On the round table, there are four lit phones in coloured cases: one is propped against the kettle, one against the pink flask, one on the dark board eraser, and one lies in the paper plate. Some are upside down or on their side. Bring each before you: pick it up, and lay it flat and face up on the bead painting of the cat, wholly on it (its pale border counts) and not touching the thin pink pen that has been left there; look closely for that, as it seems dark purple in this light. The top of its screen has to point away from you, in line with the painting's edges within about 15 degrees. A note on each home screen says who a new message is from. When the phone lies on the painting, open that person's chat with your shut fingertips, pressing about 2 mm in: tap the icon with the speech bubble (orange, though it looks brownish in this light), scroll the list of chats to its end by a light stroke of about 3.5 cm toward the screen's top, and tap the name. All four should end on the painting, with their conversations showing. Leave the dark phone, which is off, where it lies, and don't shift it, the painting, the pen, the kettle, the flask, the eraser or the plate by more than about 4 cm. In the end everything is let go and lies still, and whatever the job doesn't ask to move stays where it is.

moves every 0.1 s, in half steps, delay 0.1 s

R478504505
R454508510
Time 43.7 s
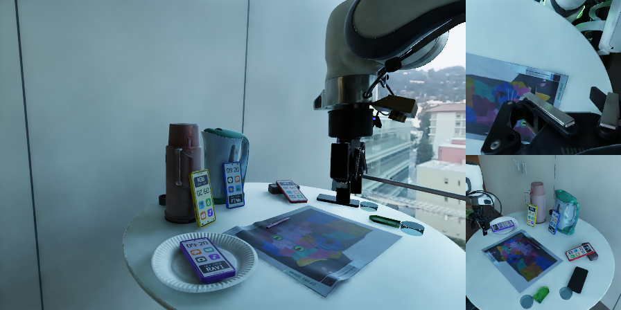C509 R555541368506599489440495420087e630472286

R409518519
R369526527500504500500
R335536534502518498500
R315544541504528498500
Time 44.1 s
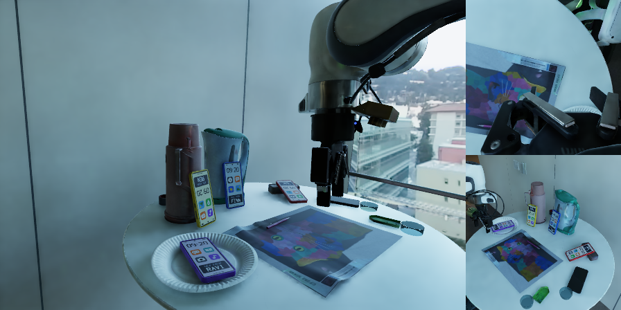C509 R544544370505600491440496420087e625468291

R308556543506540498500
R306562543506548500500
R310572543506554502500
R314580543506556504500
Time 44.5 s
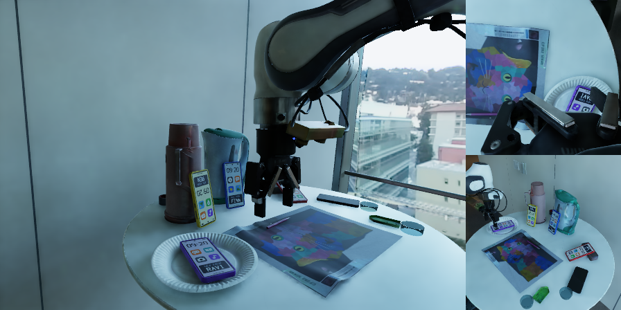C509 R518553375503600496427500432087e608459305

R333586540504548504500
R351592540504542504500
R391580536502528500500
R421568531502518500500
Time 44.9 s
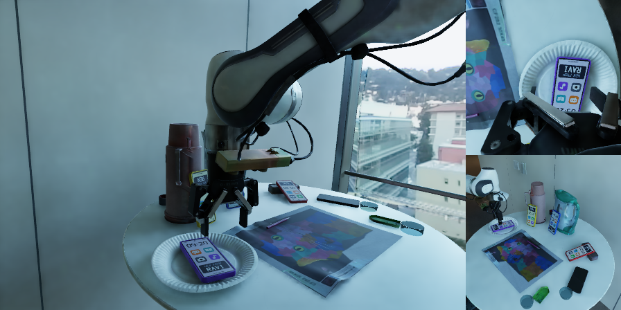C509 R495566379500600498414499449087e590456319

R453540524502510500500
R473516519504508500500
R485498515504506500500
R490490512504504500500
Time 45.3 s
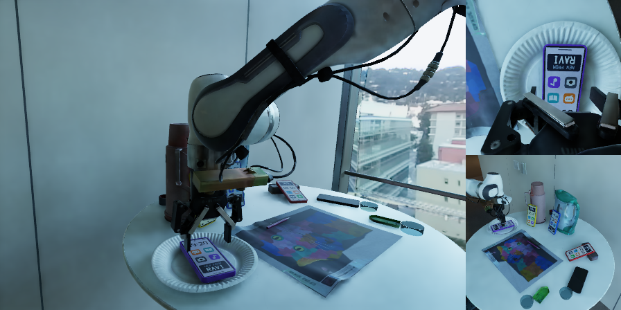C509 R488574381501600497412499453087e582457328

R492490510
R494492510
R498496508
R498498504
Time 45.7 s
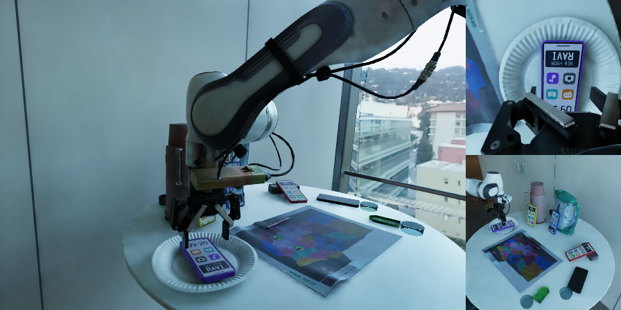C509 R487573382500600498411500454087e582458328

hold
hold
hold
hold
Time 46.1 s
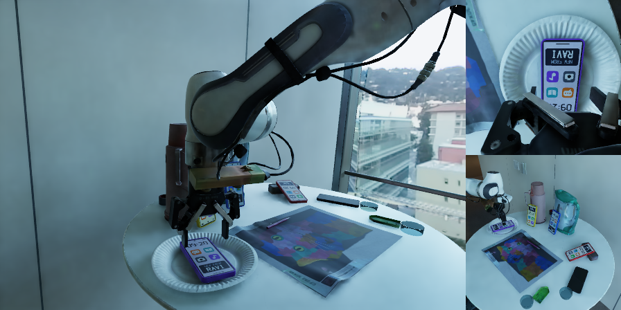C509 R487573382501600499411500455087e581458328

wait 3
R504516498498500504500
R504534496496500506500
R504550496496500506500
R500560494496500506500
R500546494498500506500
R498528496498500506500
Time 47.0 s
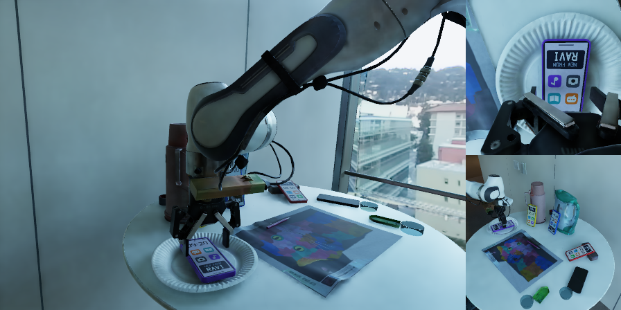C509 R487578382501600497411500455087e580458330

R498512498500500506500
R498504498500500506500
R498502498500500506500
R498502498500500506500
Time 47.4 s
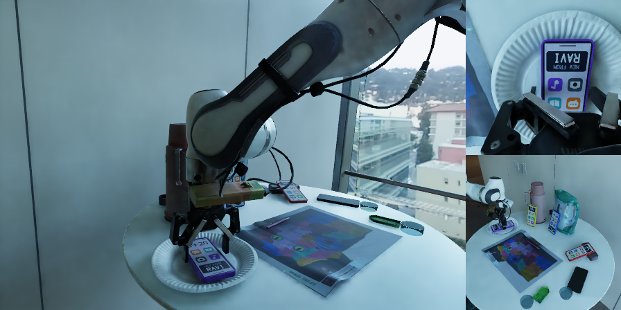C509 R487581382501600497411499455087e578459331

R500502498500500506460
R502502496500500504460
R504500498500498504460
R506496498500498502460
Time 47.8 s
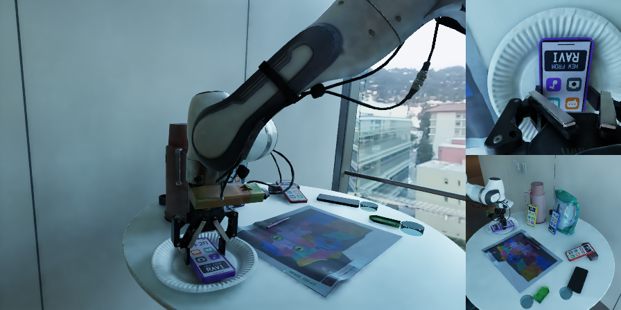C509 R486582382499600497410498456074e579459331

R504496498500498502460
R504496498500498500460
R502496500500498500460
hold
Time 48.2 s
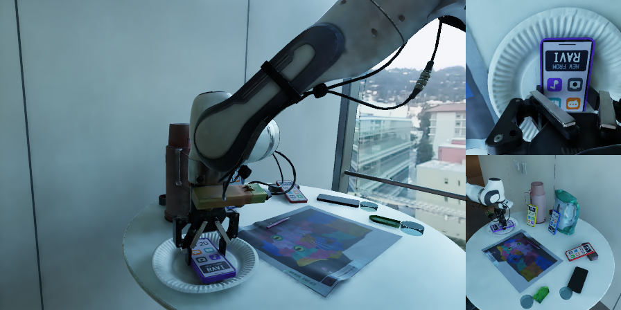C509 R487582382498600497411497455073e579458331

hold
hold
hold
R498472498
R498446498
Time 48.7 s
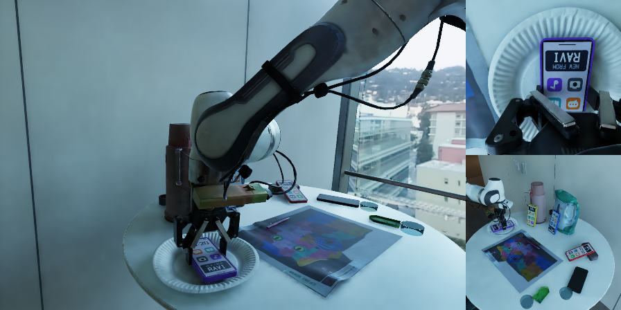C509 R487581382498600497411497455073e580458330

R500426498
R502416498
R502436498
R502462498
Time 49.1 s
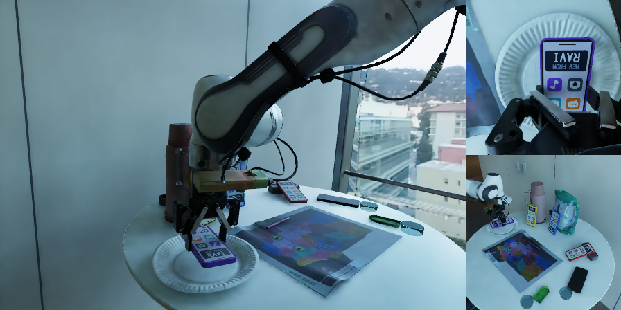C509 R487572382496600498411496455073e583457327

R502484498
R502498498496500494490
hold
R496500502
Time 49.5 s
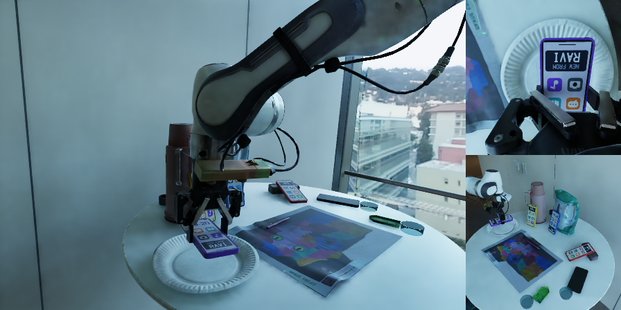C509 R488569381497600498411497455073e584457325

R494502504
R494504504
R496504502
hold
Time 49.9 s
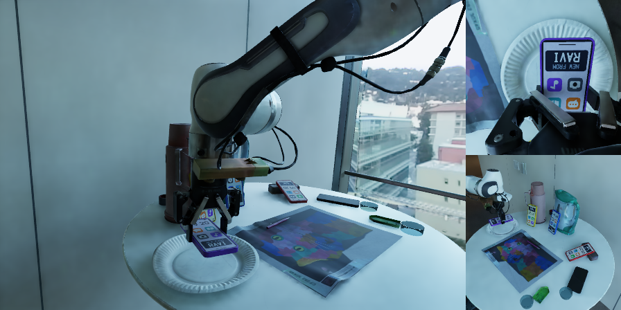C509 R487569381498600497411497455073e584457326

hold
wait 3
R520492503
R538484509502496500490
R575480515502490500490
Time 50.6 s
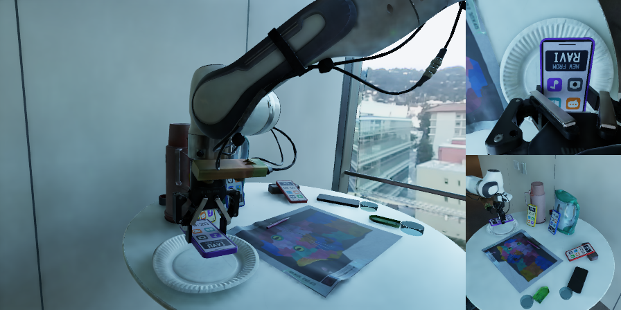C509 R487569382499600496411497455073e584457326

R609478522504486500490
R647484524504482502490
R671492524506478502490
R681508521506476502490
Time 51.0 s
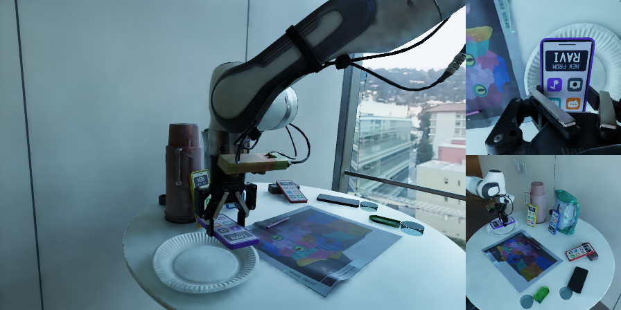C509 R500567387500600497415498448073e589456322

R683524519506476502490
R653546514506480502490
R623562511508486502490
R574570507510490504490
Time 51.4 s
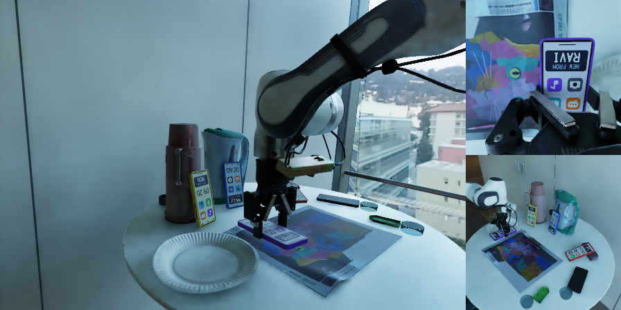C509 R525570390501600495421498439073e599456314

R538572505510494504490
R518560503510496502490
R508550508508498502490
R504534510508498502490
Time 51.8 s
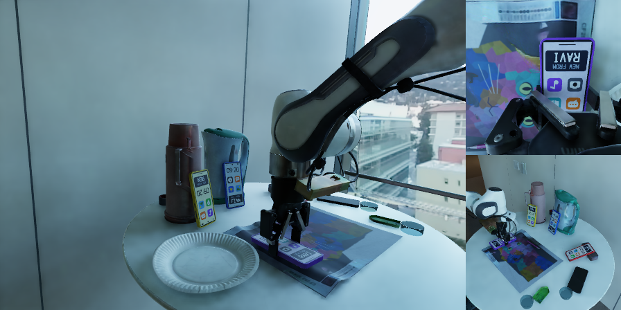C509 R531579390501600496422498437073e601456313

R502522512508498502490
R502514512508498502490
R502508512508498502490
R504508510506498502490
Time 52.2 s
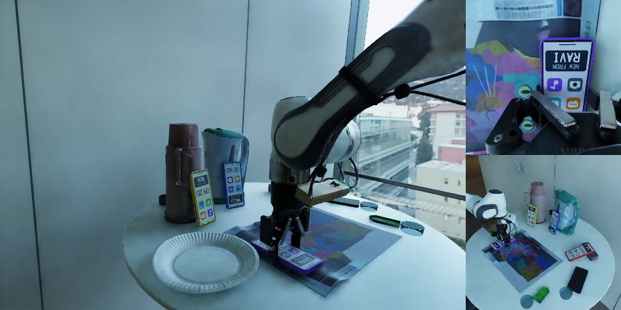C509 R531582390501600496422498437073e600456315

R504508510506498502490
R504508508
R504506506
R504502502
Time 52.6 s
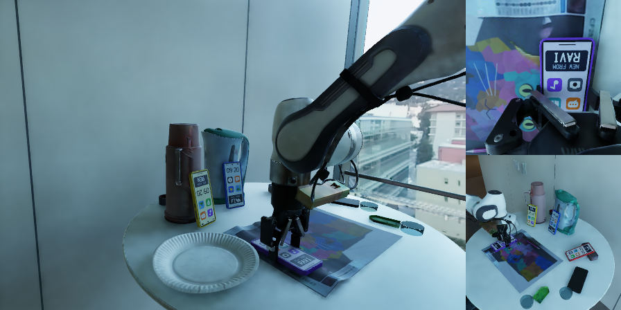C509 R531583391500600498423499436073e600456315

R502500500
hold
hold
R500498500500500500515
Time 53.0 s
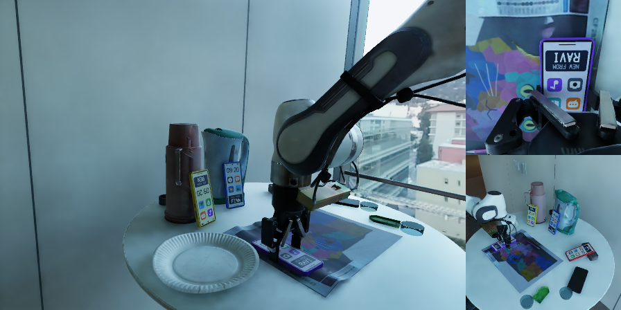C509 R532583391500600499423499436073e599456315

R500498500500500500515
R500498500500502500515
R500498500500500500510
hold
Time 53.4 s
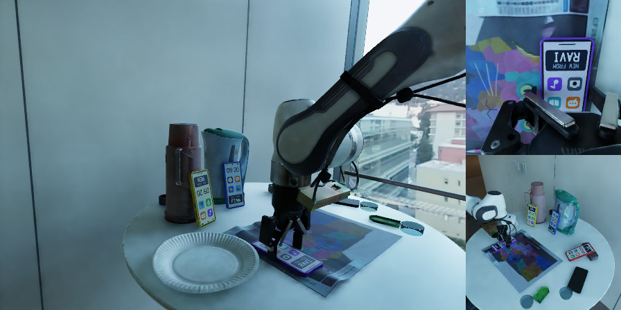C509 R532583391500600499423499436087e599456314

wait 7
R500480498
R500460498
R500452498500500500486
R500450496500500498486
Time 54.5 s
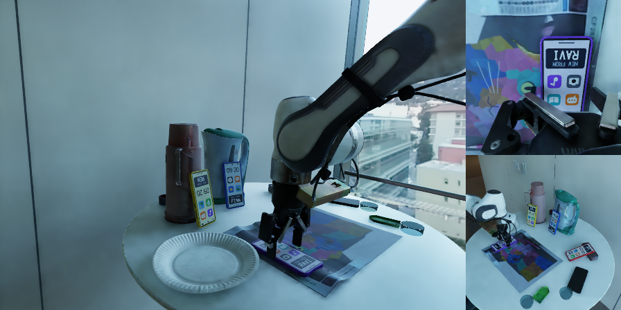C509 R531581392499600500423500436086e600456313

R498456494498500498470
R496464494498500498479
R492470494496500498463
R490474494496500498470
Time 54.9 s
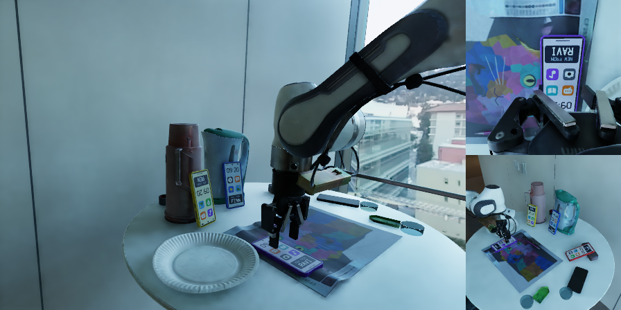C509 R531574392499600501423500436061e603457310

R484478495496500498460
R480480495496500498469
R478488493496500498461
R478496493496502498470
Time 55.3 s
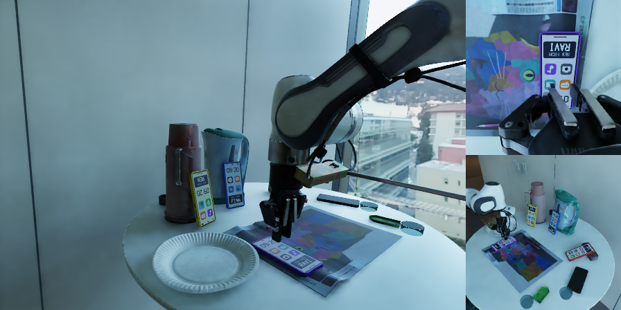C509 R529571393499600502424500435026e603457309

R482500493494502496479
R486504493494504496488
R488504492494504496500
R490506492494504498500
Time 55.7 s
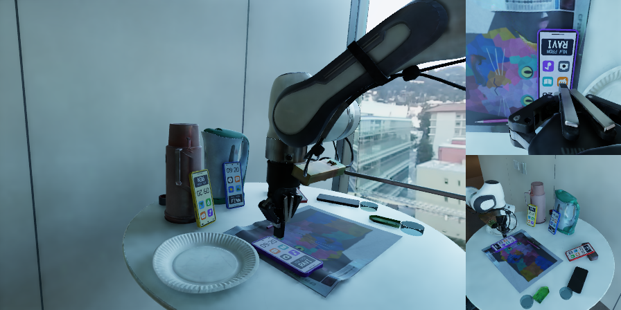C509 R528570393499600502425501434000e602457310

R490506492494504498500
R492506492494504498500
R492504492494504498500
R492502496496504498500
R494502498
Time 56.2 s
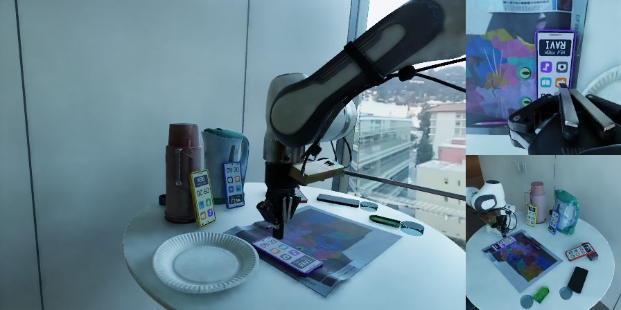C509 R527571392500600501424501435000e602457311

hold
hold
hold
hold
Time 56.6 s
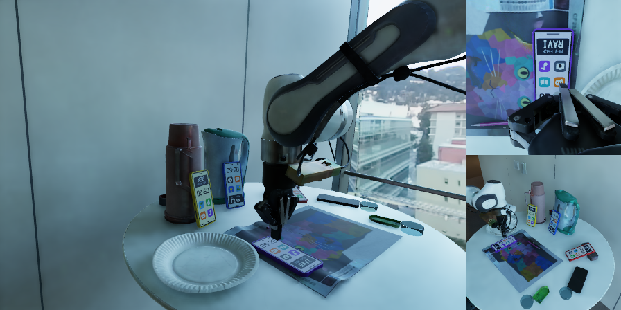C509 R526571392501600500423501436000e601457312

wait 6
R502514498
R502528498
R502540498
R500550500
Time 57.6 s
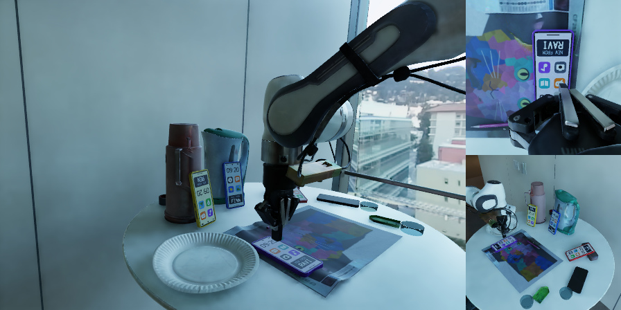C509 R527572392501600499423500436000e601457312

R496550504
R494548506
R494540508
R494534508
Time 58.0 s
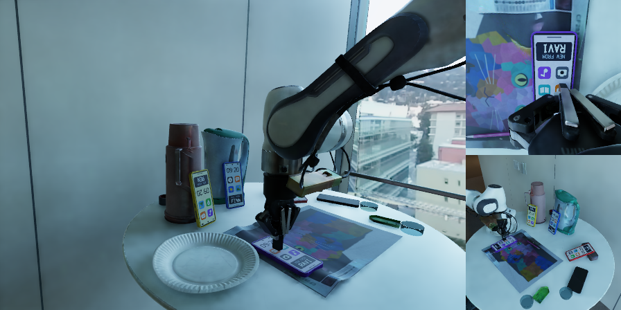C509 R527577391502600498423500436000e599456314

R494526508
R494518508
R496516506
R496516506
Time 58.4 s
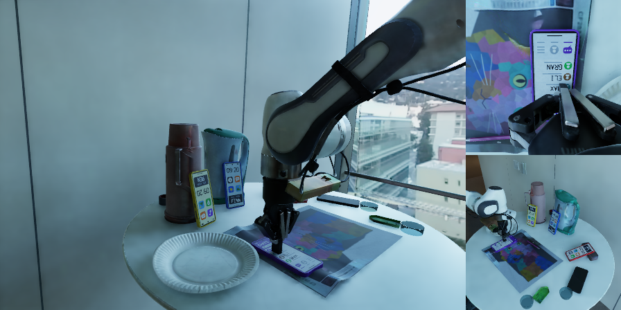C509 R527579391502600498423500436000e598456316

R496516506
R496516506
R498484504
R502450500
R518446495
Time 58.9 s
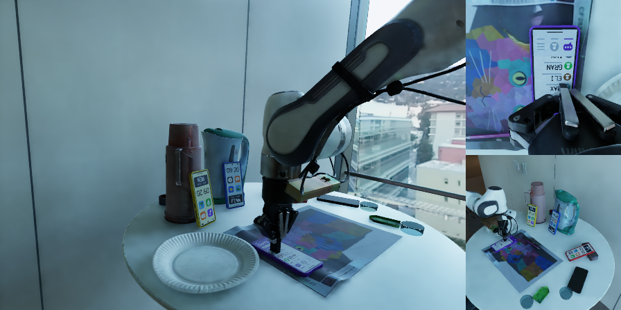C509 R526579392500600500423500436000e598456315

R532444489
R551456482
R567470477
R565494478
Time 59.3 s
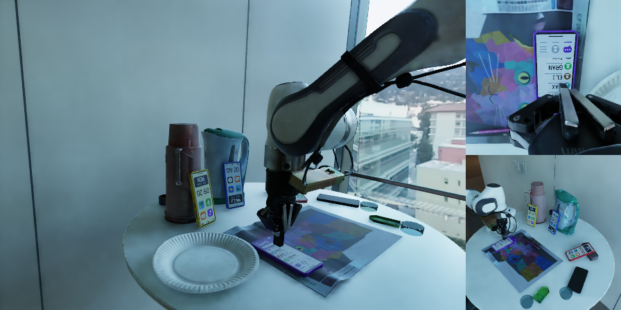C509 R529575391500600500422500437000e601457312

R557510480
R542508486500494498500
R528500497502494500500
R518492505504494502500
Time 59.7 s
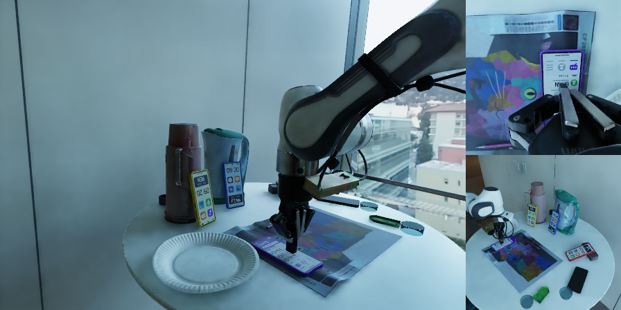C509 R535577388501600498422499438000e605457308

R512488510504494502500
R512486510504494502500
R512486508504494502500
R510488508504494500500
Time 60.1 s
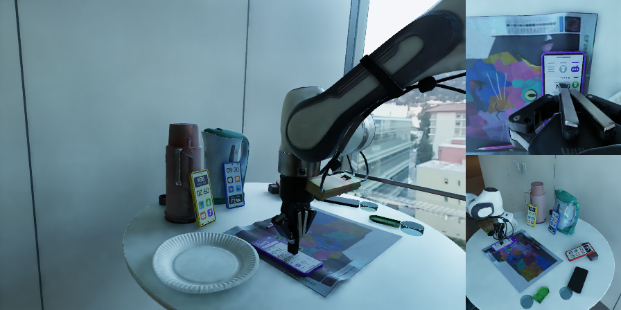C509 R535577388500600498422499437000e605458308

R508492504
R506496500
hold
hold
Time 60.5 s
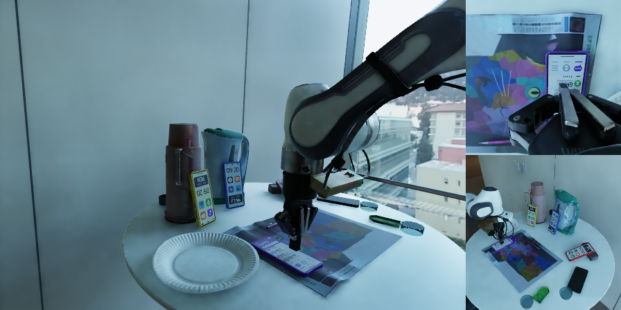C509 R537576389500600500424500436000e607458306

hold
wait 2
R500512500
R500522500
R500532500
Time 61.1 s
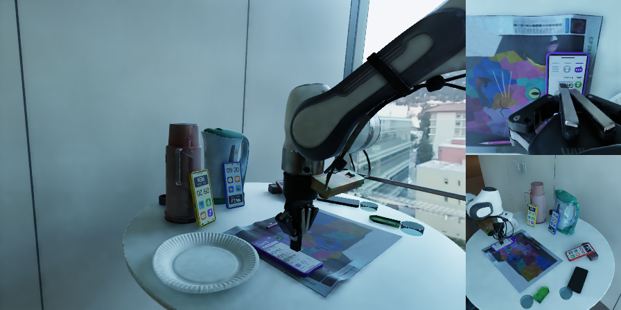C509 R537576388500600500424500435000e607458306

R498536502
R494534506
R494528506
R492520508
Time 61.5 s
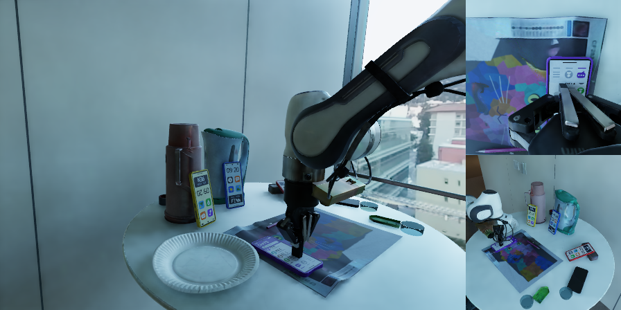C509 R538579388500600500424500435000e606458307

R496520504
R496520504
R496518504
R490518512
R483516521
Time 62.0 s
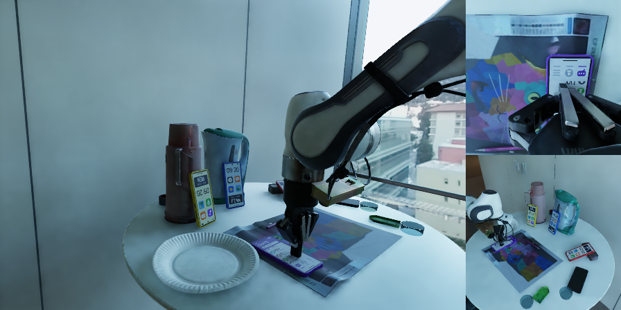C509 R537579388500600500424500435000e605458307

R477516527
R473516531
R471514533
R471514535
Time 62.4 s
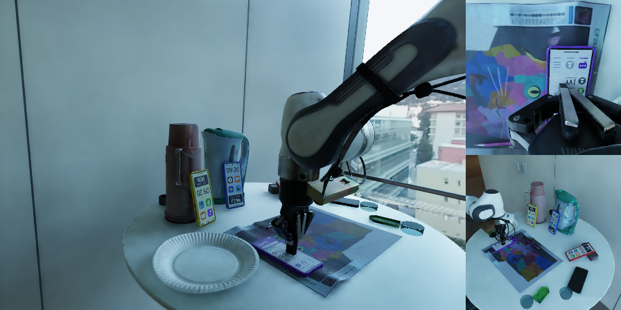C509 R535579391499600501424500435000e603457310

R477514527
R485514519
R490514510
R494514506
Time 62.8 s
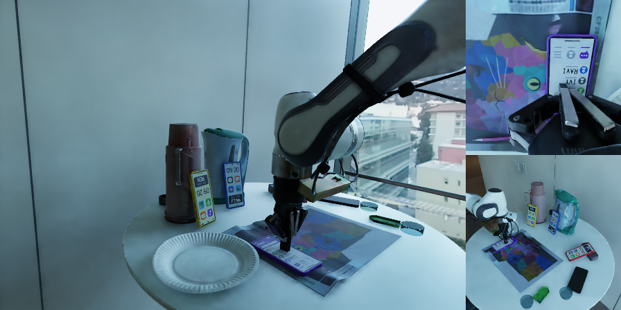C509 R532579394500600501424500435000e600456314

R494514506
R494514506
R494514504
R496514504
R496514502
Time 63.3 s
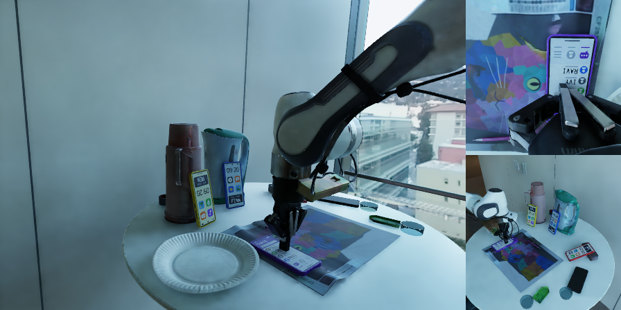C509 R532579395500600501424500435000e600456314

R496514502
R496514502
R496514502
R496514502
R496514502
R496480502
R496446502
R506442490
R515444475
R528458455
R536470439
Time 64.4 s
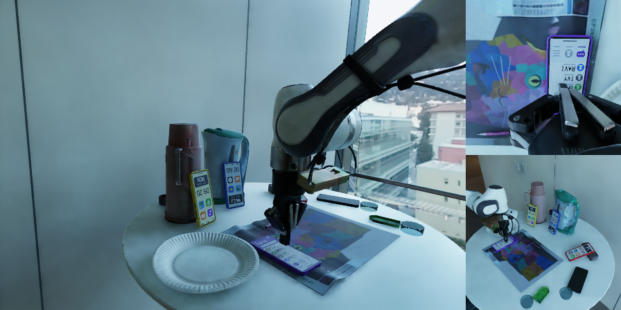C509 R532575394501600500424501435000e602457312

R534484441
R528494449
R517500465
R505504478
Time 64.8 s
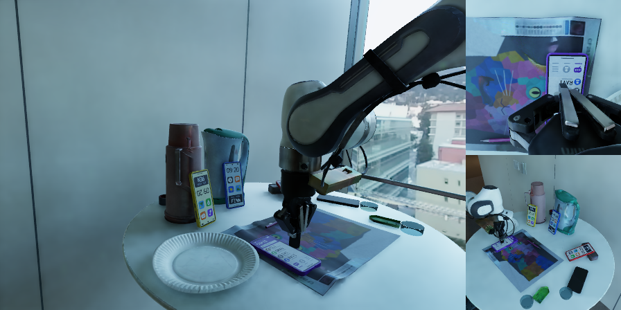C509 R537575389502600500424501434000e606458306

R496508488
R490510494
R488514496
R488518496
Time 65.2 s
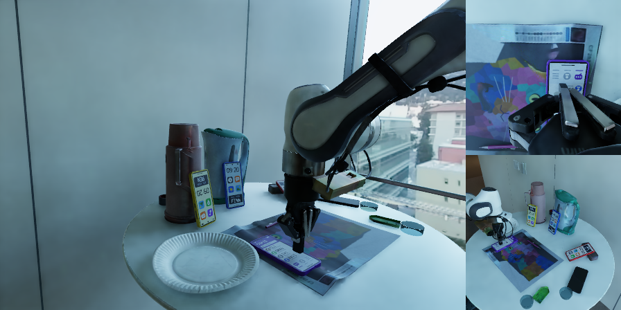C509 R538577387502600500424501434000e606458305

R488524496
R488530496
R488522496
R490516496
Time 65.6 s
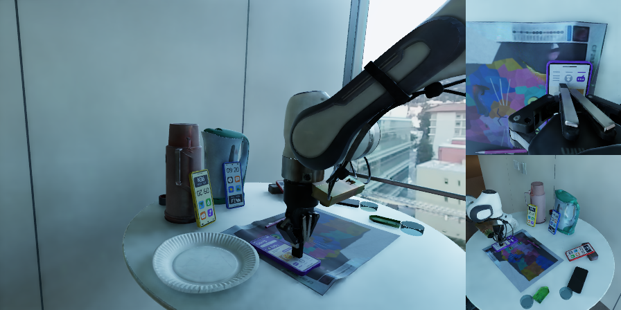C509 R538579388502600500425501434000e605458307

R492516494
R492516494
R492516492
R492516492
R492516492
R492516492
R492516492
R492516492
R492516492
R492516492
R492516492
R492484492
R492452492
R484438501500516504500
R476428507500528506500
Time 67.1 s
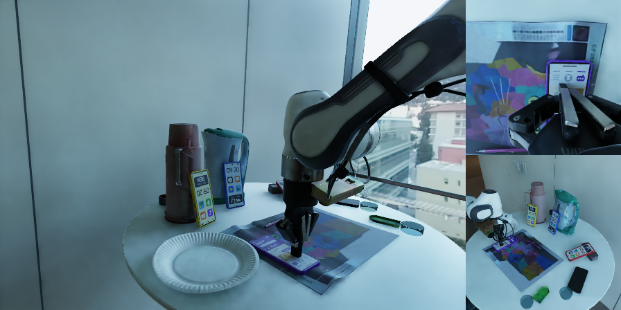C509 R537578388501600501424501435000e605458306

R461424518502554512516
R449428526503574516516
R443434530503590520527
R439442534501598522519
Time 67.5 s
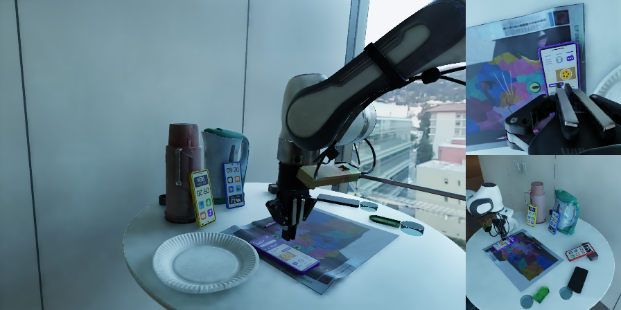C509 R532570392496600504411499455015e606458304

R437450536501604526523
R435458540499604528514
R436464542497604530522
R436470542495604532516
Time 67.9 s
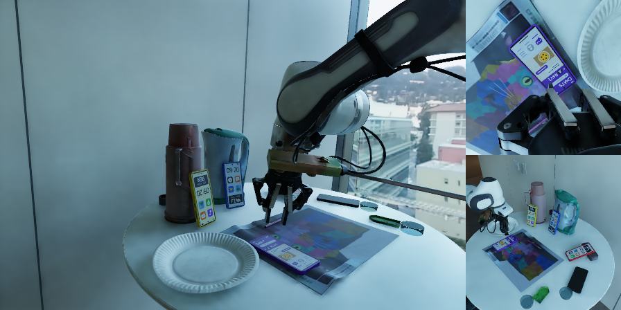C509 R525563398488599510401488503040e602458303

R436472542491604532519
R436474542489604534511
R436474542487602537521
R436474542485602539512
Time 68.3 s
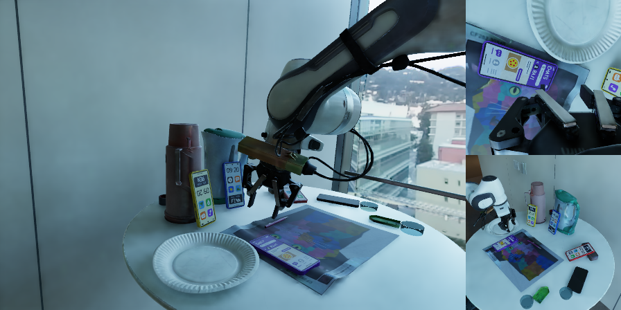C509 R517560404480597516418475551062e598458304

R434476543484602541521
R434476543482600543514
R432478545480600545514
R432480547478598545508
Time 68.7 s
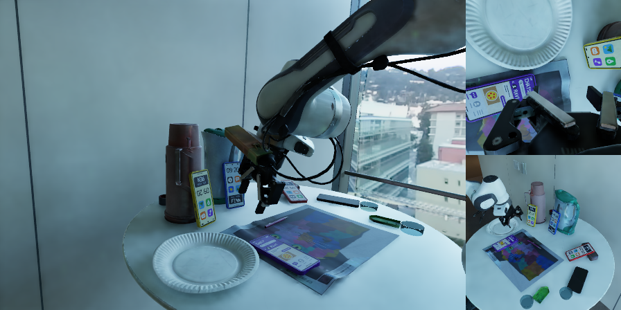C509 R510558411472593523459467585082e594457307

R430482549474596547500
R426482549472596549500
R420484555470594551500
R416488559470594553500
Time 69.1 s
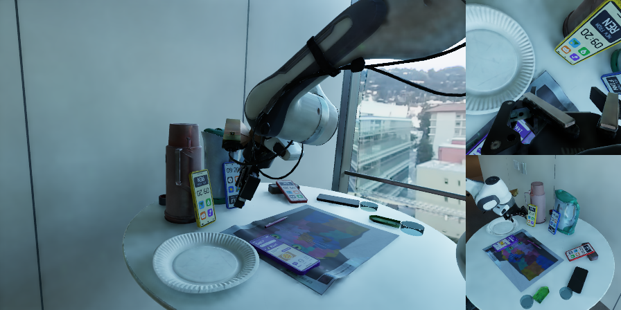C509 R502557417464589529510473596087e589457312

R408494564470586549500
R405502568470576547500
R410508561477552535500
R420512557485532523500
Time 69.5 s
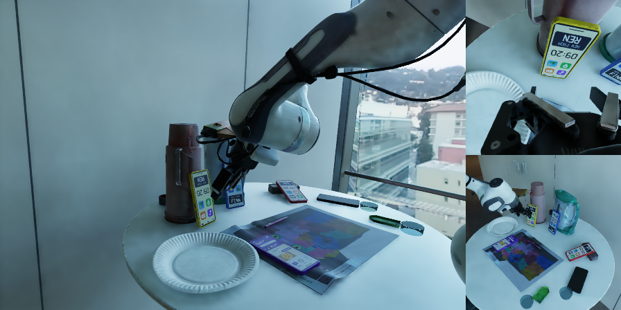C509 R491557425458584534551491586087e585457322

R443506540491518514500
R461498526492510510500
R475490515494508508500
R480484509498506506500
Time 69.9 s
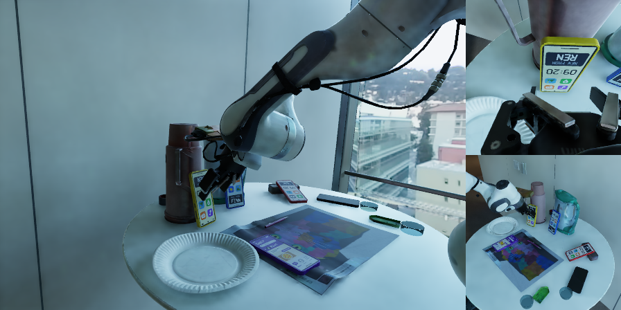C509 R485561431456583534558498582087e582458332

R484484503498506506500
R486484501498506504500
R490488500
R494492502
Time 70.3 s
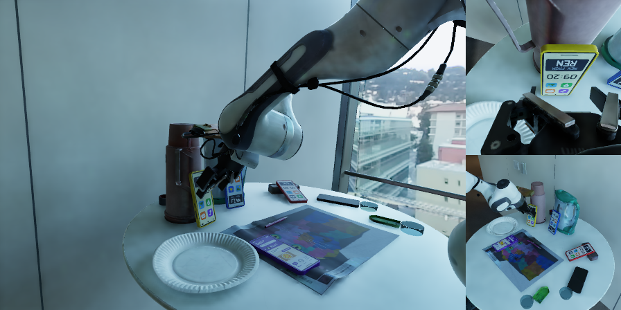C509 R483559431455583534559499580087e582458333

hold
hold
hold
hold
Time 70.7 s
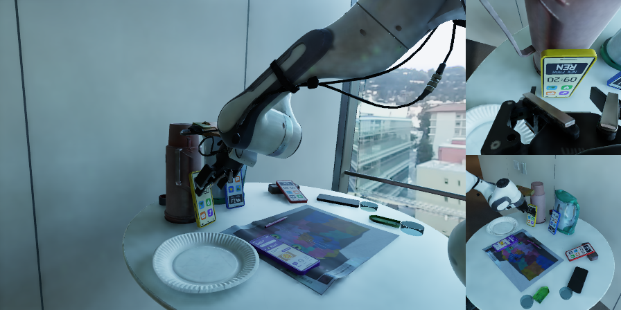C509 R483558432455582534560500580087e581458333

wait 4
R492516506
R482530513498496500500
R475542519
R469546523
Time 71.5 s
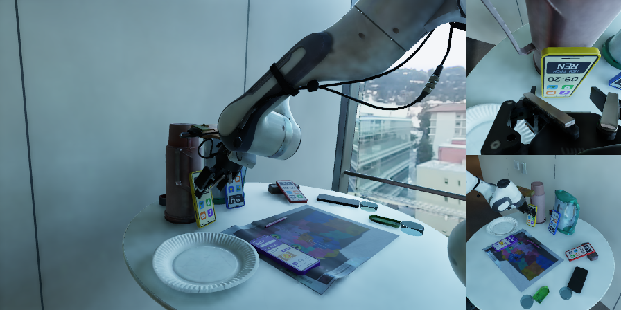C509 R482561432456583533560500580087e581459335

R473534521
R481520517
R486506511
R490496506
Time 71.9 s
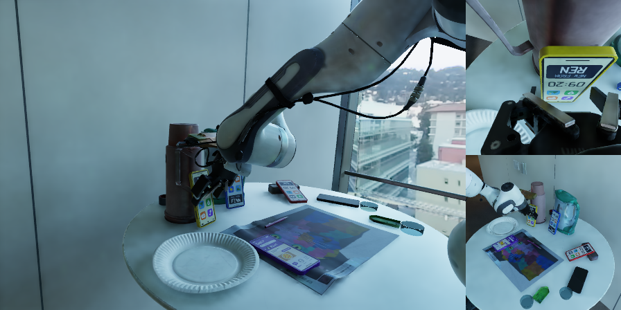C509 R480566434455584532559501581087e580461342

R492492504
R492494502
R494496500504500502460
R496500500502500500460
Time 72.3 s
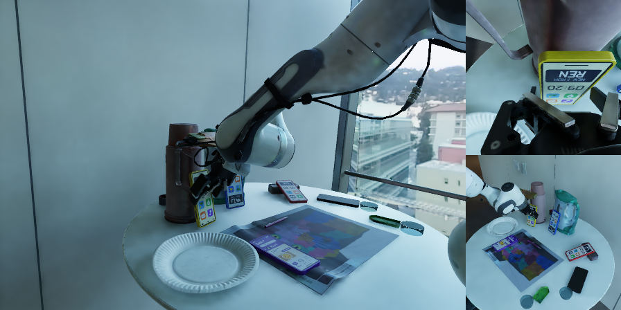C509 R479566435455583532559501581086e580461343

R500502500500500500460
R502504500500502500460
R502504500500500500460
R502504500500500500460
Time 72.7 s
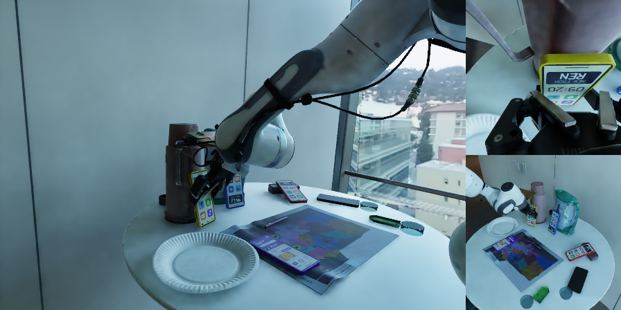C509 R478565435455583533559500581073e580461343

R502504500500500500460
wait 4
R512480492
R523458483
R531438477
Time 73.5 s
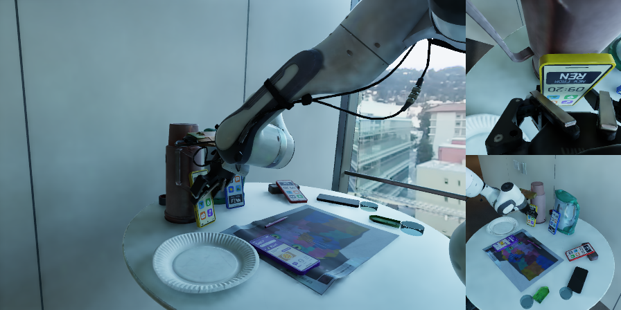C509 R478565435454583533560501580073e580461342

R537420469
R531428469
R525444471502496496490
R519466477502496496490
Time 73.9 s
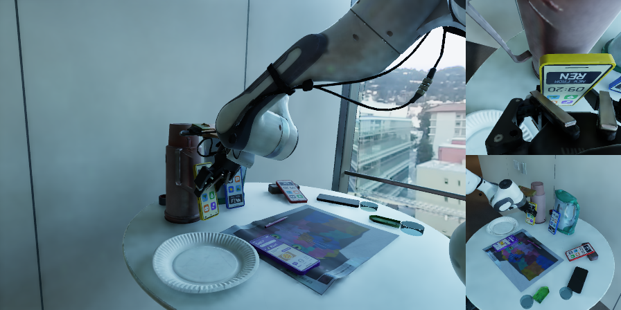C509 R481559434454582534561502579073e581459336

R515478481500496496490
R511484484500496496490
R507482486
R506480488
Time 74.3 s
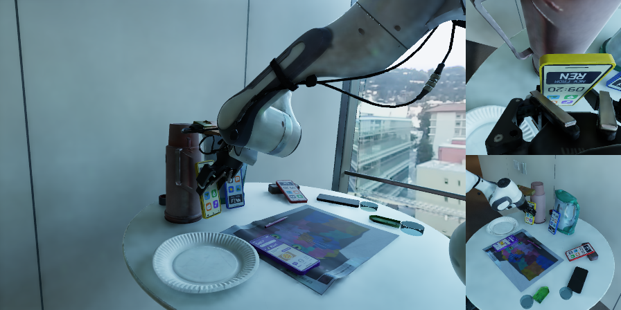C509 R483557432454582534560501580073e582458333

R506484492
R504490494
R504498498
hold
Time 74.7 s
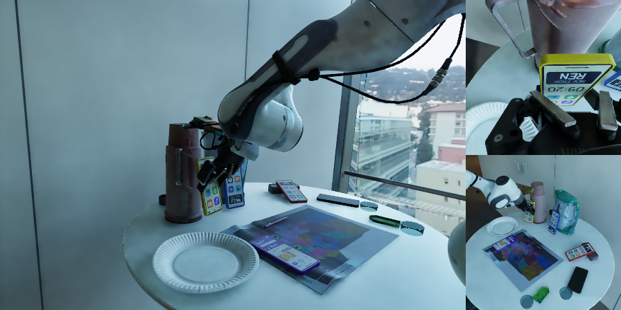C509 R483555431455583533559500580073e582458330

R500504502
R498504504
R496502504
R494500502
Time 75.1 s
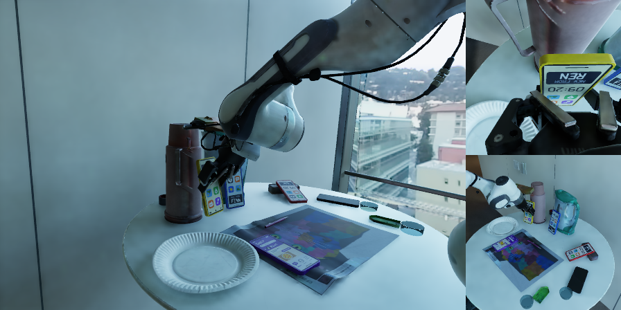C509 R484555431455583534559500580073e582458329

R494500502
R494500502
R494500502
R494500502
R512496504504492498490
R532490505510484496490
R566484509524468487490
R598478510535456479490
R620478507547444470490
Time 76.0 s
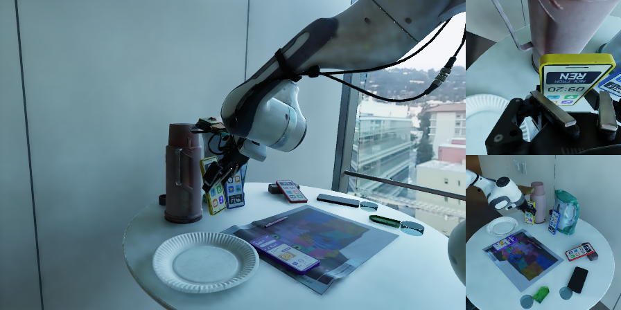C509 R488555433454582534550493586073e583457328

R628478501555434464490
R624482497557430462490
R620484497559428460490
R612488500560428458490
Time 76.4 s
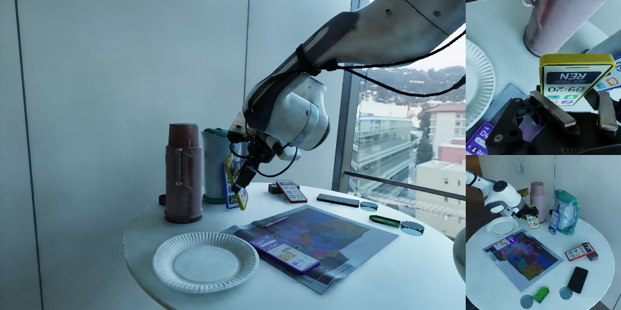C509 R505553436455580539516464592073e588456321

R606492502560428458490
R602496502558428456490
R598498504556428454490
R596500504556428454490
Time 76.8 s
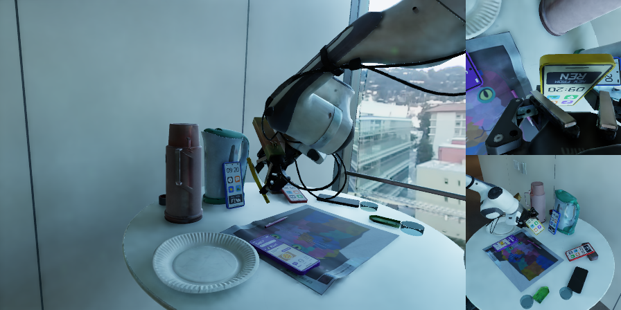C509 R520552439457578546472440575073e594456317

R594500504554426452490
R594502504552426452490
R594504504550424450490
R594506506550422448490
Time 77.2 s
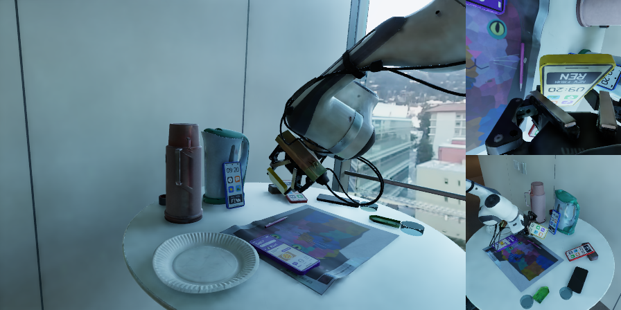C509 R535553442458576550434437540073e602456317

R594508506548422448490
R594512506548422448490
R594516508548420448490
R598522508548420448490
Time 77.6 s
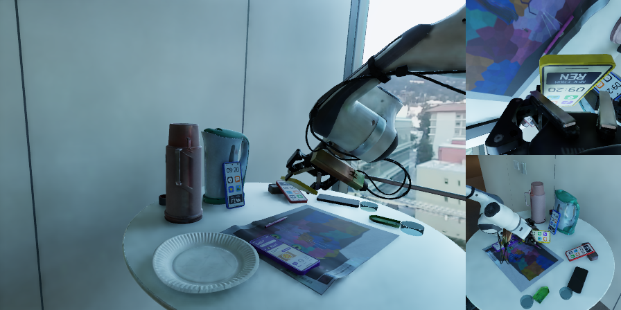C509 R550555445458576550411454496073e610457317

R600528510548420450490
R603542512546424452490
R601554514544426454490
R580572511533444467490
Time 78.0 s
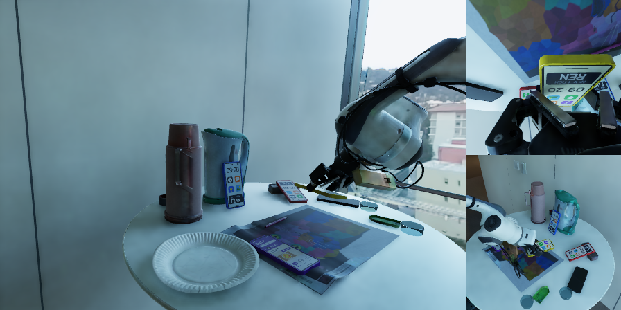C509 R568561449459576550413484454073e621460320

R560584510523462479490
R526582505516476489490
R502578500512486496490
R488560498508490498490
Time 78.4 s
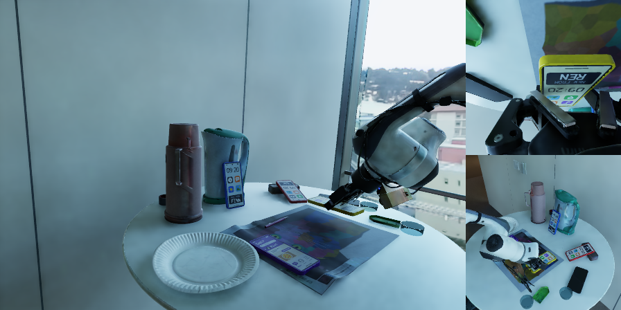C509 R580573450459576550421498438073e631464327

R484546499508494500490
R486524501508496500490
R490510502508496500490
R492502502508496500490
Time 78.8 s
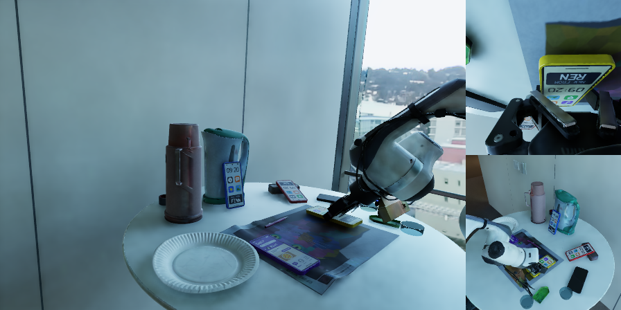C509 R579581450458576550422499437073e635467334

R494498502506496500490
R496498502506496500490
R494498502506498500490
R496498502506498500490
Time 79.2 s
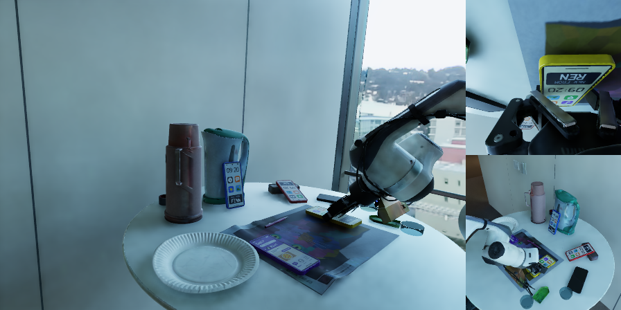C509 R579581450458576550423499436073e635468334

R494500500
R496500498
hold
hold
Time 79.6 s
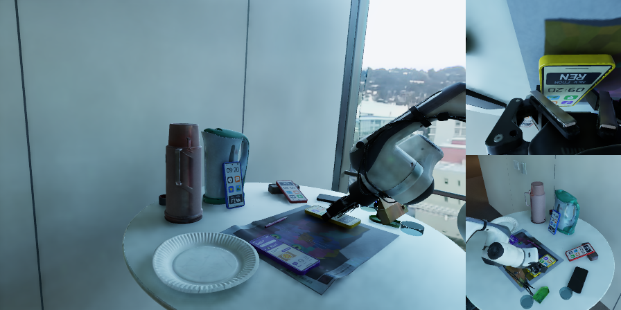C509 R578581450457575551424501436073e637469335

hold
hold
R502500500500500500515
R502502500500500500515
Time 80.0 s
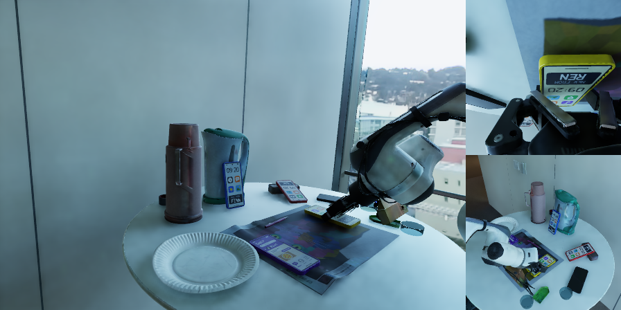C509 R578580450457574551424501435073e637469335

R502500500500500500515
R502502500500500500510
hold
hold
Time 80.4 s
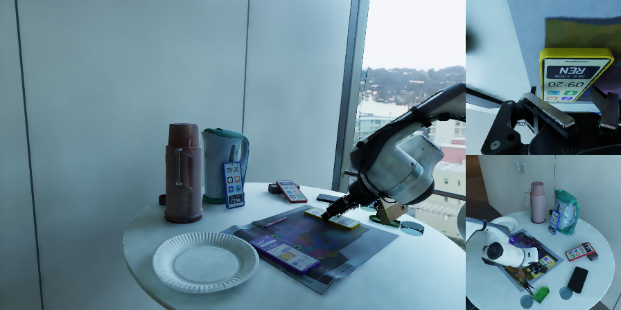C509 R578580450457574552424501436087e637469334

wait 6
R498478498498500500500
R498456498496500498500
R498444500484500489486
R502444502471502479486
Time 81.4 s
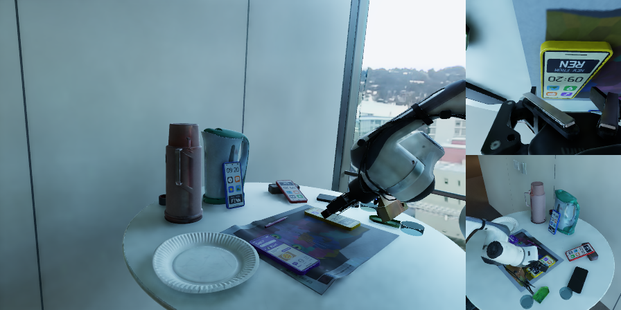C509 R577577451457574552424502435086e635468332

R506460512457504466469
R507482518446508454478
R505504526438510446461
R501516534436510444468
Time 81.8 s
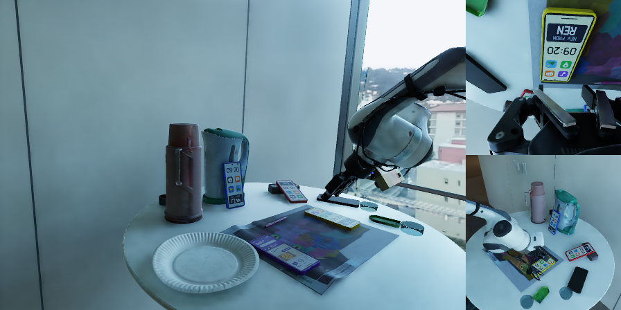C509 R576565452464585540427501432062e620460325

R500528544438512446460
R500536550440512448467
R500548544450512454461
R499556536456510460470
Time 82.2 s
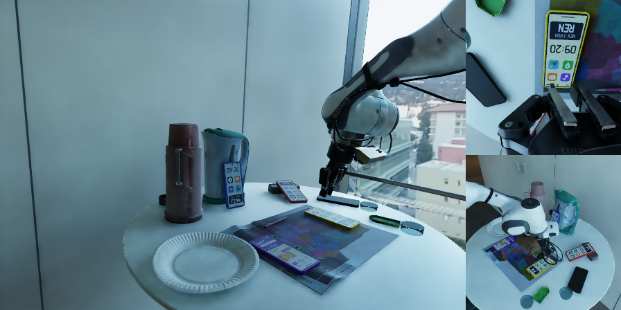C509 R575564456485598515426499432026e602458335

R497552522469510471479
R496540512479510483488
R494526502486510493500
R492516494488510498500
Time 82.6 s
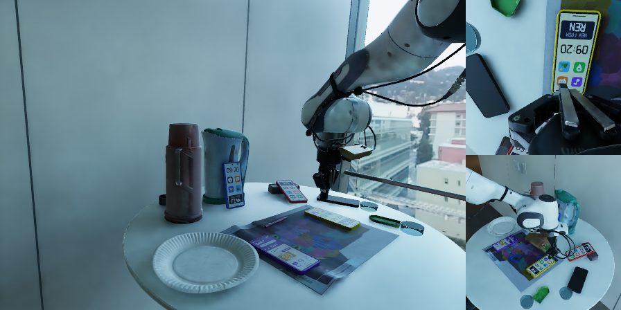C509 R577569461500600505426503432000e589460346

R490512490490510500500
R488512488490510500500
R488512492492508500500
R490512496494504500500
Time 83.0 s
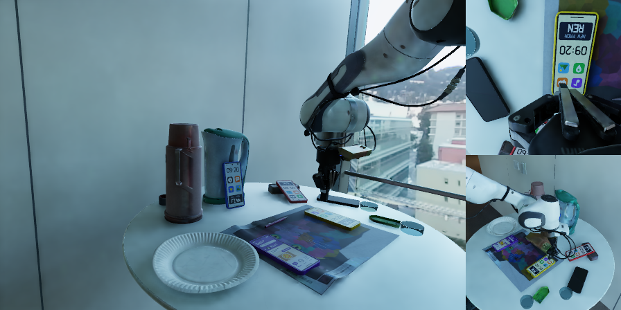C509 R576570460500600502425501434000e587461347

R494508500
R498504502
hold
hold
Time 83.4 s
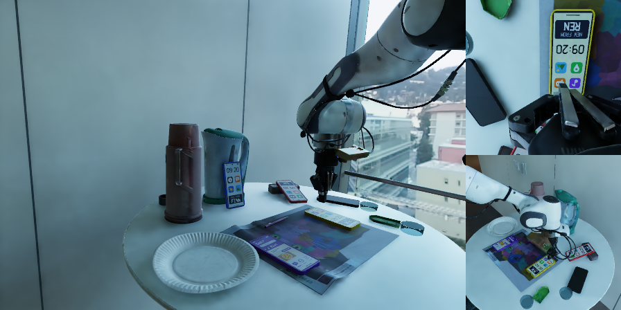C509 R575571460500600499424500435000e586462348

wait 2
R500498496
R500498496
R500498496
R500498496
R500498496
R498514496
R496530496
R496542496
R498550500
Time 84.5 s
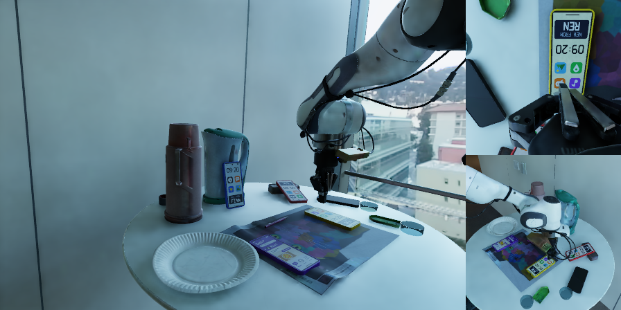C509 R575572459500600499423499436000e585462349

R502550508
R504548512506498498500
R505542514506496498500
R503536514506496498500
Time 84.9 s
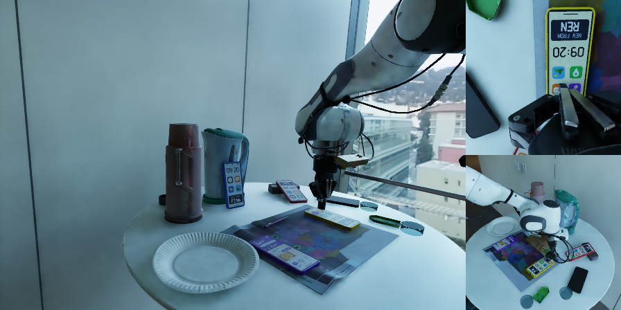C509 R575577458500600497423498437000e584463350

R503528514506496500500
R503520514506496500500
R504516512506496500500
R504514512506496500500
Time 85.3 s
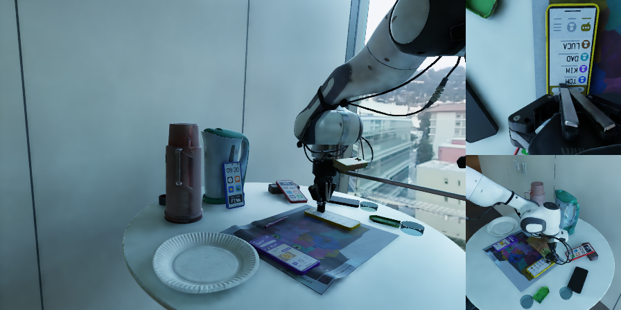C509 R574579458500600497422498437000e583463351

R504514512506496500500
R504514512506496500500
R504482508
R504450504
R511446480
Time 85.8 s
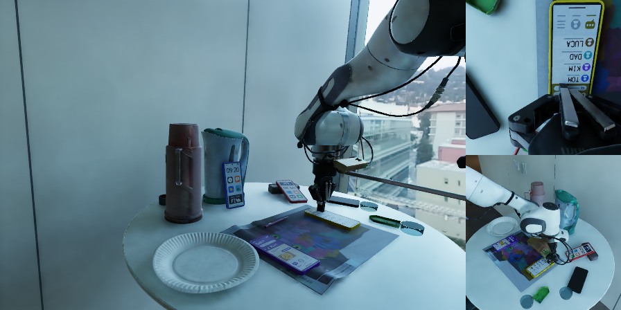C509 R575579460500600500423499436000e583463350

R520444455
R531458417
R540472386
R534494393
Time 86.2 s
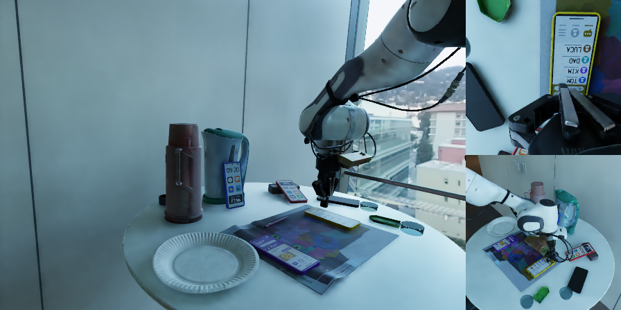C509 R577575456501600501425502434000e588461346

R523510409
R512510442
R507506468
R505498486
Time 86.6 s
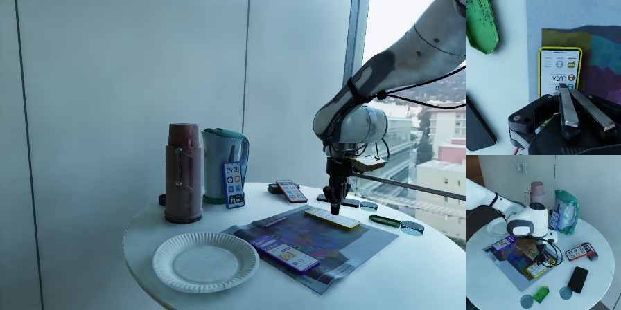C509 R581576445499600499425499434000e597458338

R506494494
R504492496
R502492496
R500496498
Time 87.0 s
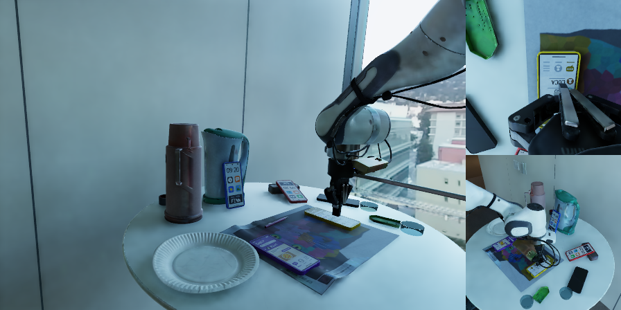C509 R581576444500600500424500435000e598458337

R498498498
hold
hold
hold
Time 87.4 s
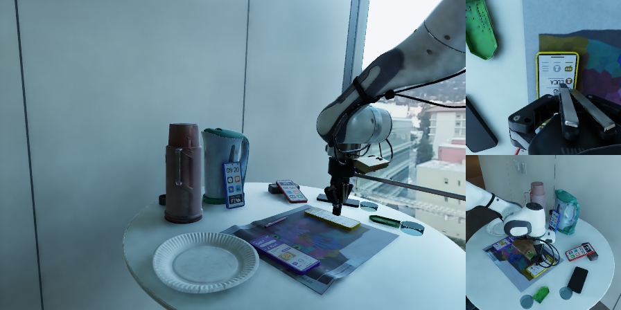C509 R581576443500600500423500436000e599458336

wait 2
R502512500
R502524500
R500532500
R500538504
R498534506
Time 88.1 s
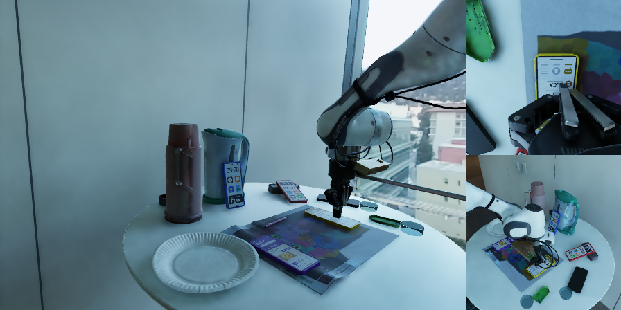C509 R581578442500600500423500436000e599458337

R498530508
R496520508
R498520506
R500520504
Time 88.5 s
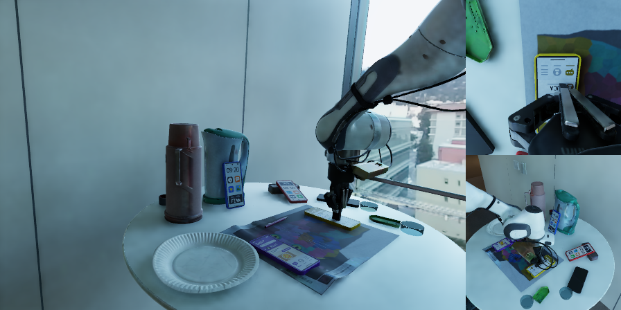C509 R581579443500600501423501436000e598458338

R500520504
R494518512
R487518519
R483518525
R479516529
R479516531496496498500
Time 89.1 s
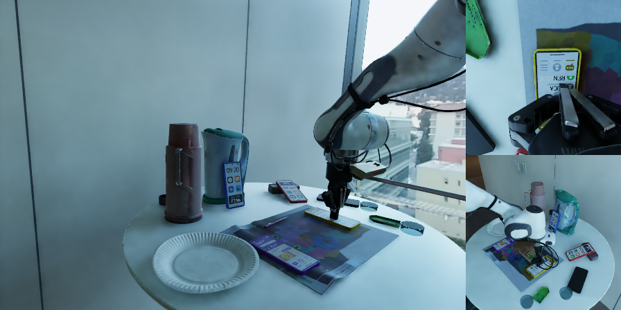C509 R579579445499600502422500437000e597458339

R477514531496496498500
R479514529496496498500
R479514529494496496500
R487514521494494496500
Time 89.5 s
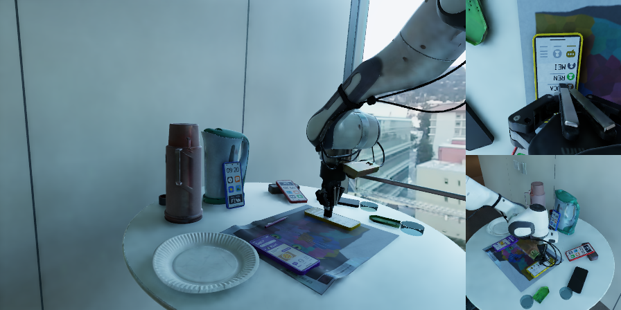C509 R576579449499600502422501437000e593459342

R492514512494494496500
R496514506494496498500
R498514502494496498500
R498514502494496498500
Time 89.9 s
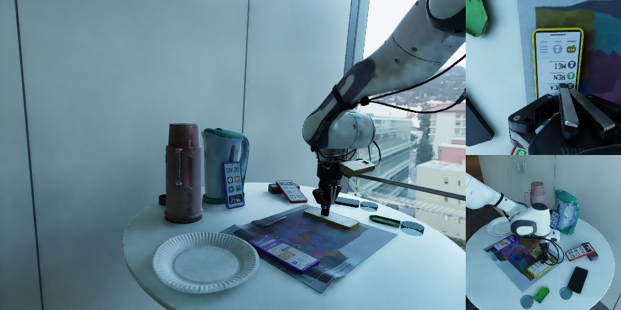C509 R575579451500600503422501437000e591460343

R498514502494496498500
R498514500494496498500
R498514500494496498500
R498514500
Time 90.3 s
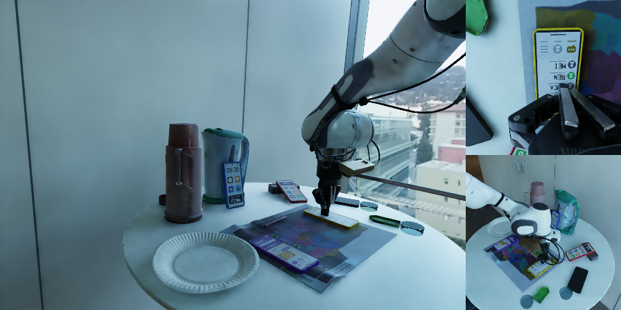C509 R575579451500600502423501436000e590460344

R498514500
R498512500
R498512500
R498512500
R498480500
R498446500
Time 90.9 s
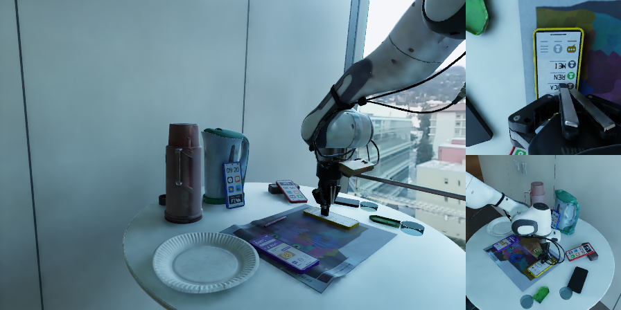C509 R575579451500600501423501436000e590460344

R510442496
R520444491
R535458481
R549470474
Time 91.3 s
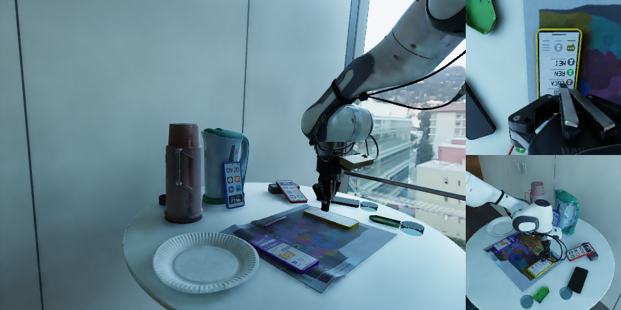C509 R576575451501600500424501435000e591459343

R541484474
R527492473
R513500477
R505504484
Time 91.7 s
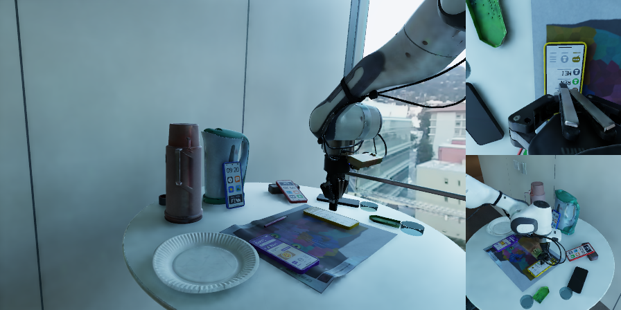C509 R581575450501600499423501436000e594459341

R504508492
R504510498
R502514502
R502516504
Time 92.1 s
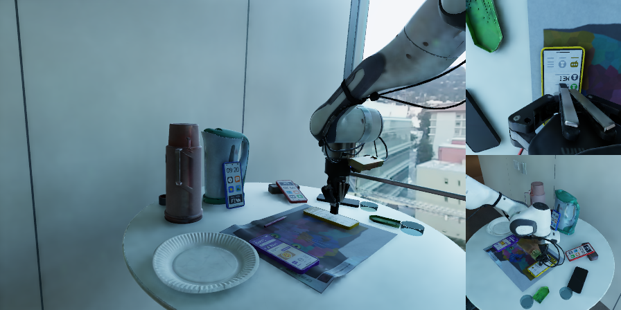C509 R581577448501600498423500436000e594459341

R502524504
R502530506504496504500
R500522506504496504500
R502516504
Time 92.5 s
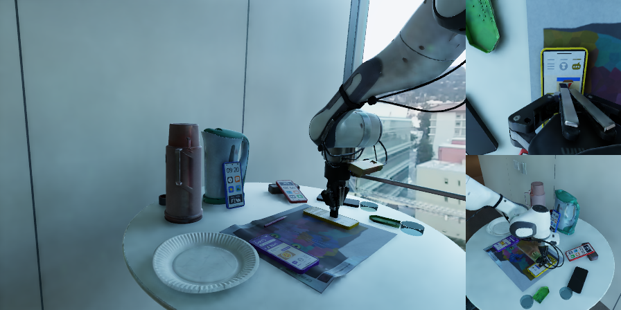C509 R581579448501600499423500436000e593459342

R504516504
R504516502
R504514502
R504514502
R504514502
R504514502
R504514502
R504514502
R504514502
R504514502
R504514502
R504482502
R504450502
R497436516504504502514
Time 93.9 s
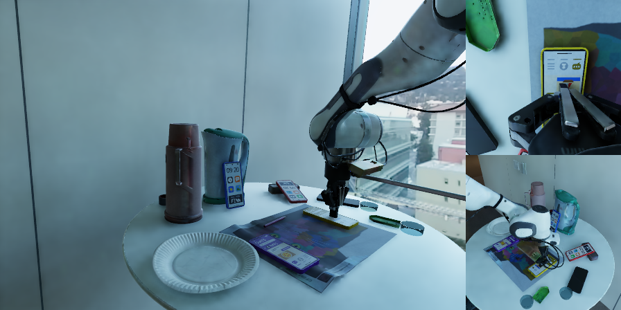C509 R581579448501600499424500435000e593459342

R491426530506508502506
R482426549508518504523
R474434563510524504514
R467446573512532506535
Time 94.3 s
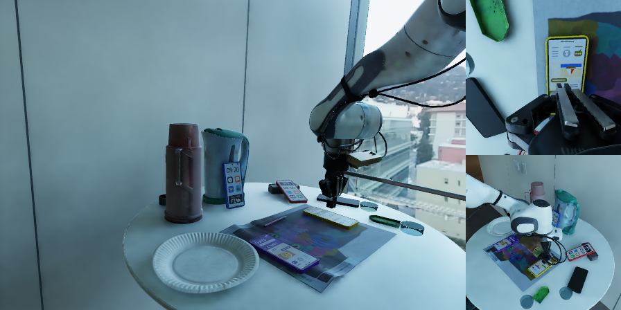C509 R580572454499600504421502438013e593459342

R461458584512536508527
R459470592514540507538
R460478600516542507529
R460486606516540507540
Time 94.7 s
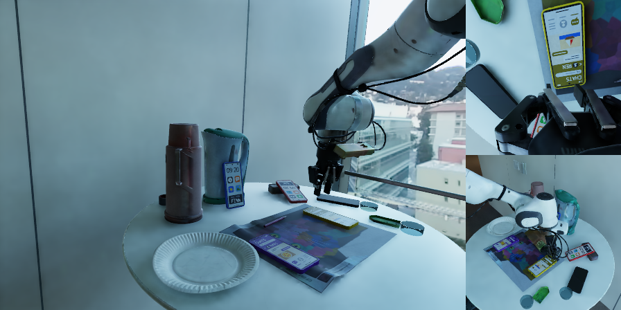C509 R575565464496599511412502453047e590460345

R460490608516538507531
R457496622516536507528
R453500634514532507519
R450514646510524506510
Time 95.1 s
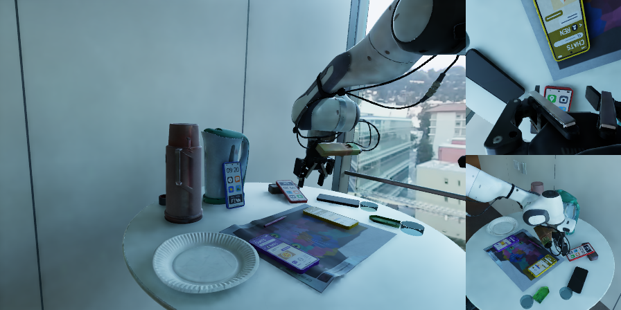C509 R568564478494598520405501469081e582464352

R450526654506514502500
R459536632502508500500
R468542605
R479528567
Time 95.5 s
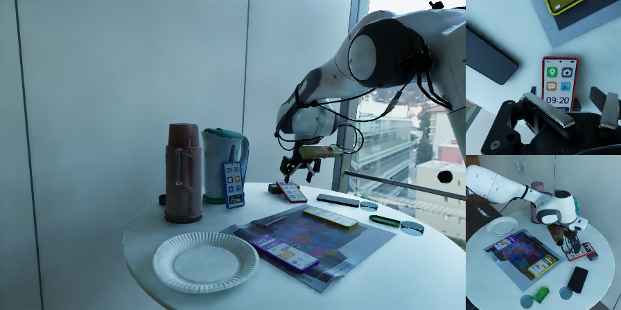C509 R562568496495597525403501476087e573473364

R488508541
R493492520
R494482510
R494482504
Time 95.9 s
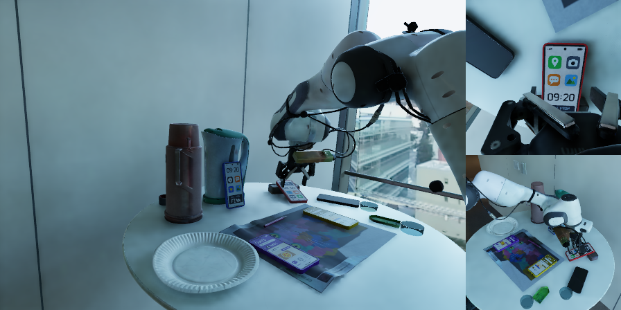C509 R560573502497597525403503477087e569479371

R494486502
R494490500
R496494500
R496498498
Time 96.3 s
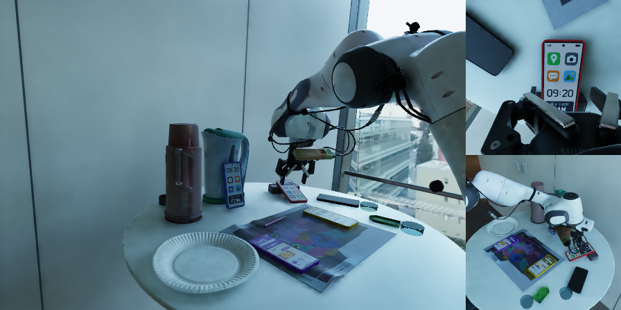C509 R560571503495597523403500477087e570479371

hold
hold
hold
hold
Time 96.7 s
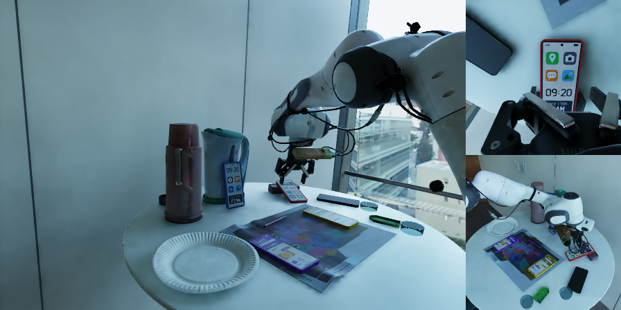C509 R559571503494597523403500477087e570480372

hold
R502518502
R502536506500502502500
R502552510
R503562514
R503546516
R501528518506498500500
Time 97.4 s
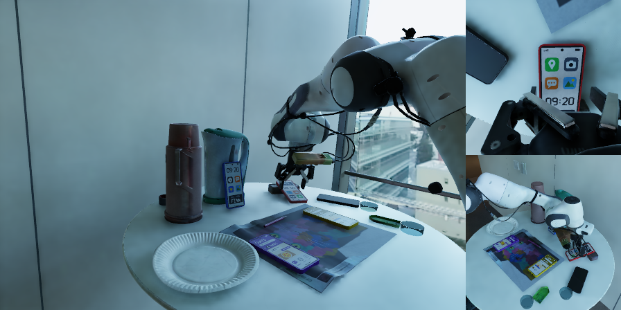C509 R559577503493598521402498478087e570481373

R501510516506498500500
R501500516508496500500
R501498516508496498500
R501500516506496498500
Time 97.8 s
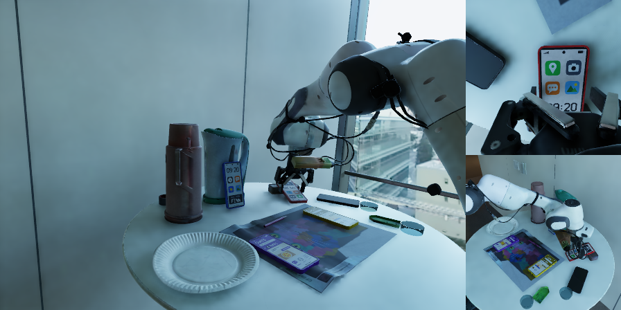C509 R559579503493598521402498479087e569482374

R502502510504496498460
R502504508504496498460
R502504506502498500460
R502504502500498500460
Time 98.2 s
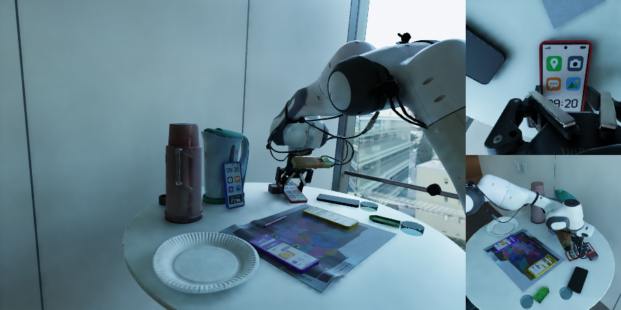C509 R559579505493597523403499478074e569483374

R502504500500500500460
R500504500500500500460
R500504500500500500460
hold
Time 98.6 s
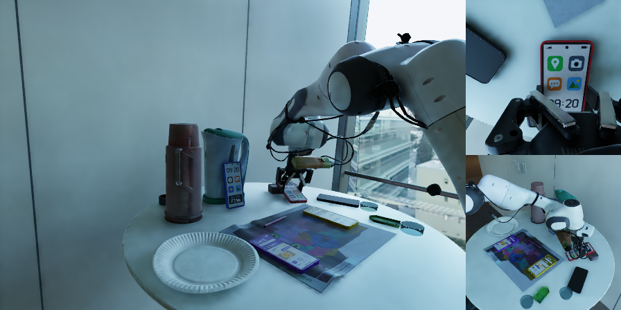C509 R559579505493597523403499477073e569483374

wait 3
R500478500
R500452500
R500430500
R502410498
R504420492
R507436484
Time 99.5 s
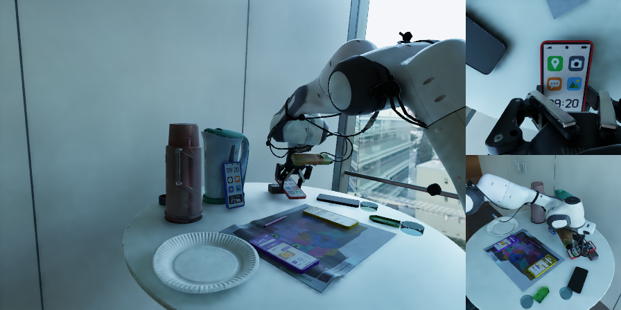C509 R558574507492596525403498477073e570482374

R507454480494502498490
R509466480494502496490
R507470480494502496490
R507470482494502496490
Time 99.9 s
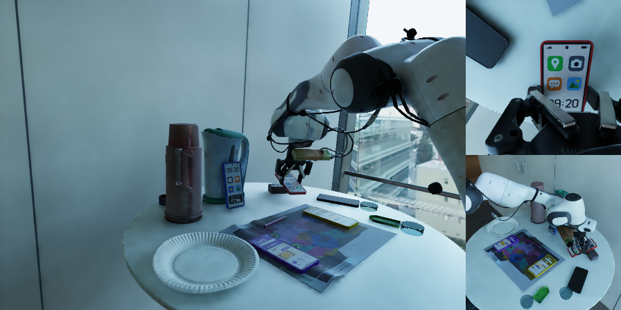C509 R558571507492596525403498476073e571481374

R505470484
R504476488
R500486490
R498498494
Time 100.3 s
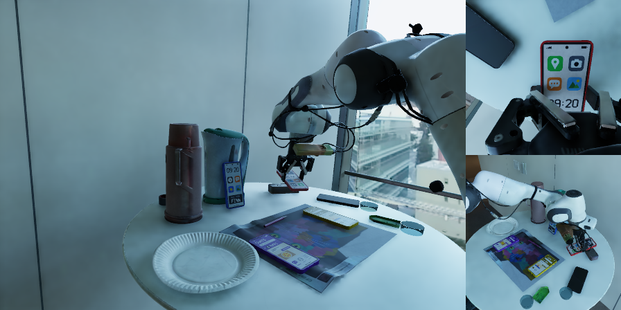C509 R560567505493597523403499476073e571480373

R496506496
R498510498
R500510500
R504508502
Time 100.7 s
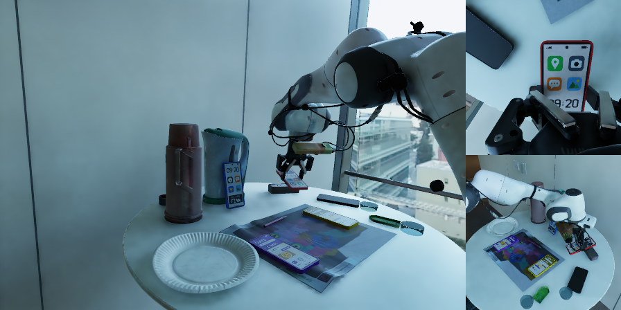C509 R559566504493597523403499477073e571479372

R504504504
R502502504
R500502506
R498502506
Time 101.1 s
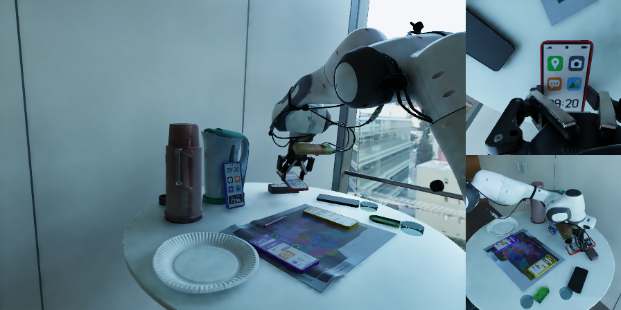C509 R559567504494597522403499477073e571479371

R498502506
R501488486
R503474468
R505446428
R506420392
R507398356
R506386330500500508490
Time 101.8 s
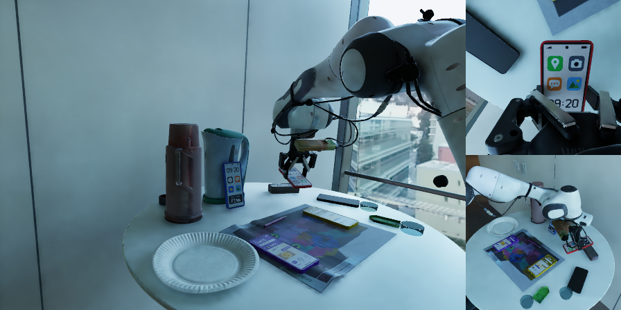C509 R561561498497597523403503477073e573474365

R507388312500502510490
R506396300498502512490
R505416308495530520490
R503434320489560524490
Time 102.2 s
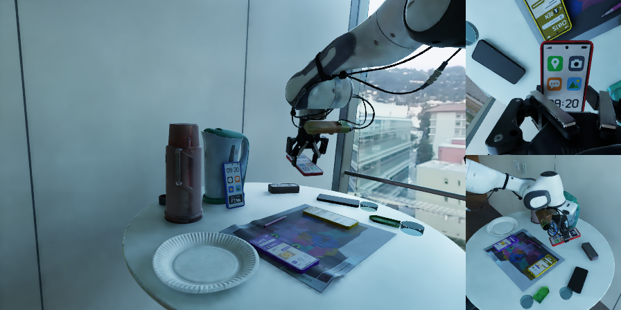C509 R563545477498597524402503481073e587461345

R502452344487582527490
R501464366485592525490
R504478386487598521490
R508486398487600519490
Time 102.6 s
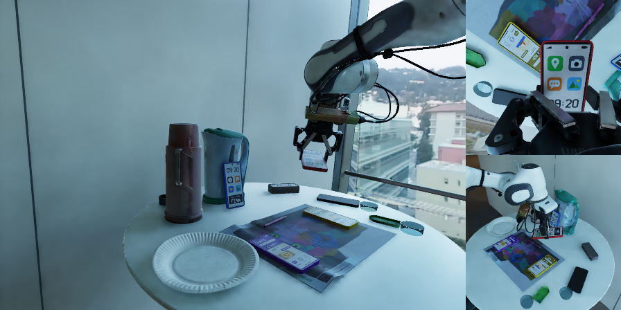C509 R563538456495598520403491522073e603457330

R510500406487602517490
R513508409485602515490
R515520417486604513490
R513528423486604511490
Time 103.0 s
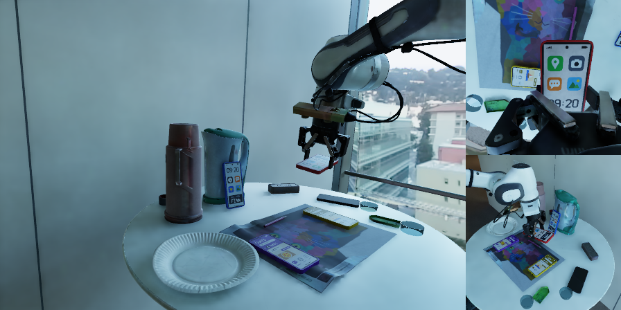C509 R564540444495599515428486568073e608457322

R511538434486604511490
R508544438486604511490
R506550448486606511490
R500554454488606510490
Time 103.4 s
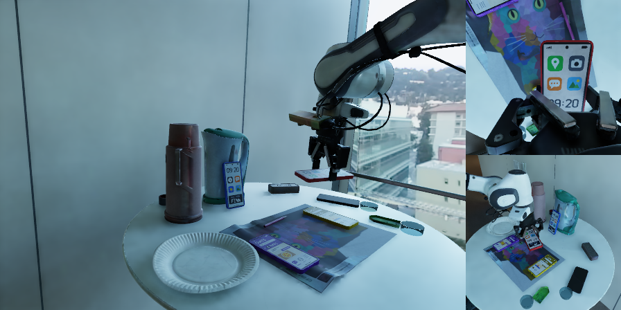C509 R566547435499599510474490596073e608457318

R499560464490606508490
R495566474490606508490
R495578482492606506490
R494586488492608506490
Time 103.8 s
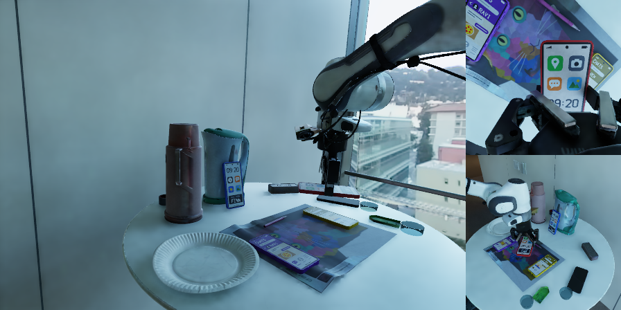C509 R567556429500600505527495596073e606457318

R494596494492598504490
R494604496492588504490
R494596500494560502490
R494588504498534502490
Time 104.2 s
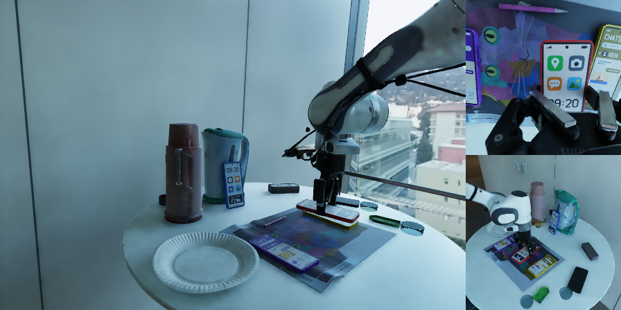C509 R567571427501600501568498573073e601456323

R492566506500518504490
R492550506500510504490
R492526506500508504490
R492508506500506504490
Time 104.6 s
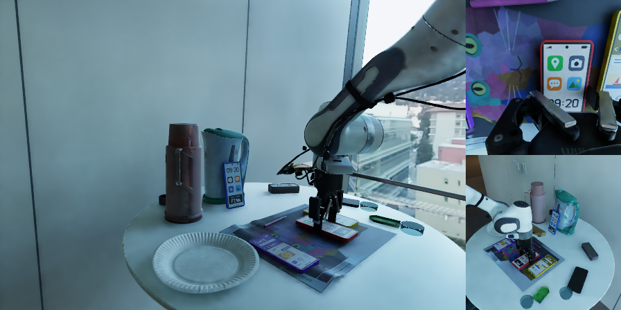C509 R567582427502600500574499567073e597456329

R492500504502504506490
R492498504500504504490
R494498504500504504490
R494498504500504504490
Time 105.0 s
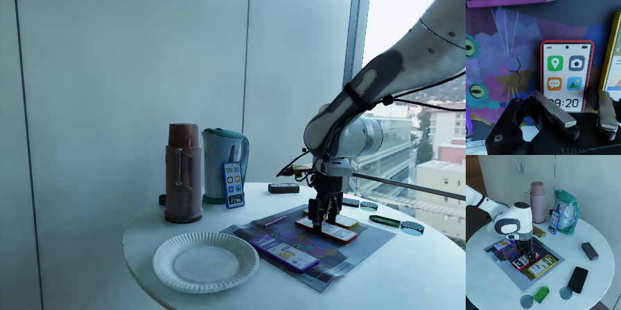C509 R567583427502600500575499566073e597457330

R494498504
R496498504
hold
hold
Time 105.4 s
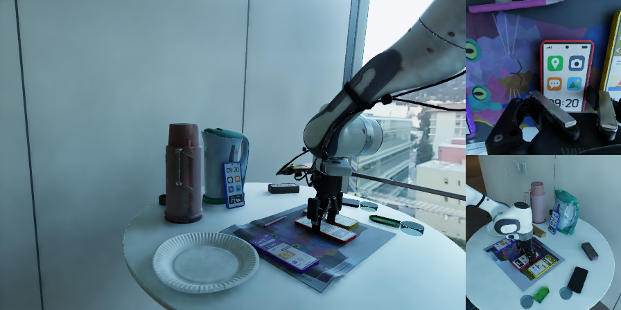C509 R566583428500600500576500565073e597457329

hold
R500500502500498500515
R500500502500498500515
R500500502500498500515
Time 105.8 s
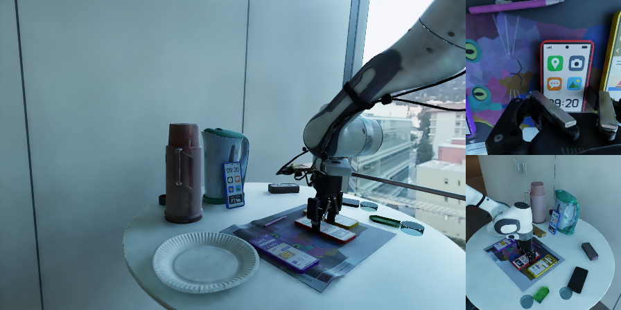C509 R566583428500600500576500565075e596457329

R500500502500498500510
hold
hold
R502504498
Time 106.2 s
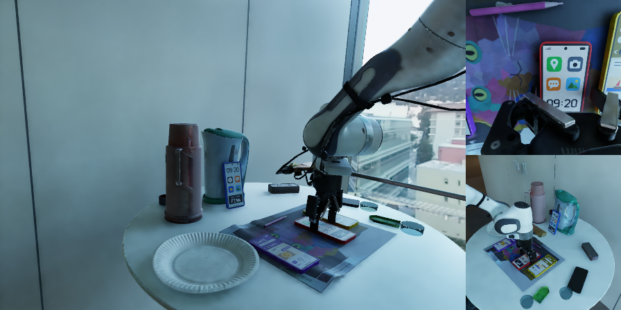C509 R566582428500600501576500565087e596457329

hold
hold
hold
hold
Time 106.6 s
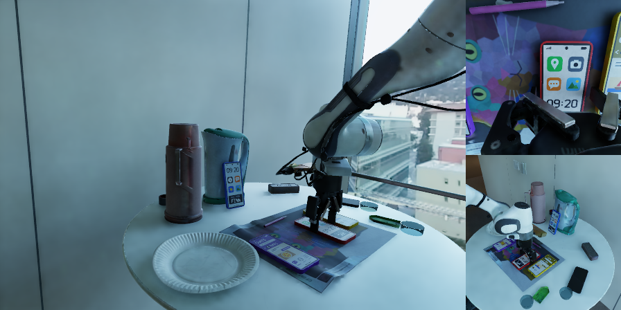C509 R566583428500600500576500565087e596457330

hold
R500478500
R500458500500498500500
R500452498500466500500
R502450492498436500500
R502456488498414500488
R503462484498404498488
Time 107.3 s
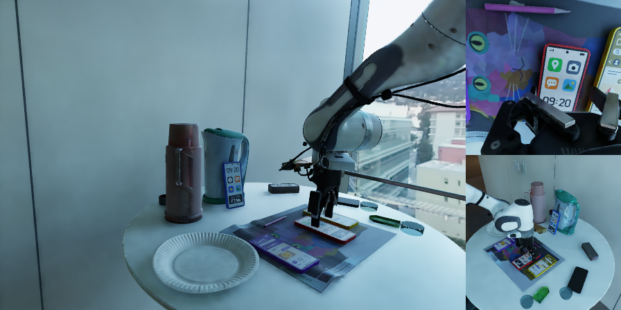C509 R566578430499600502562499579086e597456328

R501466484498400498482
R503470484496398496491
R503472486498396496485
R504472488498396494493
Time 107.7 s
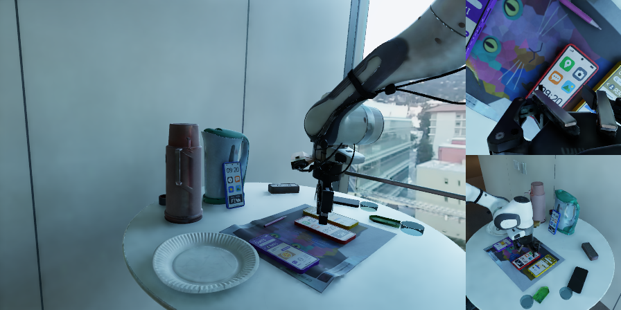C509 R565575430498600502515499599066e599456326

R506474488498394494488
R505474486498394494493
R503474486498394494487
R503474486498396496491
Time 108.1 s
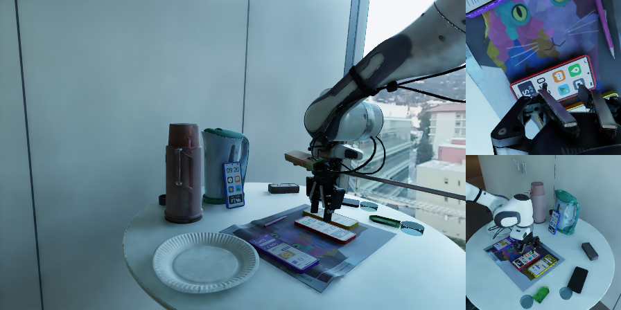C509 R564573430498600501462498592054e600456326

R503474486498396496487
R503474486498396494493
R504476488498394494487
R502476488498394494493
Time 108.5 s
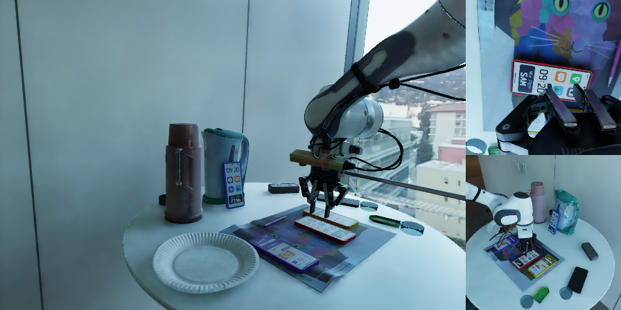C509 R563571430498600501420497560039e601456326

R500478488498394494488
R498480488498396494493
R498486488498396494486
R498492490498396494492
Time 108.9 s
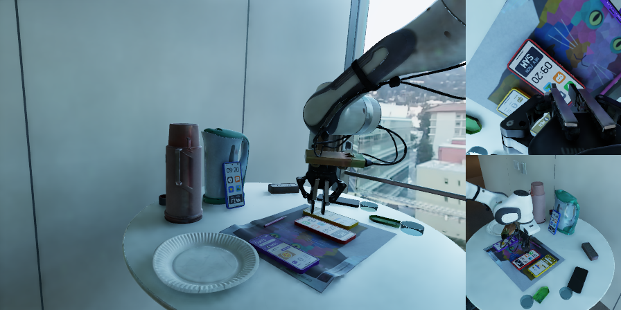C509 R561569430498600501401498510025e602456326

R500500490500394494484
R504504492500396494490
R506508494500410494484
R506512496500424496492
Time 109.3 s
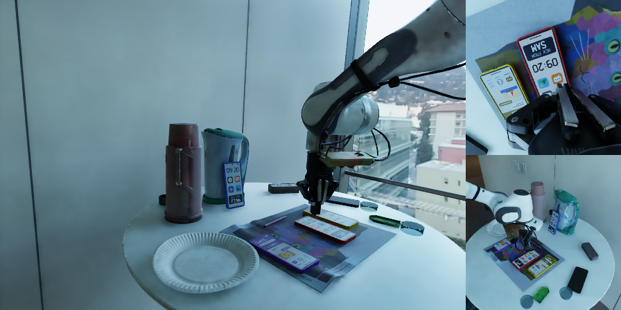C509 R560570429498600500409498458007e603457327

R506510496500450496493
R506508498500472496500
R506506498502486496500
R506504498502492496500
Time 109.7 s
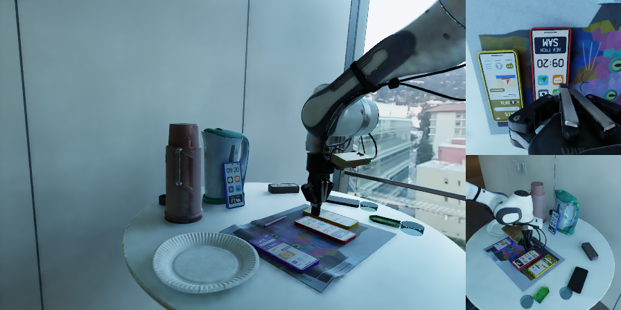C509 R560571429498600499423498437000e603457327

R506504498502496496500
R506504498
R504502498
hold
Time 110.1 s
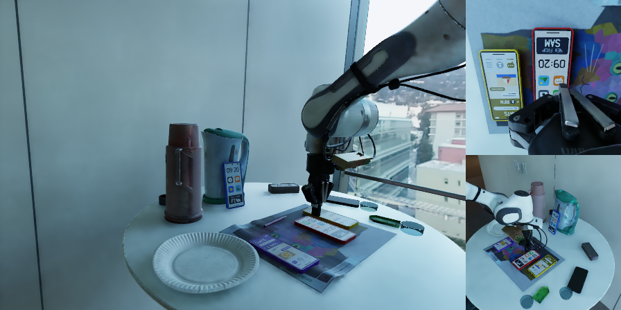C509 R560571429500600499424499435000e603457328

hold
hold
hold
R502514498
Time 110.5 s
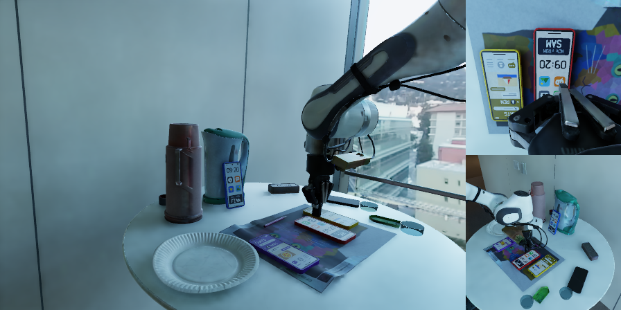C509 R561571429500600499425500434000e603457328

R504528494
R504538494
R504544496
R502542500
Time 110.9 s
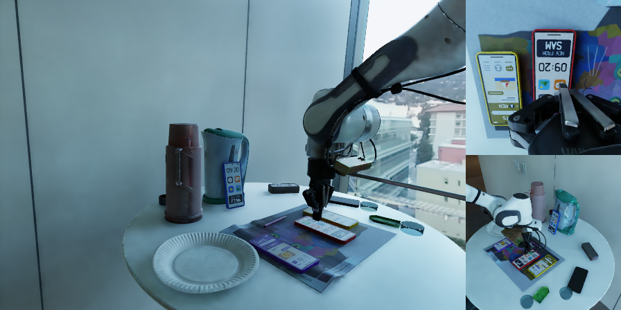C509 R561575428500600500424500435000e603457328

R500538504
R498532506
R498526506
R498518506
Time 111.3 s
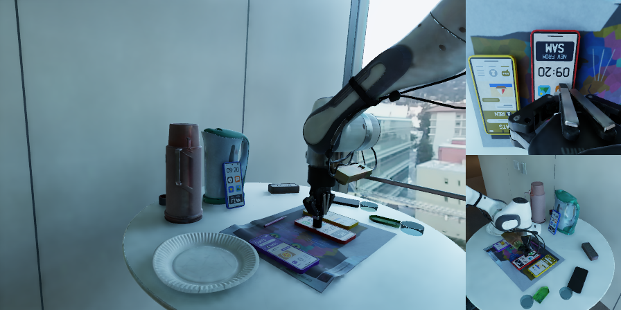C509 R561579427500600500424500435000e602457330

R500516504
R500516502
R500516502
R500516502
R502516502
R502484500
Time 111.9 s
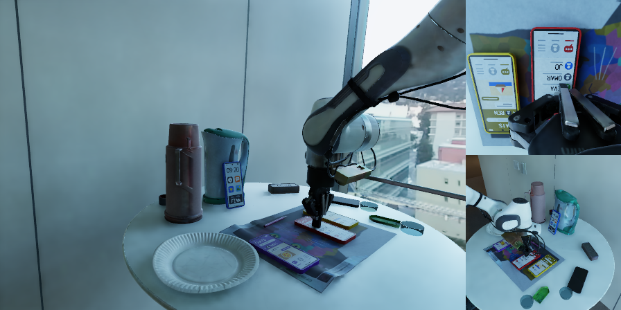C509 R561579428500600501424501435000e601457330

R502452500
R516446495
R530444491
R549456482
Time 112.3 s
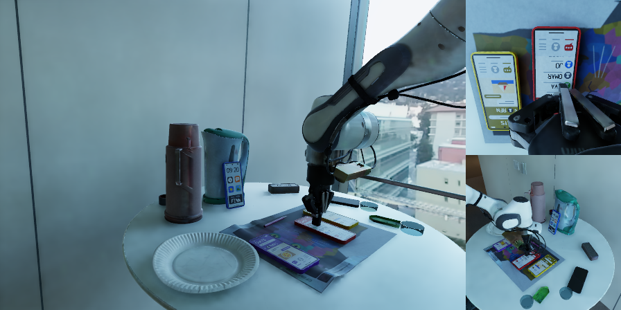C509 R561577428500600501424500435000e602457329

R567468477
R561490476
R549508474
R529506477
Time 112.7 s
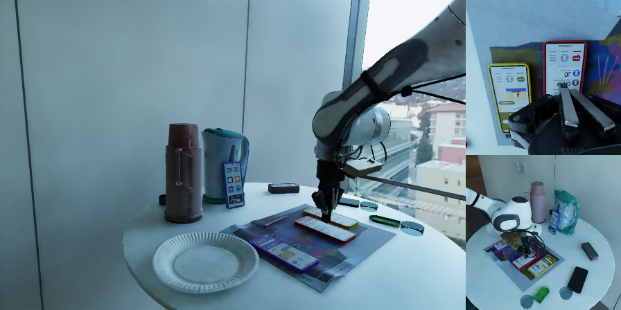C509 R568576427500600500423500437000e605457326

R515500485
R508490494502494500500
R506486500502494502500
R506484500504494502500
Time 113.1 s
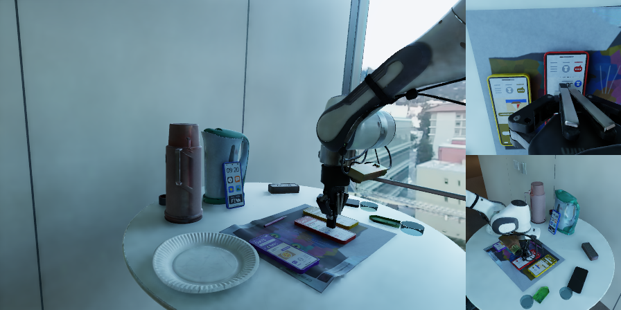C509 R570578425501600498422500437000e606457326

R506484500504494502500
R506486500
R504490498
R502494496
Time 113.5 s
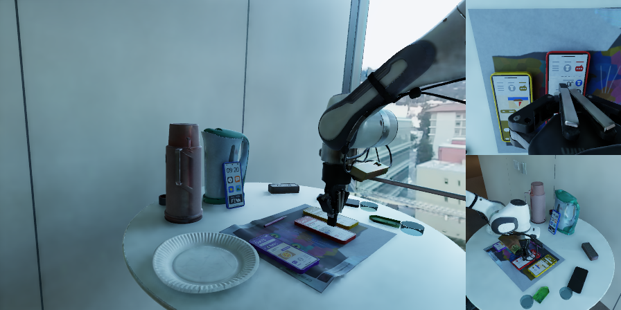C509 R571576425500600500424500435000e607457325

hold
hold
hold
hold
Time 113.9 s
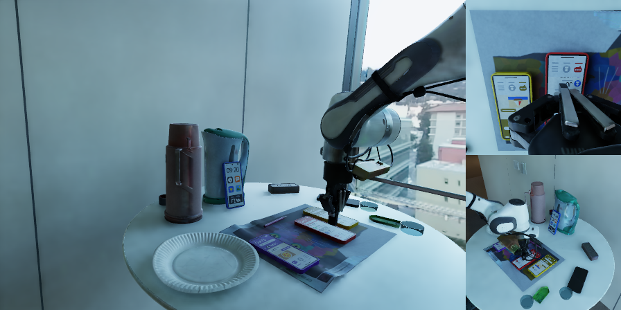C509 R571576425500600500424500435000e608457323

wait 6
R500514502
R500526502
R500534502
R500538504
R498532504
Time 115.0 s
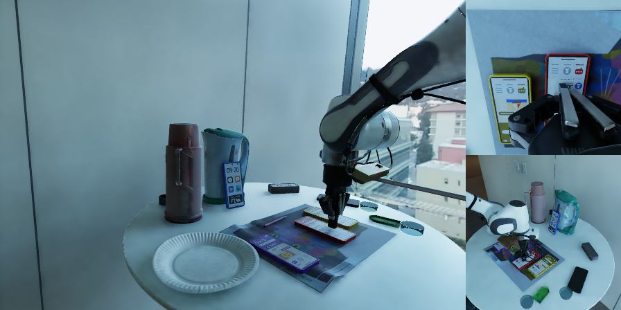C509 R571578424500600500424500434000e607457324

R498526504
R500522502
R502522500
R502522500
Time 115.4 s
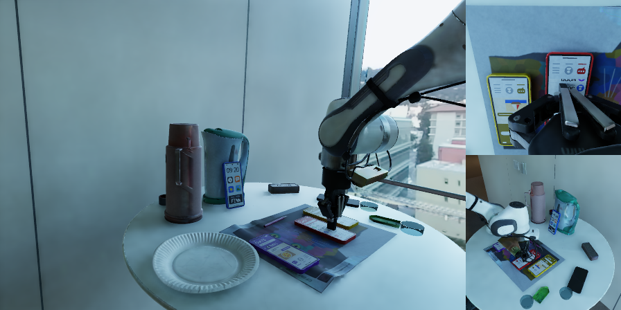C509 R571579425500600501425501434000e606457325

R502522498
R494520506
R489518514
R481518523
R477516527
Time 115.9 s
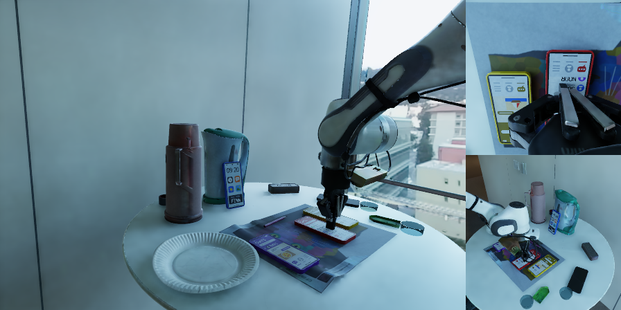C509 R570579426500600502424501435000e606457326

R473516531
R473514533
R479514525
R487514517
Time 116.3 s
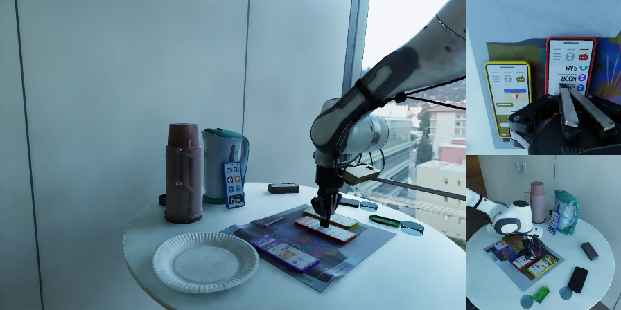C509 R567579430500600502424501435000e603457329

R494514508
R498514504
R498514502
R498514502
R498514502
R498514502
R498514502
R498514502
R498514502
R498514502
R498514502
R498480502
R498448502
R508444488
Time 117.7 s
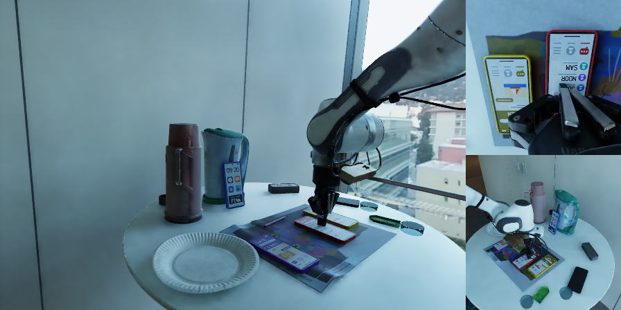C509 R566579431500600502424501435000e601457330

R517444471
R528456449
R539468430
R531482433
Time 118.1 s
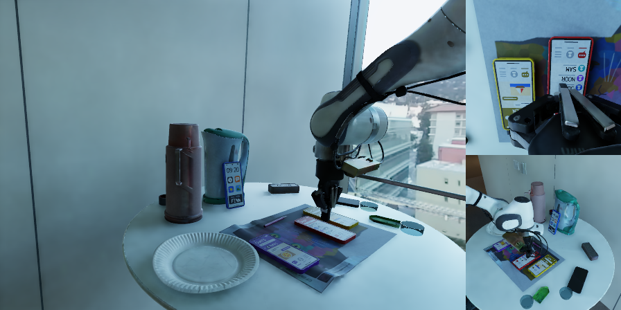C509 R569575430501600501425501434000e604457327

R520490439
R506498460
R499502476
R496506492
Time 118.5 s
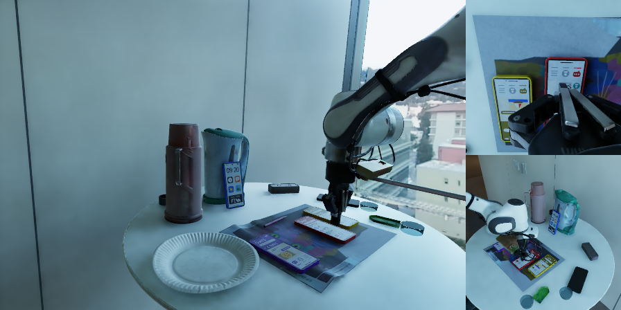C509 R572575423500600500425500434000e609457322

R494510502
R494514504
R494518504
R494524504
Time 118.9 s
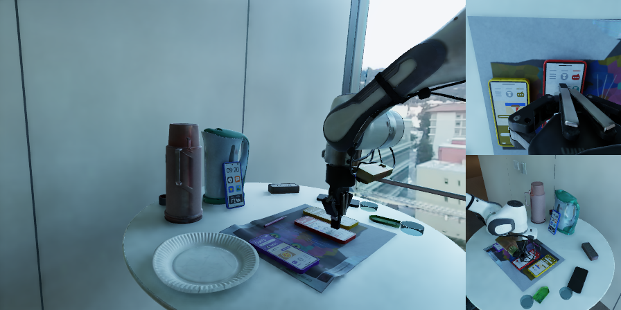C509 R572577422500600499425500433000e609457322

R496528504500506500500
R496520504500506500500
R496516504500506500500
R496516502500506500500
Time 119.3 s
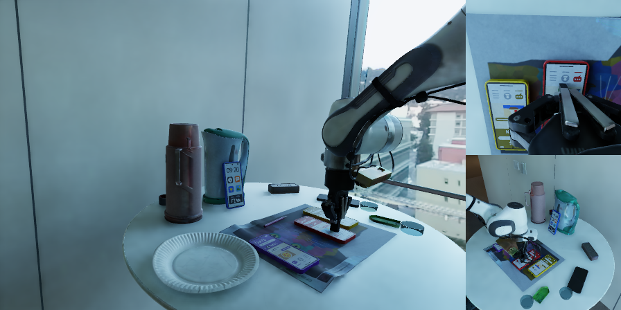C509 R572579422500600500426500433000e608457323

R496516502500506500500
R496516502500506500500
R496516502500506500500
R496516502500506500500
R496516502500506500500
R498516502500506500500
R498516502500506500500
R498516502500506500500
R498516502500506500500
R498516502500506500500
R498484502500506500500
R498452502500506500500
R484436509502508502500
R473422515504508504500
R447414528508508508520
R425410537512510512520
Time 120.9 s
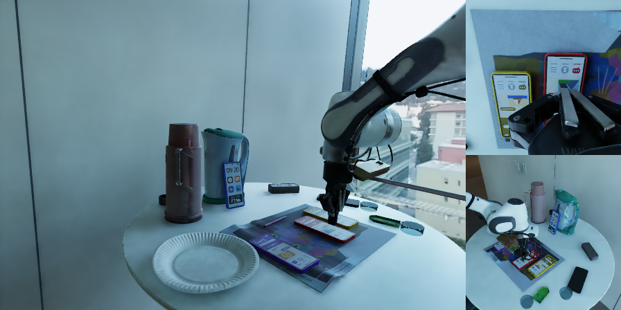C509 R570574425500600503425502434001e608457322

R404416546517512515537
R390422552521512519528
R380434561523512523538
R378444565525514525530
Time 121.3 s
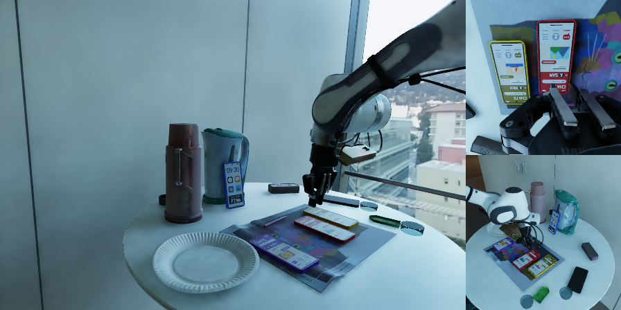C509 R558563433493599513423503437032e608457322

R379454571525514525540
R377462575523514523531
R371468581521512521534
R365472585521512521525
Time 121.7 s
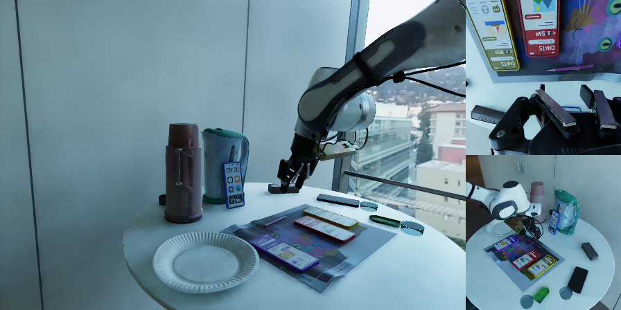C509 R542557442482594528420502440066e604457325

R354480598515510515517
R342488606508508512509
R346502610504508508500
R352514612502506504500
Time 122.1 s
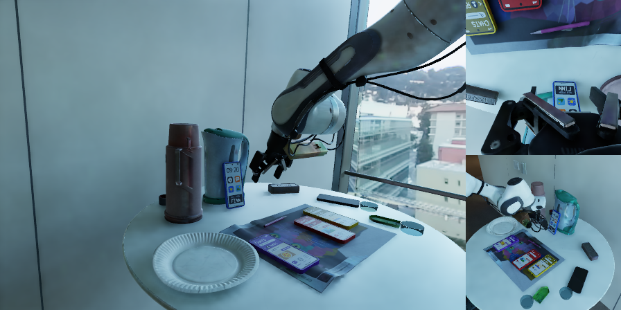C509 R523554454476590535418501443087e593458334

R382524595
R407526578
R438514552
R459498532
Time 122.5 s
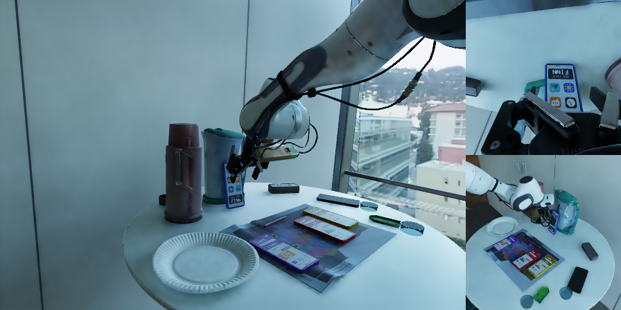C509 R508559466477590536417501444087e578462345

R473486517
R478480509
R482480503
R484482501
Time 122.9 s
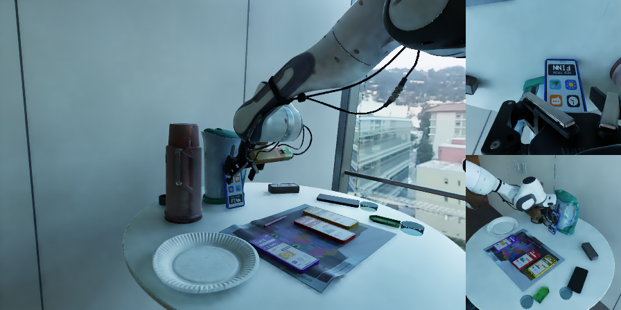C509 R506560469477590537417502444087e574464348

R486486499
R490492496
R494496496
R498500496
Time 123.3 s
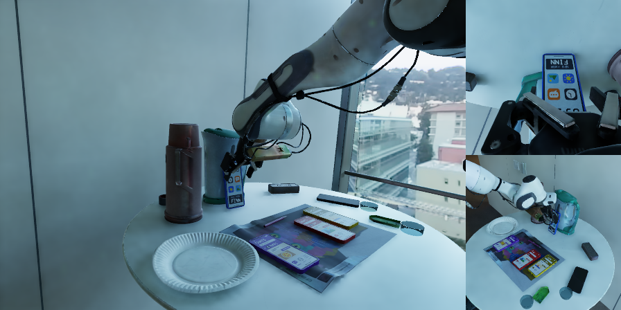C509 R504558469476589538417500445087e574464348

R500502496
R502502496
hold
hold
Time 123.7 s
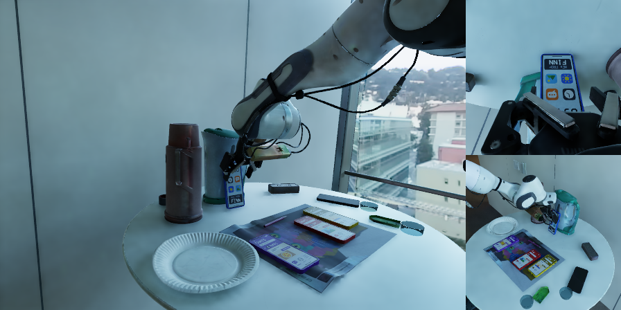C509 R503558469476590537417500445087e574464348

hold
hold
R498516506498500500500
R494534512
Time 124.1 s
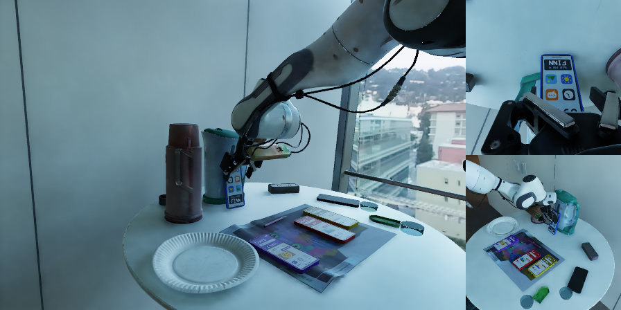C509 R503559469476590536417500445087e574464348

R491548520
R489554526
R491540526
R493522524
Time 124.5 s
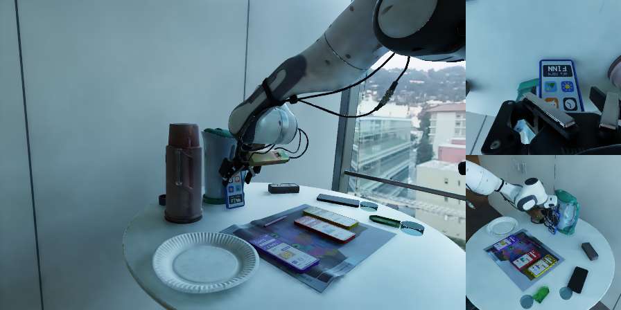C509 R503564469476591534417499444087e571466350

R495508520
R497500516
R498498510
R500500506
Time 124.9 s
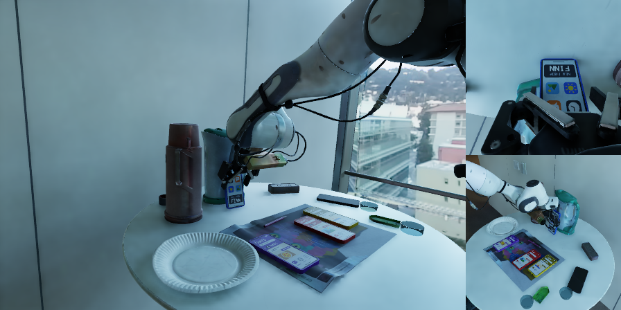C509 R502566471476591535417499444087e570467352

R500502502500500500460
R500502500500500500460
R500502498500500500460
R500502498500500500460
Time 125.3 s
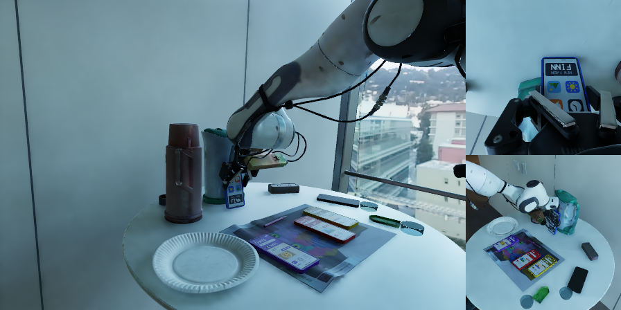C509 R502566472476590536417499445074e570467352

R500502498500500500460
R500502498500500500460
R500502498500500500460
hold
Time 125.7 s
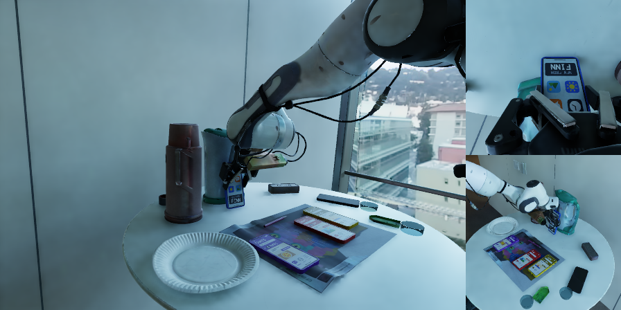C509 R502566472476590536417499445073e570467352

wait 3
R508478488
R515456477
R521436467
R526420459
R526432459
R527450463
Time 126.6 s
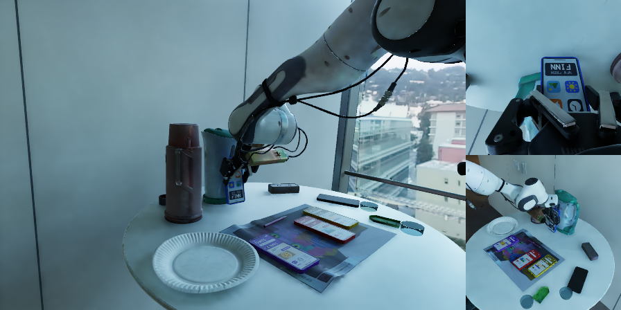C509 R502561471474589537418500443073e572465350

R523470471494504496490
R519482477494504496490
R517486481494504496490
R515486483496504496490
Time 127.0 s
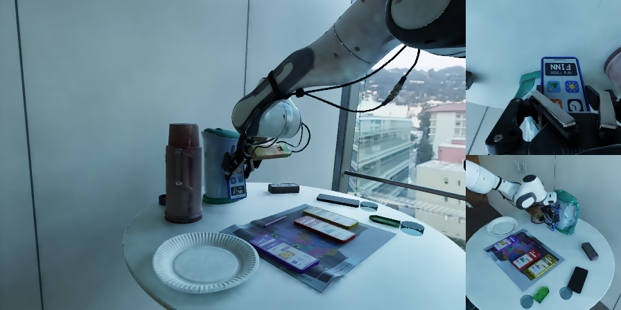C509 R503558469474590536418499443073e575464348

R513484485
R510486488
R506492492
R502498496
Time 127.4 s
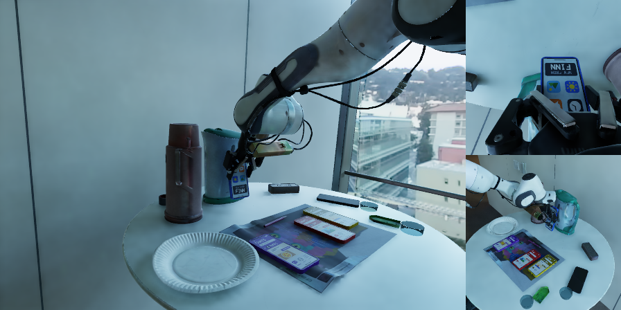C509 R505556467476590535417500444073e576463346

hold
R498504502
R498502504
R498502504
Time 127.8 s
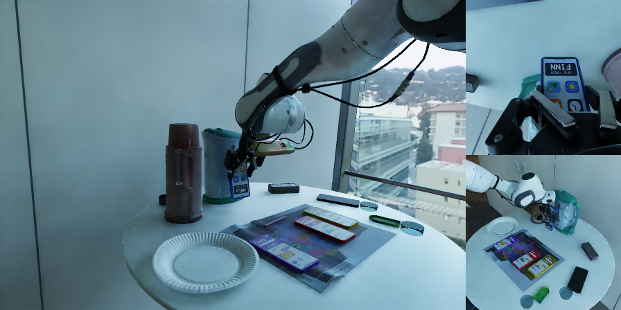C509 R506556466476591535417500444073e577462345

R498502506
R498502506
R498502506
R498500506
R498502506
R510498490496500496490
R523494471490500492490
R548492438475498481490
R569484409465498471490
R586480385448496460490
R595482370438494450490
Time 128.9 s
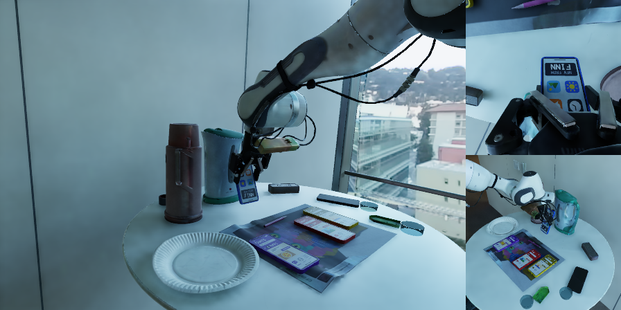C509 R513557458487597522418502443073e579461344

R597490368428494445490
R593500374426492441490
R590514381422490441490
R586528389420488441490
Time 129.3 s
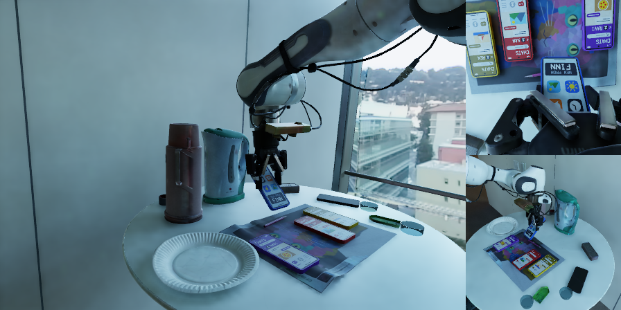C509 R530556435515598485419503441073e578462344

R586550391420488443490
R588564393422488447490
R575580411439490462490
R559588428453492474490
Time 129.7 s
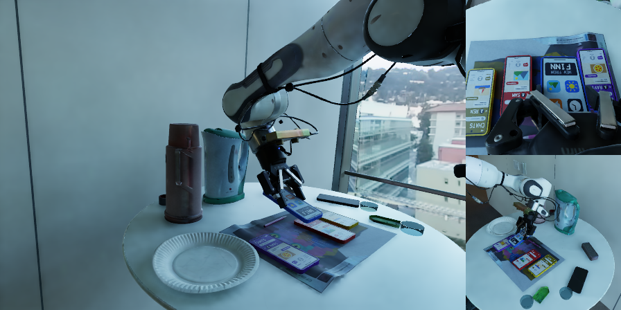C509 R544563416542577452422504437073e569468352

R536582455472494489490
R521572469482496497490
R507556484490496502490
R498546492494496506490
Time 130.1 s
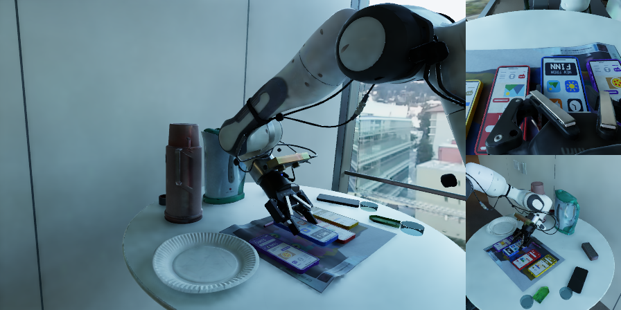C509 R551576410551564442423503436073e562473358

R496530494496496508490
R494518494496498508490
R494510494496498508490
R494508496496498508490
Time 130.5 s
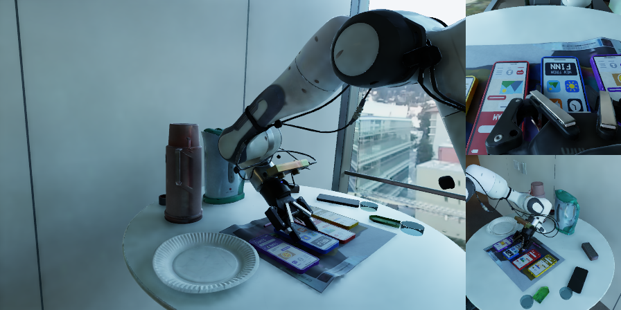C509 R551579409552563442424503435073e561474359

R494508496496498508490
R494508496496498508490
R496506494496498508490
R496504494496500506490
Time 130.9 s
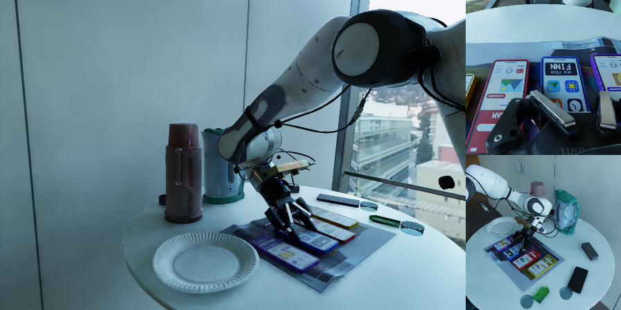C509 R551580409551564442424502435073e561474359

R496502494
R496500494
R496500496
hold
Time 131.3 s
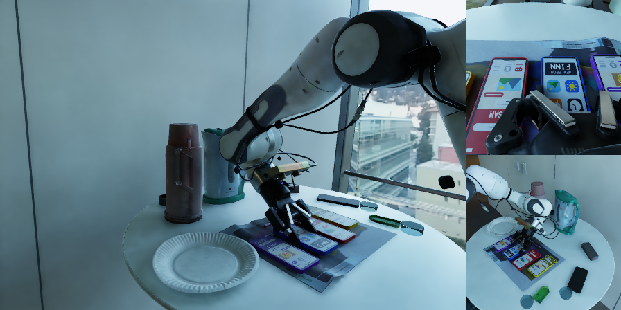C509 R550580409550564442424499434073e562475359

hold
hold
R500498498500500500515
R502498498500500500515
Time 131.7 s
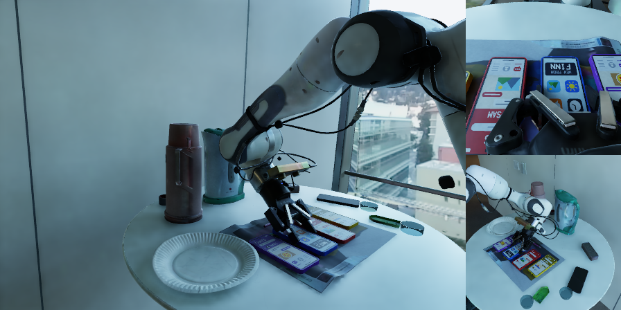C509 R550581409550564441424499435073e562474359

R502498498500500500515
R502498500500500500510
hold
hold
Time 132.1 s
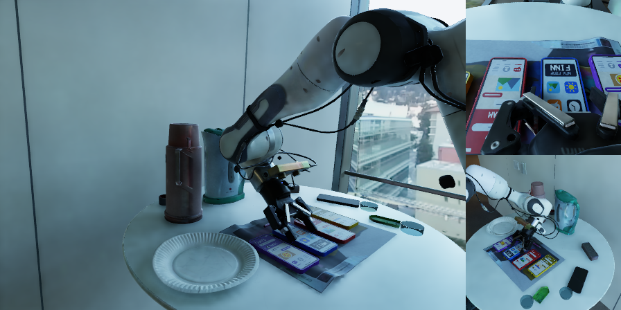C509 R550580409550564441424499435087e562474359

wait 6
R500480502502500500500
R500458502
R498446504517500513486
R498438506531500525486
R500440508545500536469
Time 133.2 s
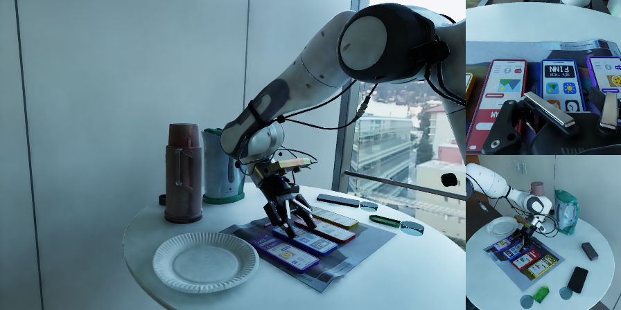C509 R549577410547568443424498435080e565472357

R506444506556500544478
R508454506562502548462
R508462504564504550469
R504482506562504548460
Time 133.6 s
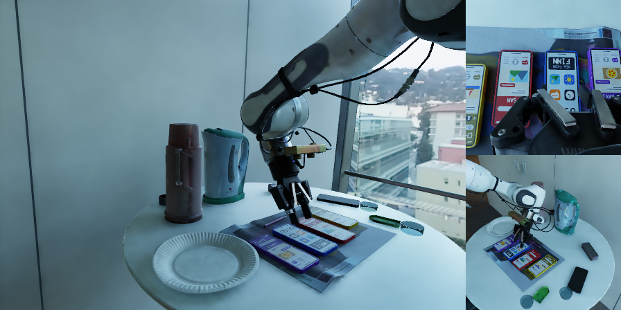C509 R548570415529589464425498434053e581461344

R504500508558504546467
R504518504549504538461
R506528500541504532470
R506524494527502519479
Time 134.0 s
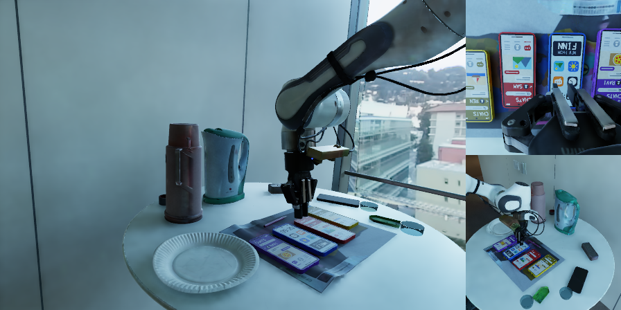C509 R547569418507599491425499434017e598457329

R504514494514502509488
R502504498508502504500
R502498506506504500500
R502498508504504500500
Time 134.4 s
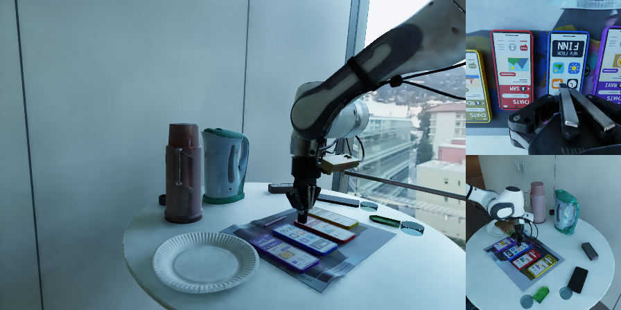C509 R547571416500600498425498433000e604457324

R504498508
R504500506
R502500504
hold
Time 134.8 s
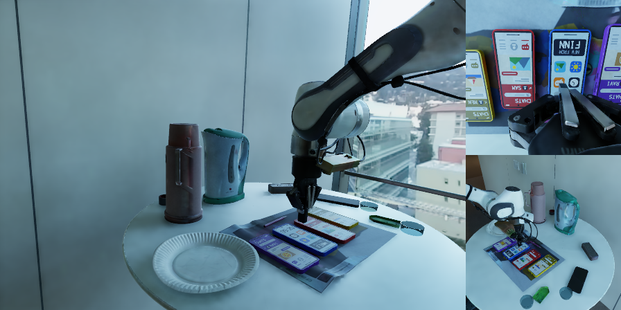C509 R548571417500600499424499434000e604457324

hold
hold
hold
R500516498
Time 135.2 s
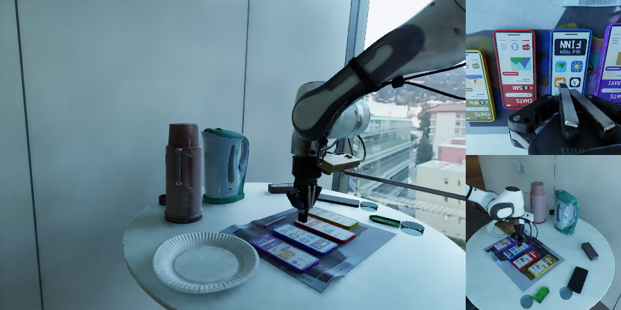C509 R548571418500600499424500435000e604457324

R500530500
R502540500
R500546502
R500544504
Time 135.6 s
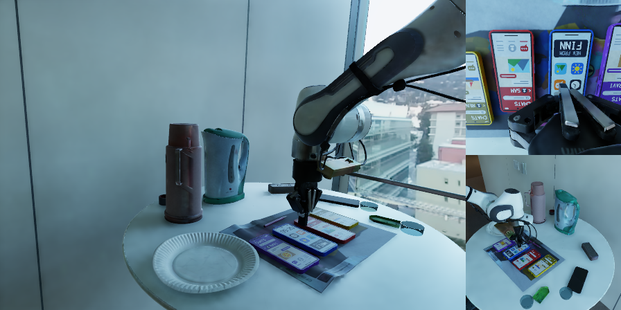C509 R548574417499600500424499435000e604457324

R498542506
R498536506
R498530508
R498522508
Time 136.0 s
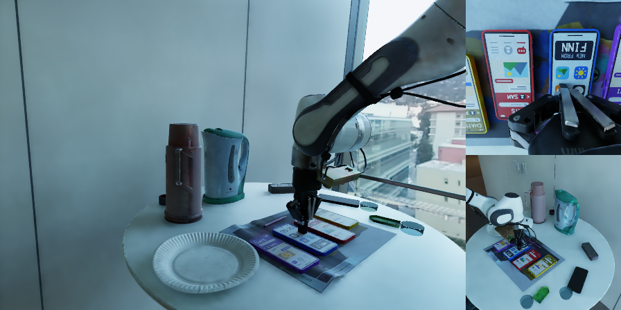C509 R548579417499600500424500435000e603456326

R498516508
R500516506
R500516504
R500516504
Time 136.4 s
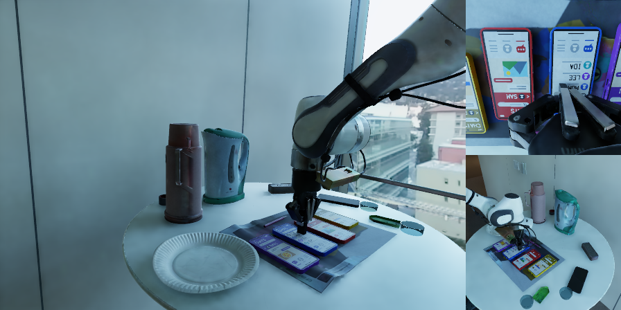C509 R548579417499600501424500435000e602456326

R502516504
R502484502
R502452502
R506446488
R507446470
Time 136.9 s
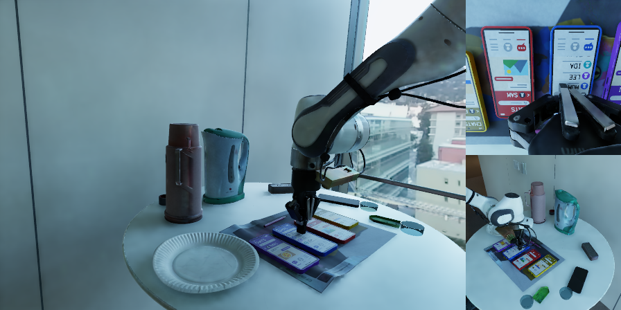C509 R548578418499600501424500435000e603457326

R510458448
R511472430
R513494433
R516510441
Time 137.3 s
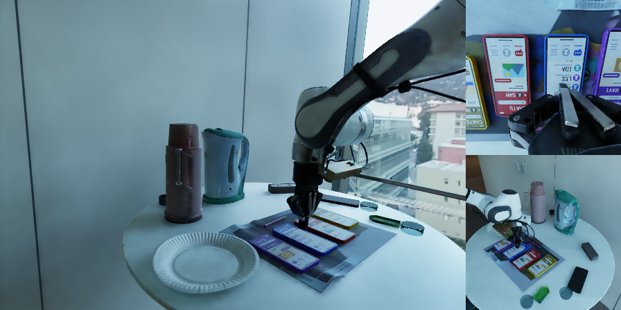C509 R548575413499600500424499435000e606457322

R515508461
R511500480
R506492492
R504488498
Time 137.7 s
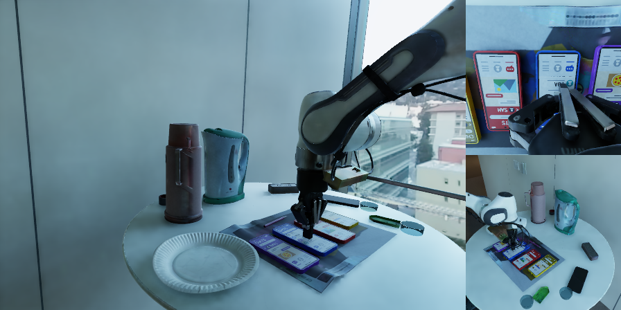C509 R549577407500600498425498434000e609457320

R504488500
R504488500
R504490498
R504492498
R504496498
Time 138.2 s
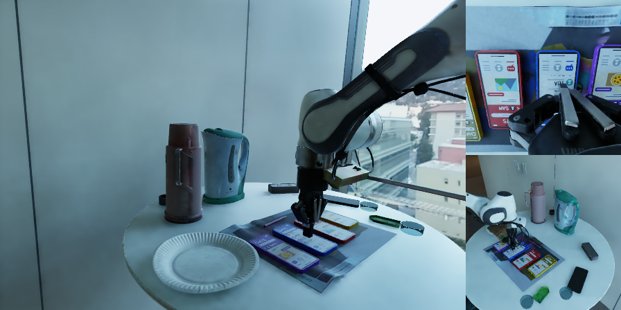C509 R549576407500600499424499435000e609457319

hold
hold
hold
hold
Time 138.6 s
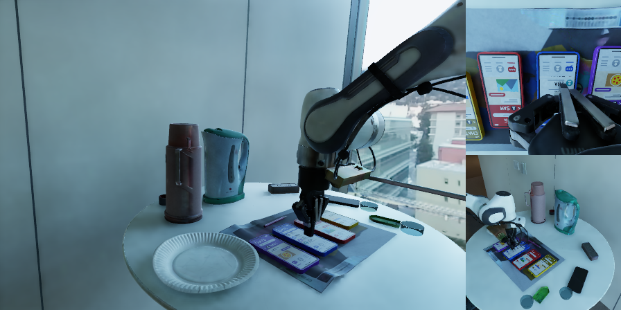C509 R550576407500600500424499435000e610457318

hold
R500512500
R500524498
R500532500
R498536502
R498534506
R498530508
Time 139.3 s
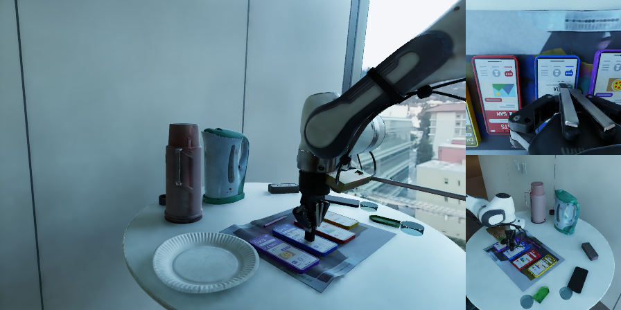C509 R550579405500600499424499435000e609457318

R498520510
R500520508
R500520506
R502520506
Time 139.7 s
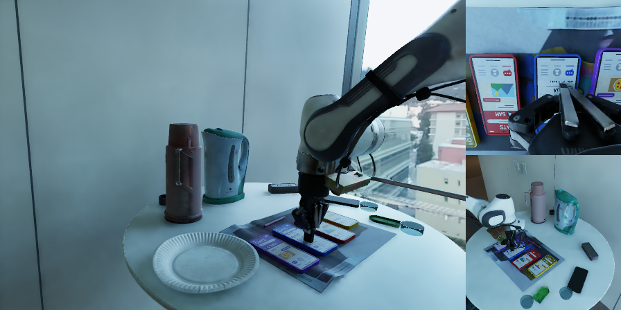C509 R549579406499600500424500434000e609457319

R495520514
R487518523
R481518529
R477516533
R473516535
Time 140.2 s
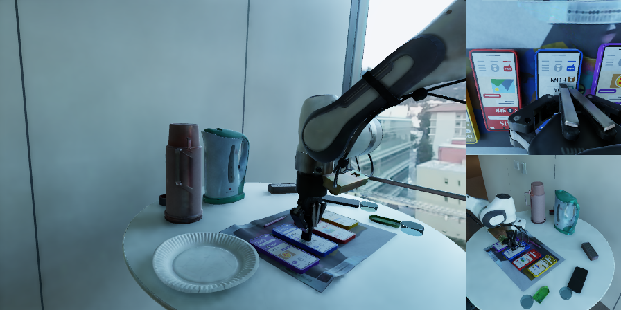C509 R548579408499600501425500434000e607457320

R471514537
R477514529
R483514521
R488514512
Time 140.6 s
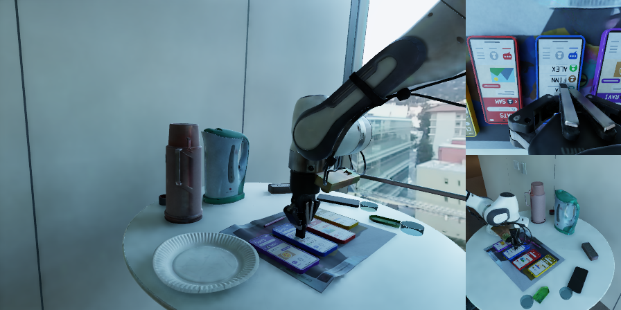C509 R545579412500600501424501435000e604456323

R492514508
R496514504
R496514502
R496514502
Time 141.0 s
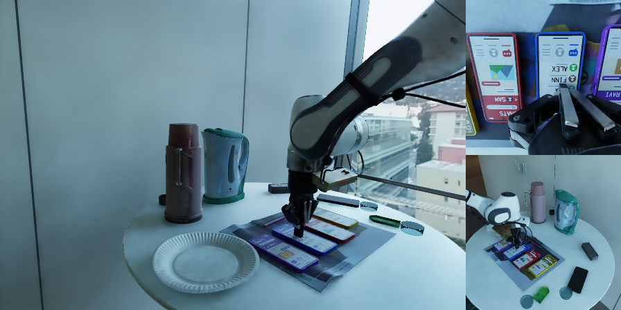C509 R545579413500600501424501435000e603456324

R496514502
R496514502
R496514502
R496514502
R496514502
R496514502
R496514502
R496480502
R496448502
R506444498
R514444491
R527458481
R541470474
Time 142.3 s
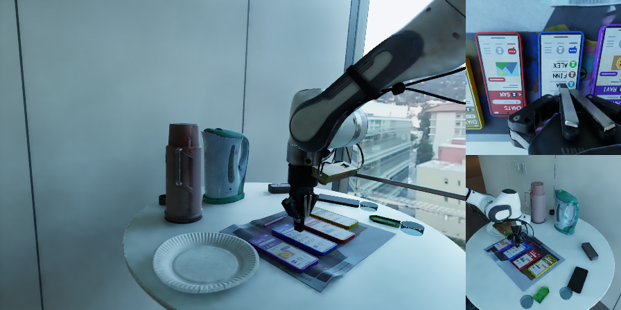C509 R545575413500600500424501436000e604456323

R537484475
R529492475
R519500479
R511504486
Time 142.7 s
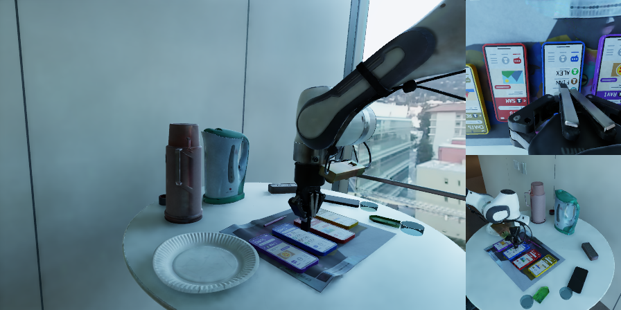C509 R549575412500600500423500437000e606457321

R508508494
R506510500
R504514504
R502516504502494502500
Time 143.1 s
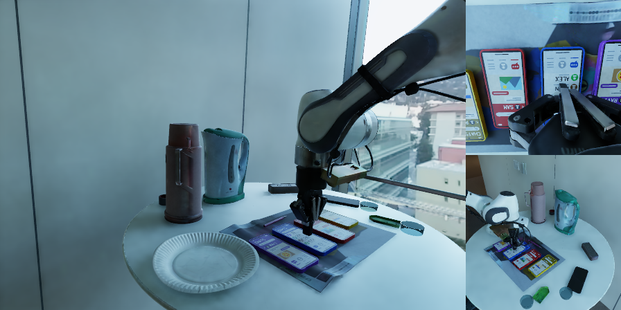C509 R550577410501600499423500437000e607457321

R502524506502494502500
R502528506502494502500
R502522506502494502500
R502516504
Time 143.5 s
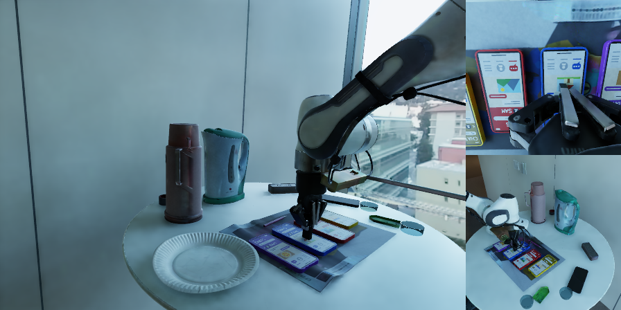C509 R550579410501600499423500437000e606457322

R502516504
R502516504
R502516504
R502516504
R502516504
R502516504
R502516504
R502516504
R502516504
R502516504
R502516504
R502484504
R502452504
R504434502502494500514
R504420500500494500510
R506414494500494500528
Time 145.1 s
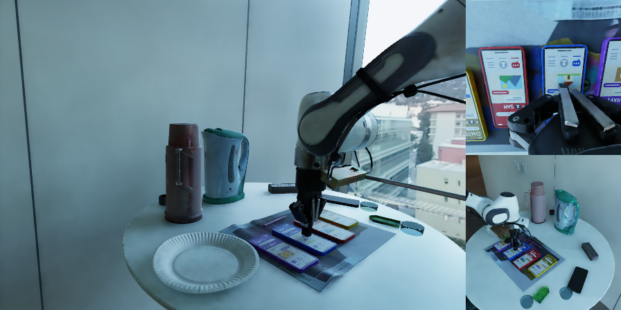C509 R549576411500600500423500437006e607457321

R508416490500496500519
R512418488500496500538
R513420485500496500530
R513420485500496500540
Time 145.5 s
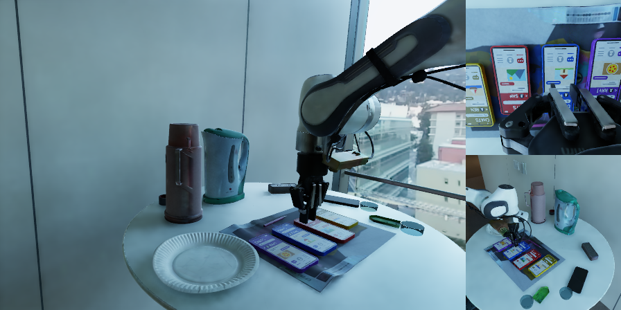C509 R549567411500600500423500436033e610457317

R513422485500496498533
R513424485500496498540
R514428487500496498533
R514444489500496498524
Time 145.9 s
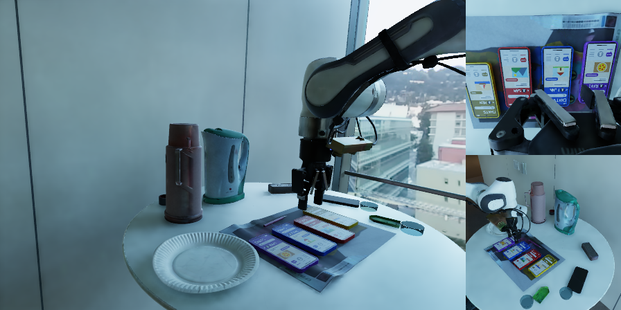C509 R550558410499600500423500436067e614458313

R512460492500496498516
R512474492500496498507
R510480492
R510482492
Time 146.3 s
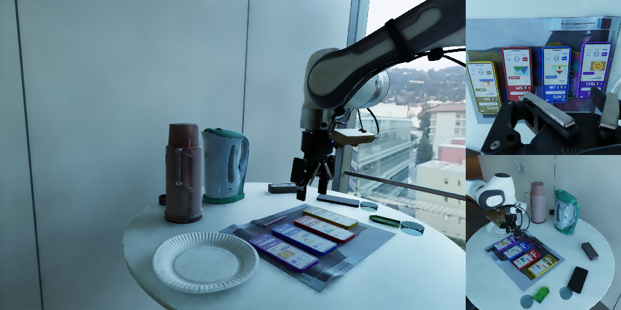C509 R550554410499600500423500436087e615459311

R508484494
R506486496
R504492498
hold
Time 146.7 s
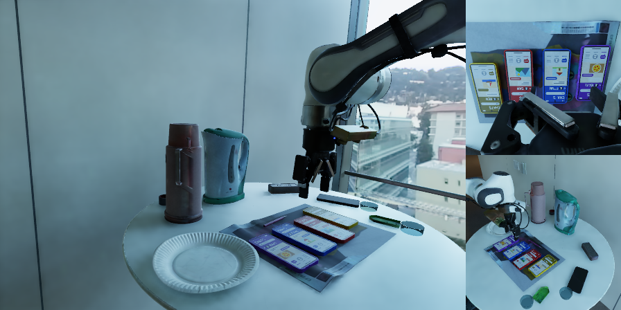C509 R551552409500600500424500435087e616459310

hold
R500504502
R498504500
R498504500
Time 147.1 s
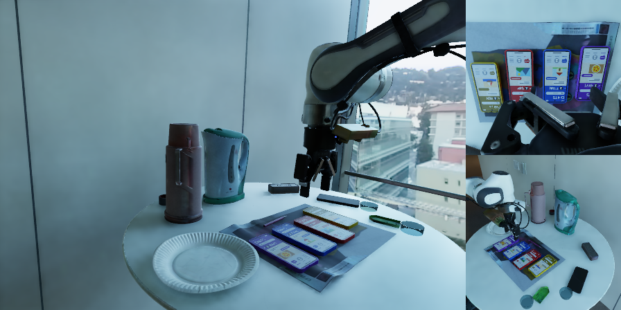C509 R552552409500600500424500435087e616459310

R498504500
R498504500
R498504500
R498504500
R498504500
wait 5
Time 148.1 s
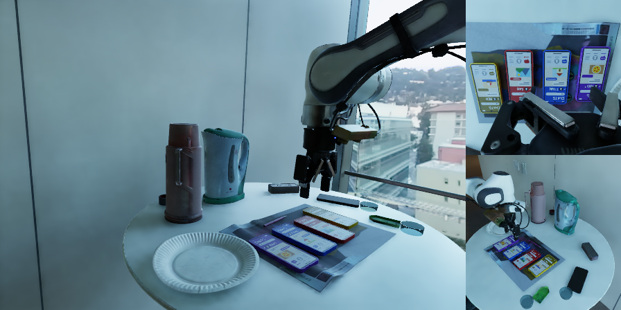C509 R552552408501600500424500434087e616459310

hold
hold
hold
hold
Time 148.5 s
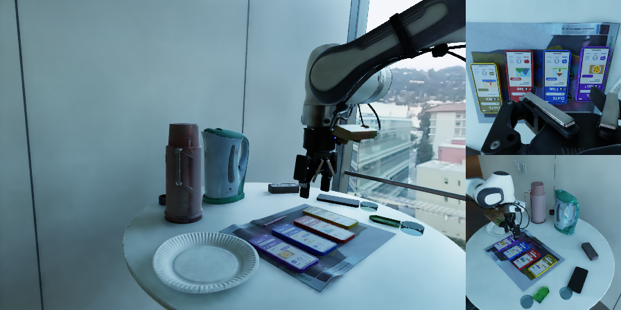C509 R552552408501600500424500434087e616459310

hold
hold
hold
hold
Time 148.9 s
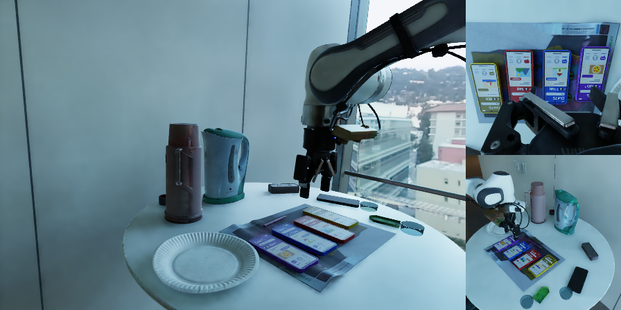C509 R552552408501600500424500434087e616459310

hold
hold
hold
hold
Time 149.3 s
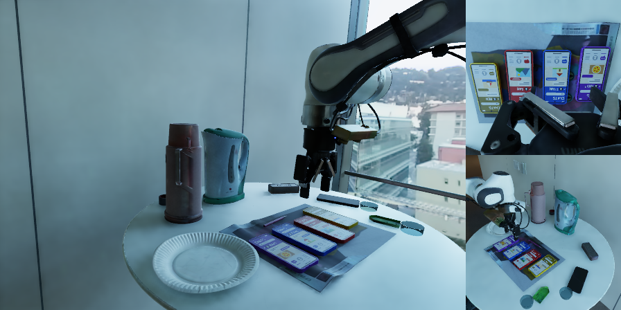C509 R552552408501600500424500434087e616459310

done
